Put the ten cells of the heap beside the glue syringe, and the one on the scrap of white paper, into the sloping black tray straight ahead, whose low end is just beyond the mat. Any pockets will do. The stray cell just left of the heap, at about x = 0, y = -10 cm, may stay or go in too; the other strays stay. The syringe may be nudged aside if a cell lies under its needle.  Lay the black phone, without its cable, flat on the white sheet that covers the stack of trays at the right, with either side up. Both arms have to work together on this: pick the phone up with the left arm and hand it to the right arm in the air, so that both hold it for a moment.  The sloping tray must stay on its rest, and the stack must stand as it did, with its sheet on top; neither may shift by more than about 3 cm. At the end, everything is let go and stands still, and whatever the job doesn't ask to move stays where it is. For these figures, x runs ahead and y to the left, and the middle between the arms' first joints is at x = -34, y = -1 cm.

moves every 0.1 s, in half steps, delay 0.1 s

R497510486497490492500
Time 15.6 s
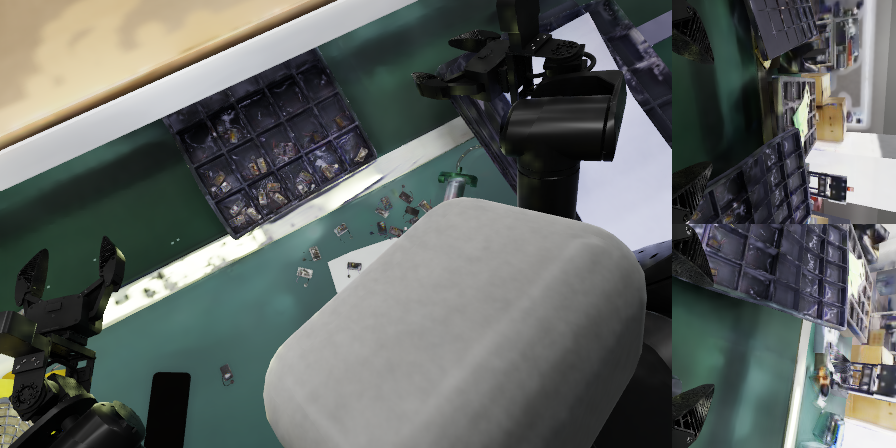C574 R536661375443556560573499569092e578658266 L389665295479528594598498522092e466657178

R495518470495482485500
R496534451493472475500
R494542437491464468500e591474516
R495546433490462466500e591468520
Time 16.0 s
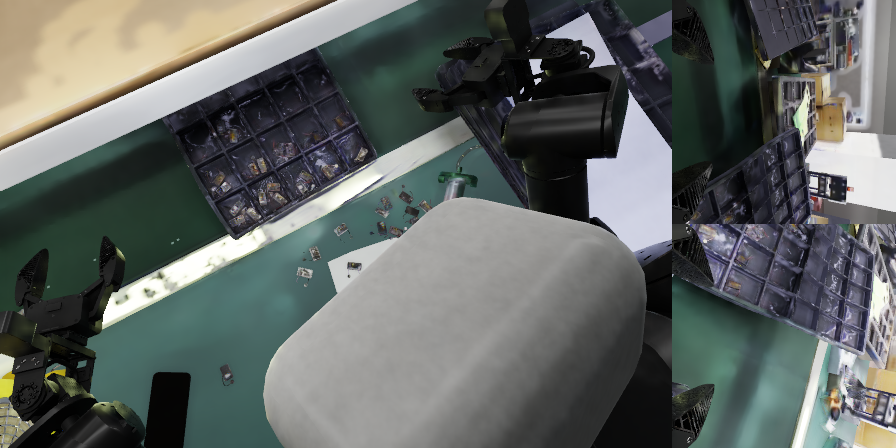C574 R535666368442565549561494579092e587655268 L389665295479528594598498522092e466657178

R494548430490462468500
R498550432490464468500
R499550435490462466500
R499550435490462466500
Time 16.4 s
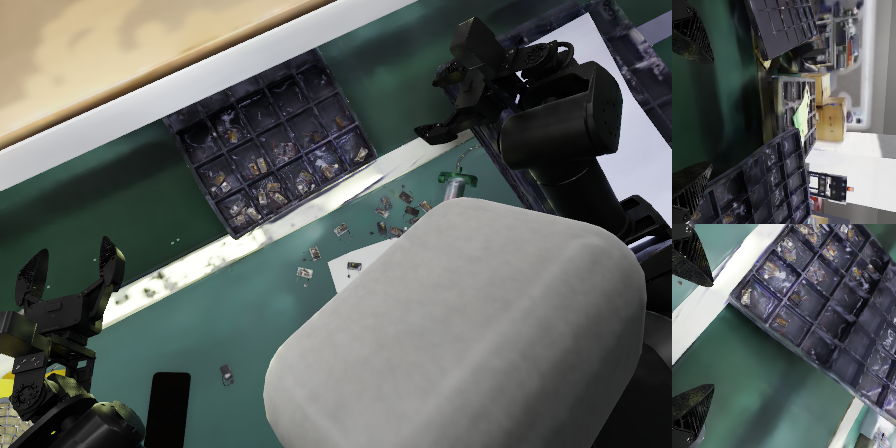C574 R534675355449581529536489593092e603649273 L389665295479528594598498522092e466657178

R501552435490462468500
R502550438490462468500
R506550440490462468500
R507552440490462468500
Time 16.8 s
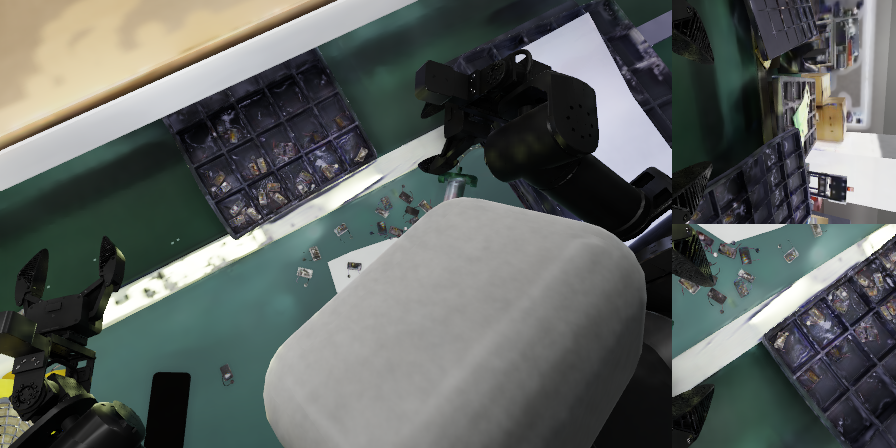C574 R534684343462591513511491599092e610642279 L389665295479528594598498522092e466657178

R508554443491462468500
R506542455492468473500e505458556
R505528467494476478500e500460556
R506510492499486487500
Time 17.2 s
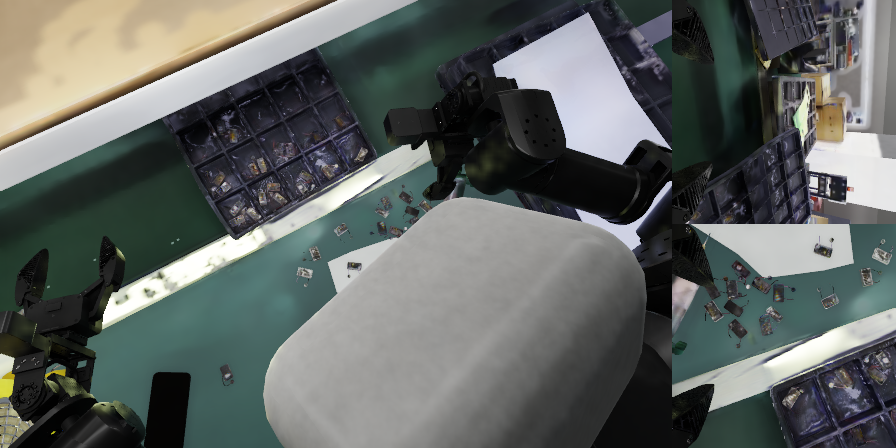C574 R536695330482598498482499598092e612635289 L389665295479528594598498522092e466657178

R502504496500494496500
hold
hold
hold
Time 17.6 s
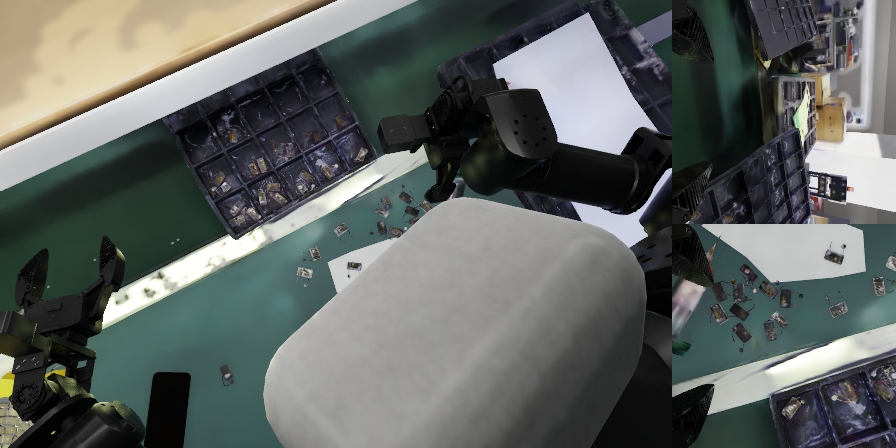C574 R536696330486599497478500598092e612632293 L389665295479528594598498522092e466657178

R502504496501488498460
R501508492503474499460
R504514484503460497460
R508516480503452497460e530464506
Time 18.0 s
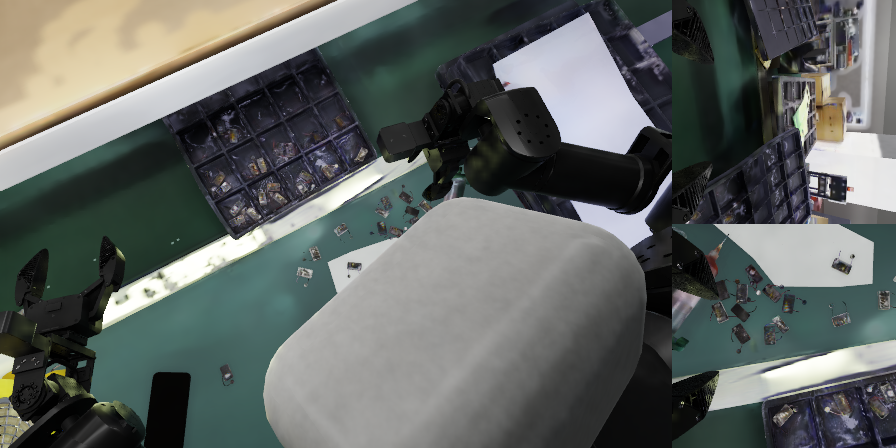C574 R536697328487599496465499593064e614630293 L389665295479528594598498522092e466657178

R508516480503448497470e530458510
R508516480504448495480
R508518482504448495491
R508518480503448497500
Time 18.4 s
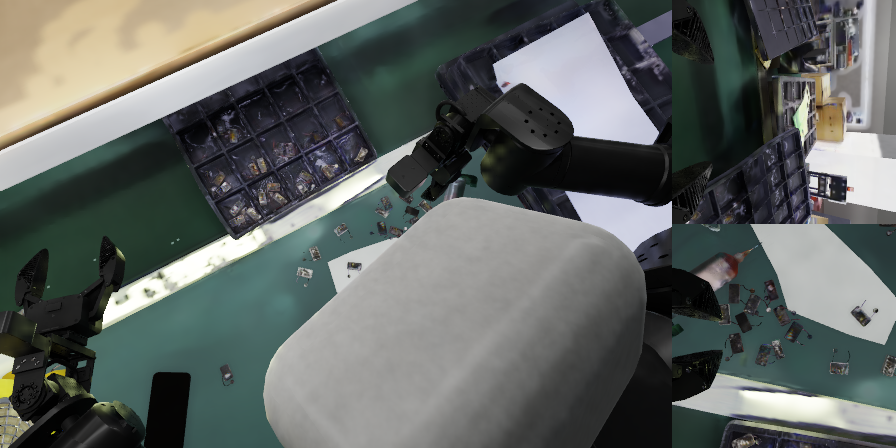C574 R537700324491599495432497573028e619624294 L389665295479528594598498522092e466657178

R509518482505450498500
R509518482506450496500
R508518482504448495500
R505518483504448495500
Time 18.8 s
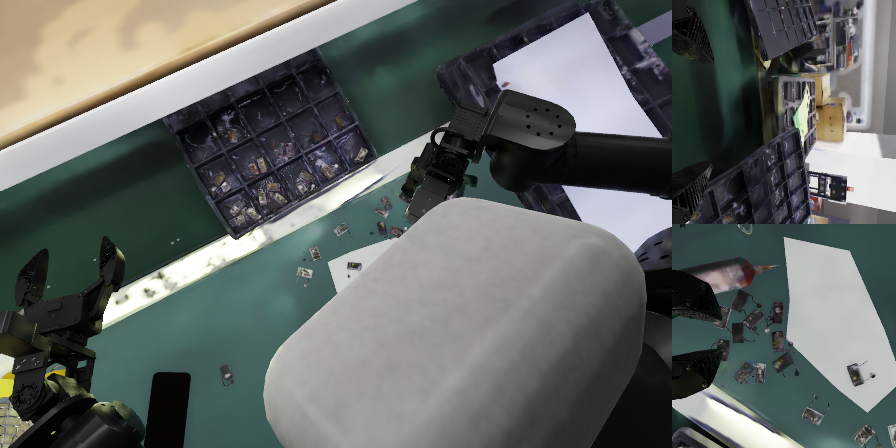C574 R538703319494600496409497542027e621620295 L389665295479528594598498522092e466657178

R506518485506450496500
R505518483505450498500
R507518483503448497500
R506518485504448495500
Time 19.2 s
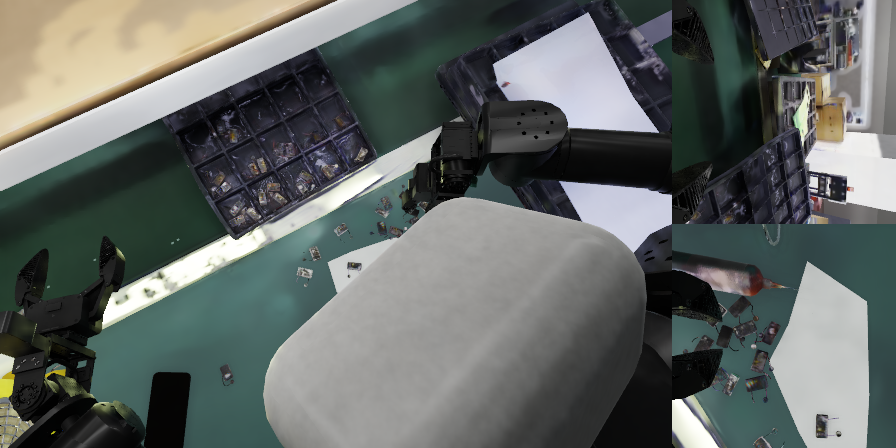C574 R539707315498600497400498504027e620619297 L389665295479528594598498522092e466657178

R502512490505458498500
R499508491504466500500
R499504497503484499500
hold
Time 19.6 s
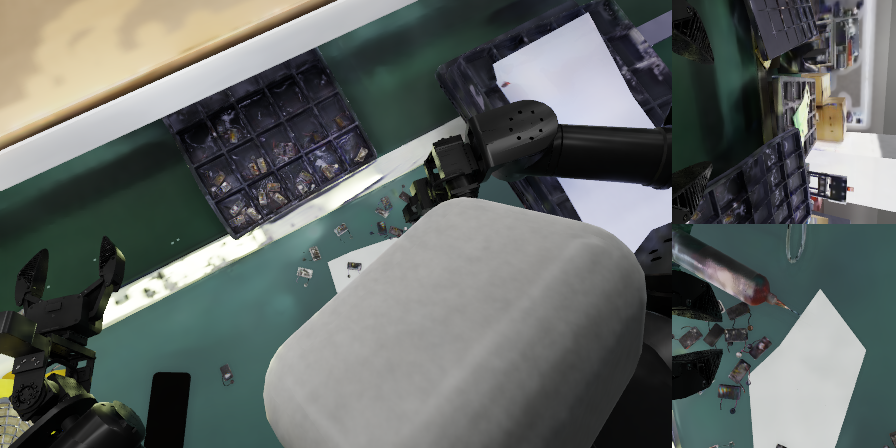C574 R540709313500600500403500476027e618619299 L389665295479528594598498522092e466657178

hold
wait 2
R501526498
R502550496
R503556493
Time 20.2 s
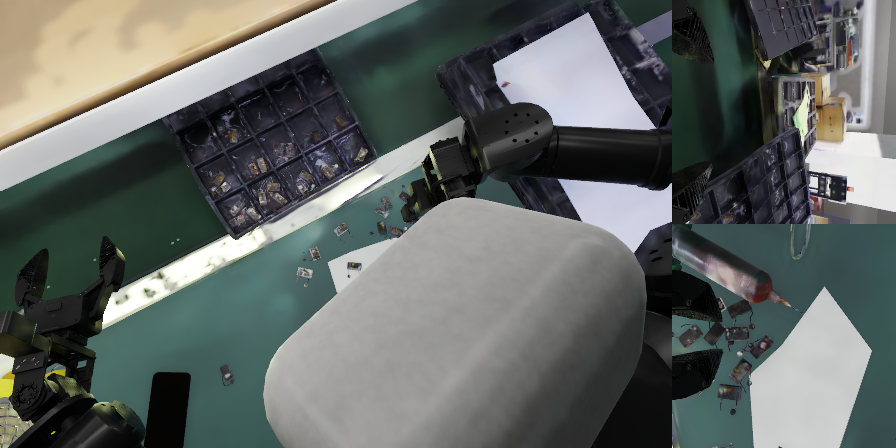C574 R539711313500600501403500475027e618620299 L389665295479528594598498522092e466657178

R503548493
R502532494
R502520494
R502510496
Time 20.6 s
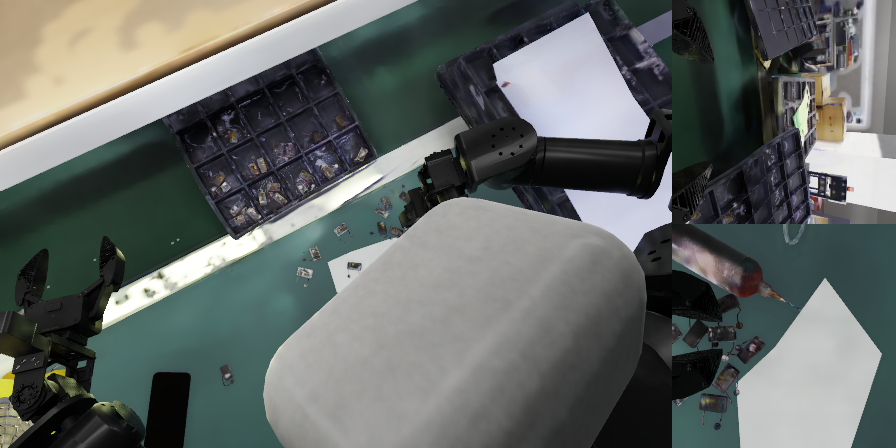C574 R540721313500600501403500476027e616624298 L389665295479528594598498522092e466657178

R502506496
R502504496497500501480
R502504496497500501480
R501502498498500499486
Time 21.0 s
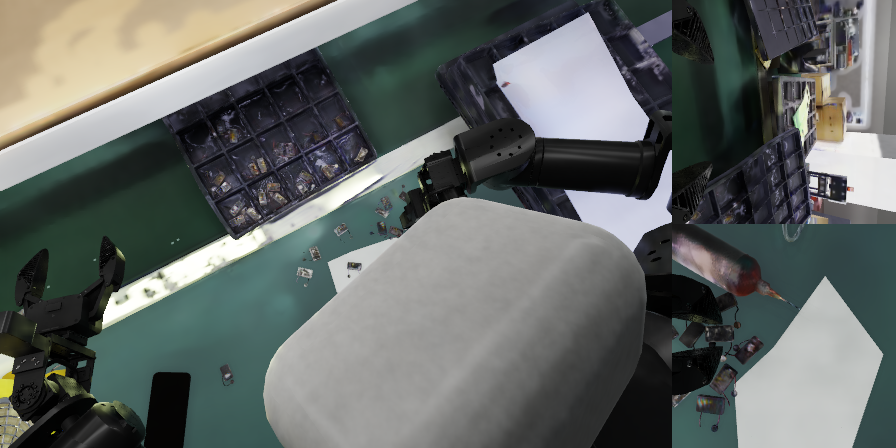C574 R540722313500600500403500476019e615624297 L389665295479528594598498522092e466657178

R501500498500500500492
R501500498500500500492
R501500498500500500492
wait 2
R500486500
R500472500
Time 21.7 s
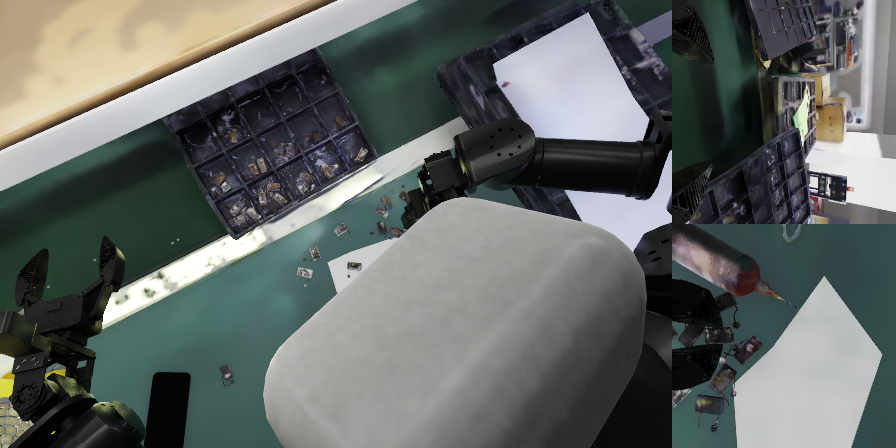C574 R540721312500600500403500475016e615624298 L389665295479528594598498522092e466657178

R493444512
R484424524
R458414560
R437416584
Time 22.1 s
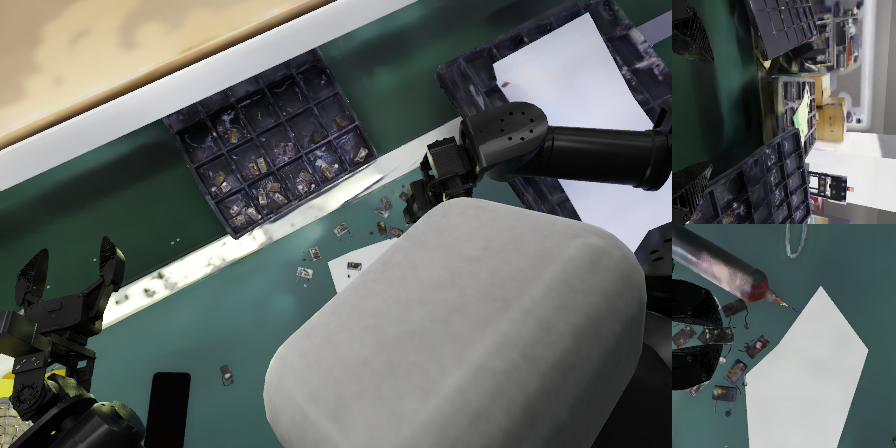C574 R539710314501600498403501475016e615622300 L389665295479528594598498522092e466657178

R418440609503504503490
R413466616
R412484617
R413492616
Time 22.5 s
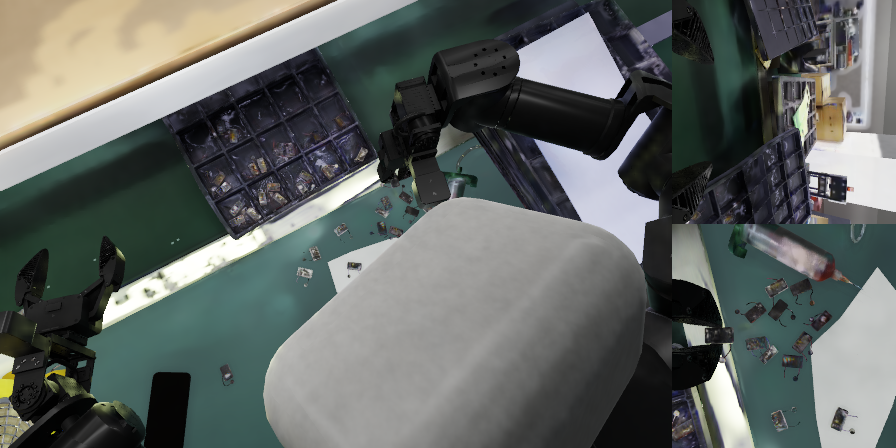C574 R524701334500600499403500476016e599624309 L389665295479528594598498522092e466657178

R418500609
R422504604502504501490
R449516570
R475526539
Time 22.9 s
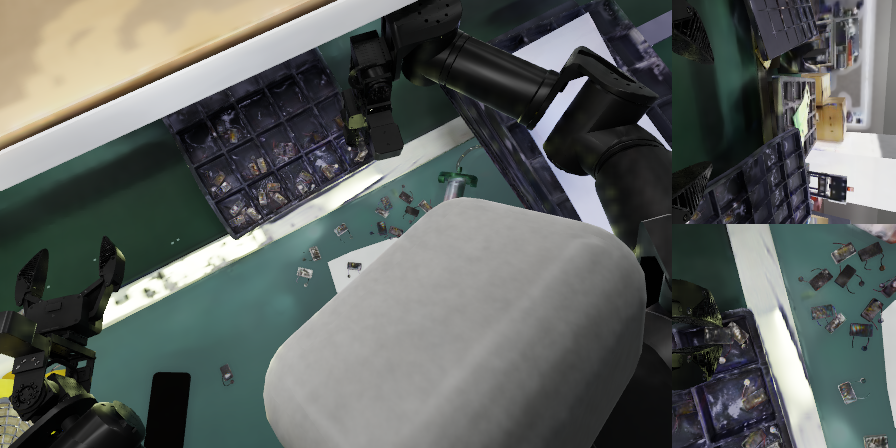C574 R508702353499600499403499477016e577623316 L389665295479528594598498522092e466657178

R494520515501502498514
R498504506501500498513
R497496503502500501510
R497498503
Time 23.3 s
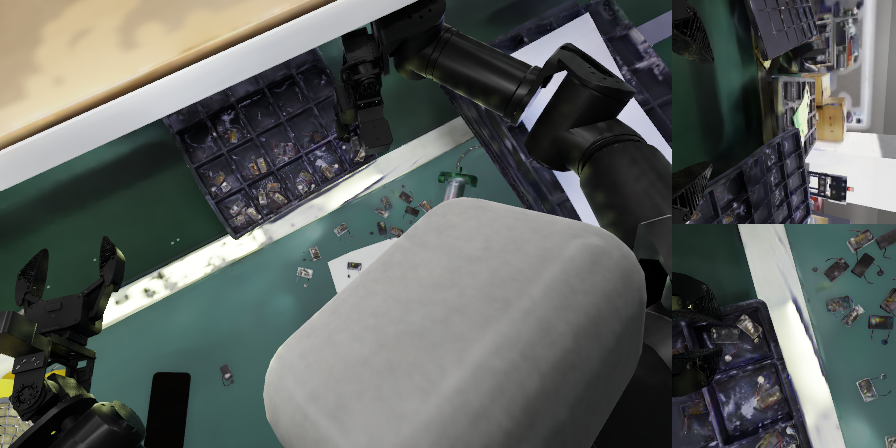C574 R507706356500600499402500478026e571622317 L389665295479528594598498522092e466657178

hold
hold
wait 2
R501478498
R502458494
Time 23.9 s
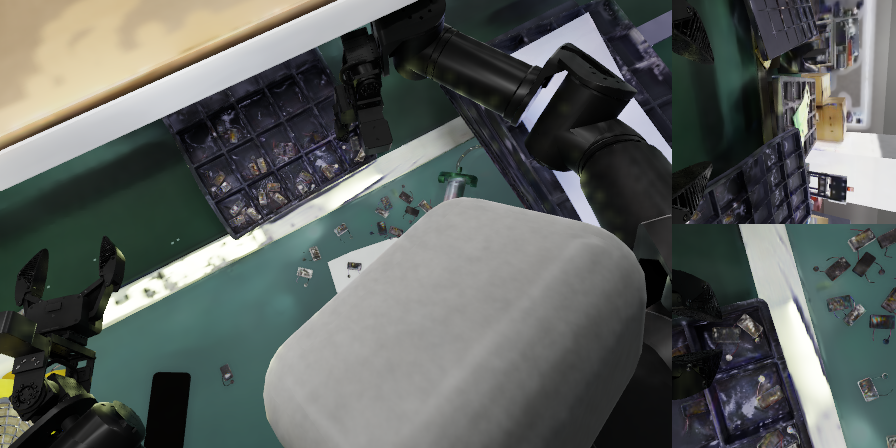C574 R507705356500600499402500478027e572622317 L389665295479528594598498522092e466657178

R519466465500496500500
R537486437500494500500
R554502406498490499500
R560502393500486500500
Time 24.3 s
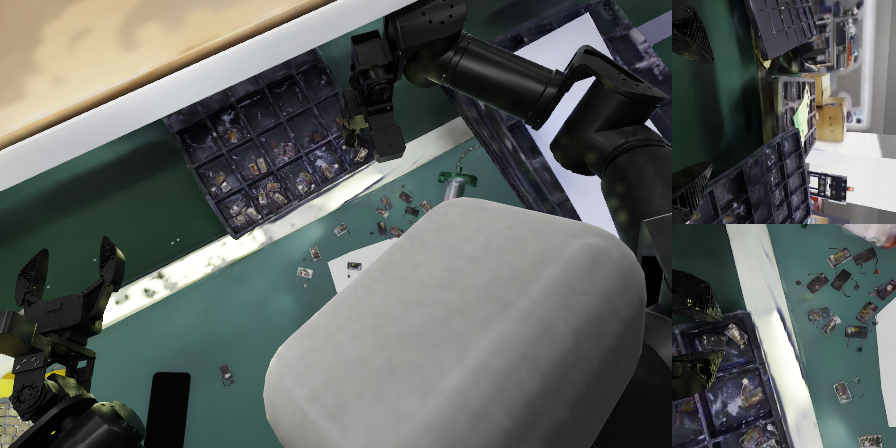C574 R512699348500600500403500476027e582623315 L389665295479528594598498522092e466657178

R560520393500486500500e593498469
R558538396498486499500e580494468
R542554429499488497500
R522558462498490499500
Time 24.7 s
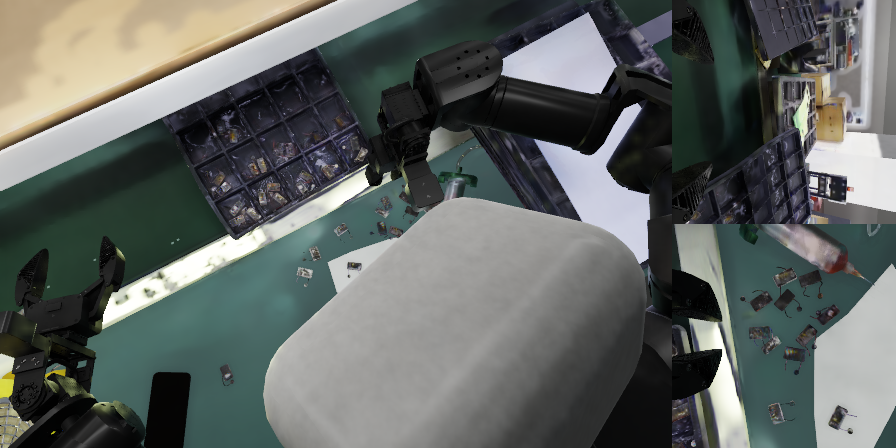C574 R522704329500600501406500467027e599624310 L389665295479528594598498522092e466657178

R509534484
R505512493
hold
hold
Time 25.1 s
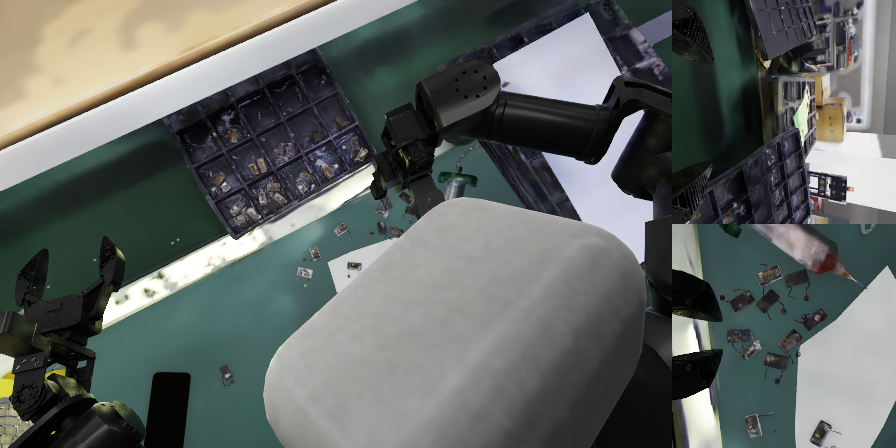C574 R524710326500600500407500464027e600626308 L389665295479528594598498522092e466657178

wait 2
R502526496
R503548493
R506554492
R502546494
R501532498
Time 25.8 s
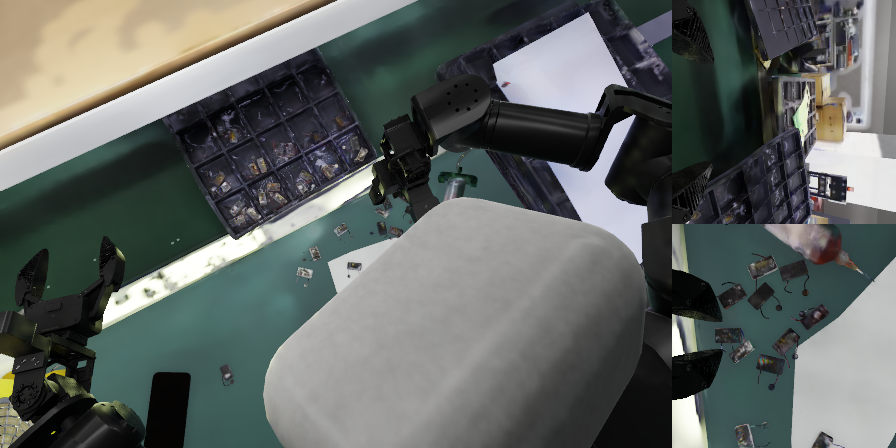C574 R524717326500600500407500464027e599627307 L389665295479528594598498522092e466657178

R502520496
R501510498
R501504498
R501502498498500499480
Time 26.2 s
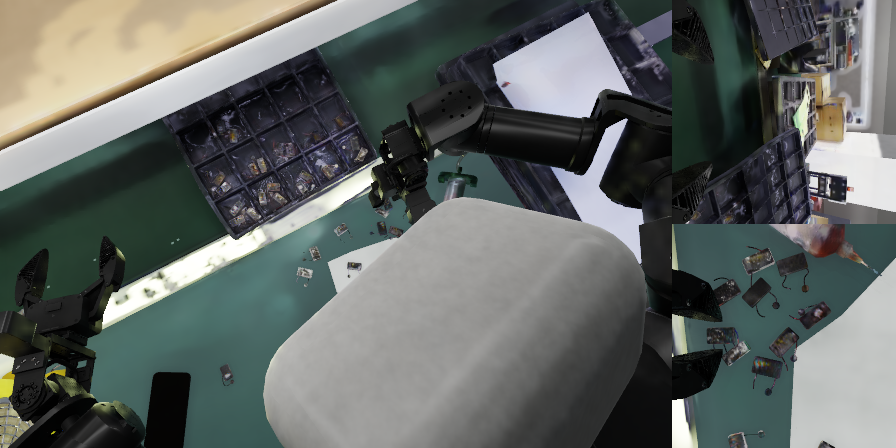C574 R524721326500600500407500464027e598629306 L389665295479528594598498522092e466657178

R501502498498500499480
R500500500500500500485
R499498502500500500491
R499500502500500500491
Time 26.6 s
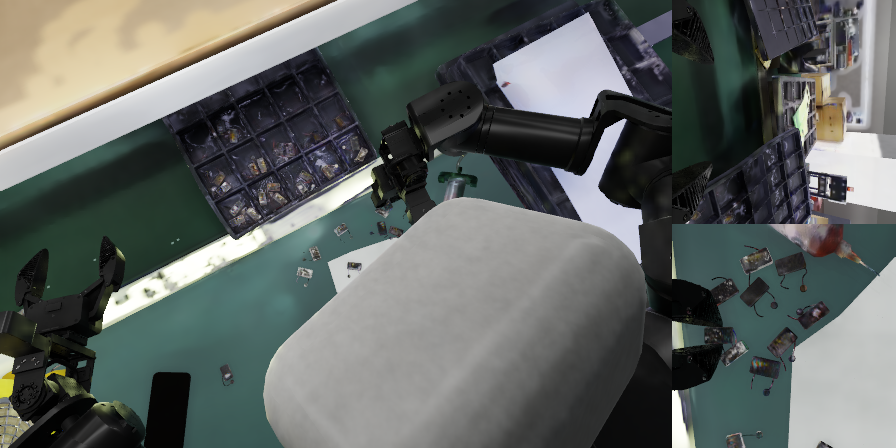C574 R524722325500600499407500464016e598629306 L389665295479528594598498522092e466657178

R499500502500500500491
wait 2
R500486500
R500472500
R498446506502502501490
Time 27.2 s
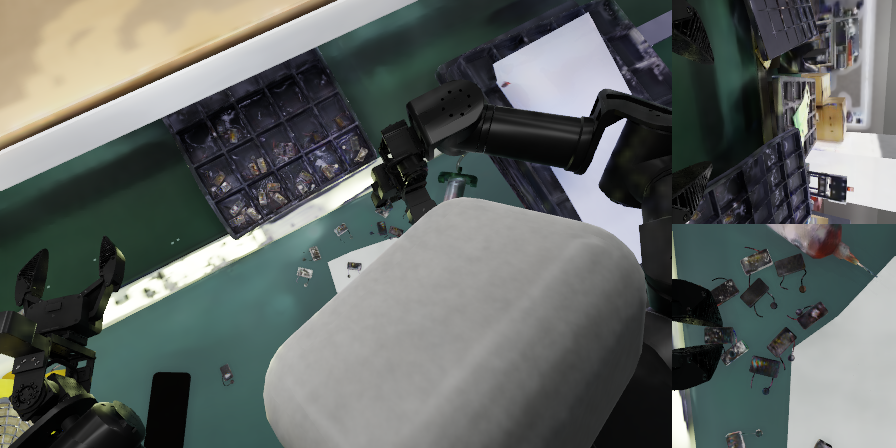C574 R524720325501600499407500464016e598628307 L389665295479528594598498522092e466657178

R495426511502506501490
R481410531502508501490
R468402552502508501490
R444436583503510503490
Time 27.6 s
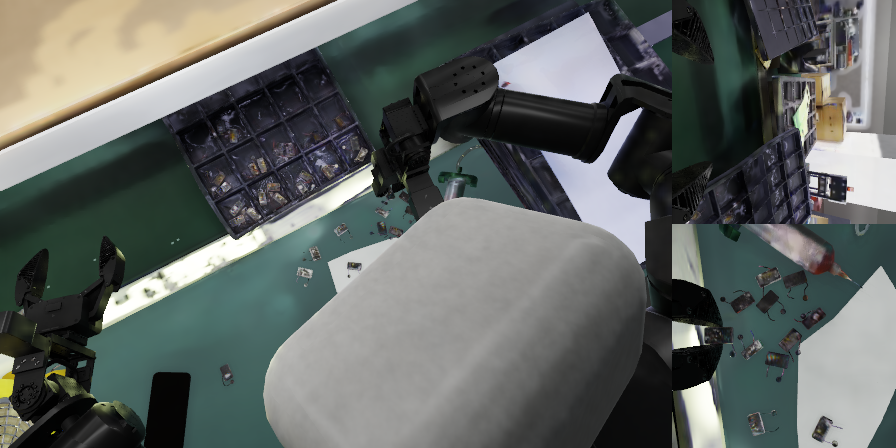C574 R523706328502600498406501467016e597625309 L389665295479528594598498522092e466657178

R433478604503512503490
R437506600502512501490
R442514593502510501490
R463526558500508500490
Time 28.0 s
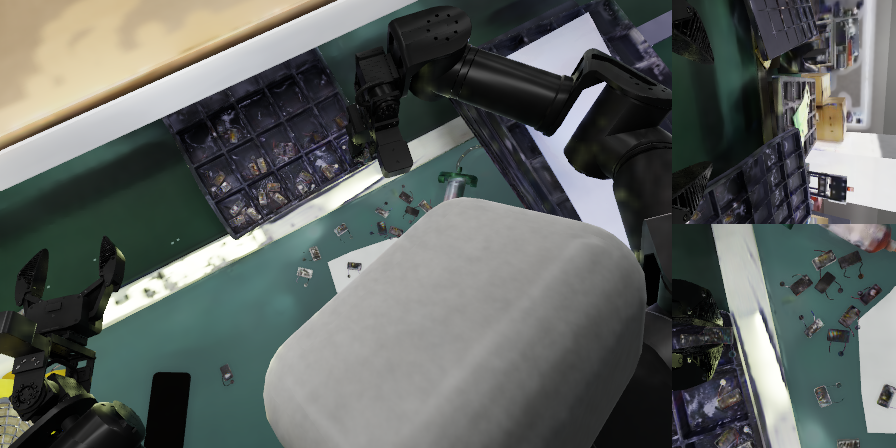C574 R512701344500600500404500473016e585623315 L389665295479528594598498522092e466657178

R484532532500508500490
R498524510501504498514
R501508503501502498514
R498500499500500500511
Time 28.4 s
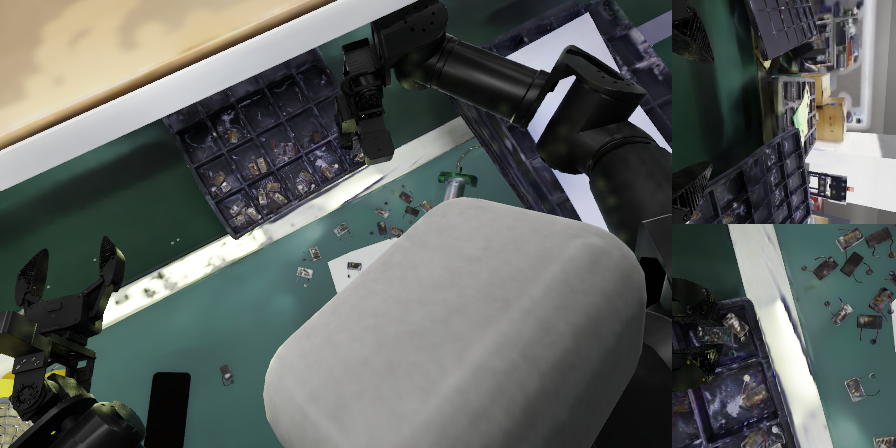C574 R507706352500600500403500478018e575623317 L389665295479528594598498522092e466657178

R500500500500500500505
hold
hold
hold
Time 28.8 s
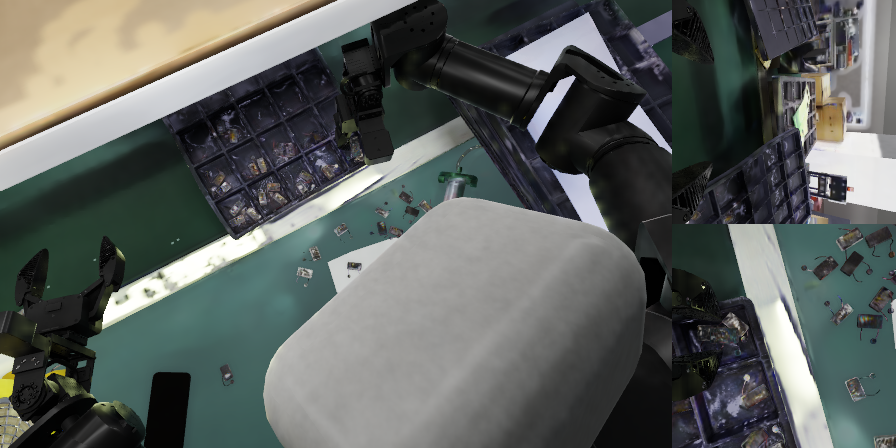C574 R507706352500600500403500478029e575623317 L389665295479528594598498522092e466657178

R502480496
R503460493
R522464479499490502500
R542480466499478502500
R566496450500468500500
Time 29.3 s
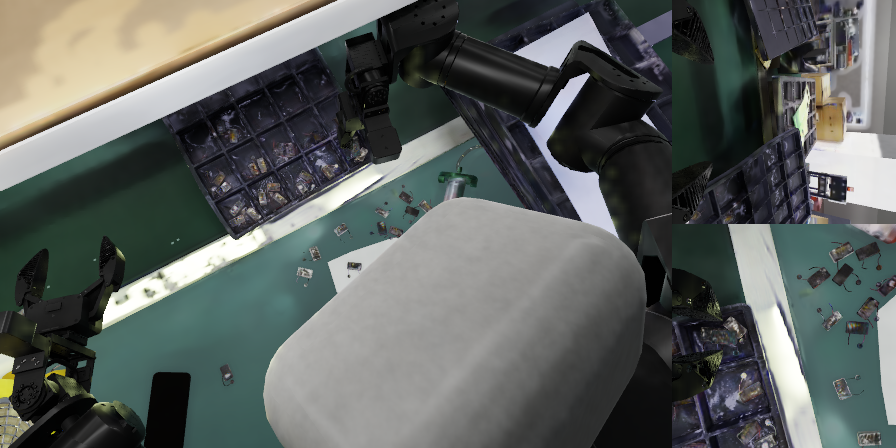C574 R510700349500600500404500472029e580622317 L389665295479528594598498522092e466657178

R573500439500460500500
R576504436500458500500
R578506437500458500500
R575526440499456497500
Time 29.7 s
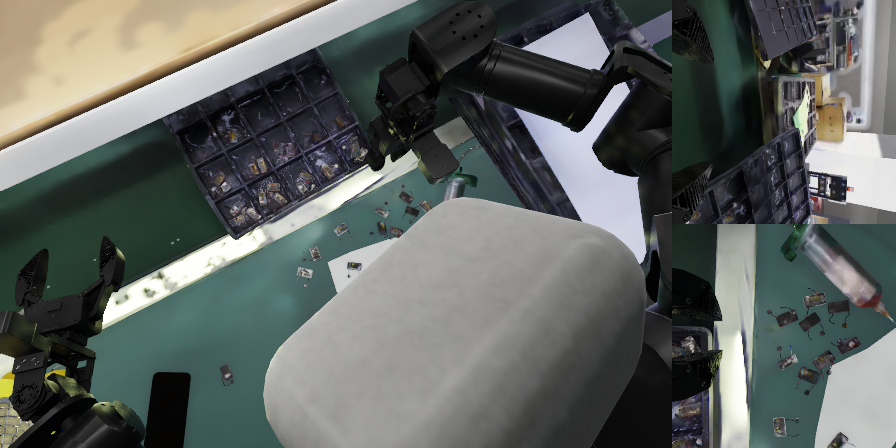C574 R524700337499600500416500446029e594620314 L389665295479528594598498522092e466657178

R569542444499458497500
R542546461498466499500
R524544479500472500500
R505524493499486502500
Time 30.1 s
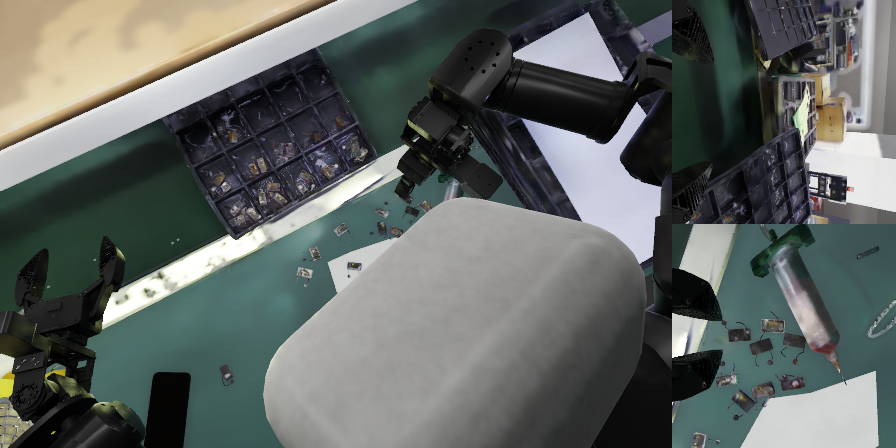C574 R535708328501600500434500425029e601620311 L389665295479528594598498522092e466657178

R502506496e501494503
Re502490505
R503500503
hold
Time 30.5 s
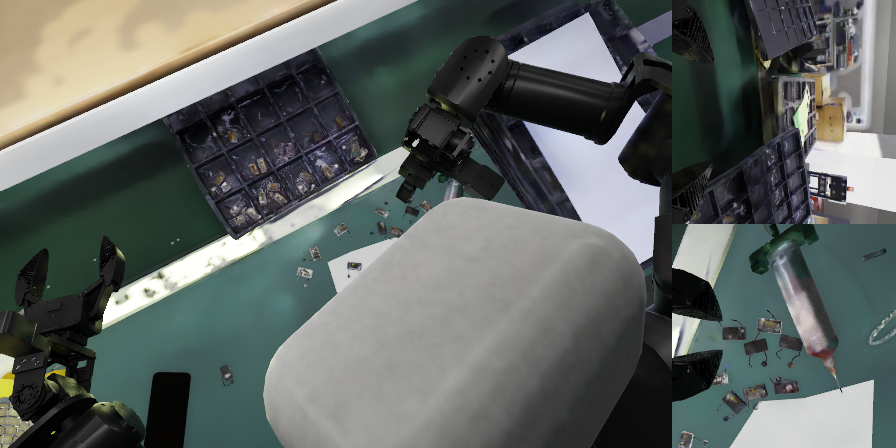C574 R535710328500600499437499422029e601620311 L389665295479528594598498522092e466657178

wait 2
R501524503
R502546505503500499500
R501550498
R500544496
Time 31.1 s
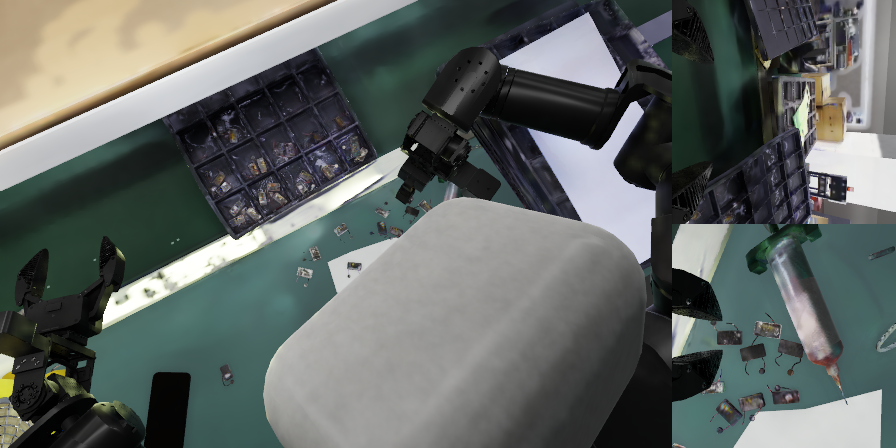C574 R536714329500600501437501422029e600622310 L389665295479528594598498522092e466657178

R499530497
R499520497e496496505
R498510499e497490507
R504504502
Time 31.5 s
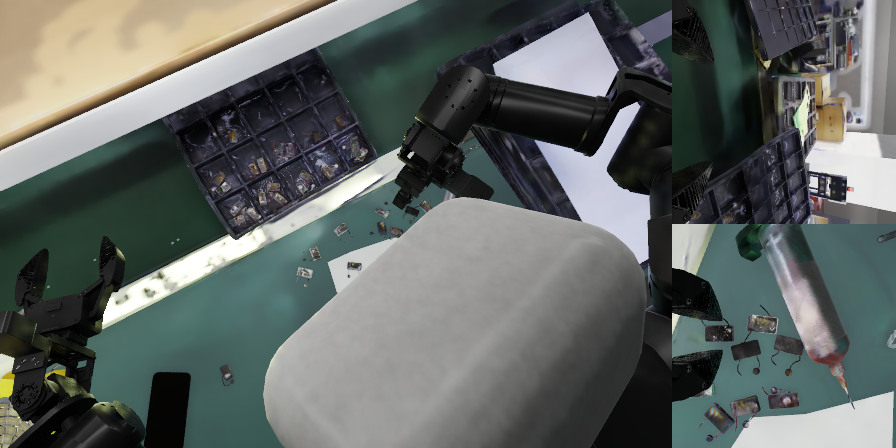C574 R536721328500600500437500422029e599624310 L389665295479528594598498522092e466657178

R501500503500500500478
R499500502500500500478
R499500502500500500484
R501500503500500500491
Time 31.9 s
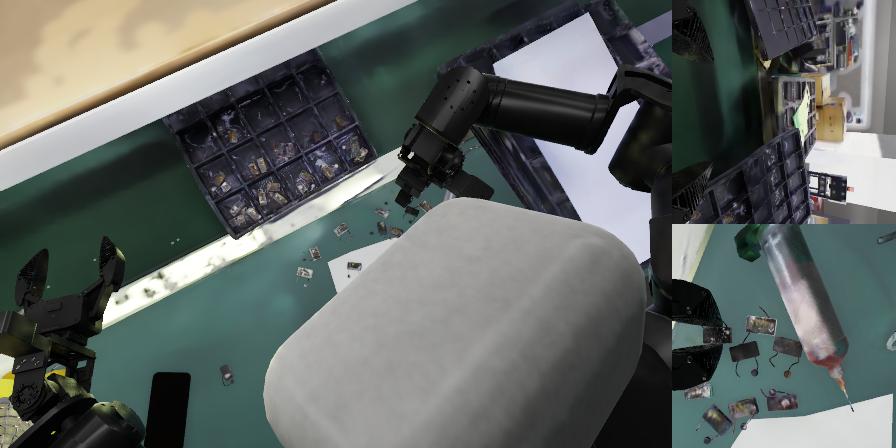C574 R536721328500600500437500422016e599623310 L389665295479528594598498522092e466657178

R500500500500500500491
R500500500500500500491
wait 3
R500486500
R500472500
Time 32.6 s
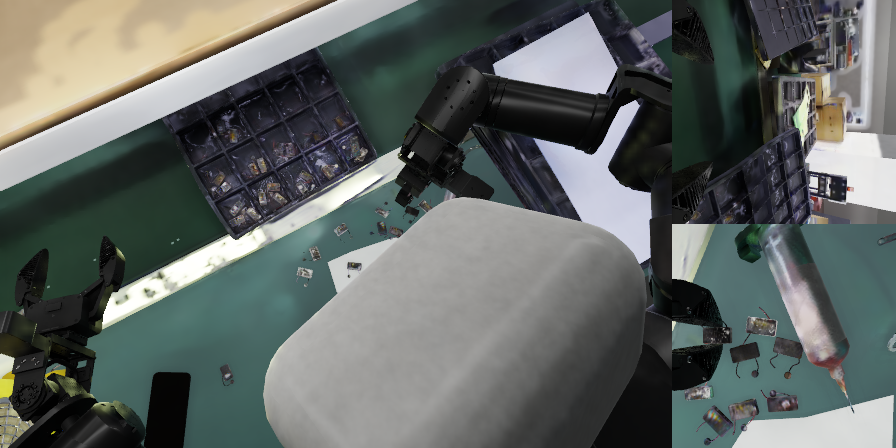C574 R536721328500600500437500422016e599623310 L389665295479528594598498522092e466657178

R496450505501508498490
R492434508500518500490
R476418522499526502490
R461410536500532500490
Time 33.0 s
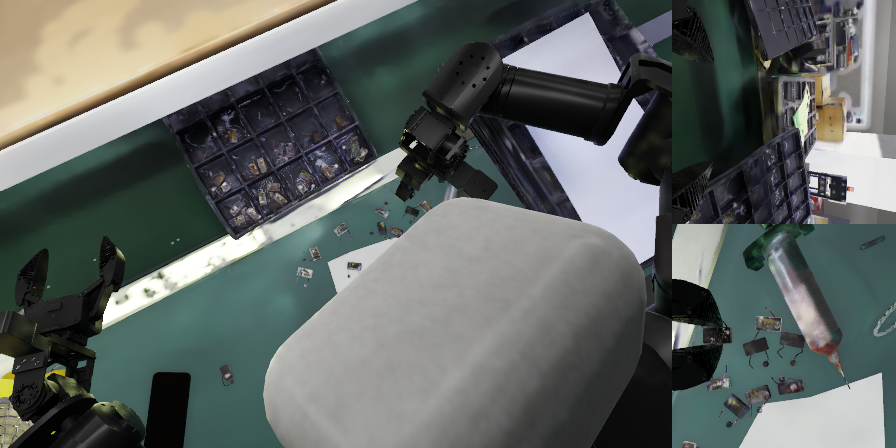C574 R535710329501600499430500428016e599620312 L389665295479528594598498522092e466657178

R435440558502534501490
R419478566502534501490
R411496569500536500490
R410498571500534500490
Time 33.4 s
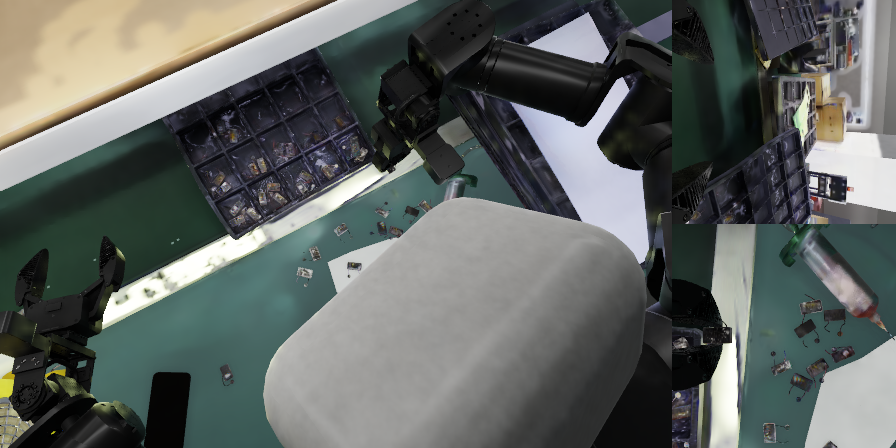C574 R521701340501600499414500448016e591618316 L389665295479528594598498522092e466657178

R416502567500534500490
R420506562500536500490
R450518542500530500490
R474526522500524500490
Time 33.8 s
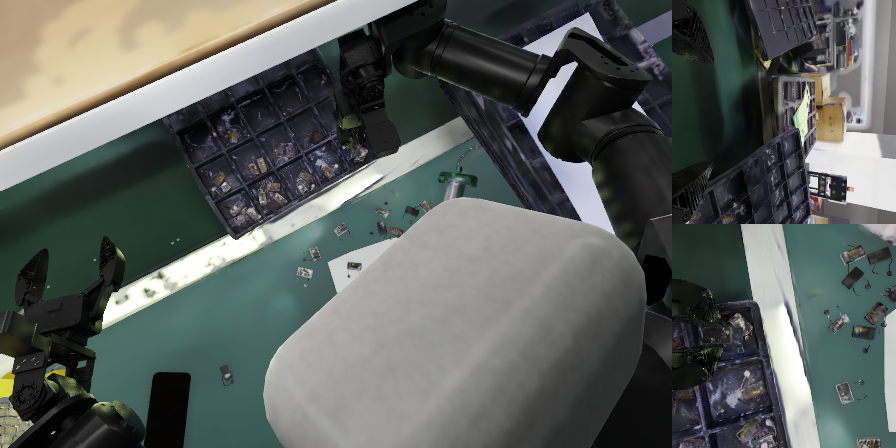C574 R505702353500600499404500471016e574619319 L389665295479528594598498522092e466657178

R492520508500512500514
R496508498500502500509
R498502499500500500506
hold
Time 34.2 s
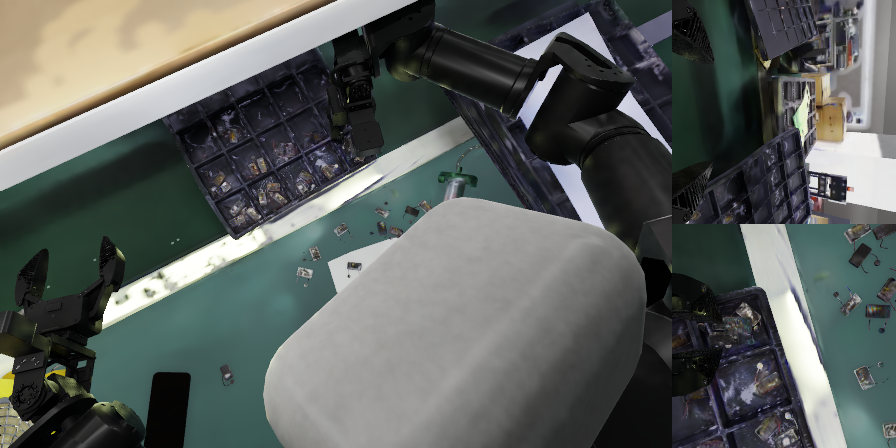C574 R503704355500600500402500478024e570620319 L389665295479528594598498522092e466657178

hold
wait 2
R502480494
R503460493
R515472469499488502500
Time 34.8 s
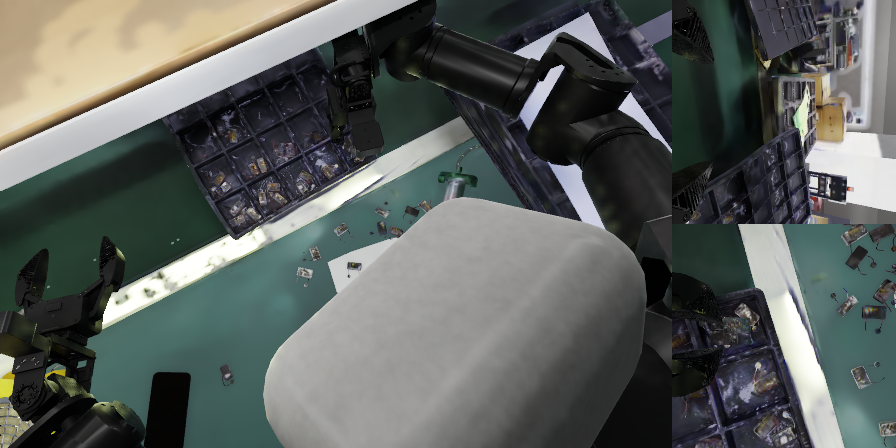C574 R503702354501600499402501478024e572620319 L389665295479528594598498522092e466657178

R528494447499474502500
R543506423500460500500
R547504411500452500500
R550506406500448500500
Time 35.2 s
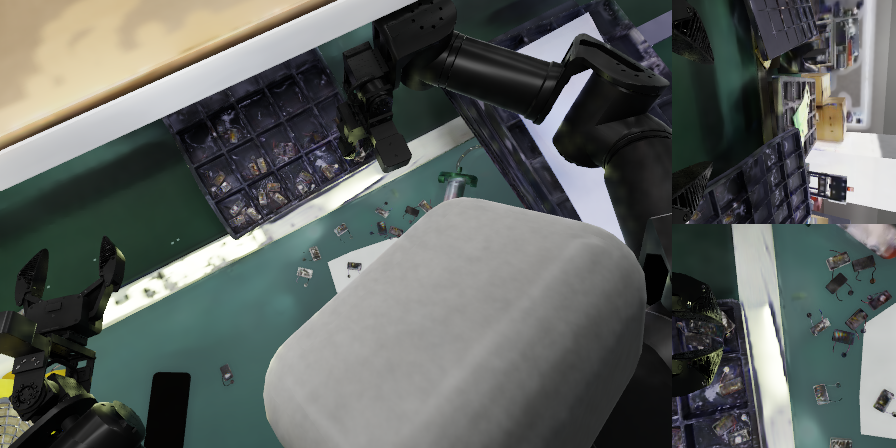C574 R509700343500600500409499458024e581620317 L389665295479528594598498522092e466657178

R550506406501448498500
R546524409501448498500
R543542416498448499500
R533550442498458499500
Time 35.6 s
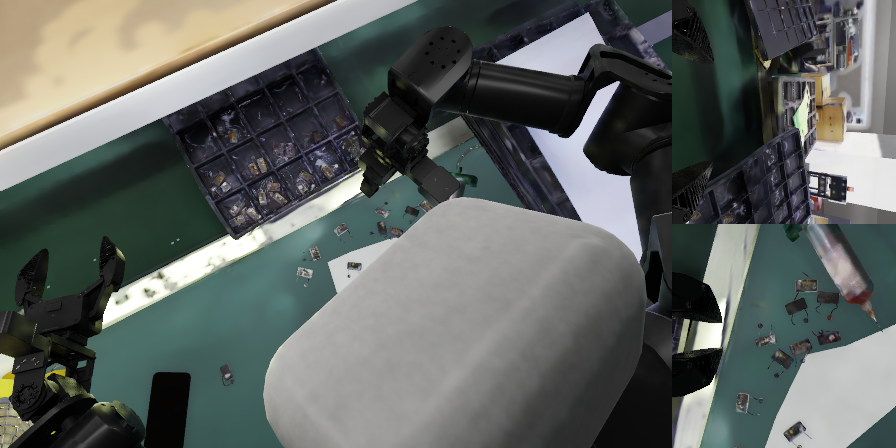C574 R517702327500600501428500431024e590621315 L389665295479528594598498522092e466657178

R517546470498468499500
R505526487498482499500
R500508496
hold
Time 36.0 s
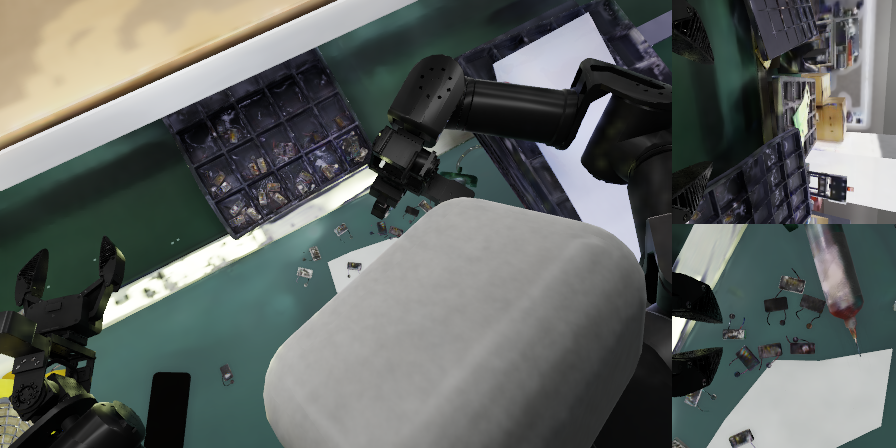C574 R522710319500600499446500416024e590624313 L389665295479528594598498522092e466657178

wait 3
R500522500
R501546503
R503550499
R501544498
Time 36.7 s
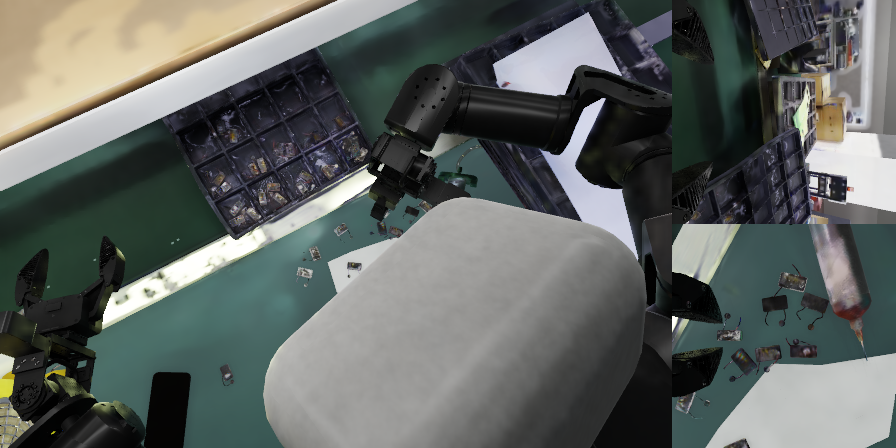C574 R522716320500600500447500415024e589626312 L389665295479528594598498522092e466657178

R499528497
R501518498
R500508500e501490507
R500504500e502488510
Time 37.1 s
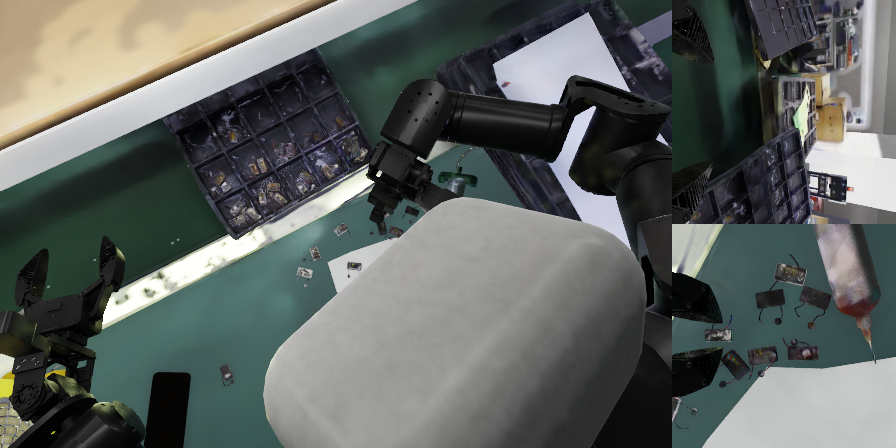C574 R522721319500600499447499415024e588628311 L389665295479528594598498522092e466657178

R501500503503500499476
R501500503502500501476
R502500501500500500484
R502500501500500500489
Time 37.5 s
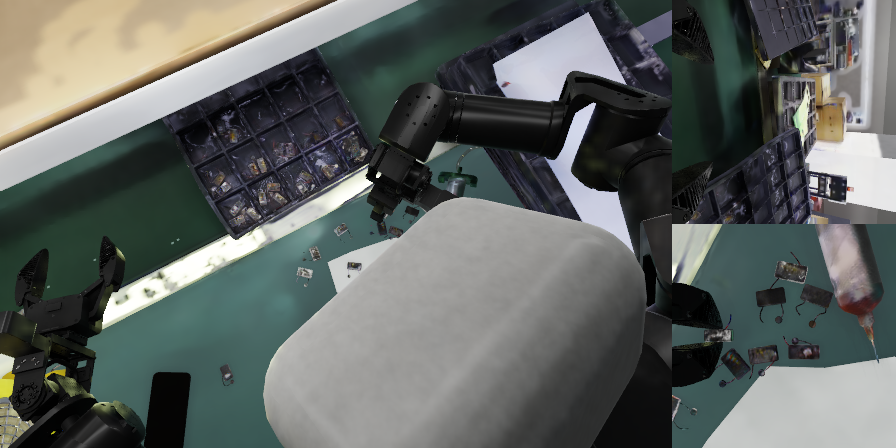C574 R521722320500600500447500415012e588627312 L389665295479528594598498522092e466657178

R500500500500500500489
R500500500500500500489
hold
R500486500
R500472500
R496448505502510501490
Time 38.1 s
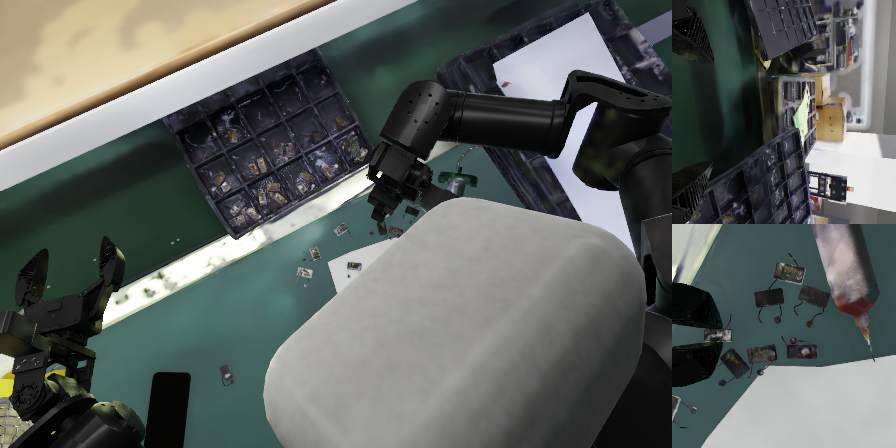C574 R522720319500600499446500416012e588626312 L389665295479528594598498522092e466657178

R492434508502520501490
R477420523500532500490
R462410540500538500490
R440438562502540501490
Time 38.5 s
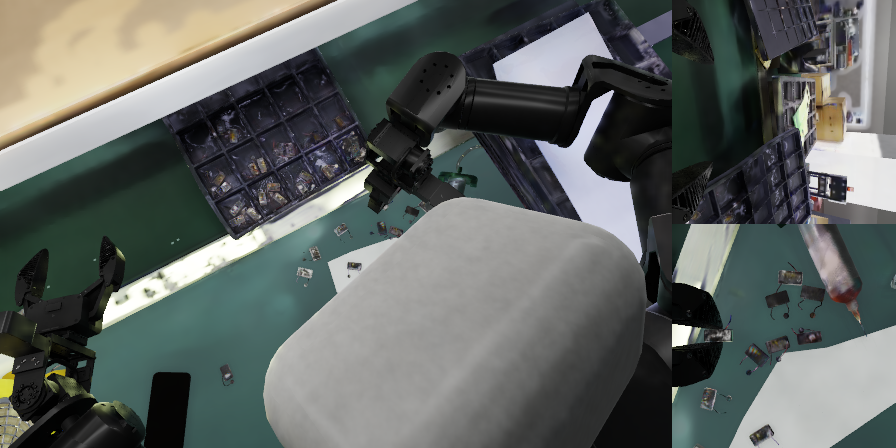C574 R519706321501600499432500426012e589623314 L389665295479528594598498522092e466657178

R424472574504540502490
R416490578502542501490
R415494580499542502490
R421502576499542502490
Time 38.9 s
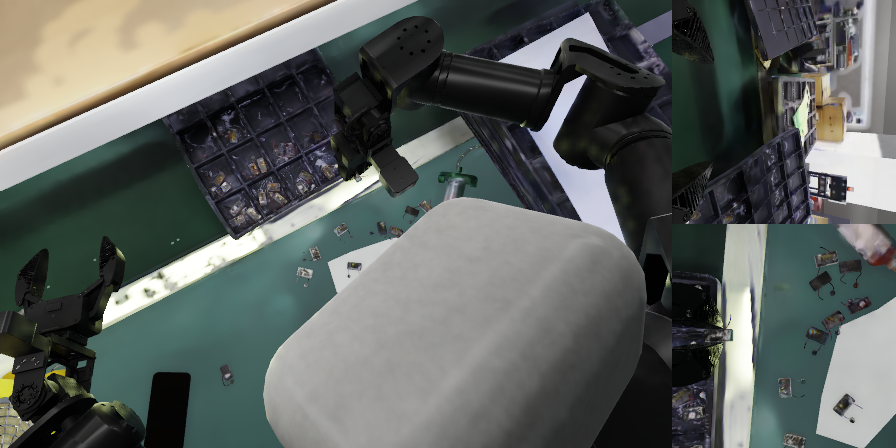C574 R504701336501600500414501449012e578621318 L389665295479528594598498522092e466657178

R425510571500542500490
R453520545500536500490
R476526522502528501490
R494520508500514500514
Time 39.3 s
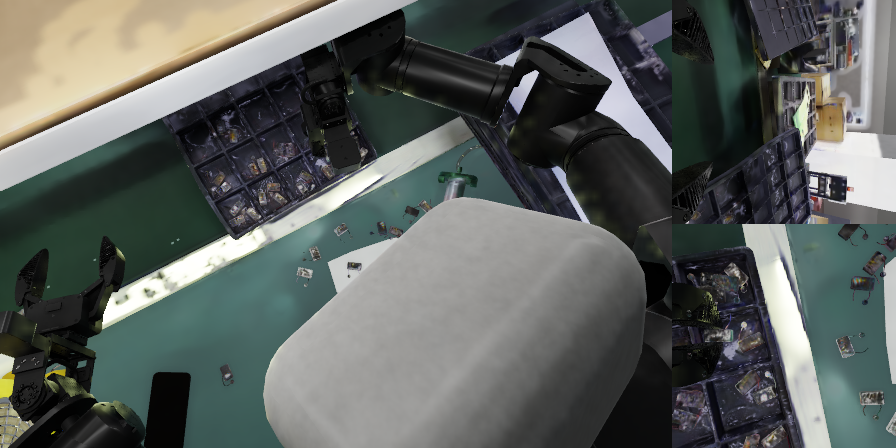C574 R492703347500600500403500474012e564621318 L389665295479528594598498522092e466657178

R497508497498504499508
R500500500500502500506
hold
hold
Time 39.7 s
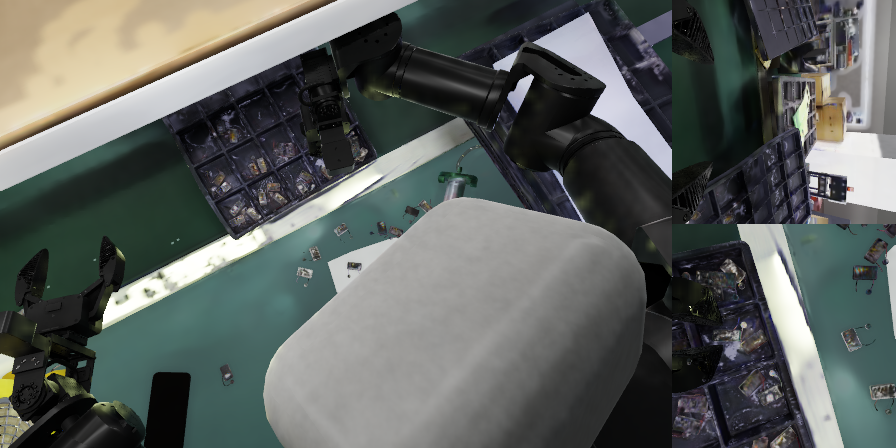C574 R491705348501600500402501478019e563622317 L389665295479528594598498522092e466657178

hold
hold
R502480496
R503460493
R532470474499510502521
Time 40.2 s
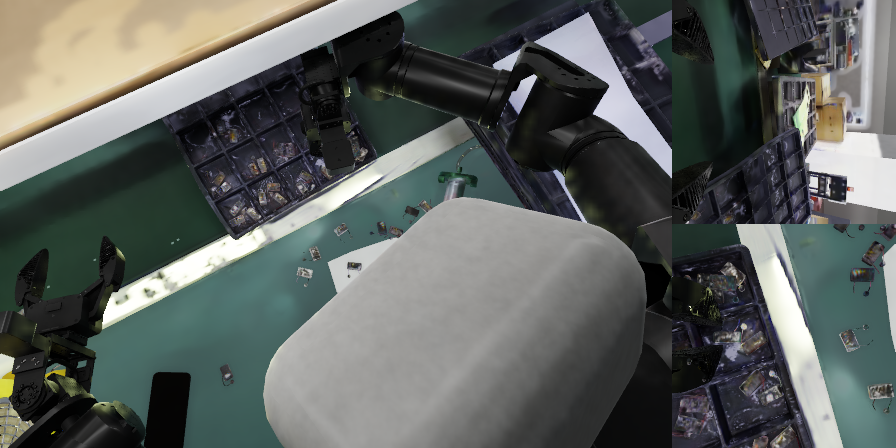C574 R492703347501600500402501479019e566622317 L389665295479528594598498522092e466657178

R566490460499520502521
R601504438497532501517
R610502427497538501507
R617506421497540501500e641490457
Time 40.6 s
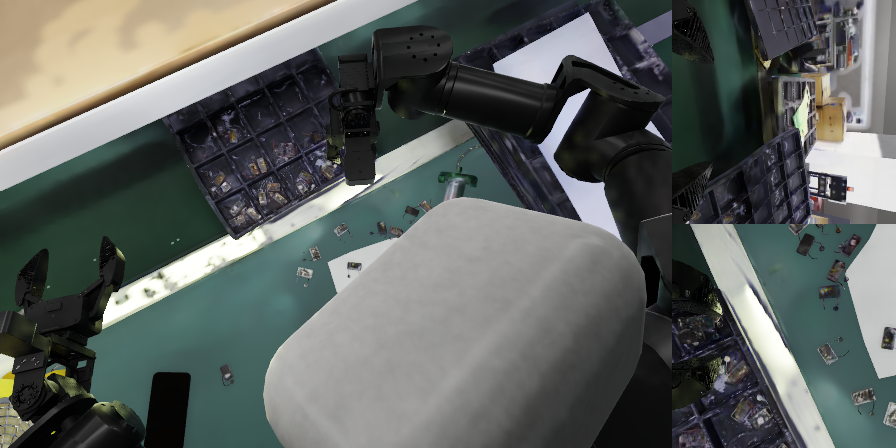C574 R507700340500600500400500498039e585625313 L389665295479528594598498522092e466657178

R614508424500540500500e631474455
R616522423498538499500
R610538422497538501500
R581548445498534499500
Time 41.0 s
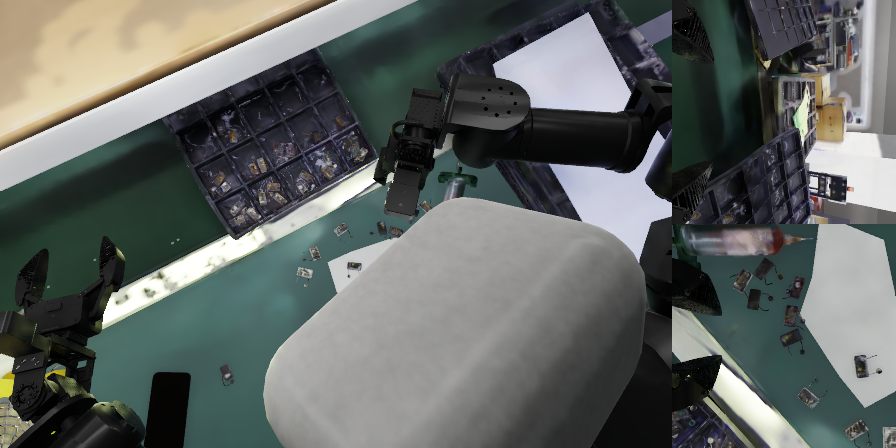C574 R527702328499600500403499525040e609622305 L389665295479528594598498522092e466657178

R547550461498526499500
R518530482498514499500
R509512489
hold
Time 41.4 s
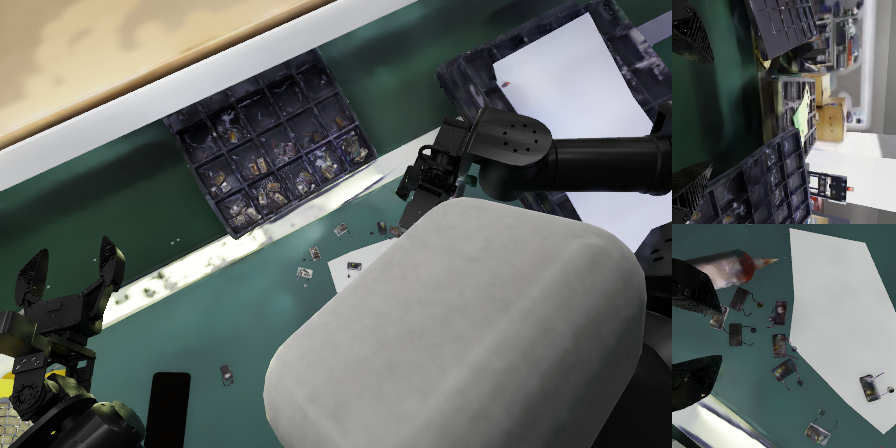C574 R538710320499600500410499544040e618620299 L389665295479528594598498522092e466657178

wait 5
R500524496500496500500
R498546495500494500500
R500552494
R502546496
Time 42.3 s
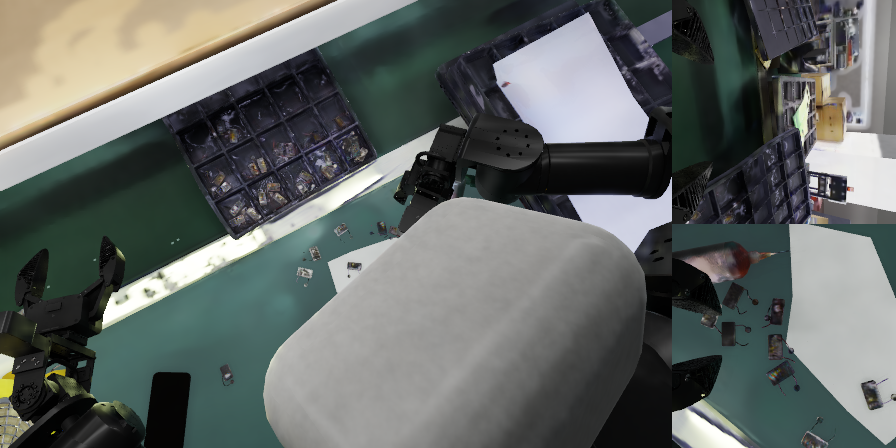C574 R538715320499600500409499542040e617622298 L389665295479528594598498522092e466657178

R503532499
R501522498
R500510500
hold
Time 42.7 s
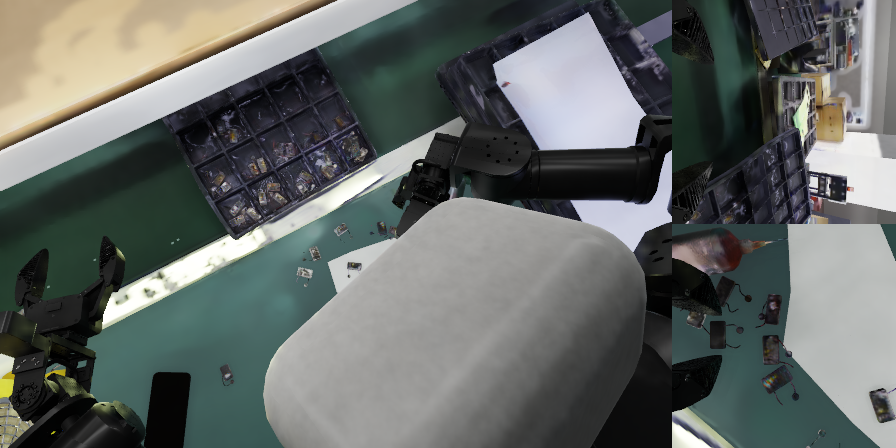C574 R538722320499600500409500542040e615624298 L389665295479528594598498522092e466657178

R500500500500498500476
R500500500500498500476
R502500501501500498481
R502500501500500500489
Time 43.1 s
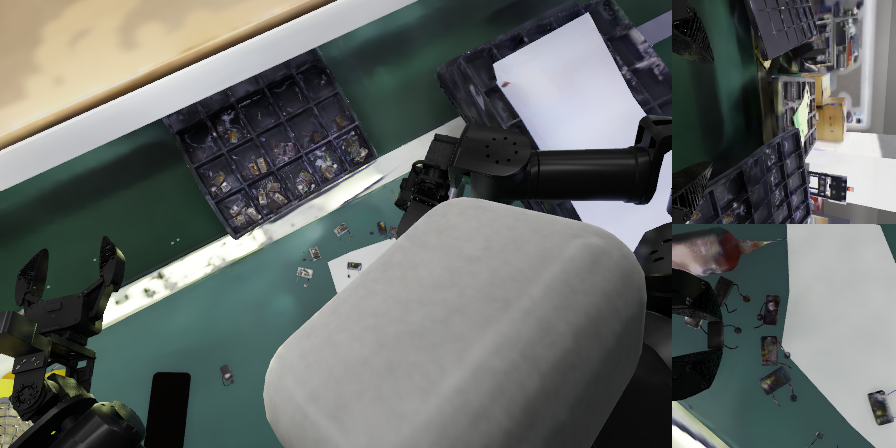C574 R538722319500600499409500541028e615625298 L389665295479528594598498522092e466657178

R498500499500500500489
R498500499500500500489
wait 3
R500486500
R500472500
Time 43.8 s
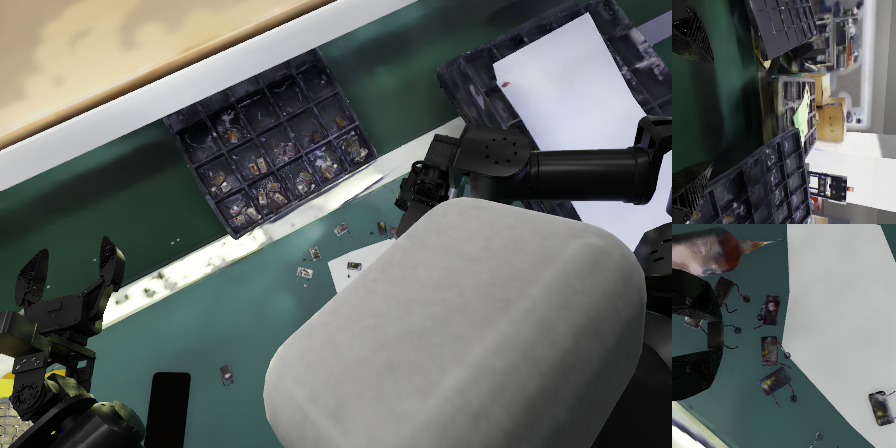C574 R538722319500600499409500541029e615624298 L389665295479528594598498522092e466657178

R492444508500492500490
R486424514502486501490
R451412534504478502490
R423410544502472501490
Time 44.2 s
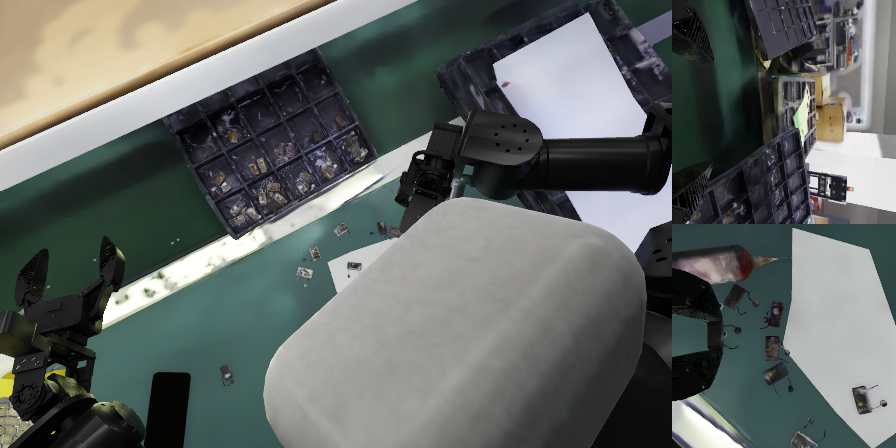C574 R536711320501600498406502534029e614622300 L389665295479528594598498522092e466657178

R393438560503472503490
R385470569503472503490
R382490566501472503490
R382494566502472501490
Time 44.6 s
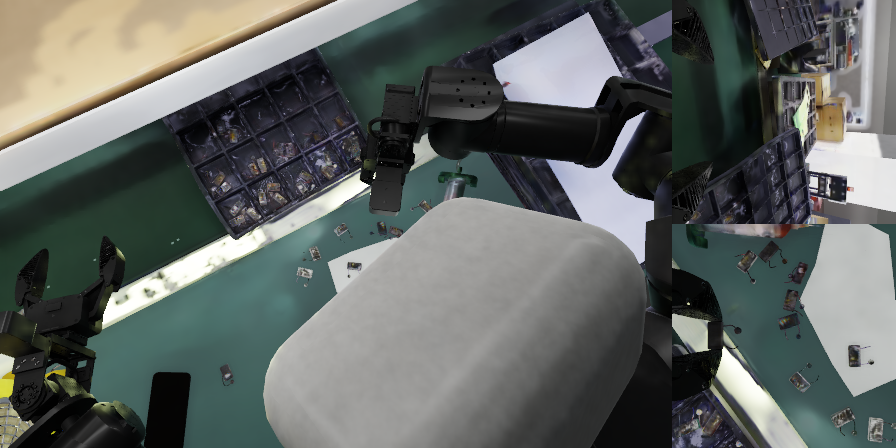C574 R516701330500600499401500513029e597625309 L389665295479528594598498522092e466657178

R390502561503472499490
R396506557502472501490
R434518540500478500490
R468528526501484498490e444480514
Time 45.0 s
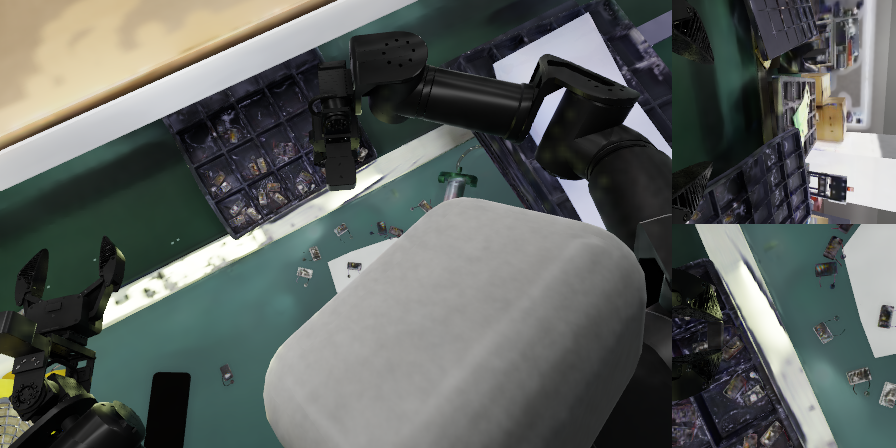C574 R494702340499600499400499491029e574625316 L389665295479528594598498522092e466657178

R495522513501492498514e477486508
R500506506501498498508
R499500502500500500506
hold
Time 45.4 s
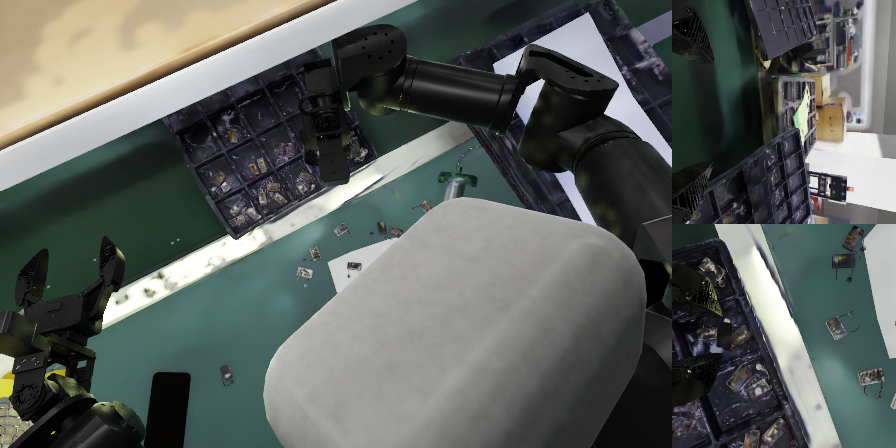C574 R492705343500600500401500486036e568623317 L389665295479528594598498522092e466657178

hold
hold
hold
R503480497500500500492
R505460493500500500492
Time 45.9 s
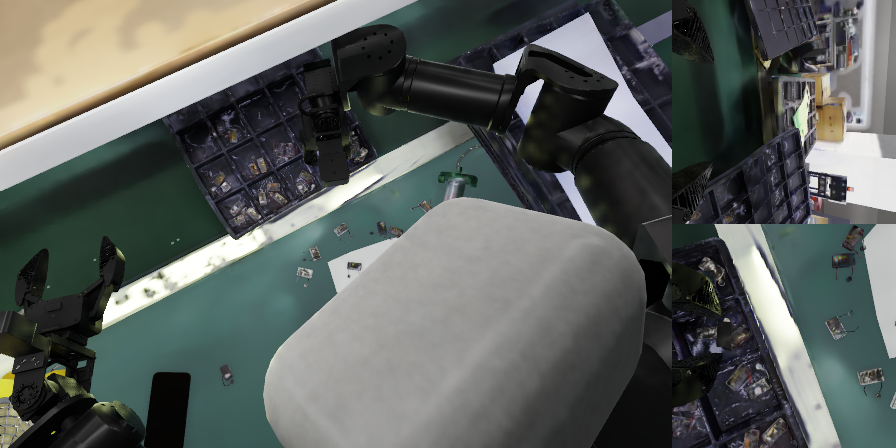C574 R492705342500600500401500486035e569622317 L389665295479528594598498522092e466657178

R531468487502492501494
R560486480502486501500
R595502468500478500500
R605502461498472499500
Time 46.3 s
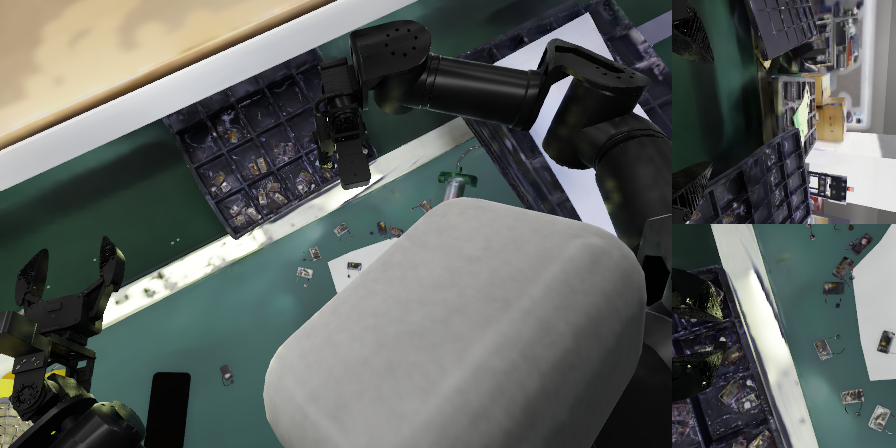C574 R500700339500600500402500478029e579621317 L389665295479528594598498522092e466657178

R609502463498472499500
R607500460500472500500
R611508462501472498500
R609512461500470500500
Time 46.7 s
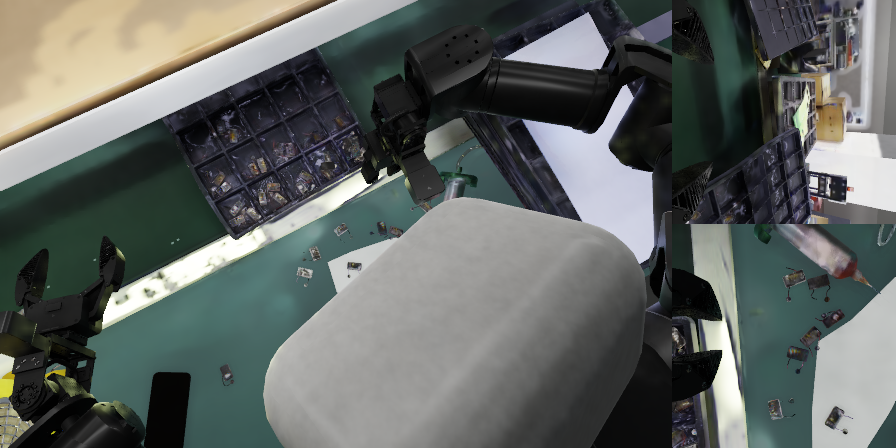C574 R522701331500600500409500458029e598616314 L389665295479528594598498522092e466657178

R607526462500470500500
R604536463501472498500
R572540472501478498500
R544540483501482498500
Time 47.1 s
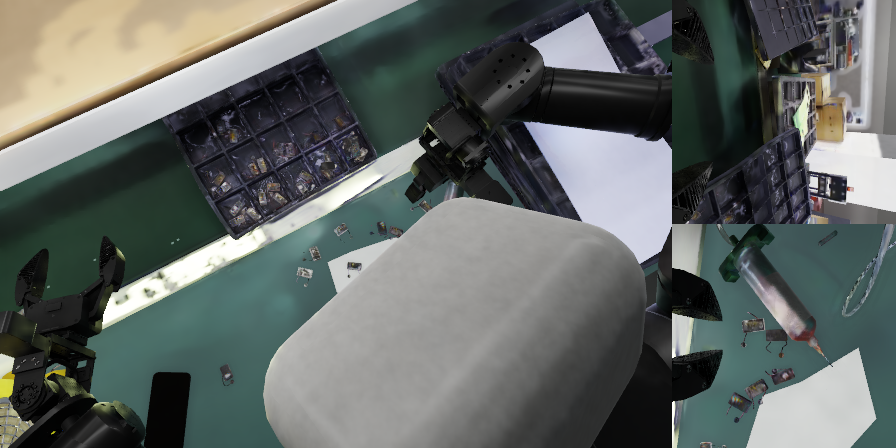C574 R542706324500600500420500440029e612611309 L389665295479528594598498522092e466657178

R519524491498490499500
R510508496
hold
hold
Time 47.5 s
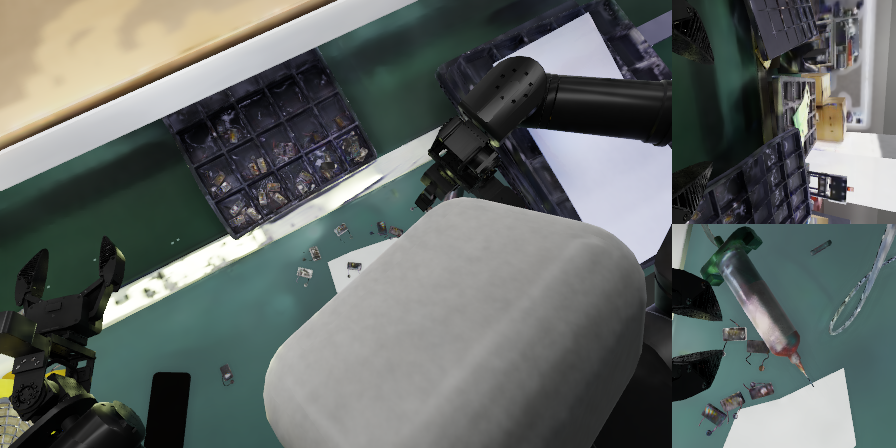C574 R546710322500600500424500435029e613612308 L389665295479528594598498522092e466657178

hold
R500524504500498500500
R500546506
R500552500
R502548496
R501532498
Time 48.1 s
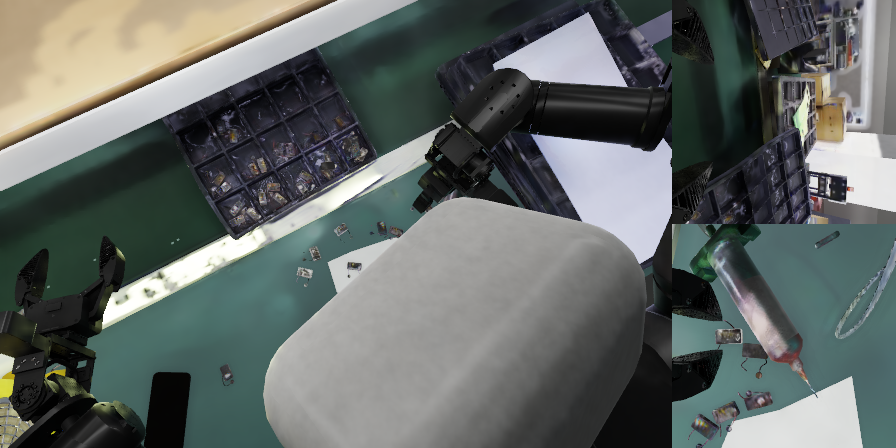C574 R546718323500600500425500434029e611614308 L389665295479528594598498522092e466657178

R501520498
R498510499
R499506497
R498504499500500500478
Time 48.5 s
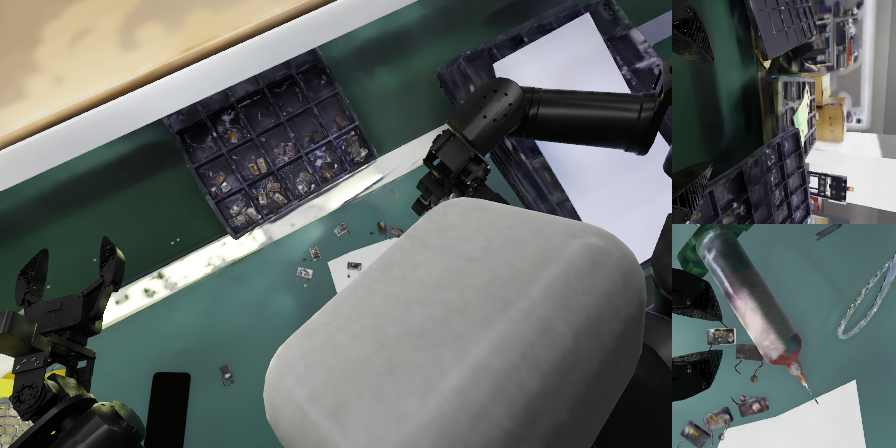C574 R546721323500600500425500434029e610616308 L389665295479528594598498522092e466657178

R500504500500500500478
R500502500502500501484
R500502500500500500492
R500502500500500500492
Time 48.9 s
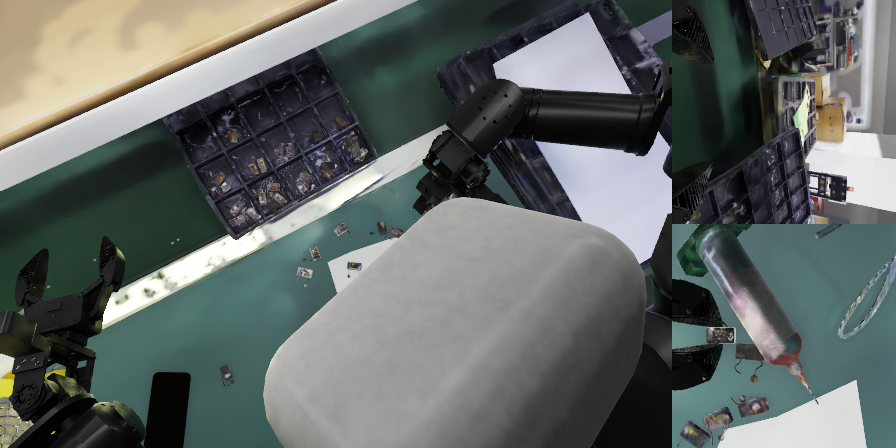C574 R546721323500600500425500434016e610616308 L389665295479528594598498522092e466657178

R500502500500500500492
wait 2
R500488500
R500474500
R491446505500504500490
R482424512502510501490
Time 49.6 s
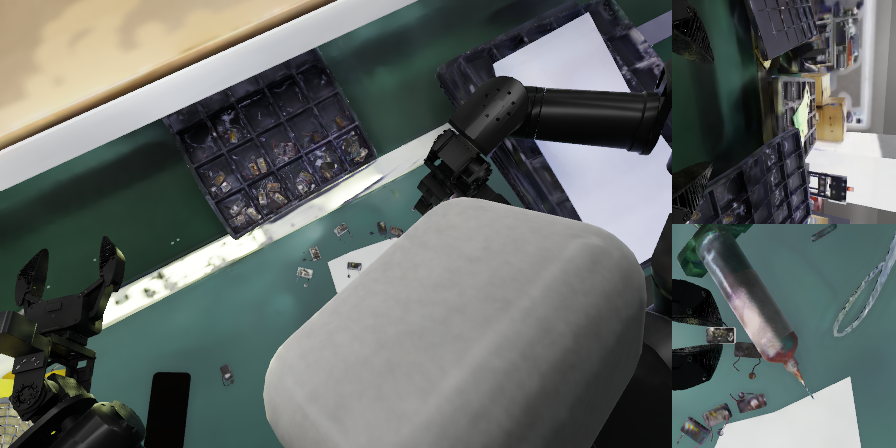C574 R546720322500600499425500434016e611615308 L389665295479528594598498522092e466657178

R450414527504516502490
R425414536502520501490
R394442547501522503490
R385470554503522503490
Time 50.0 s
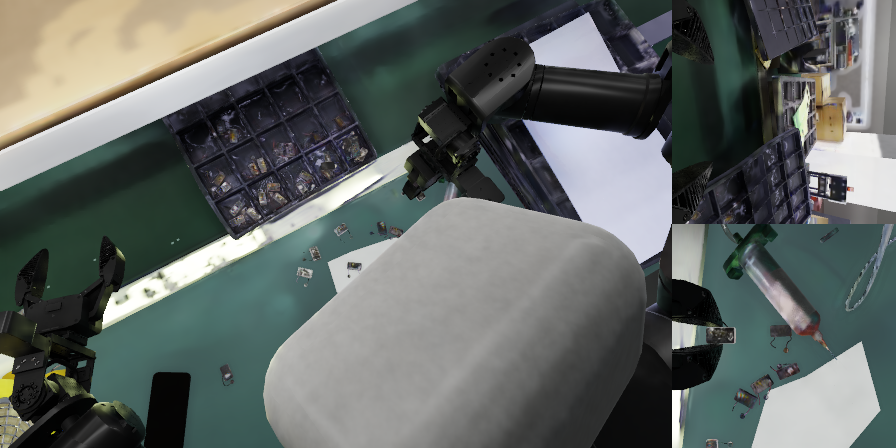C574 R536703327501600499417501445016e606613311 L389665295479528594598498522092e466657178

R380488550501522503490
R381494548500520500490
R381496548500520500490
R380496550502522501490
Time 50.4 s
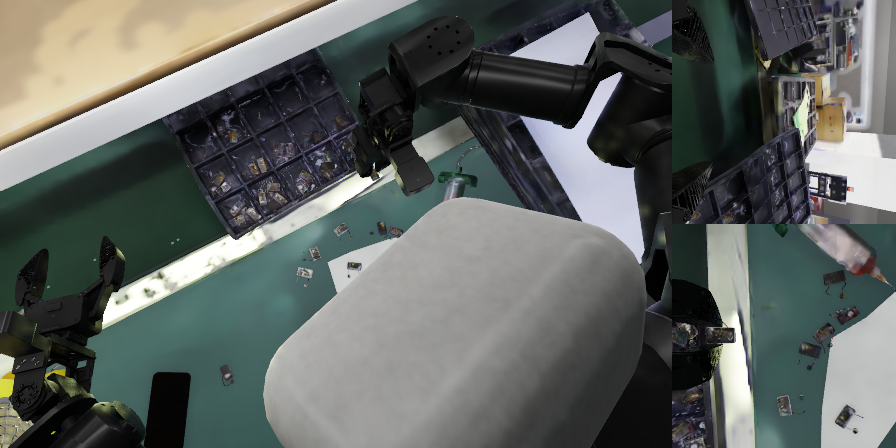C574 R512701336501600500409500458016e587618317 L389665295479528594598498522092e466657178

R389500547502522501490
R395504543500522500490
R431516532500520500490
R462524519500516500490
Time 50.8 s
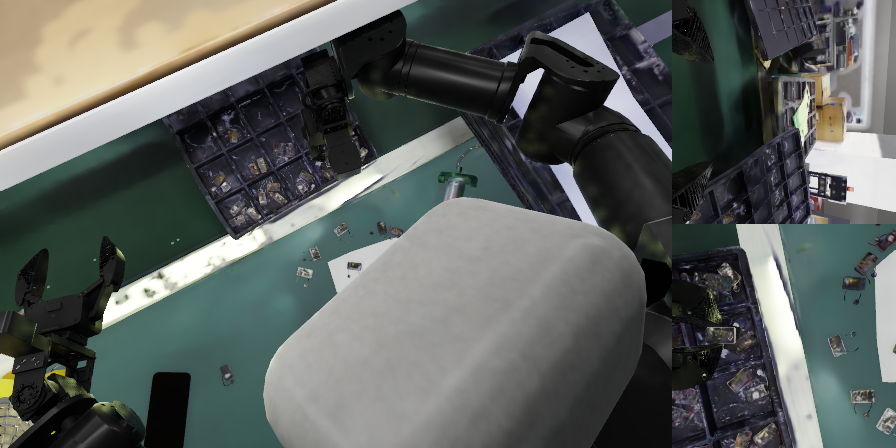C574 R490702345500600500404500473016e565620319 L389665295479528594598498522092e466657178

R490518509501508498514
R497504503500502500513
R499500502500500500510
hold
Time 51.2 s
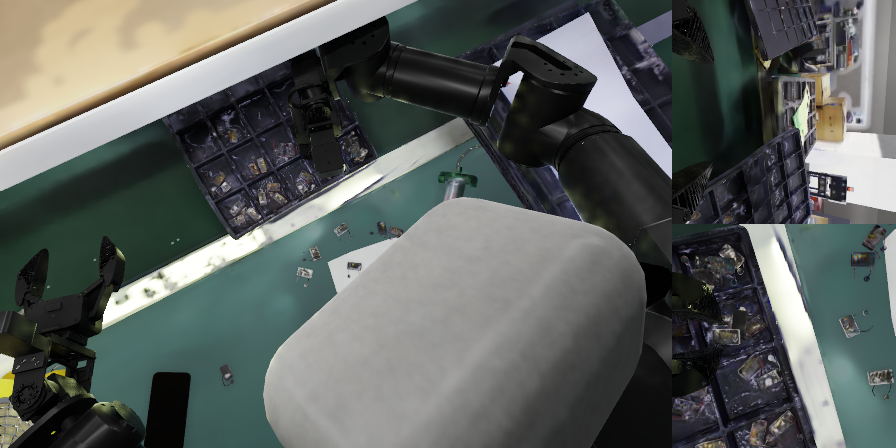C574 R487705346500600500402500478025e560620318 L389665295479528594598498522092e466657178

hold
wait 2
R502478496
R503458493
R524468473
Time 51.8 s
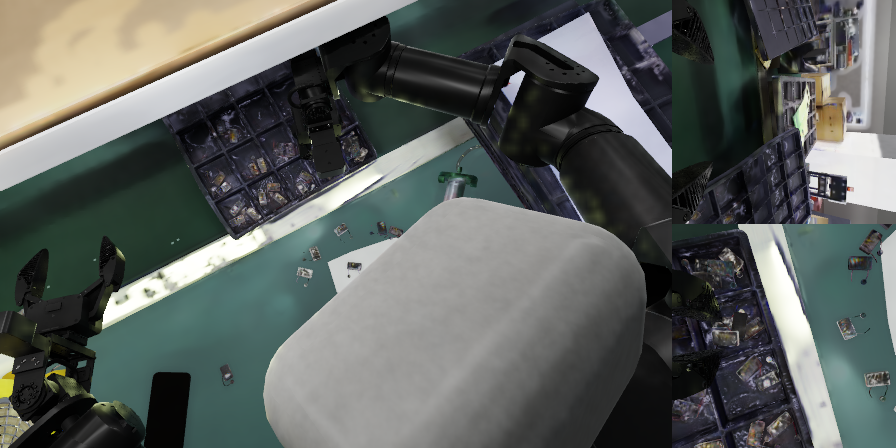C574 R488703345501600500403501478027e562620318 L389665295479528594598498522092e466657178

R546488452
R571504423499502502500
R578502411499504502500
R584504407
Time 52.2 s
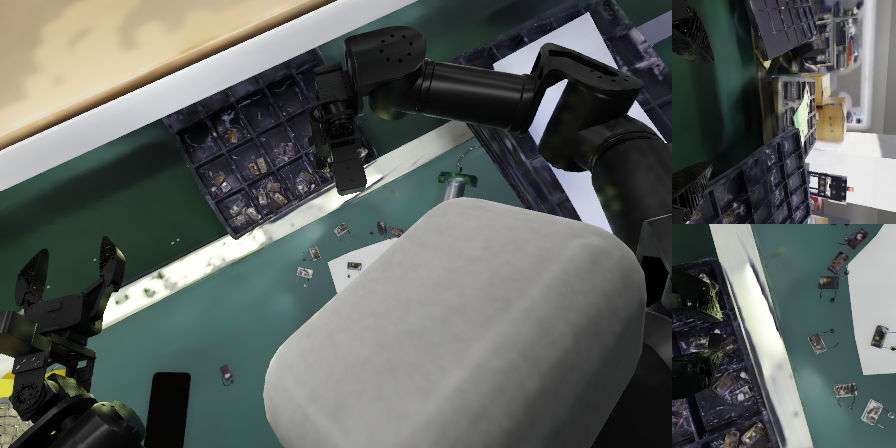C574 R498700335500600501402500480027e578622317 L389665295479528594598498522092e466657178

R581506408498502499500
R582522413498504499500e592494471
R578538416e585492468
R558548438498502499500
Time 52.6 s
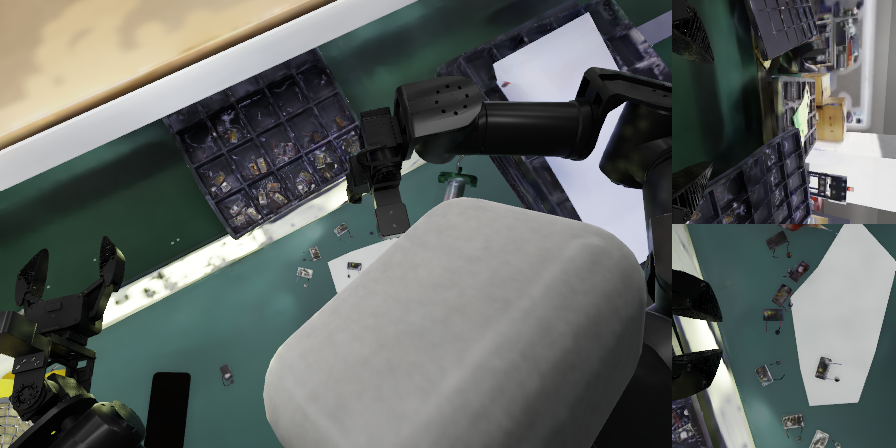C574 R514703318500600501402500483027e596624311 L389665295479528594598498522092e466657178

R534550460
R515528485
R509510493
hold
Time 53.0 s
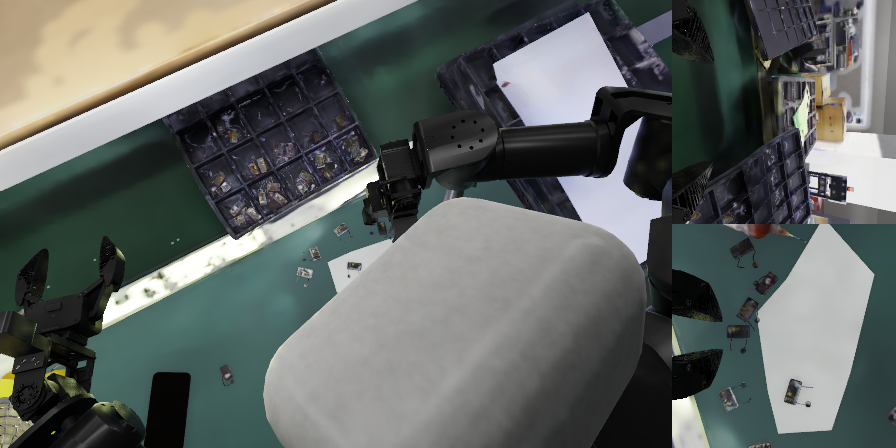C574 R520710311500600500401500483027e602624307 L389665295479528594598498522092e466657178

hold
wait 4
R502524501
R506548502500504500500
R508556497
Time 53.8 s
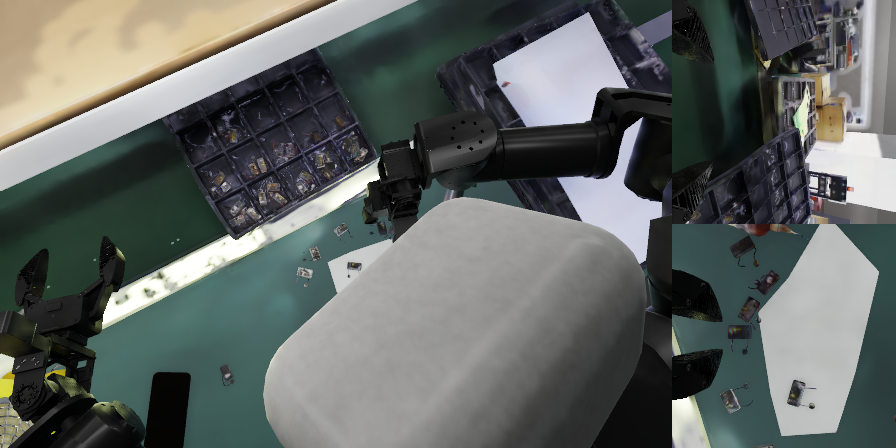C574 R520713312499600500401499484027e602625307 L389665295479528594598498522092e466657178

R505548493
R502532496
R502522496
R502512496
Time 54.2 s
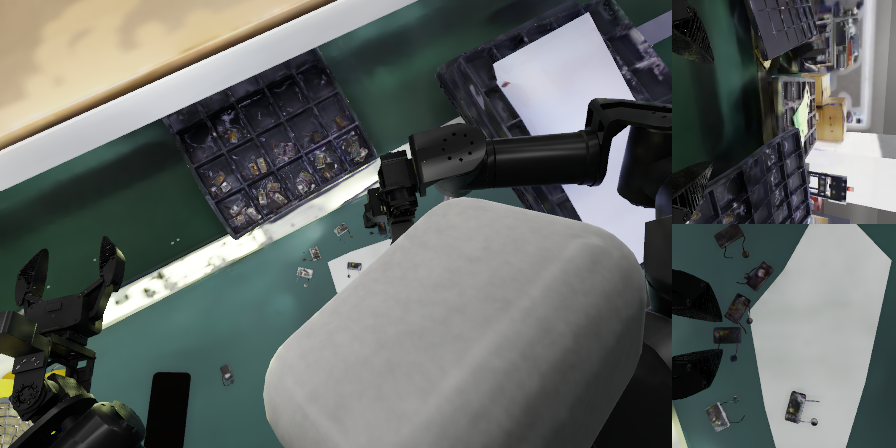C574 R521720312500600500401500486027e601627306 L389665295479528594598498522092e466657178

R502506496
R502504496500498500480
R501502498500498500480
R502502496499498497485
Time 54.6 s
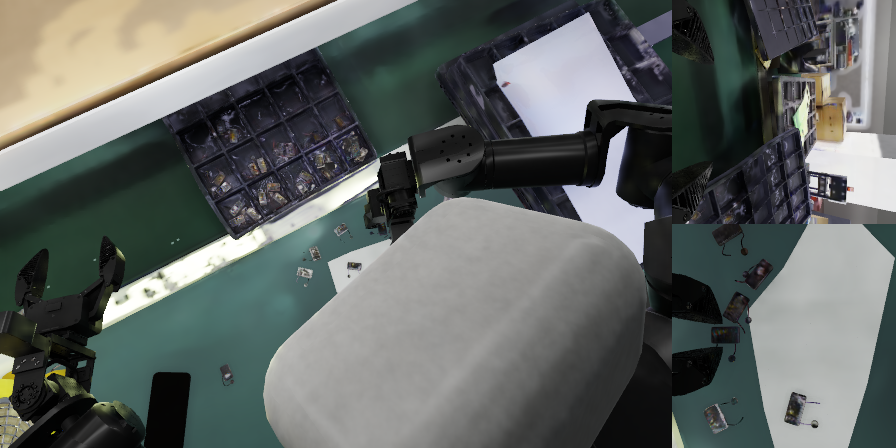C574 R521722312499600500401499485020e601628306 L389665295479528594598498522092e466657178

R502502496499500497491
R499502497500500500491
R499502497500500500491
hold
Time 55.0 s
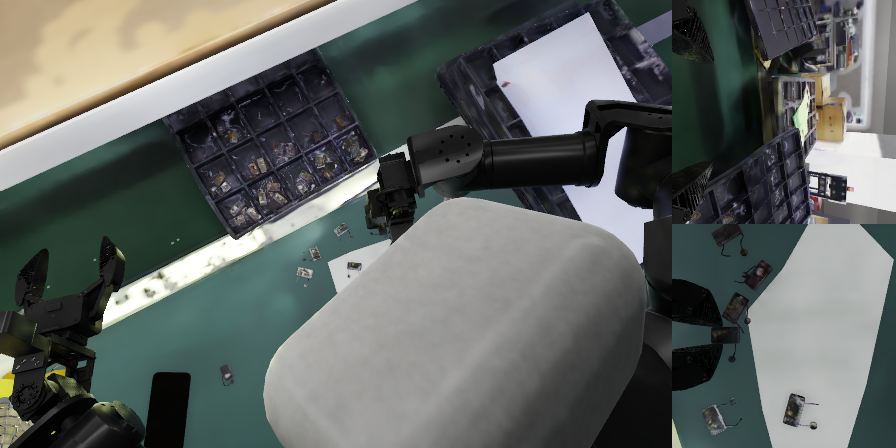C574 R521722312500600500401500485017e601628306 L389665295479528594598498522092e466657178

R501486498
R501472498
R493444506
R482422517502504501490
R448410537501506503490
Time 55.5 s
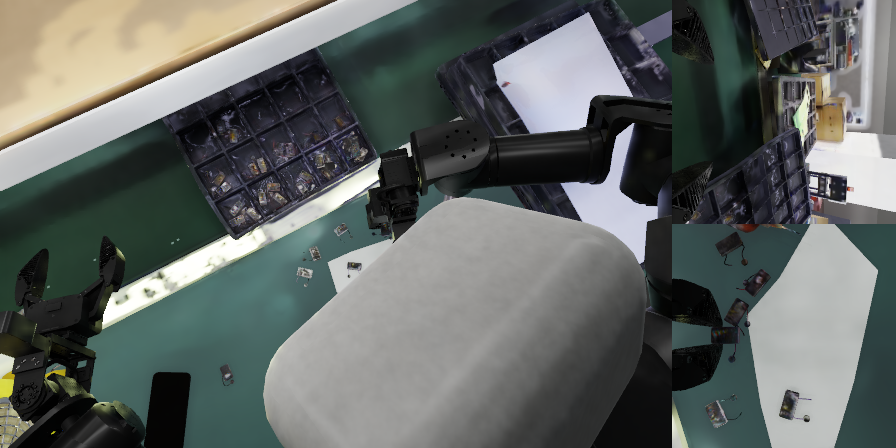C574 R521715311501600499401501485017e600626307 L389665295479528594598498522092e466657178

R422410552501508503490
R395438571503508503490
R386472576503508503490
R384490577502508501490
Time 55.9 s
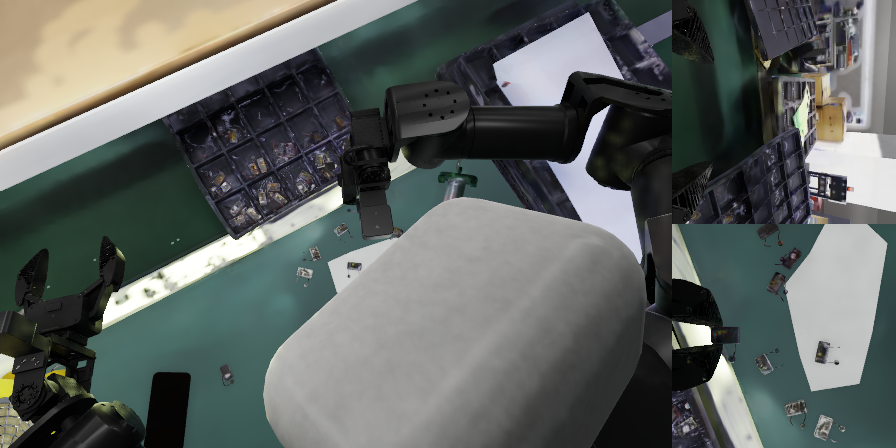C574 R508702319501600499401500489017e592625312 L389665295479528594598498522092e466657178

R384492577502508501490
R390500571500508500490
R399506566500508500490e377468510
R436518545501508498490e414476503
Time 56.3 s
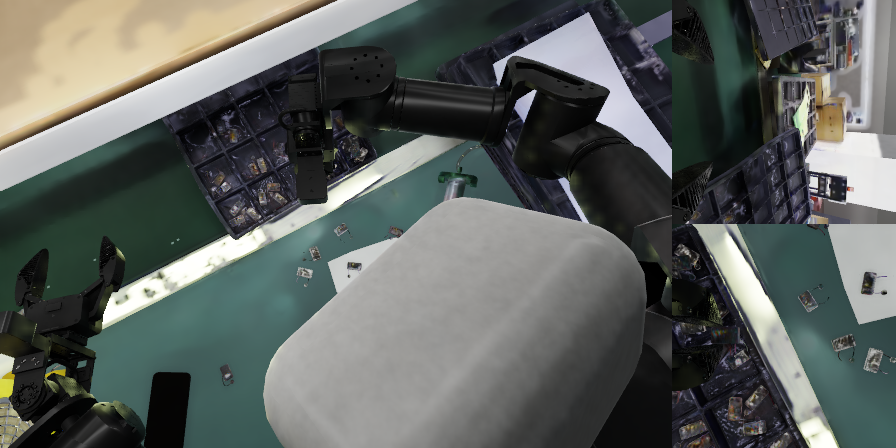C574 R482702335499600499400499495017e565625316 L389665295479528594598498522092e466657178

R469526528503506499490
R491522511501504498514
R497506503501500498508
R497496501500500500505
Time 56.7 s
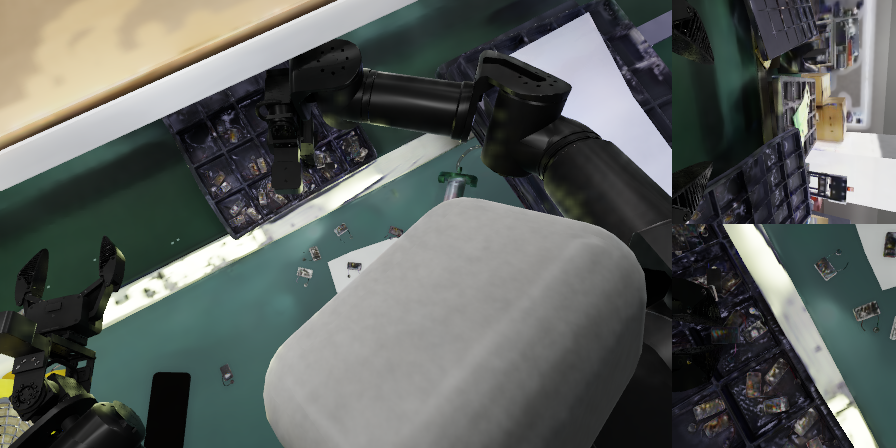C574 R476706340500600499400500499018e555622316 L389665295479528594598498522092e466657178

R499496502
hold
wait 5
R502480496
R503460493
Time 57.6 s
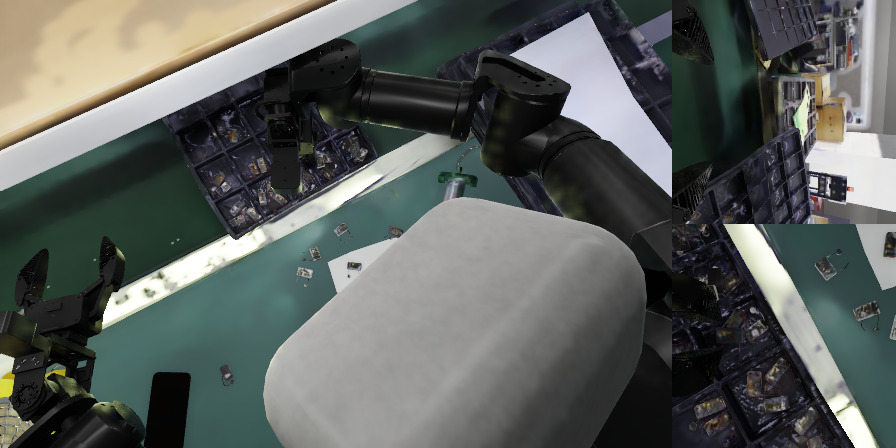C574 R476706340500600499400500499024e554622316 L389665295479528594598498522092e466657178

R516468468502500501515
R531484441502502501515
R550502410498504499512
R555504399497504501505
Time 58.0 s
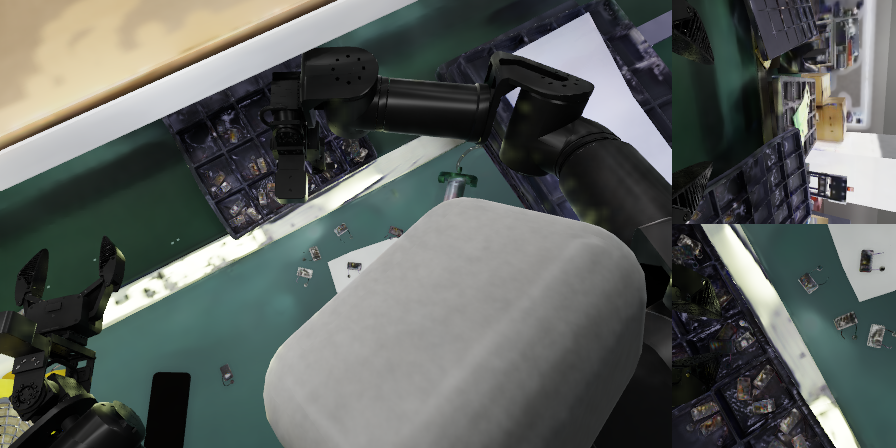C574 R479700334500600501400500501034e562623316 L389665295479528594598498522092e466657178

R557506394499504502500e573518487
R558508392500506500500e566512488
R560514393499504497500
R560518391498502499500
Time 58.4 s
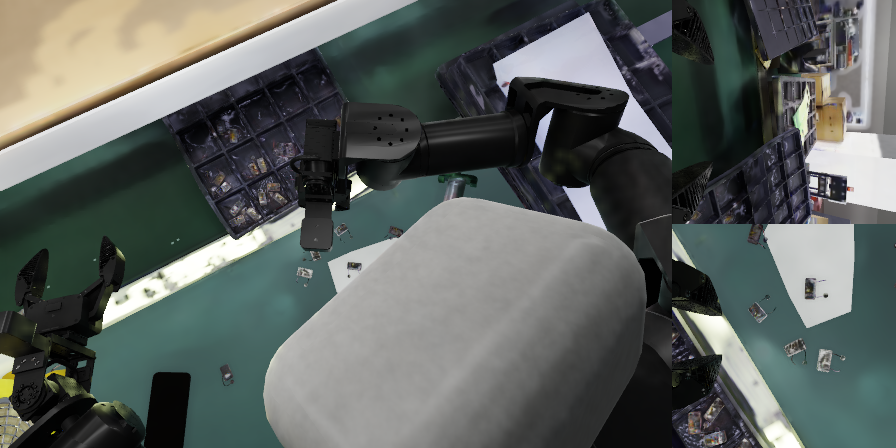C574 R492700313499600501400499508039e577628313 L389665295479528594598498522092e466657178

R560528393498504499500
R560538393496504498500
R543544418496504498500e523514481
R528544449e510506491
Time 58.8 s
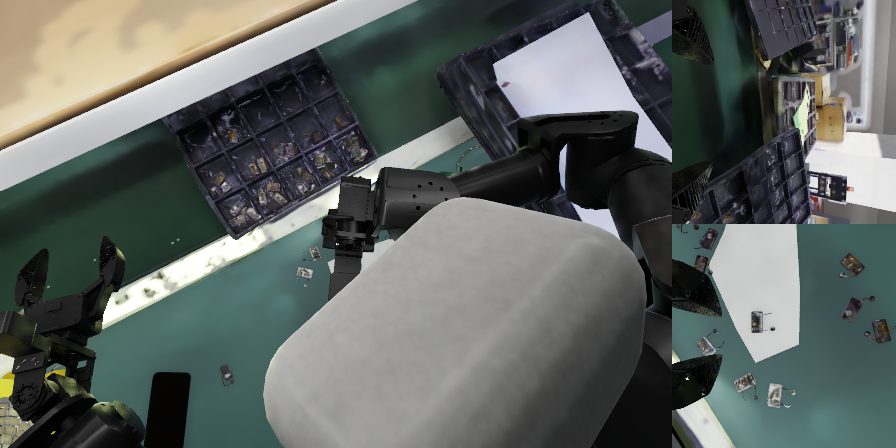C574 R502705294499600500401499512039e586633307 L389665295479528594598498522092e466657178

R513526479
R508510492
R503504497
R502504496
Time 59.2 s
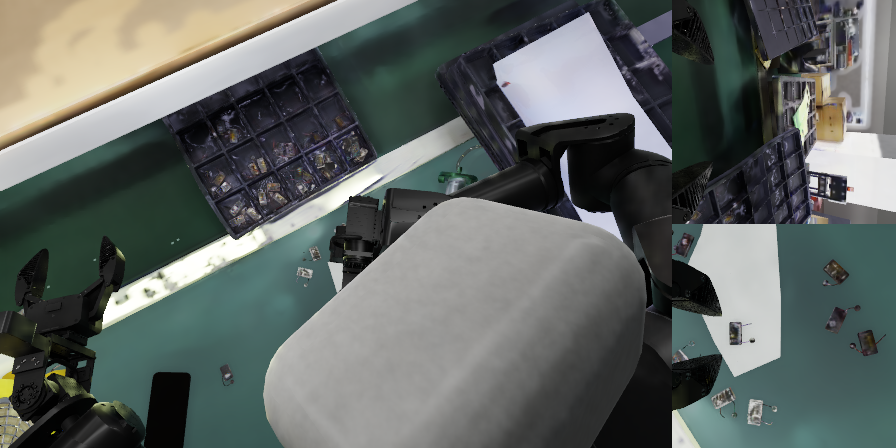C574 R505709290500600500401500512039e587634307 L389665295479528594598498522092e466657178

R502504496
R502504496
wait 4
R500524500
R503548499500502500500
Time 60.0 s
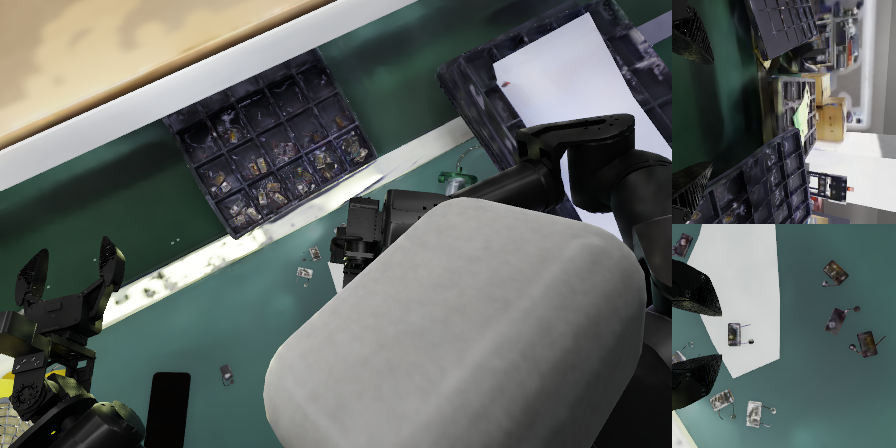C574 R505710289500600500401500512039e587634306 L389665295479528594598498522092e466657178

R505552498
R503546497
R501530498
R503520499
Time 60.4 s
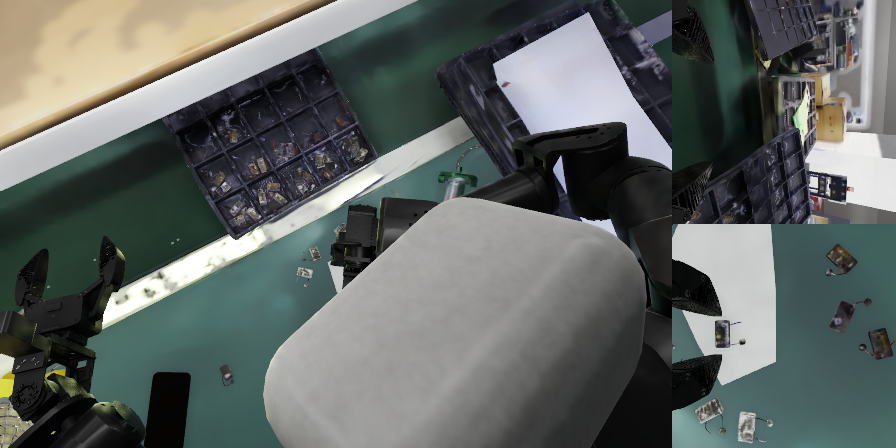C574 R505719289500600500401500513039e587636304 L389665295479528594598498522092e466657178

R500508500
hold
R499500497500500500479
R499500497500500500479
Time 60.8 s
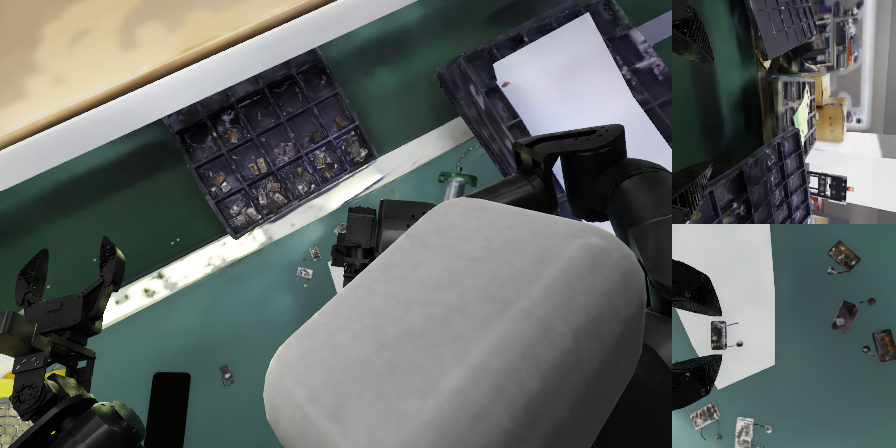C574 R505721289500600500401500513037e586636304 L389665295479528594598498522092e466657178

R501500498500500500484e497494507
R500500500500500500489e496492509
R500500500500500500489
R500500500500500500489
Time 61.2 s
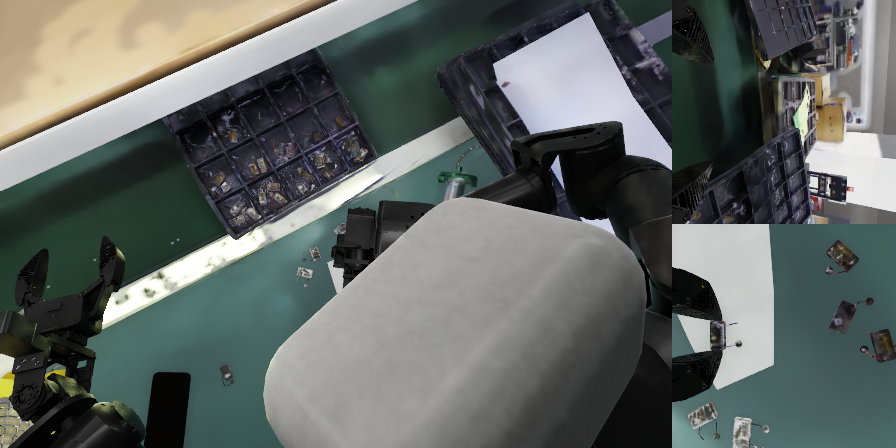C574 R505721289500600500401500513029e586636305 L389665295479528594598498522092e466657178

hold
R499488502
R500476500
R499456502
R498444506
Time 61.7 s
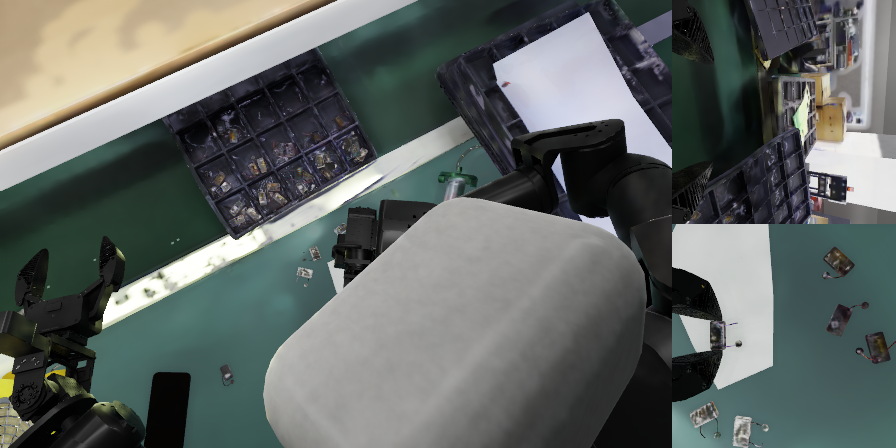C574 R506718288501600499401501513029e586635305 L389665295479528594598498522092e466657178

R495462507
R496486505
R498498504
R498498504
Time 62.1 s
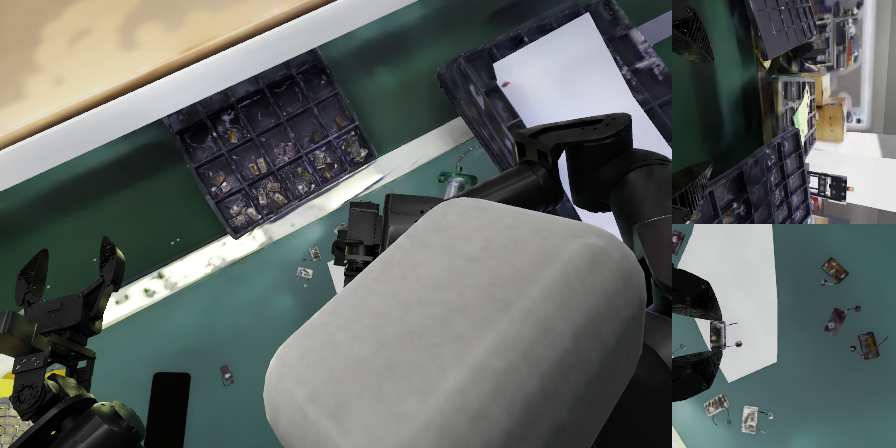C574 R505713289500600500401500513029e587634307 L389665295479528594598498522092e466657178

R498498504
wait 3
R492474514
R482448527500504500490
R456440564501506503490
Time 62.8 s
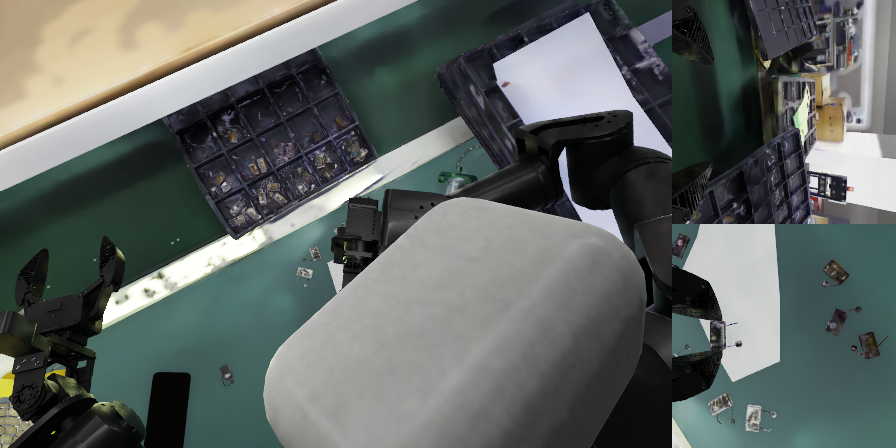C574 R505709290501600499401501514029e586632308 L389665295479528594598498522092e466657178

R439448585501506503490
R430464607504508502490e445462538
R430480607502508501490e441462534
R432490612502508501490
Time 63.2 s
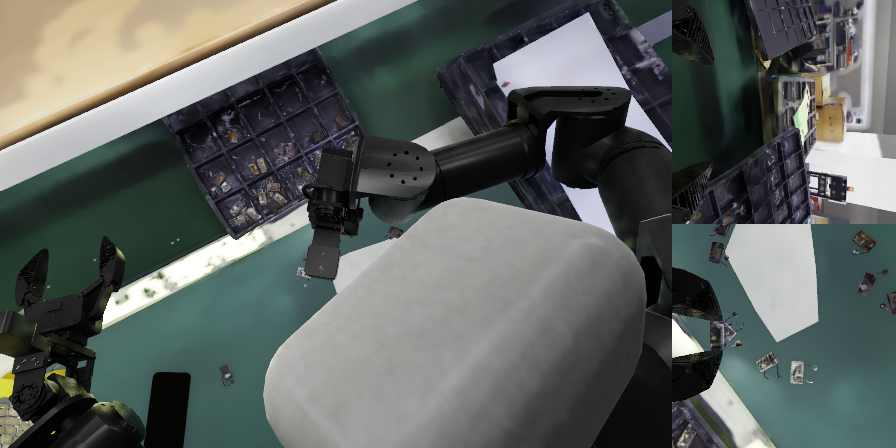C574 R494701307500600499402501518029e578627314 L389665295479528594598498522092e466657178

R431496608502508501490
R434502602502508501490
R439508596502508501490
R462520565502508501490
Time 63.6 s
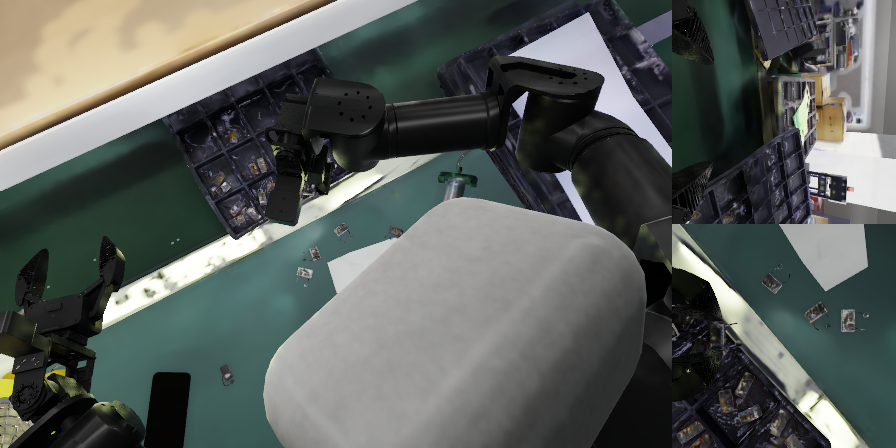C574 R480701327500600499403500523029e565623317 L389665295479528594598498522092e466657178

R480530533500506500490
R492522508498502499514
R499512497499500497510
R500504496500498500507
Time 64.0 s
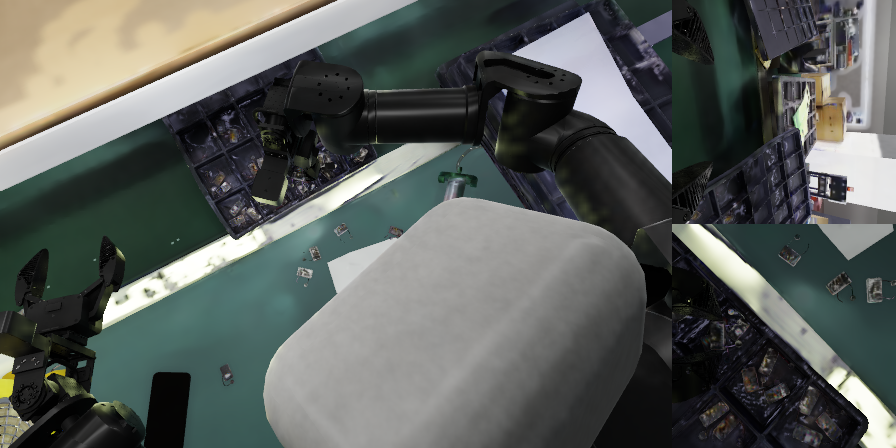C574 R476705334500600500404500527034e559622317 L389665295479528594598498522092e466657178

R500504496
R502504496
R502504496
hold
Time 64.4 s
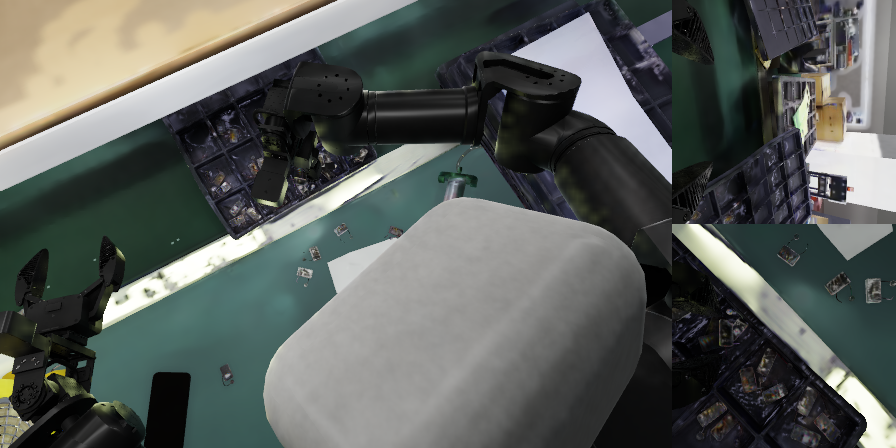C574 R476705334500600500403500526038e559622317 L389665295479528594598498522092e466657178

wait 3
R502480496
R505460493
R528468484500502500500
R556486475500504500500
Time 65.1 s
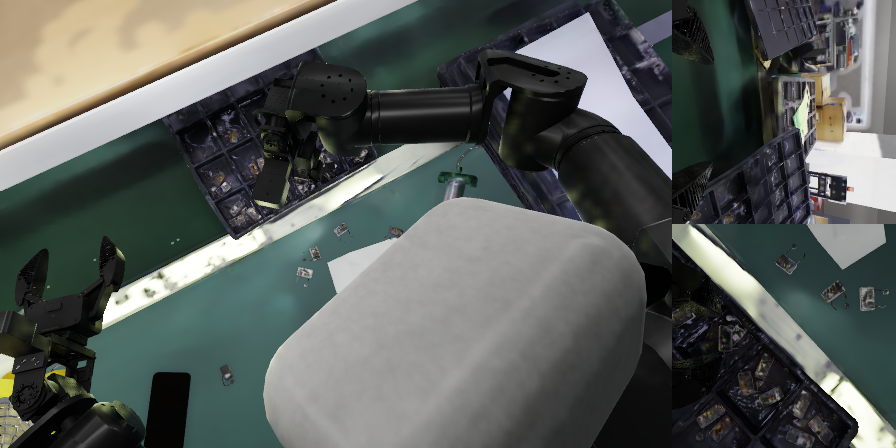C574 R478701332500600500403500526038e562622317 L389665295479528594598498522092e466657178

R586500460500506500500
R599500450500506500500
R603500445498506499500
R600502446497506501500
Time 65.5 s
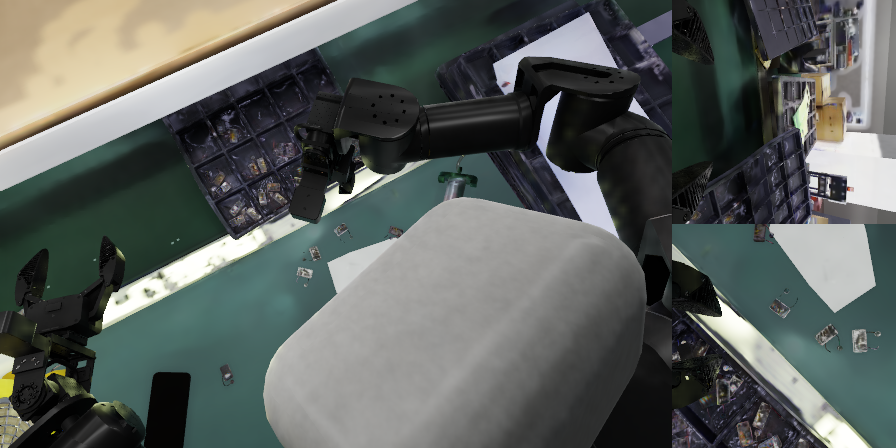C574 R495701325500600500405500530038e579622316 L389665295479528594598498522092e466657178

R601508449499506502500
R601512449500508500500e594480476
R600524446498508499500e585480472
R599536448498506499500
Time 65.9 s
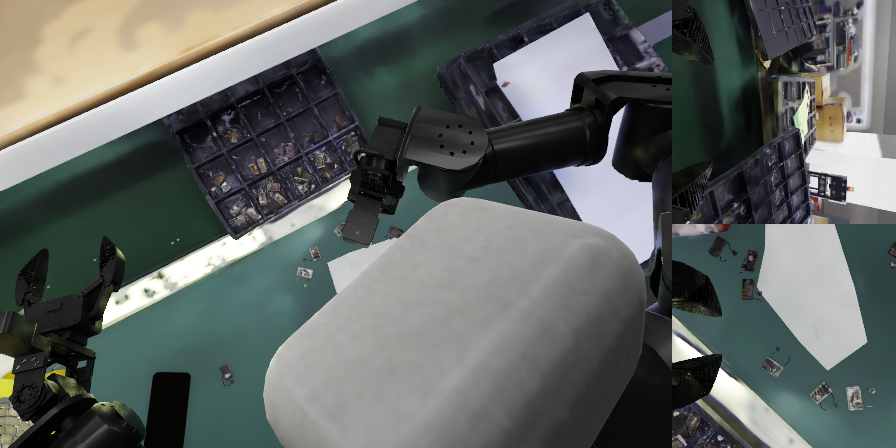C574 R515703315499600500406499535038e598620312 L389665295479528594598498522092e466657178

R572542463
R545542475499504497500
R517524490
R509510495
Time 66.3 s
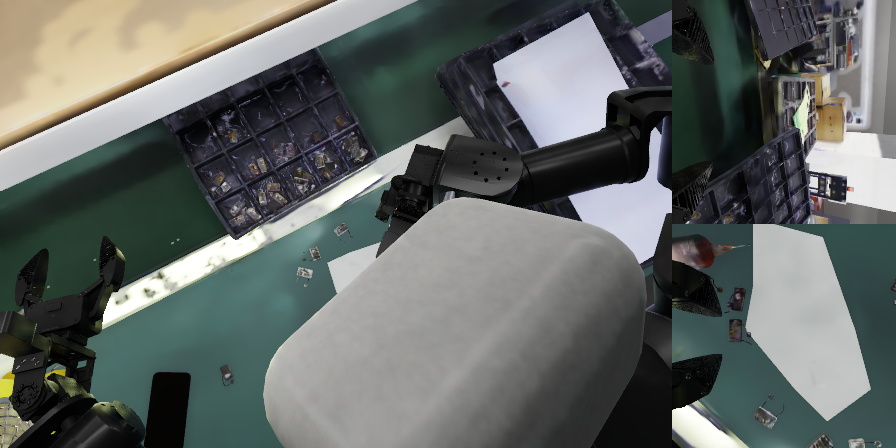C574 R528710308500600500407500538038e608619307 L389665295479528594598498522092e466657178

hold
hold
R500524504
R500546506
R503552499
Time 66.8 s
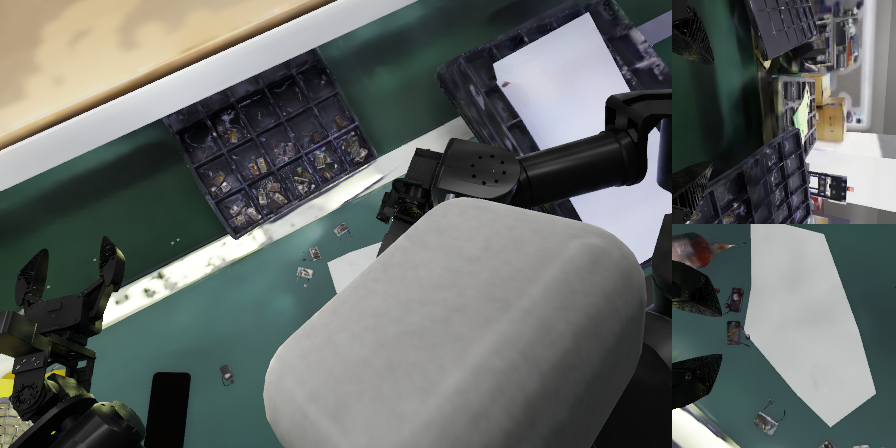C574 R528713309500600500408500538038e608620307 L389665295479528594598498522092e466657178

R501546498
R501532498
R501520498
R501508498
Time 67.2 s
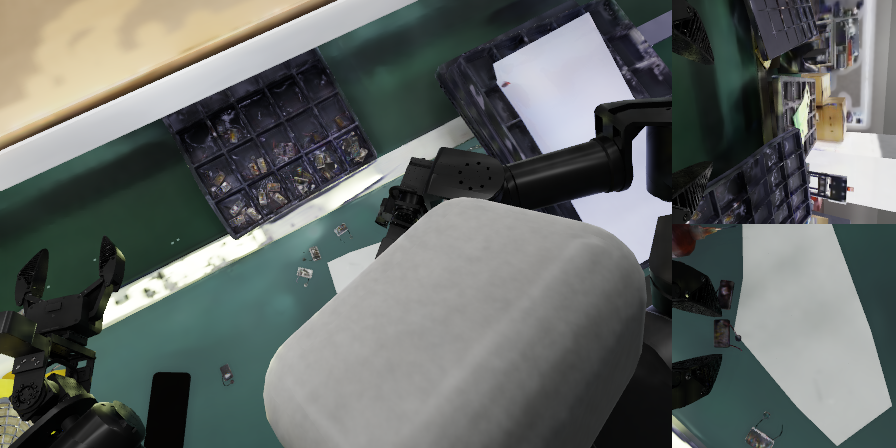C574 R528721309500600500408500538038e606623306 L389665295479528594598498522092e466657178

R499504497
R499502497500500500478
R499500497500500500478
R499500497500500500483
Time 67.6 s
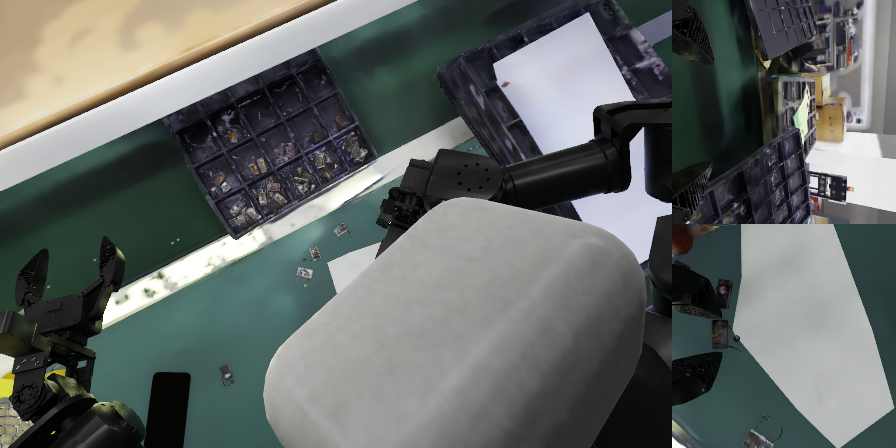C574 R528722309500600500408500538031e606623306 L389665295479528594598498522092e466657178

R501500498500500500488
R501500498500500500488
R501500498500500500488
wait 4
R500486500
R500472500497500501490
R490448509
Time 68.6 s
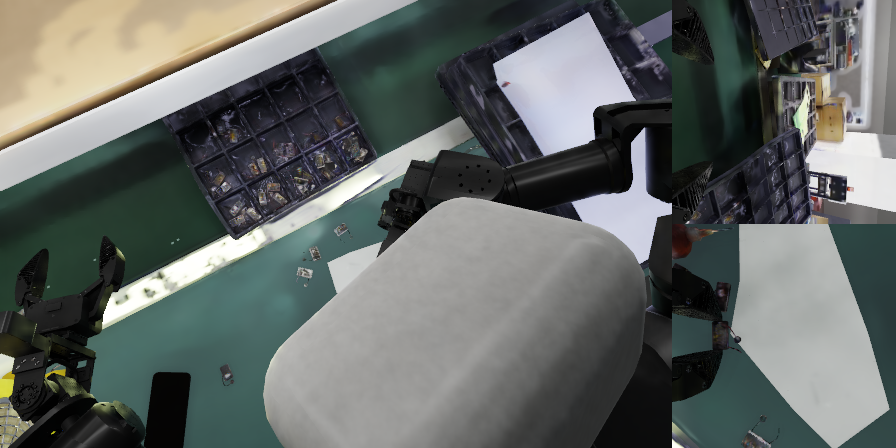C574 R529721308500600499408501538029e606623306 L389665295479528594598498522092e466657178

R482428518502502501490
R448418531503504503490
R422416541
R397436555503504503490
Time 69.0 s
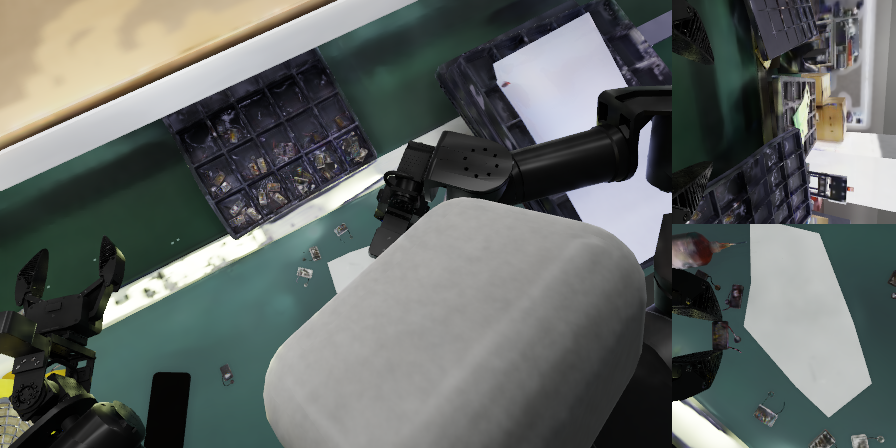C574 R524708310501600498408502539029e604620309 L389665295479528594598498522092e466657178

R388458562503506503490
R384480560503506503490
R385488563
R387494559502504501490
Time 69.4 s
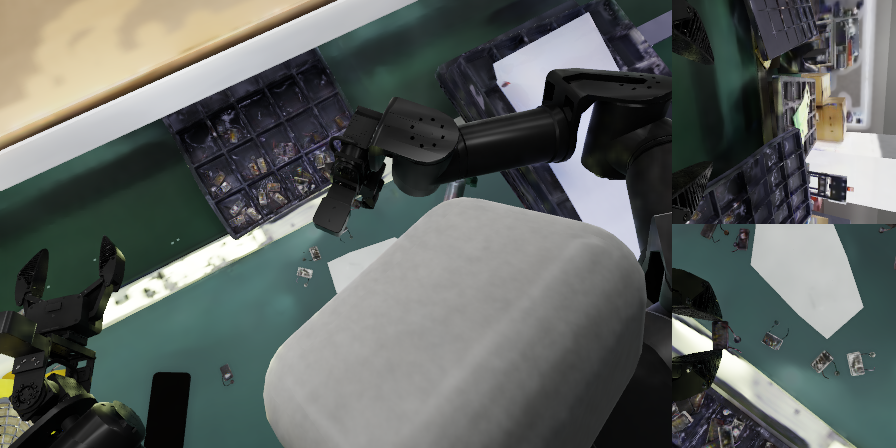C574 R502701320500600499409500542029e585623315 L389665295479528594598498522092e466657178

R388492562
R392496557502504501490
R398500557502506501490
R431510541
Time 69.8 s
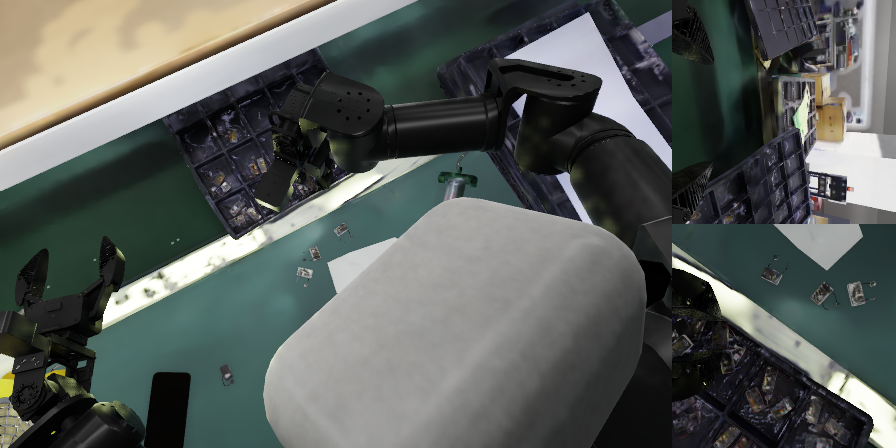C574 R481702331500600499410501544029e565623316 L389665295479528594598498522092e466657178

R461518525502506501490
R486514512500504500514
R495504502500500500514
R499498502500500500512
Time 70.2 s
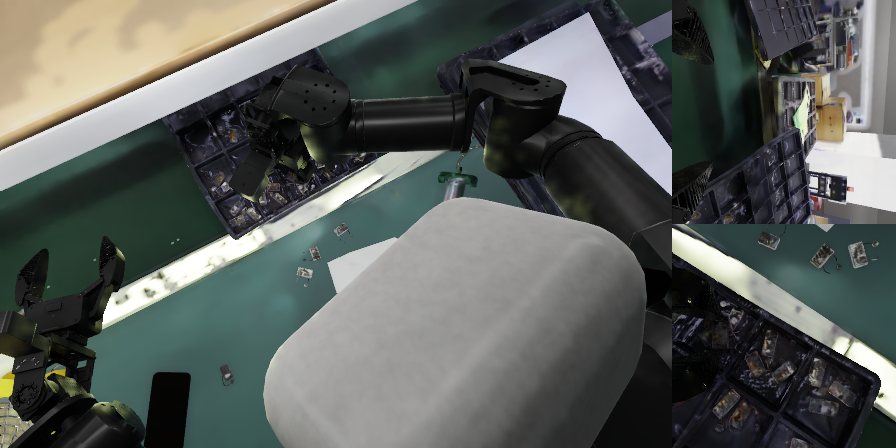C574 R474705335500600500411500546034e555623315 L389665295479528594598498522092e466657178

R497498501499500502505
hold
hold
R498498504
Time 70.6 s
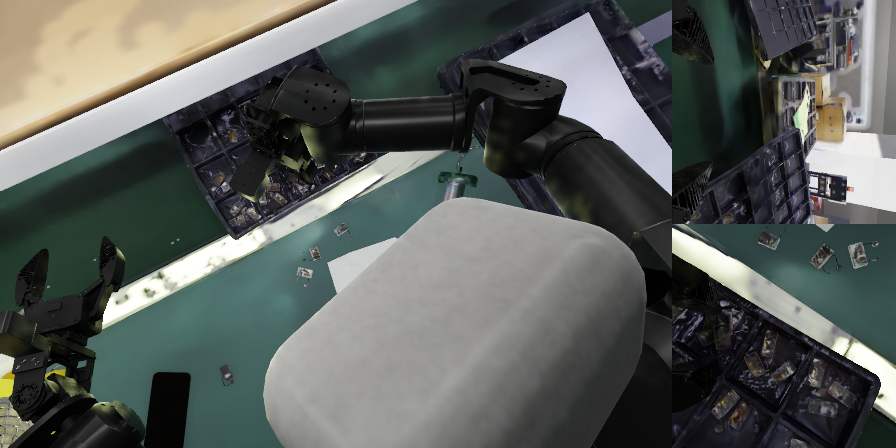C574 R473705335500600499411500546042e555623315 L389665295479528594598498522092e466657178

hold
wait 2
R502480496
R503460493
R529470482
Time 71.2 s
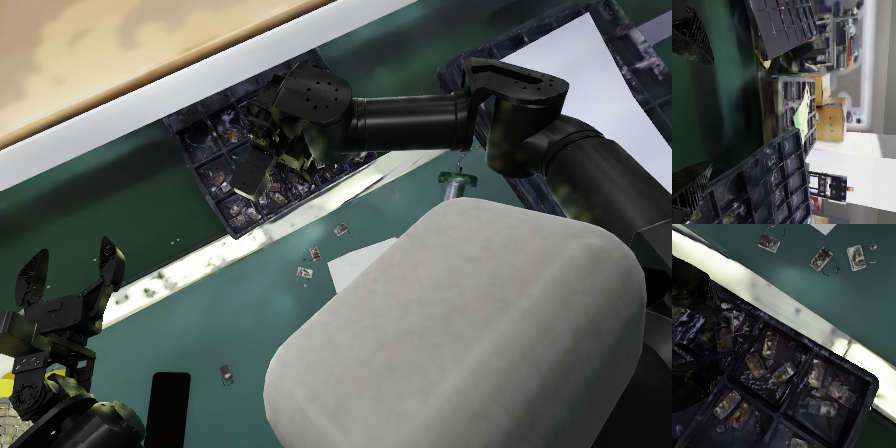C574 R474703334500600499411500546042e557623316 L389665295479528594598498522092e466657178

R559490472502502501500
R589506457
R601506444499502497500
R609504441
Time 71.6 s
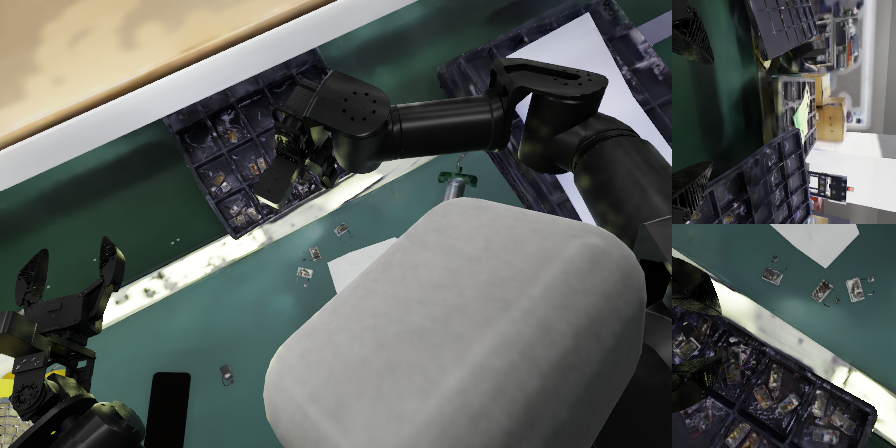C574 R487700329499600500412499548042e570623317 L389665295479528594598498522092e466657178

R606504442498502499500e600488494
R606506442e600484489
R608508443500502500500
R607514440500504500500
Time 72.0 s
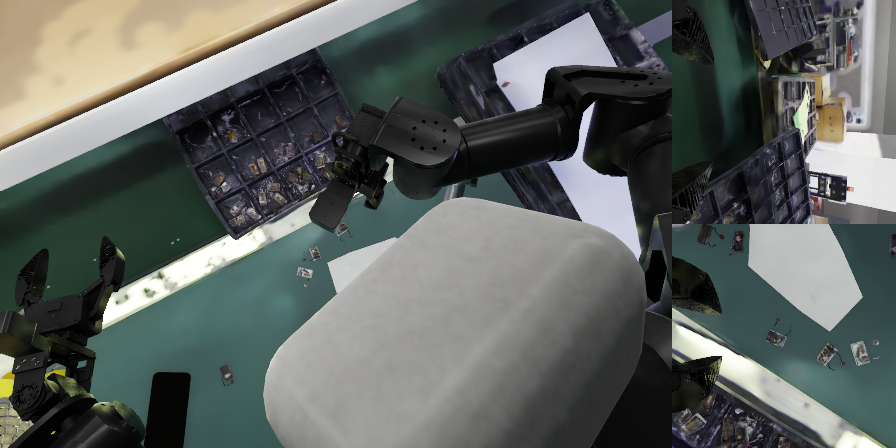C574 R508700319499600500414499550042e590621314 L389665295479528594598498522092e466657178

R607520440
R605528440497502497500
R604534443499504497500
R577540456
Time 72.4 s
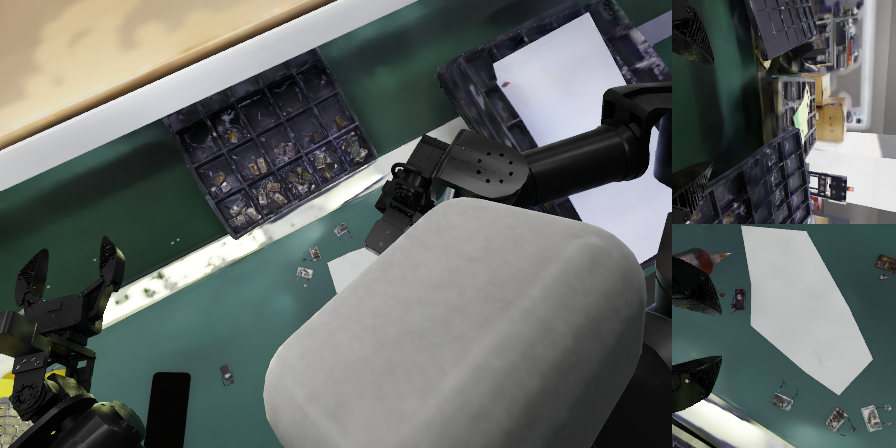C574 R526703310499600501415499552042e607618309 L389665295479528594598498522092e466657178

R552542468
R522524483
R510510491
hold
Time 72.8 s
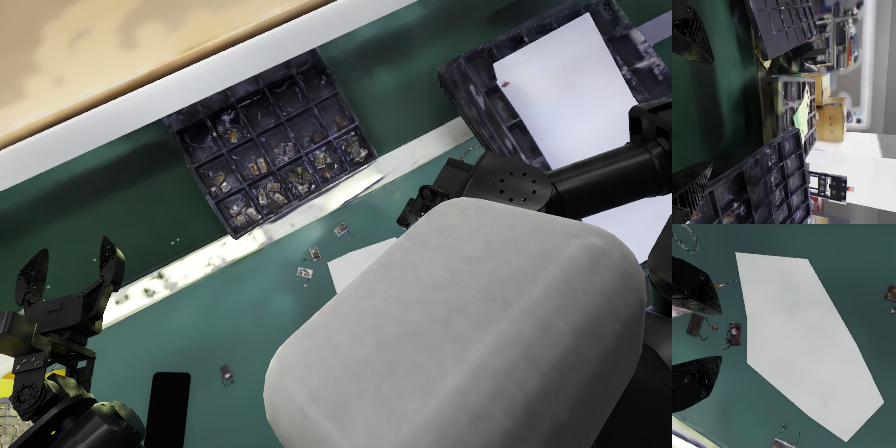C574 R537710304500600500415500553042e615616304 L389665295479528594598498522092e466657178

hold
R502528496498502499500
R502552494
R503556493
R503548493
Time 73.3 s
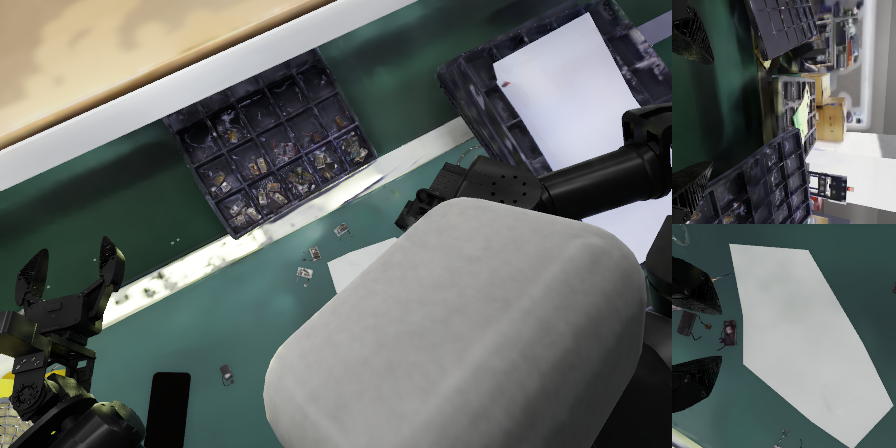C574 R537716304500600500416499554042e614618303 L389665295479528594598498522092e466657178

R502532494
R502520494
R500510496
R500504496
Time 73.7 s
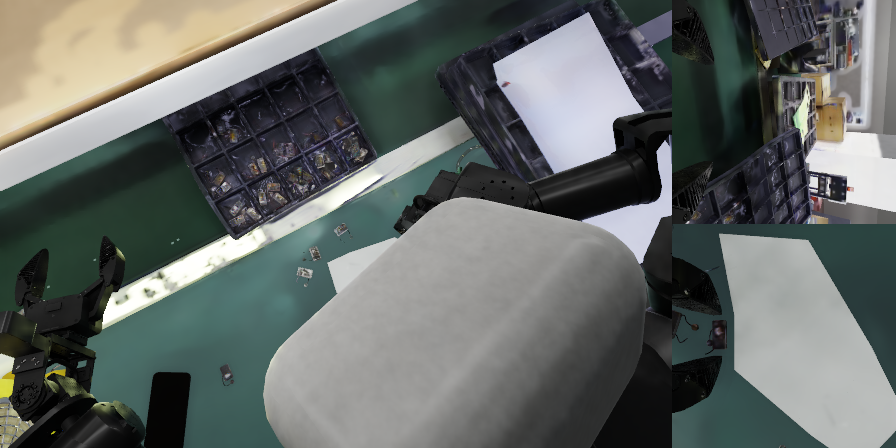C574 R538722304500600500416500554042e613621303 L389665295479528594598498522092e466657178

R500502496498500499476
R500502496498500499476
R501502498500500500482
R503502497500500500489
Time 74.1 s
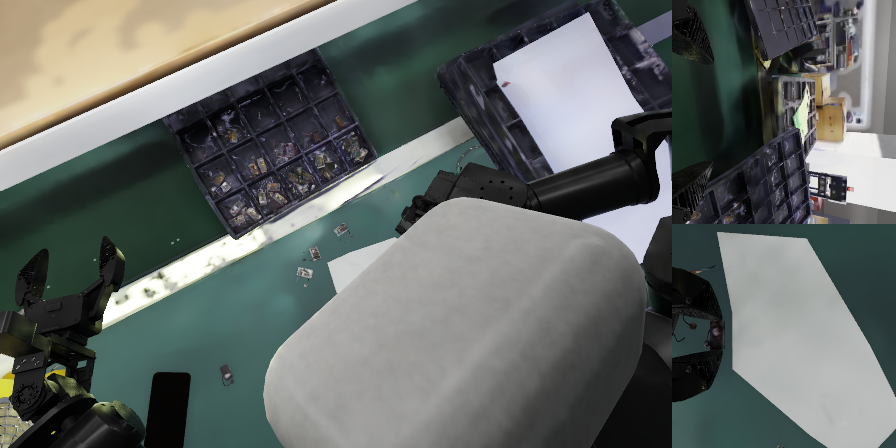C574 R537722304500600500416500554030e613621303 L389665295479528594598498522092e466657178

R503502497498500499489
R502502496498500499489
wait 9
R503488499
R503474499
R489444506502494501490
R475424513502486501490
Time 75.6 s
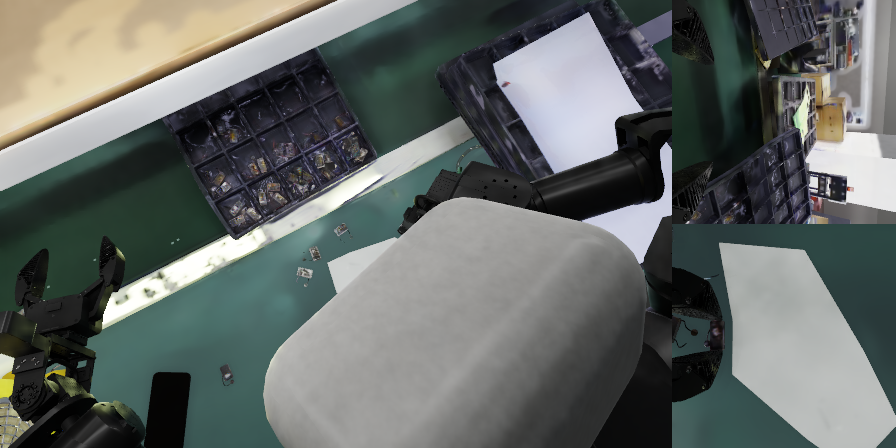C574 R538719302501600498415502553030e613620303 L389665295479528594598498522092e466657178

R437416528503480503490
R408416540503476503490
R381438548505474504490
R372462553505476504490
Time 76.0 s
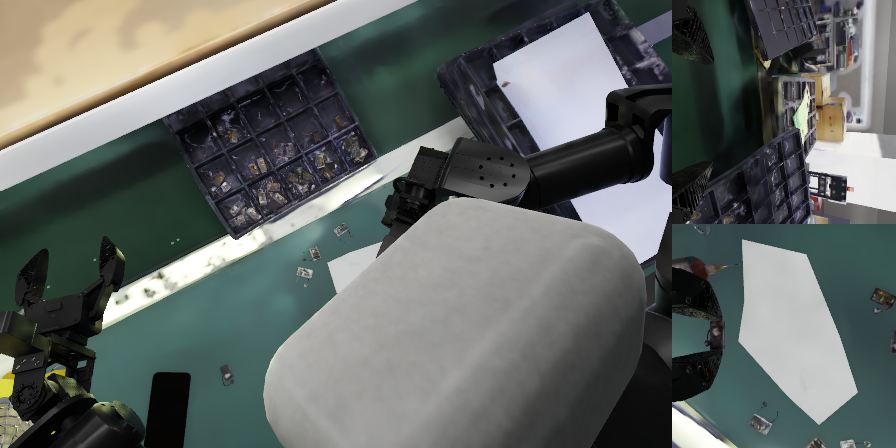C574 R526704306502600498408502540030e606618309 L389665295479528594598498522092e466657178

R369480550503476503490
R370488552503476503490
R372492553502476501490
R370492552502476501490
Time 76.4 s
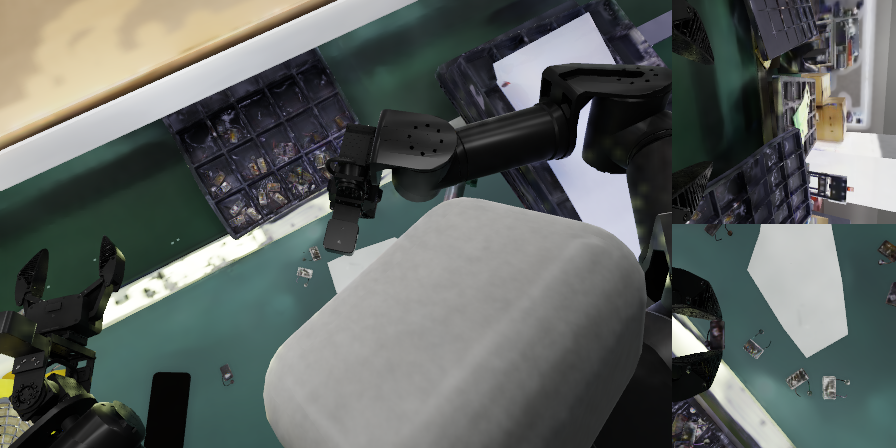C574 R501702314501600498402501521030e584621316 L389665295479528594598498522092e466657178

R370492552503476503490
R373492551503476503490
R381498548502478501490
R386504546503478499490
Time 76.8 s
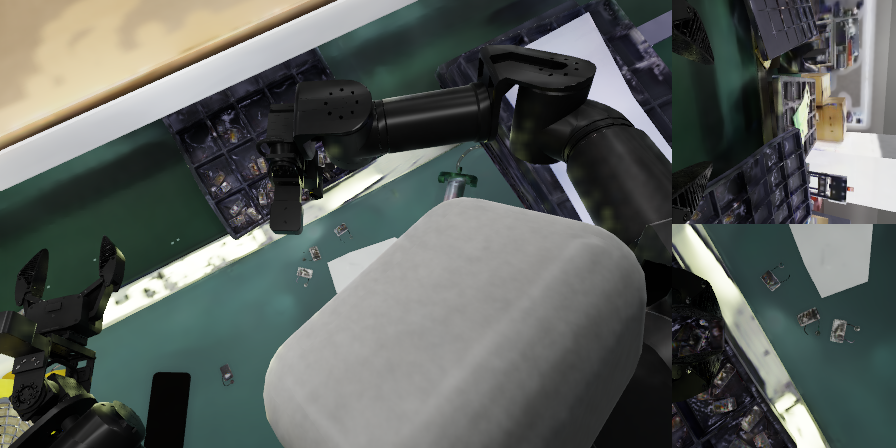C574 R475701322500600499400500502030e560619318 L389665295479528594598498522092e466657178

R428516533503482499490
R463526521502486501490
R490520513500492500514
R495504507503498499508
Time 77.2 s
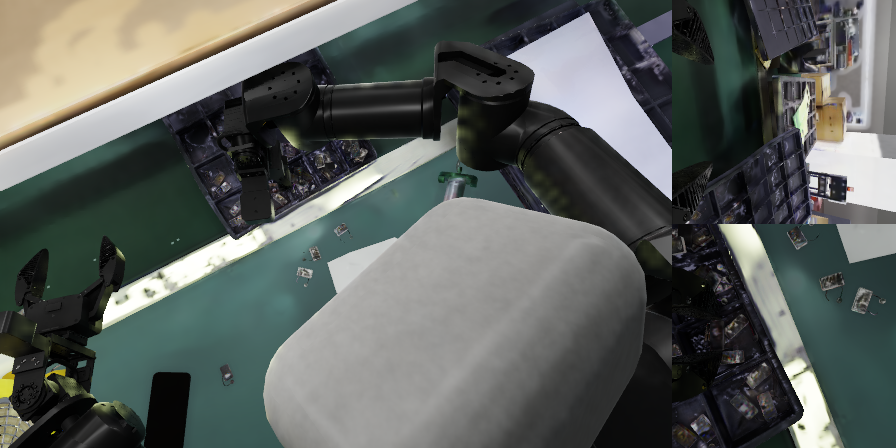C574 R463705327500600499401500489031e543616315 L389665295479528594598498522092e466657178

R496496505502500501505
R495496502
R497496503
R497496503
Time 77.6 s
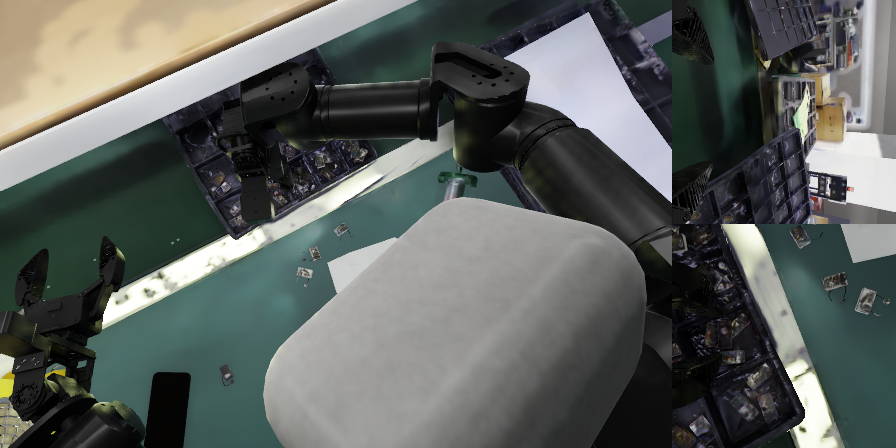C574 R462706328501600500401501488037e542616315 L389665295479528594598498522092e466657178

R497496501
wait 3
R502478496500502500490
R503458493500502500490
R539468490496492498492
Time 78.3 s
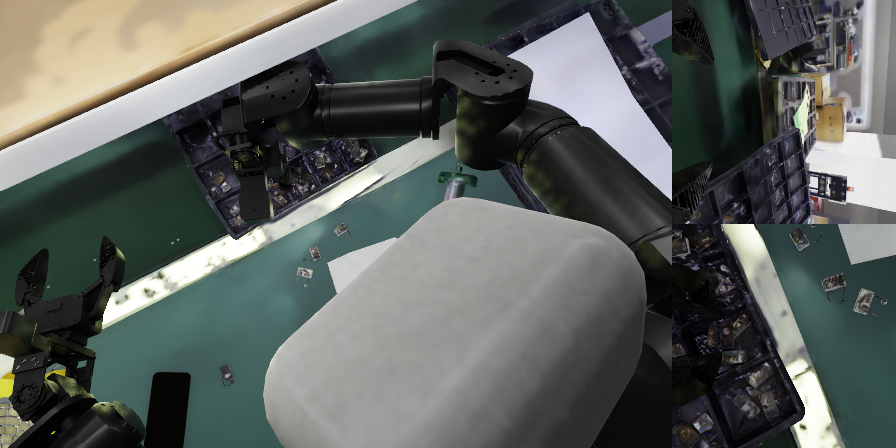C574 R463703327501600500401501489033e544615316 L389665295479528594598498522092e466657178

R578488489493484497500
R619500489490478494500
R632504479486472492500
R640506480486470492500
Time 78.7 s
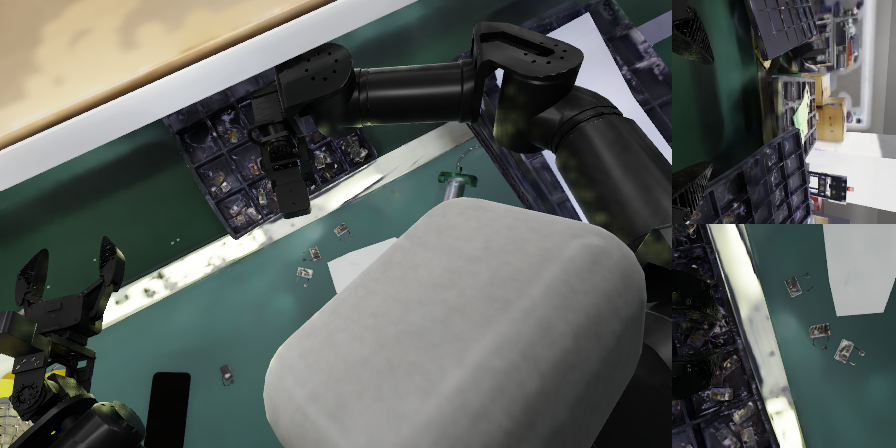C574 R479699325503600494403502476028e558614320 L389665295479528594598498522092e466657178

R641506478486472492500
R641506478486472492500
R641508478484472491500
R640514480484472491500
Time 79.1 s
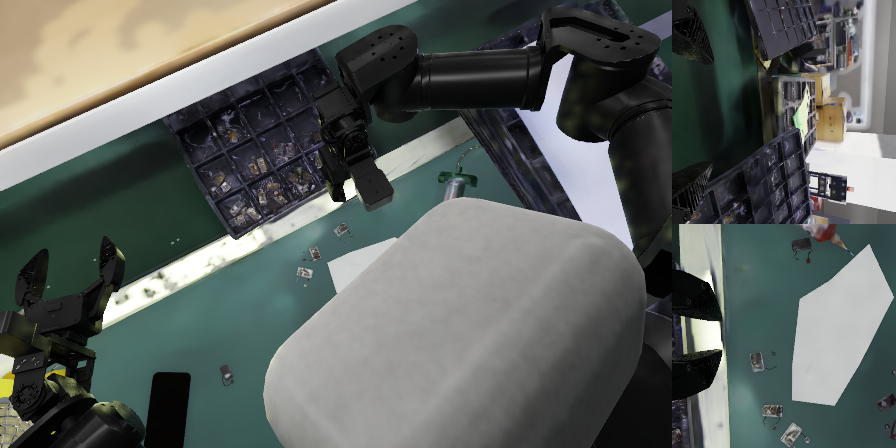C574 R507700321510598486411503455028e577611322 L389665295479528594598498522092e466657178

R638520479486472492500
R638528479486472492500
R637534479486472492500
R601540486489476491500e526520485
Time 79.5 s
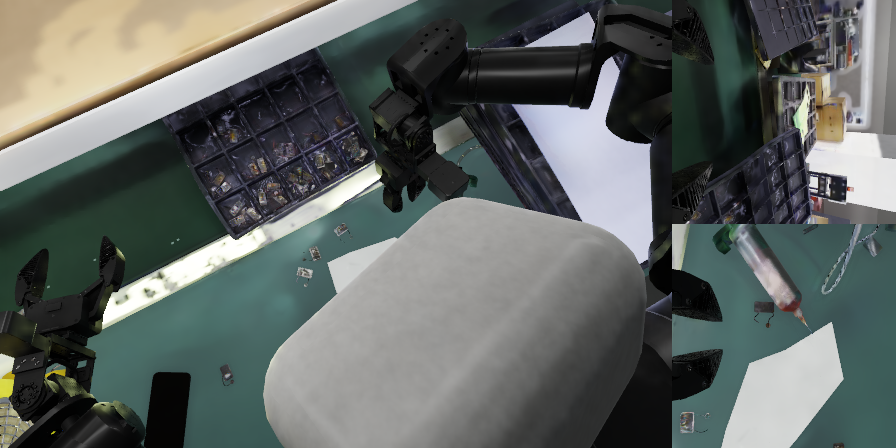C574 R535703317518596479423501437028e590610321 L389665295479528594598498522092e466657178

R567544489490482492500e500528489
R525528491493492497500
R508510497
hold
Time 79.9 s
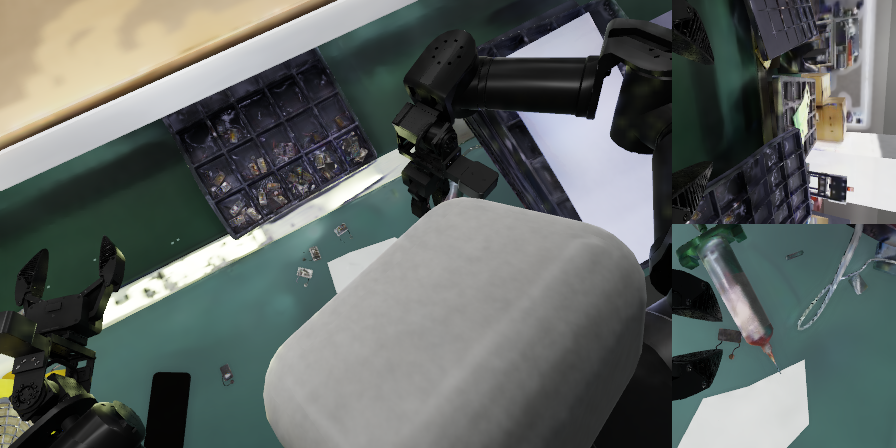C574 R547709316525594476430500429028e592613319 L389665295479528594598498522092e466657178

hold
hold
R501524498500502500500
R501548498500504500500
R503552497
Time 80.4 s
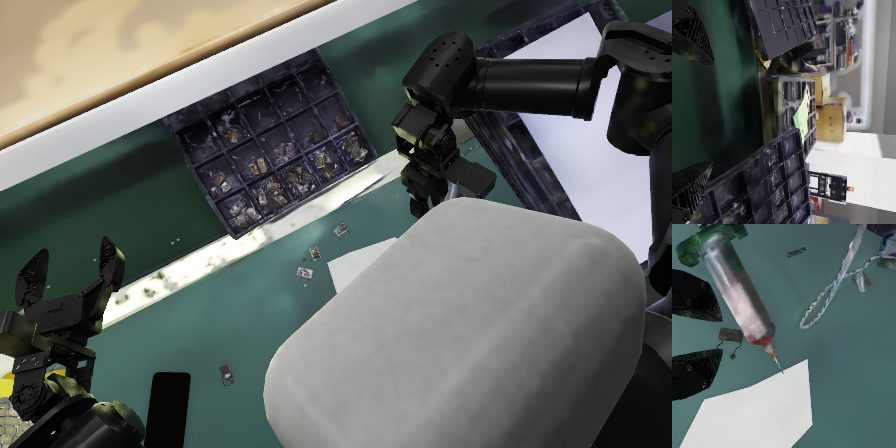C574 R546712316524594476429500430028e591614318 L389665295479528594598498522092e466657178

R502546496
R501530498
R502520496
R502510501
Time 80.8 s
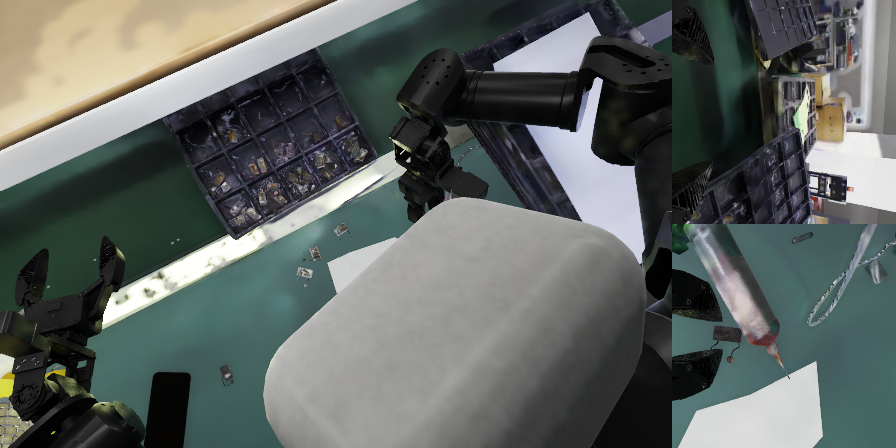C574 R547720315524594475428500430028e588618317 L389665295479528594598498522092e466657178

R502506501
R500502500500500500478
R500502500500500500478
R500500500500500500484
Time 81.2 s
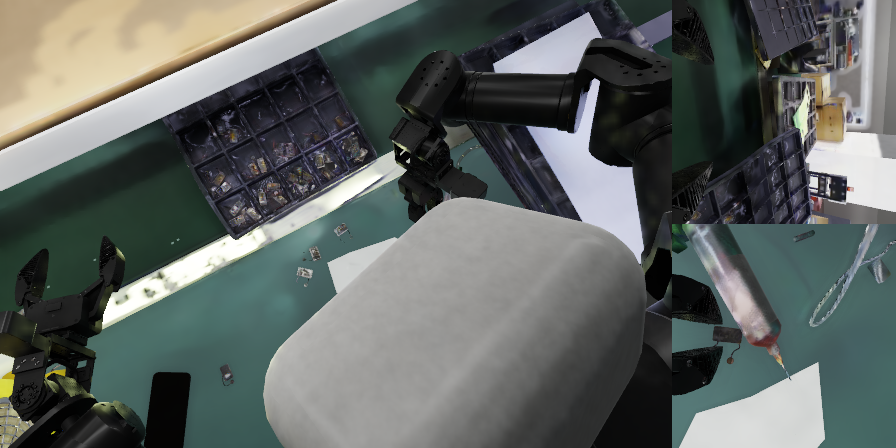C574 R547721315524594475428500430019e588618317 L389665295479528594598498522092e466657178

R500500500500500500491
R500500500500500500491
R500500500500500500491
R500498500
R497494501
R496486500
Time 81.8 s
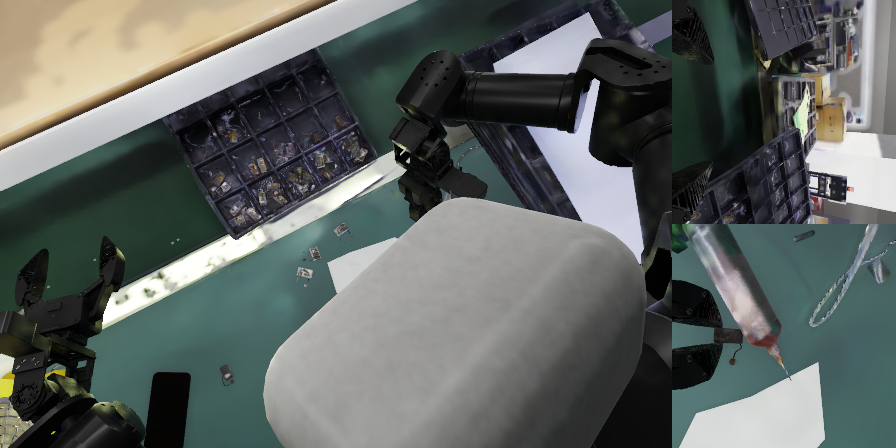C574 R547721315524594475428500430015e588618317 L389665295479528594598498522092e466657178

R495480502
R490456504504508500490
R484436506506516500490
R453424509509522504490
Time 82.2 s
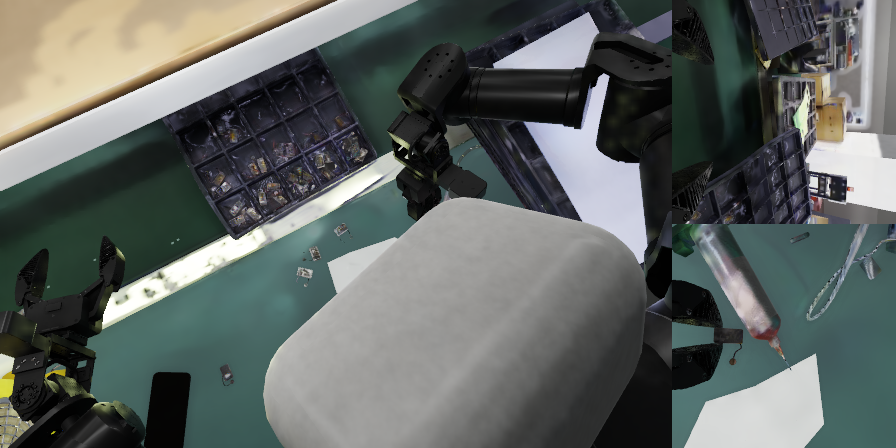C574 R544714315523594475425501433015e590616318 L389665295479528594598498522092e466657178

R426422512512528503490
R401440513511528505490
R389462517513528505490
R382482514513528505490
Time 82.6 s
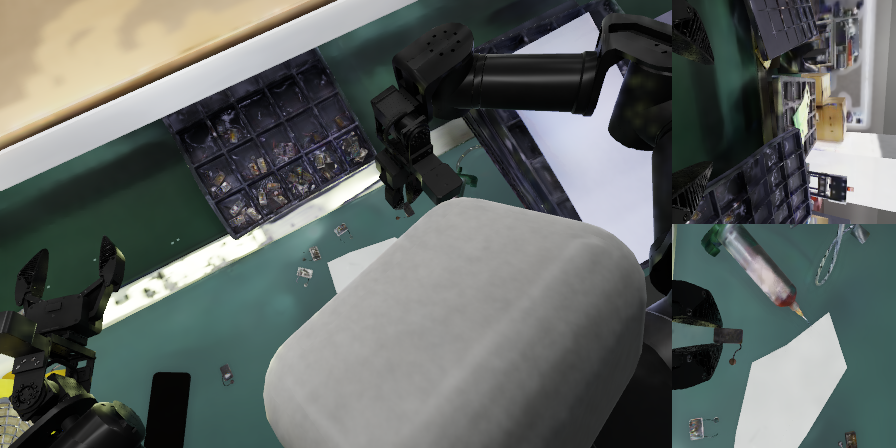C574 R529702318516596479413504451015e590612320 L389665295479528594598498522092e466657178

R379492515511528505490
R380496518511530505490
R380498518513530505490
R381498516511528505490
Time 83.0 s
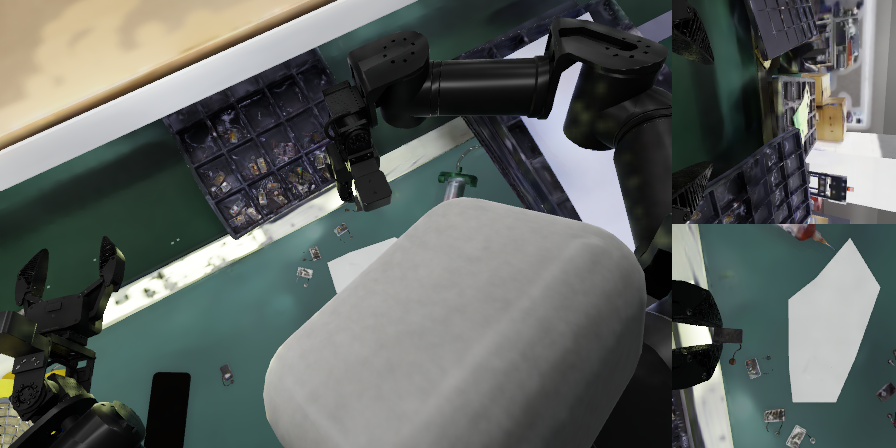C574 R507701320510598483405505469015e579614321 L389665295479528594598498522092e466657178

R381498516511528505490
R380496518512530503490
R380496518512530503490
R387506516511530505490
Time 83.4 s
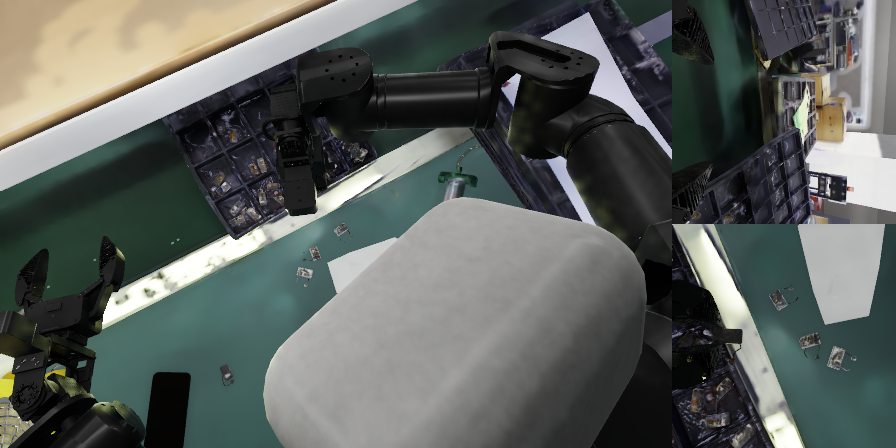C574 R483701324505599490401504490015e562617320 L389665295479528594598498522092e466657178

R398514516513530505490
R437526511510526502490
R471534501508520501490
R497528501504510500514
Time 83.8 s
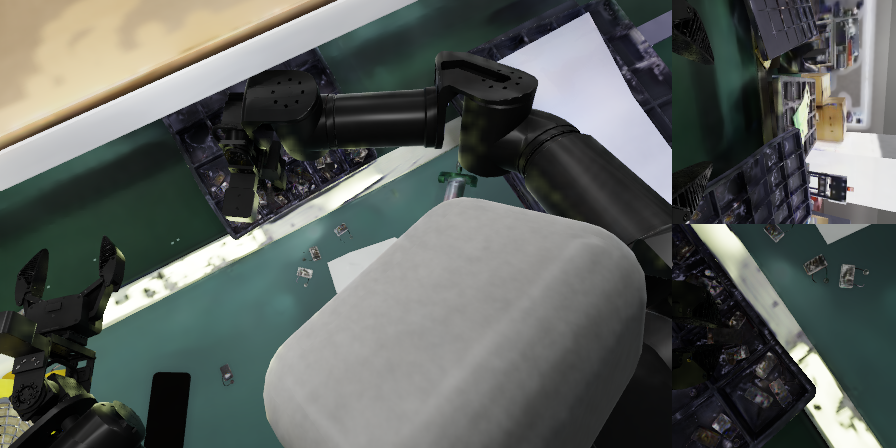C574 R462704327500600499401500513015e545619314 L389665295479528594598498522092e466657178

R502512496500502500508
R502502501500500500506
hold
hold
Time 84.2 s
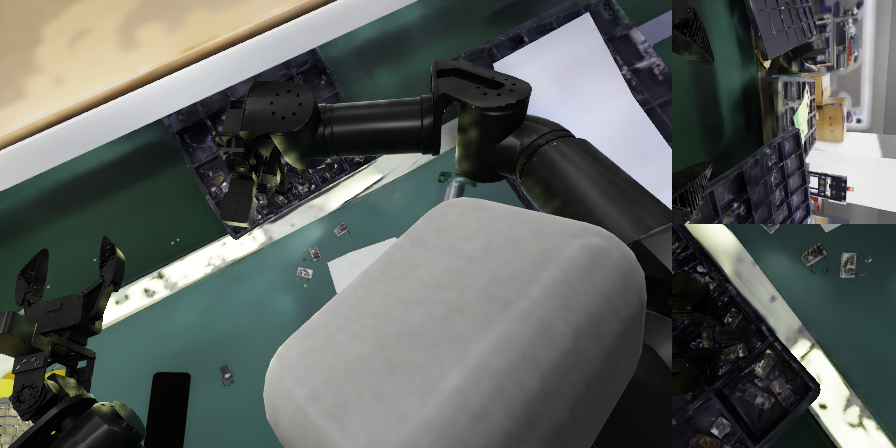C574 R462706327500600500401500516022e544621313 L389665295479528594598498522092e466657177

hold
R503484497 L509510473494502500493
R506466492 L520520447487504499493
R521468465493510506540 L529534408478506500494e497460402
R536478444486520512540 L537544385475510498500e498442380
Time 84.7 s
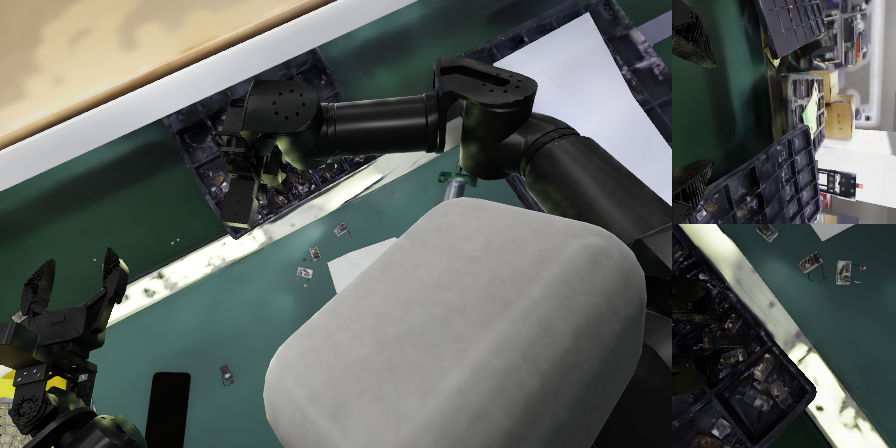C574 R463703325500600499402500518027e548621314 L392668288482533593598498520087e467654171

R568488424476528516540 L534556371470510500500
R585484420470534520540 L533556373472508499500
R597472434469538522532 L532556375472510499500e517422405
R597462443469536522521 L530560376472508499500e511416411
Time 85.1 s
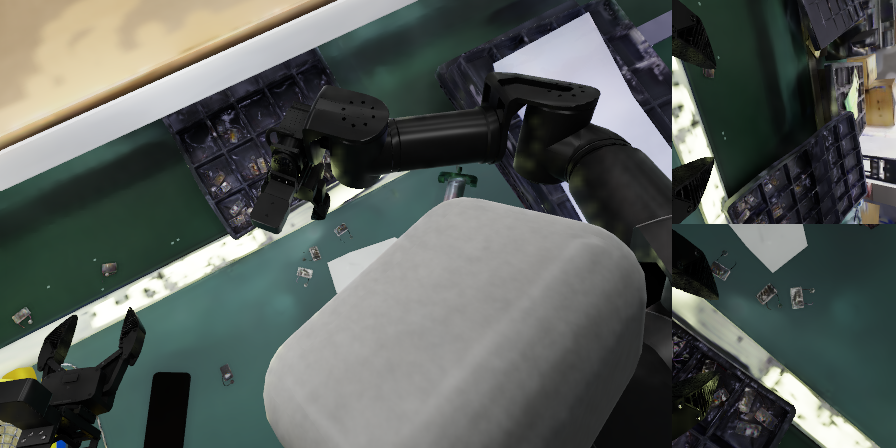C574 R475700313488598486407494537071e567627315 L399676267488548587599500513085e469644153

R593442458472536521509 L526564374470510499500
R588428469472538521500 L529566373471510497500
R563406478471540523500 L522568373470508499500
R547394485472540521500 L523570375473508497500e502424453
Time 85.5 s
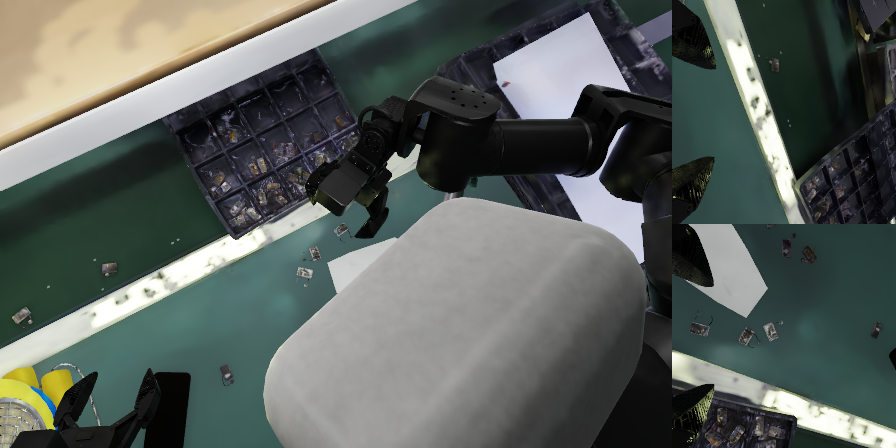C574 R495686303465589470424492565093e599627307 L406690239495565576600502505085e472627137

R510382487474538522500 L523572377473508497500e492426458
R488382488474538522500 L520576374471510497500
R471406486479532519500e496536472 L516558405476508496500
R465434485483526515500e476550475 L511542431479506498500
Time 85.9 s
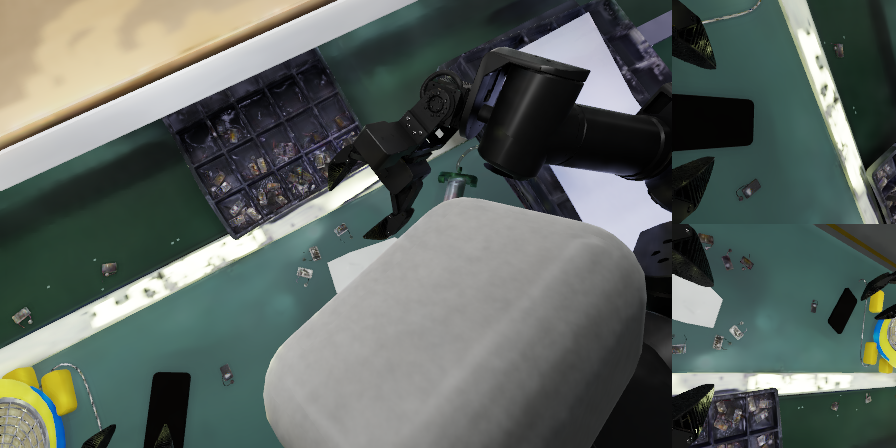C574 R497666300446577466444498583093e611624302 L409702218500577564600501499085e472616130

R476466486489512511500 L506520470490504498500
R491486496 L505508489
Le494492498
Le495492496
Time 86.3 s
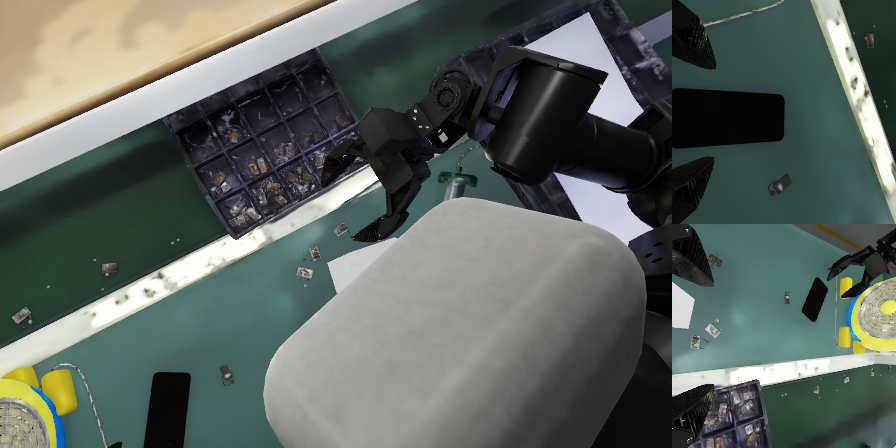C574 R493658298437570467453501588093e608630298 L410707210502582557600499497085e471613129

hold
hold
hold
L503514508
L506528518
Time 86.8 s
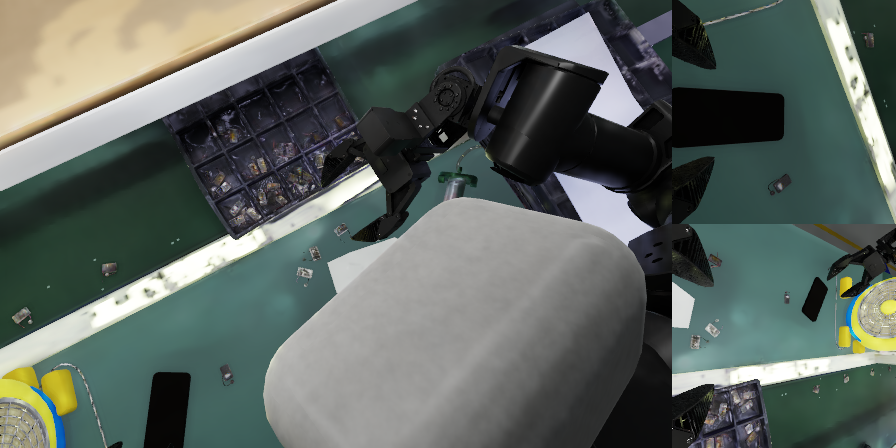C574 R493658298437570467453500588093e608630298 L411708210502582557600499497085e470612129

L508538523
L508544523
L508542518
L505538515502498501500
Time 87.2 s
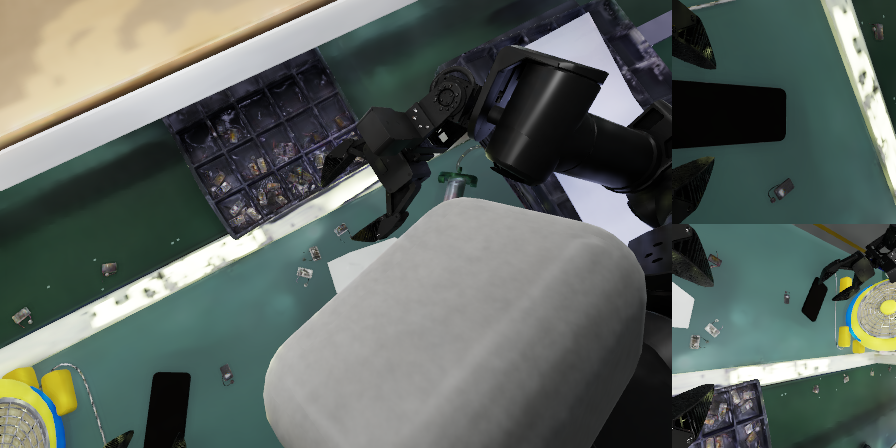C574 R493658298437570467453500588093e608630298 L412716213502582557600499497085e468617131

L501530509
L502526505e488506504
L501516503e488502502
L502512501
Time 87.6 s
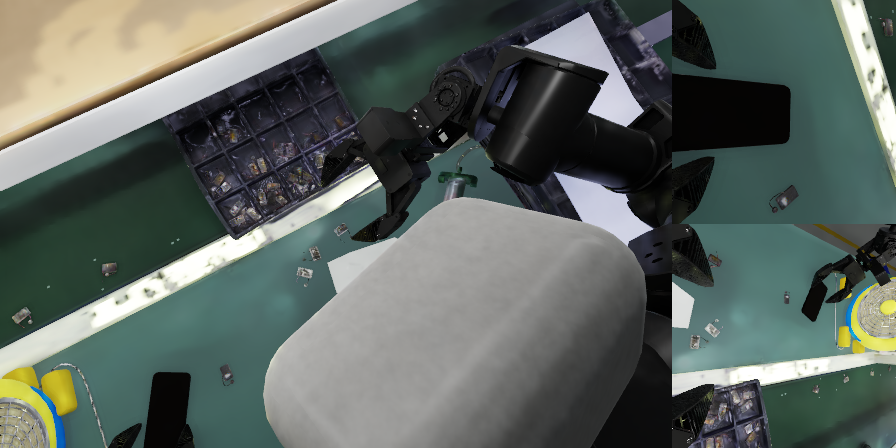C574 R493658298437570467453500588093e608630298 L412721215501582558600500498085e467620132

L499506502499500502460
L497502501499500502460
L499498502500500500460
L499498502500500500460
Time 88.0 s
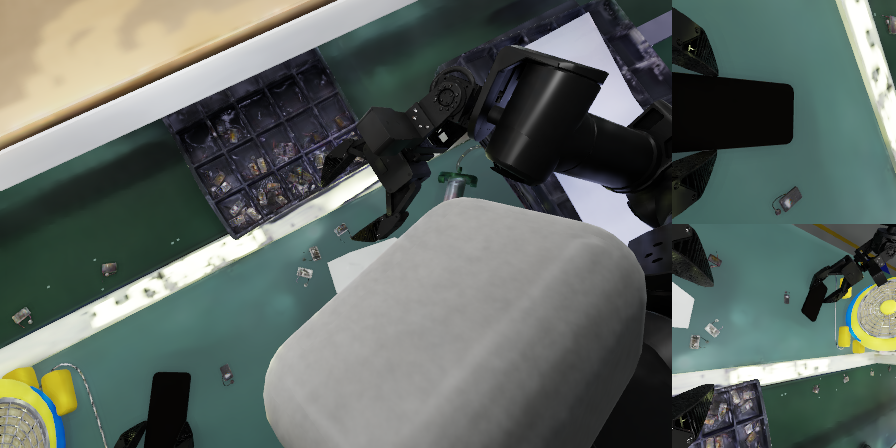C574 R493658298437570467453500588093e608630298 L412723215501582557600500498073e466620132

L499498502500500500460
L499498502500500500460
L499486502
L499474502
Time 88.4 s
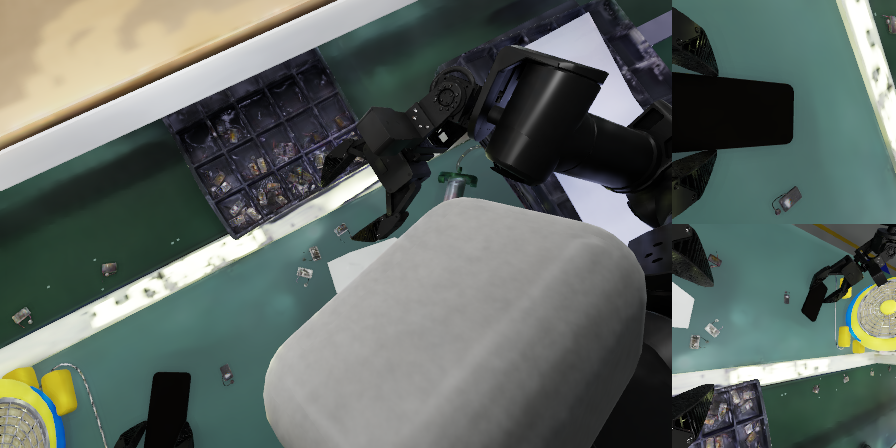C574 R493658298437570467453500588093e608630298 L413722215501582557600500498073e466619132

L498450499
L498434499
L498454499
L498482499
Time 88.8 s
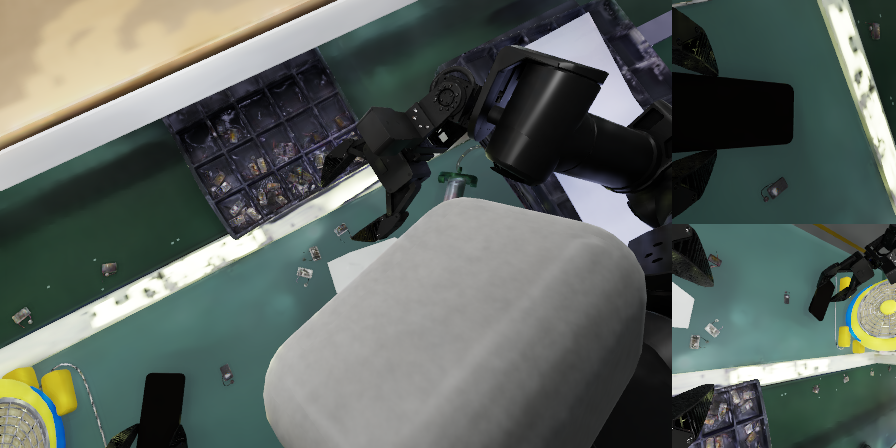C574 R493658298437570467453500588093e608630298 L413713215501582557600500498073e468616130

hold
hold
hold
L504474512500508500490
L505448524500516500490
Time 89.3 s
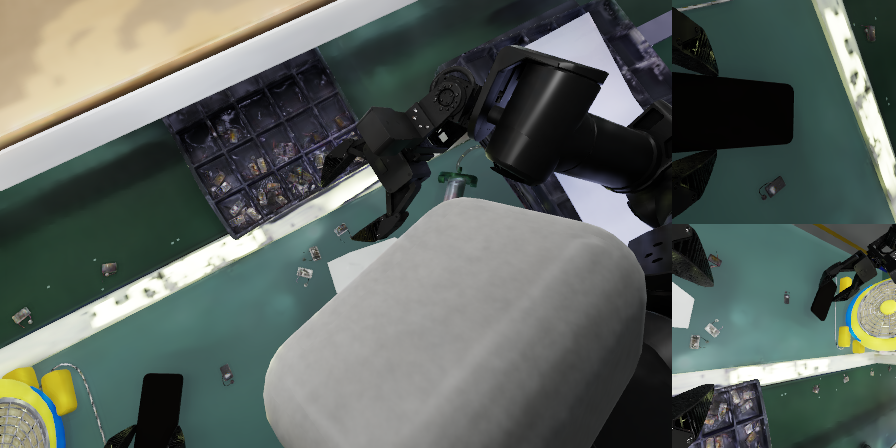C574 R493658298437570467453500588093e608630298 L413711215502582557600500497073e467614130

L516420554502526501490
L530408573502530501490
L546410593501534503490
L553420596501534503490
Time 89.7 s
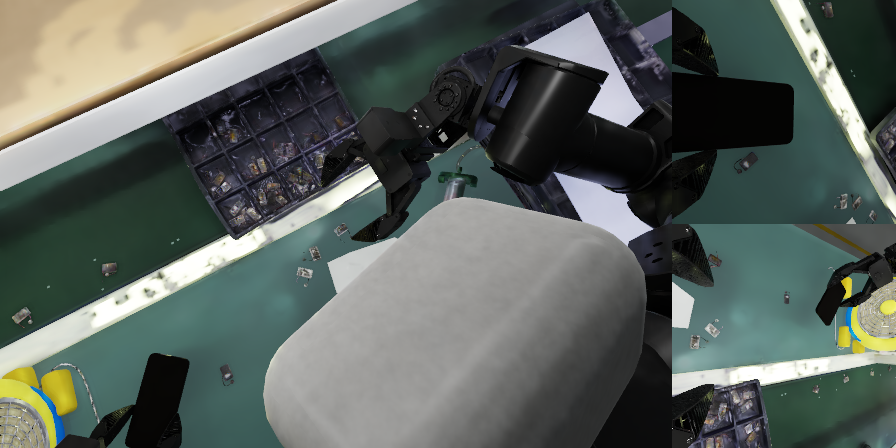C574 R493658298437570467453500588093e608630298 L418696226512582556598499480073e459611129

L563426604502534501490
L566434603501534503490
L573440606504536502490
L576446605504536502490
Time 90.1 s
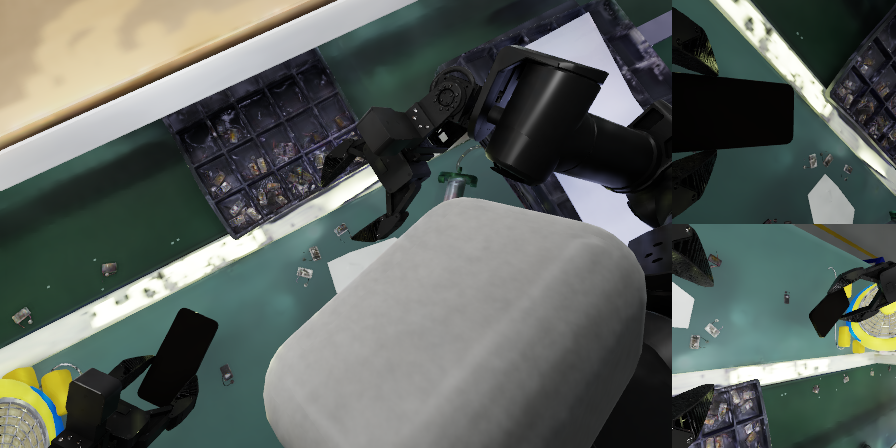C574 R493658298437570467453500588093e608630298 L431683245525582551591498459073e441614136

L579450602503534503490
L582454601503534503490
L587458599502536501490
L585462598503536503490
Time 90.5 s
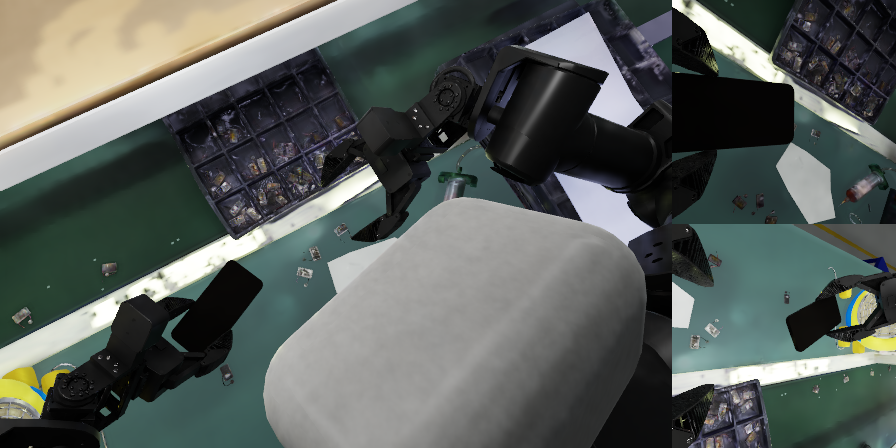C574 R493658298437570467453500588093e608630298 L448674265536582544579498439073e418620158

L592470597503536503490
L606472600501538503490e460528700
L620476597501540503490e480522704
L625478591501542503490e496508698
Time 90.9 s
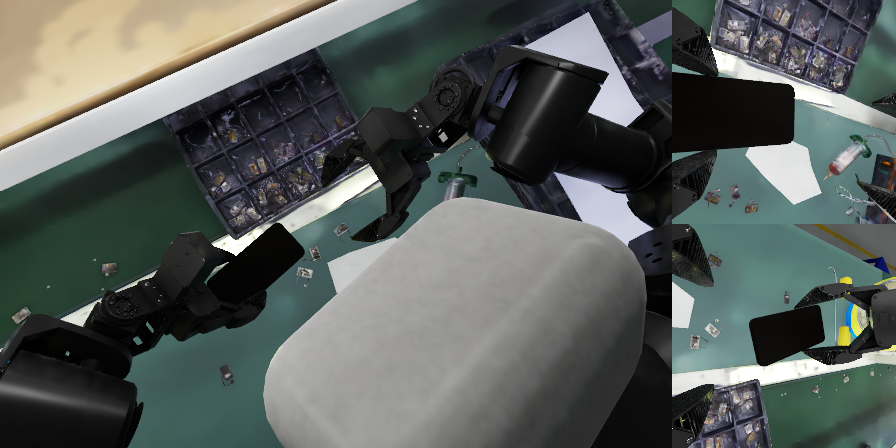C574 R493658298437570467453500588093e608630298 L464669281545582537565498424073e407625188

L597486564501536503490
L561496536501526503490
L522502515499510502490
L507500505
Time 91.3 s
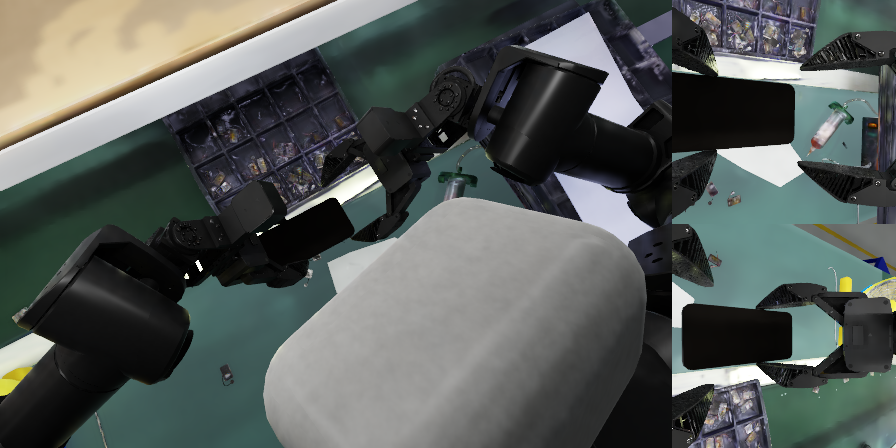C574 R493658298437570467453500588093e608630298 L481667292551582527548499412074e407625213

hold
hold
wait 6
R485516494
R469532485
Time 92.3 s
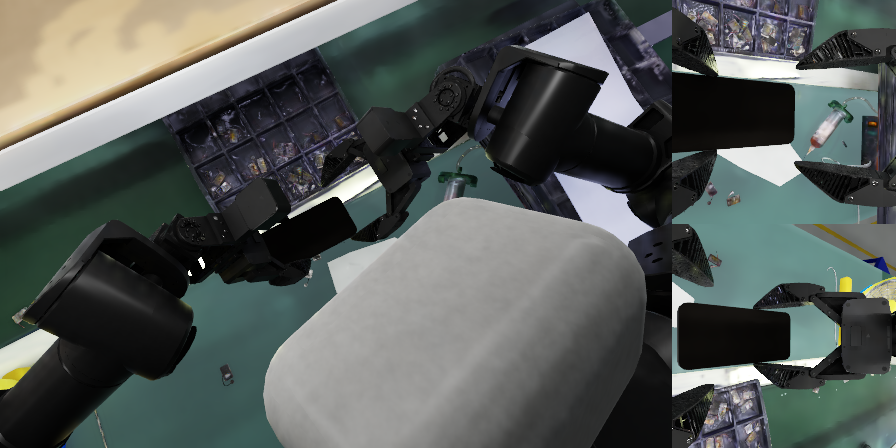C574 R492659298437570467454500589093e608631298 L481667292551582526547499412074e407625214

R466538477
R468536478499500497500
R476526486
R483518489
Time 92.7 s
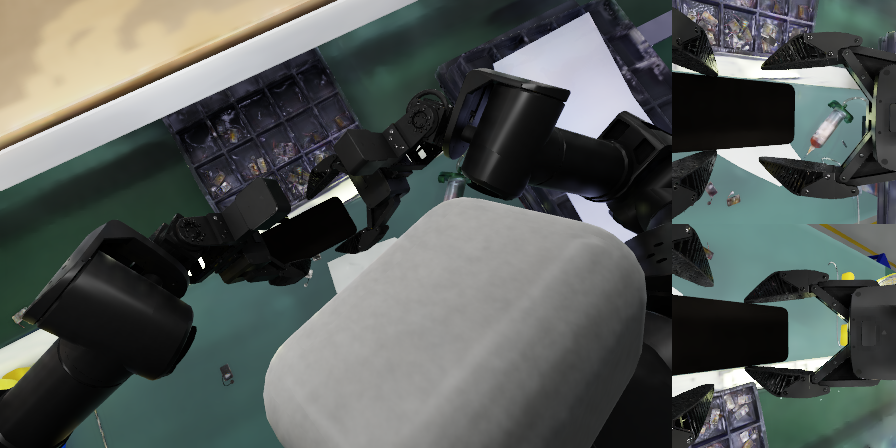C574 R486665295437570467454501589093e603634298 L481667292551582526547499412074e407625214

R493510497500500500460
R498504499500500500460
R500500500500500500460
R500500500500500500460
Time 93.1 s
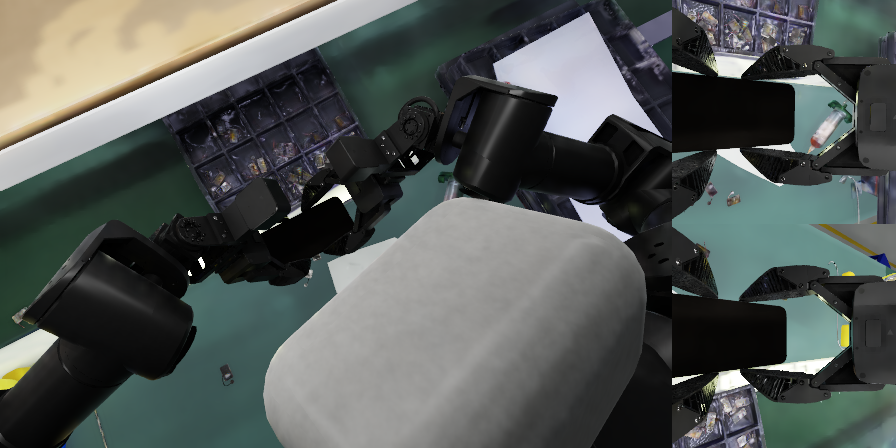C574 R484667294437570467454501589074e602635298 L481667292551582526547499412074e407625214

R500500500500500500460
R500500500500500500460
hold
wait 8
L500500500500500500519
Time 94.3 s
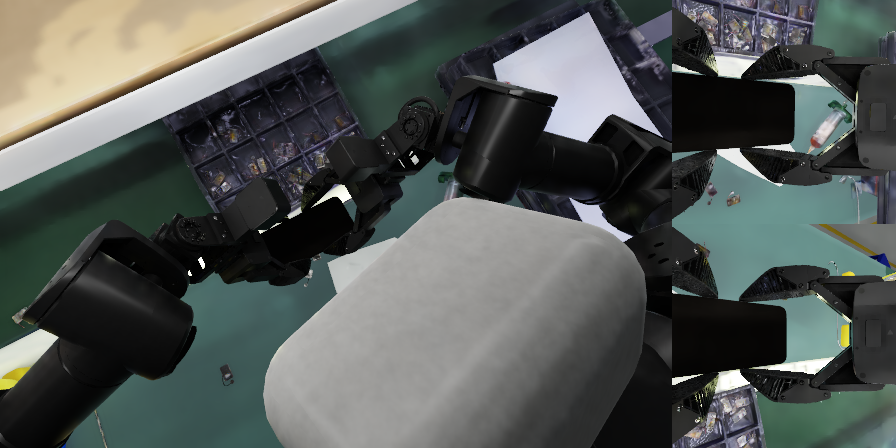C574 R484667294437570467454501589074e602635298 L481667292551582526547499412074e407625214

L500500500500500500519
L500500500500500500517
L500502500500502500509
hold
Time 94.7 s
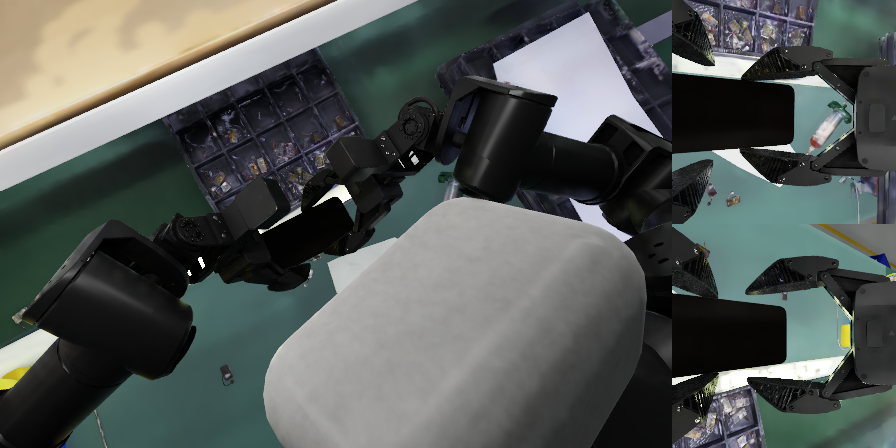C574 R484667294437570467454501589074e602635298 L481667292551582527547499412091e407625214

hold
hold
hold
L490486494
L481472488
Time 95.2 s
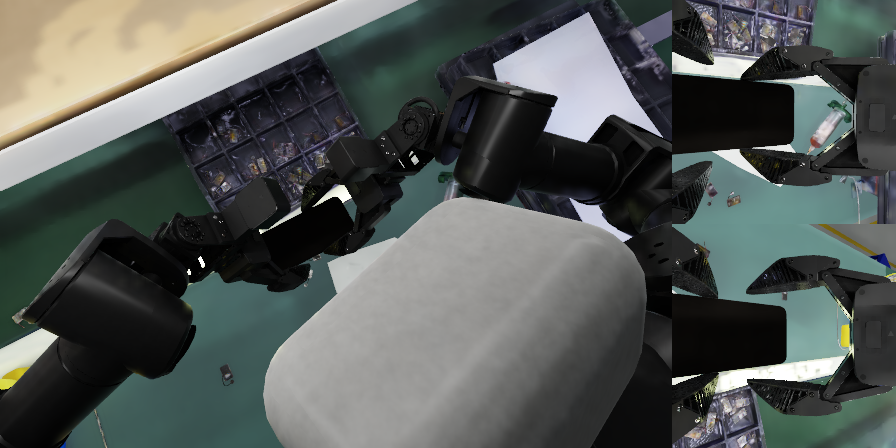C574 R484667294437570467454501589074e602635298 L481667292551582526547499412092e406624213

R515484506500508500490 L456450475
R530468510500518500490 L436440461
R571460523502526501490 L417446449
R603464534502530501490 L413458438
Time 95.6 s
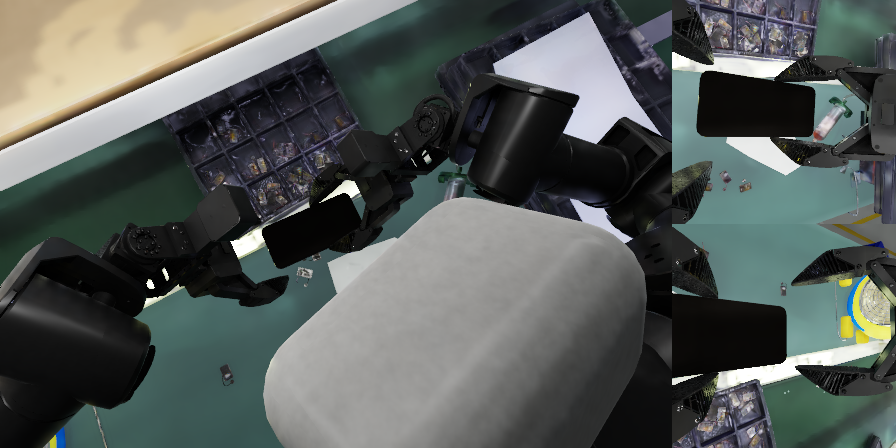C574 R489663296435570472462502592074e606635294 L472657285552582525546499411092e401617205

R622476544501534498490 L427476446e476418386
R625486543501534498490 L445490460e487422410
R628496540501534498490 L470498479
R628502540501536498490 L487502495
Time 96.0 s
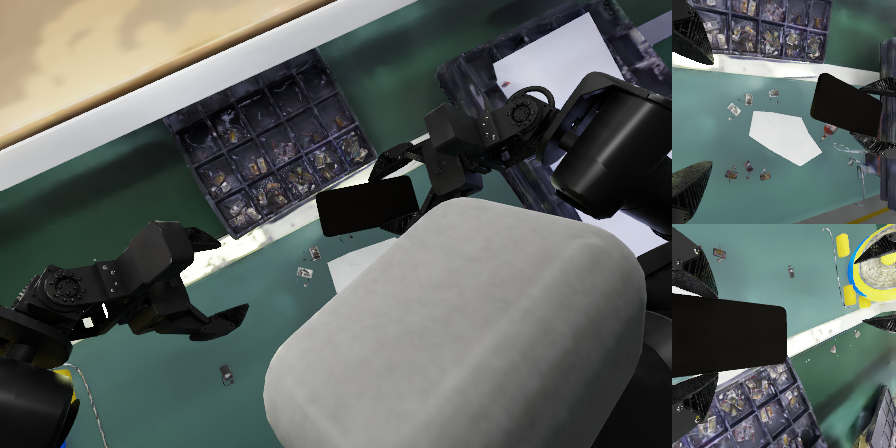C574 R512658304430570488483501599074e623632275 L460653275551582526546499411092e397603186

R628504540499536497490
R630504541499536497490
R630504541501536498490
R630506541501536498490
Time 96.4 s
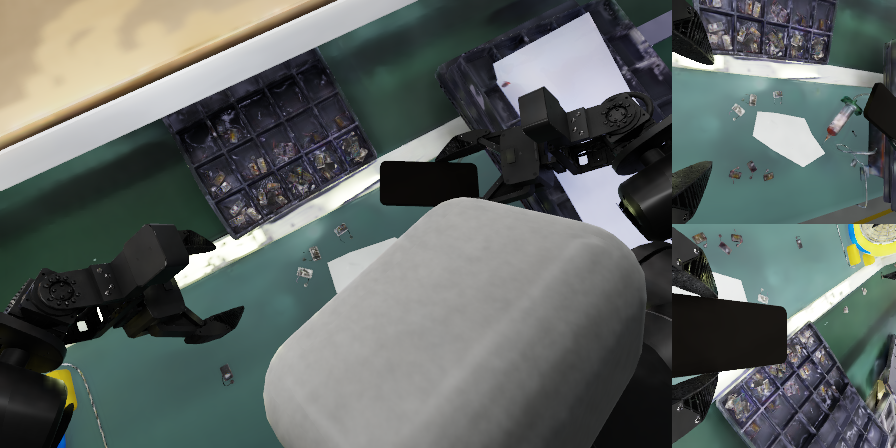C574 R537658312429570505507500600074e630629247 L459653275551582526547499412092e397602185

R630504541498536499490
R629502543498536499490
R629500545501536498490
R628500542501536498490
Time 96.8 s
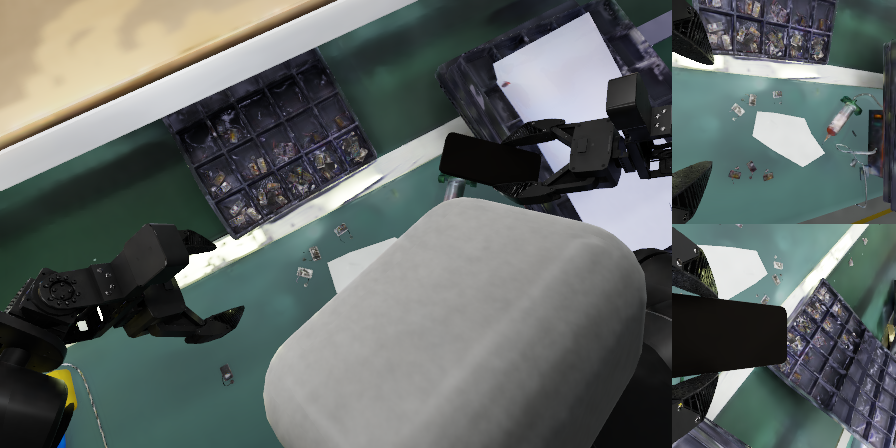C574 R562658321433571522532501595074e627628229 L459653275551582526547499412092e397602185

R626500541500534500490
R626500541500534500490
R625506543503534499490
R625510543503534499490
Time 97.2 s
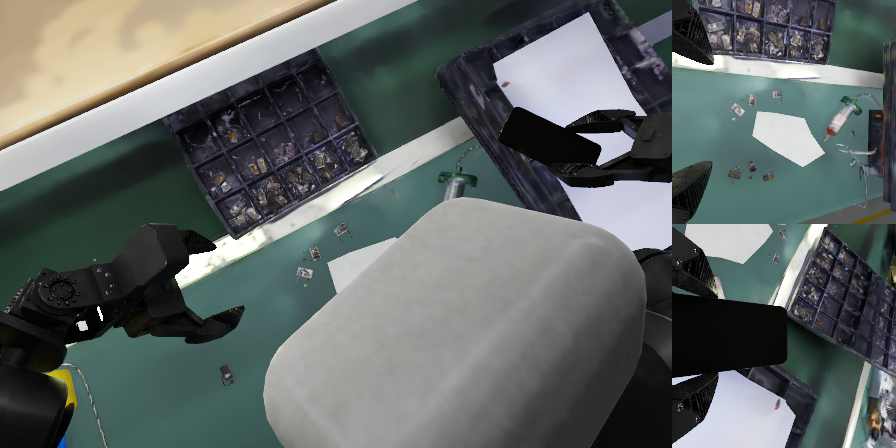C574 R588659329440571537554501584074e624629224 L459653275551582526547499412092e397602185

R608524536500534500490
R591536531500534500490
R551538519502528501490
R522534509502522501490
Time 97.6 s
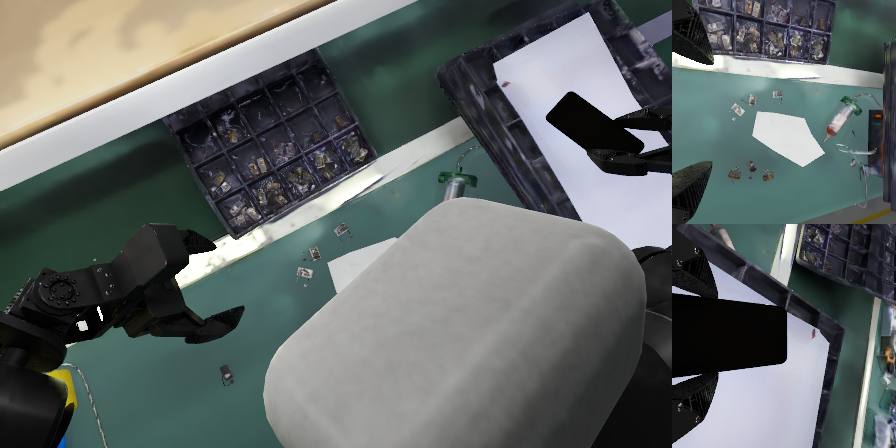C574 R607663336450571550571500571074e622631224 L459653275551582526547499412092e397602185

R501528503499510502490
R497522501
R497516503
R497512501
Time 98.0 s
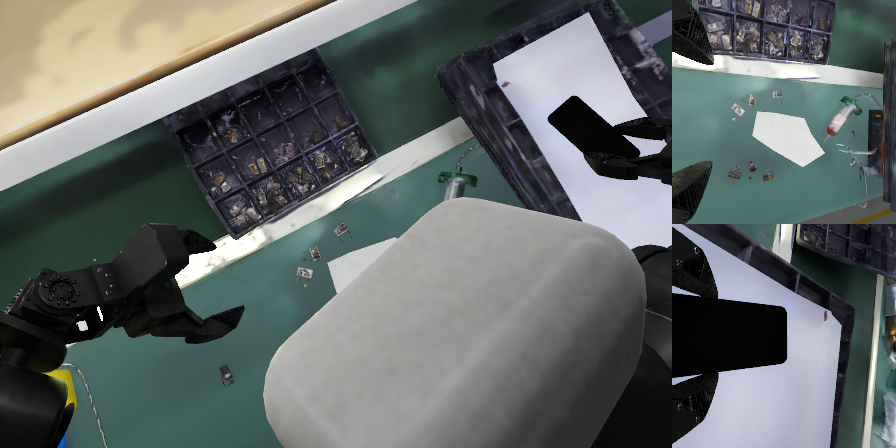C574 R611670337455571554577500564074e619633222 L459653275551582526547499412092e397602185

R497504501502500501519 Le500490496
R497502501500500500519e506492496 Le500490496
R499500502500500500517e509490499 L496500498
R498500499500498500509
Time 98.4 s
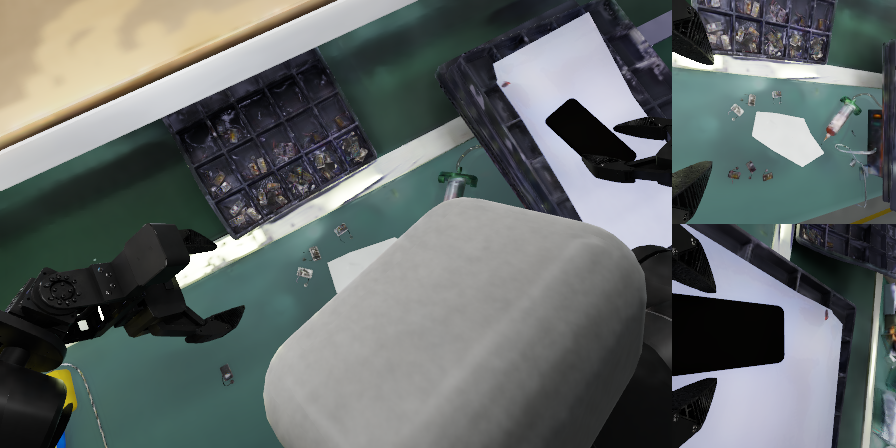C574 R610671337455571555577500563086e618633221 L459653275551582526547500412092e397601185

hold
hold
hold
hold
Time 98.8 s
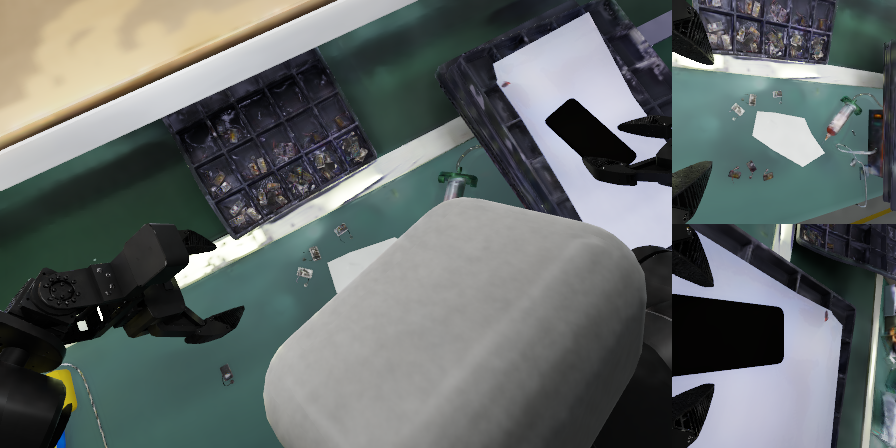C574 R610670337455570555577500564092e619633221 L459653275551582526547499412092e397601185

hold
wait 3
R504480495
R509460489
R518432483
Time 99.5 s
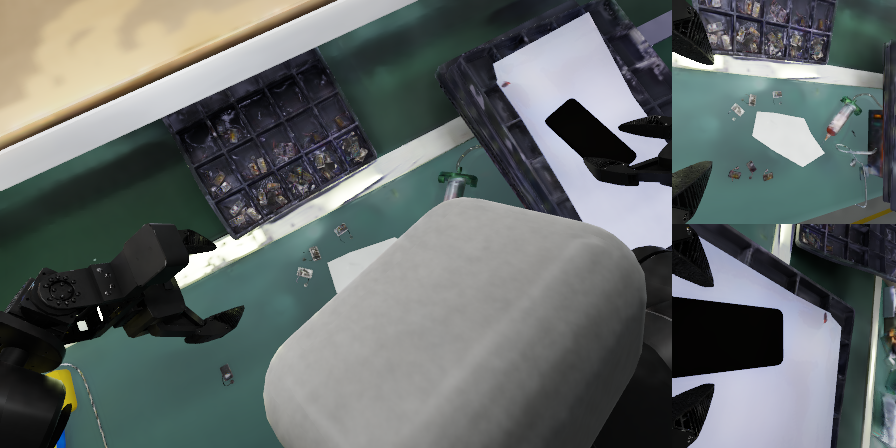C574 R610668336454570554577501564092e620632221 L459653275551582526547499412092e397601185

R521418481
R521426487
R517440490
R509468495
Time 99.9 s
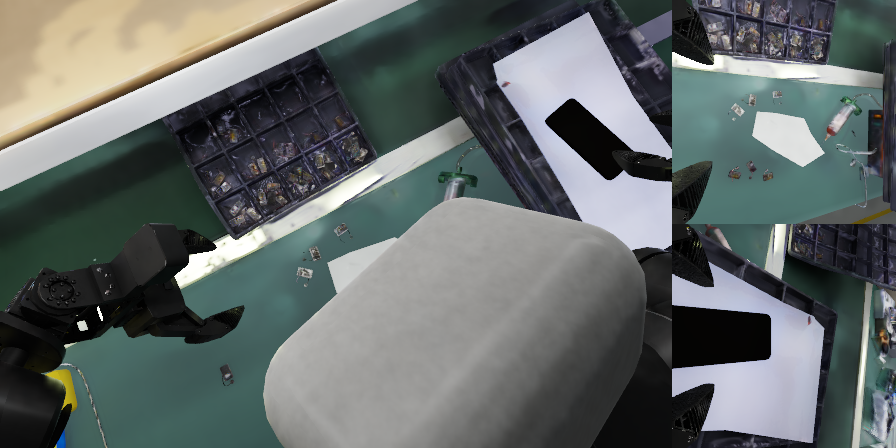C574 R613655333454570554577501564092e622629221 L459653275551582526547499412092e397601185

R504488500
hold
hold
hold
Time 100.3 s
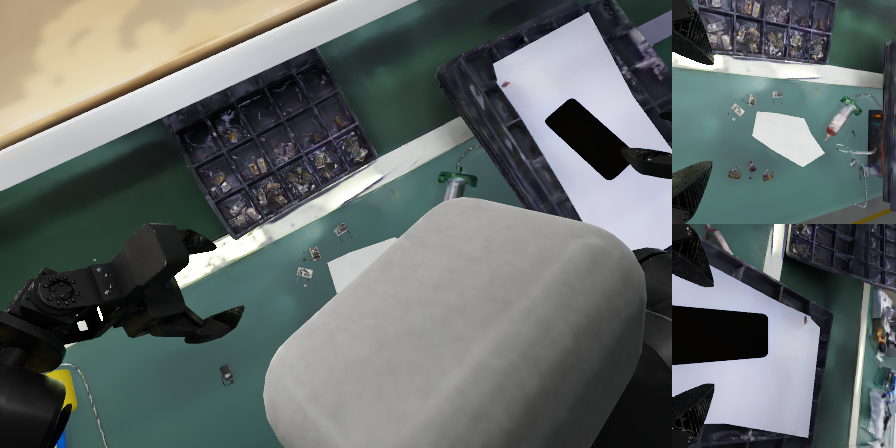C574 R614652332455570554577500564092e623628221 L459653275551582526547499412092e397601185

hold
hold
hold
hold
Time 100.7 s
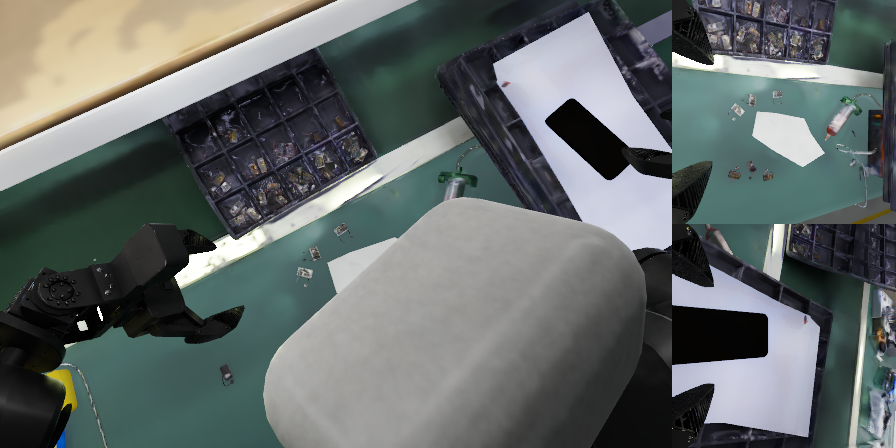C574 R614652332455570555577500564092e623628221 L459653275551582526547499412092e397601185

hold
hold
hold
hold
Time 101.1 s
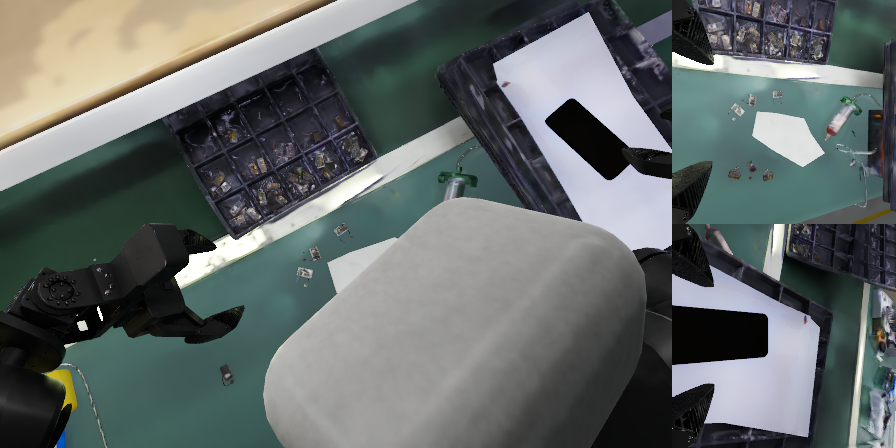C574 R614652332455570555577500564092e623628221 L459653275551582526547499412092e397601185

hold
hold
hold
hold
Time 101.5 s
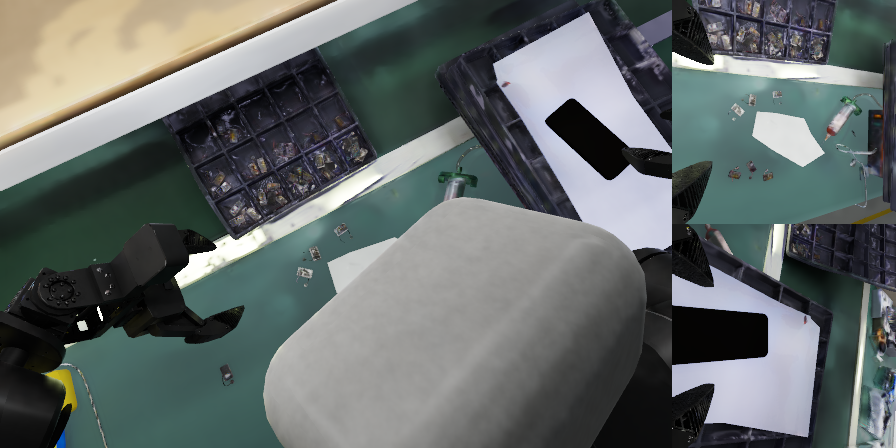C574 R614652332455570555577500564092e623628221 L459653275551582526547499412092e397601185

done
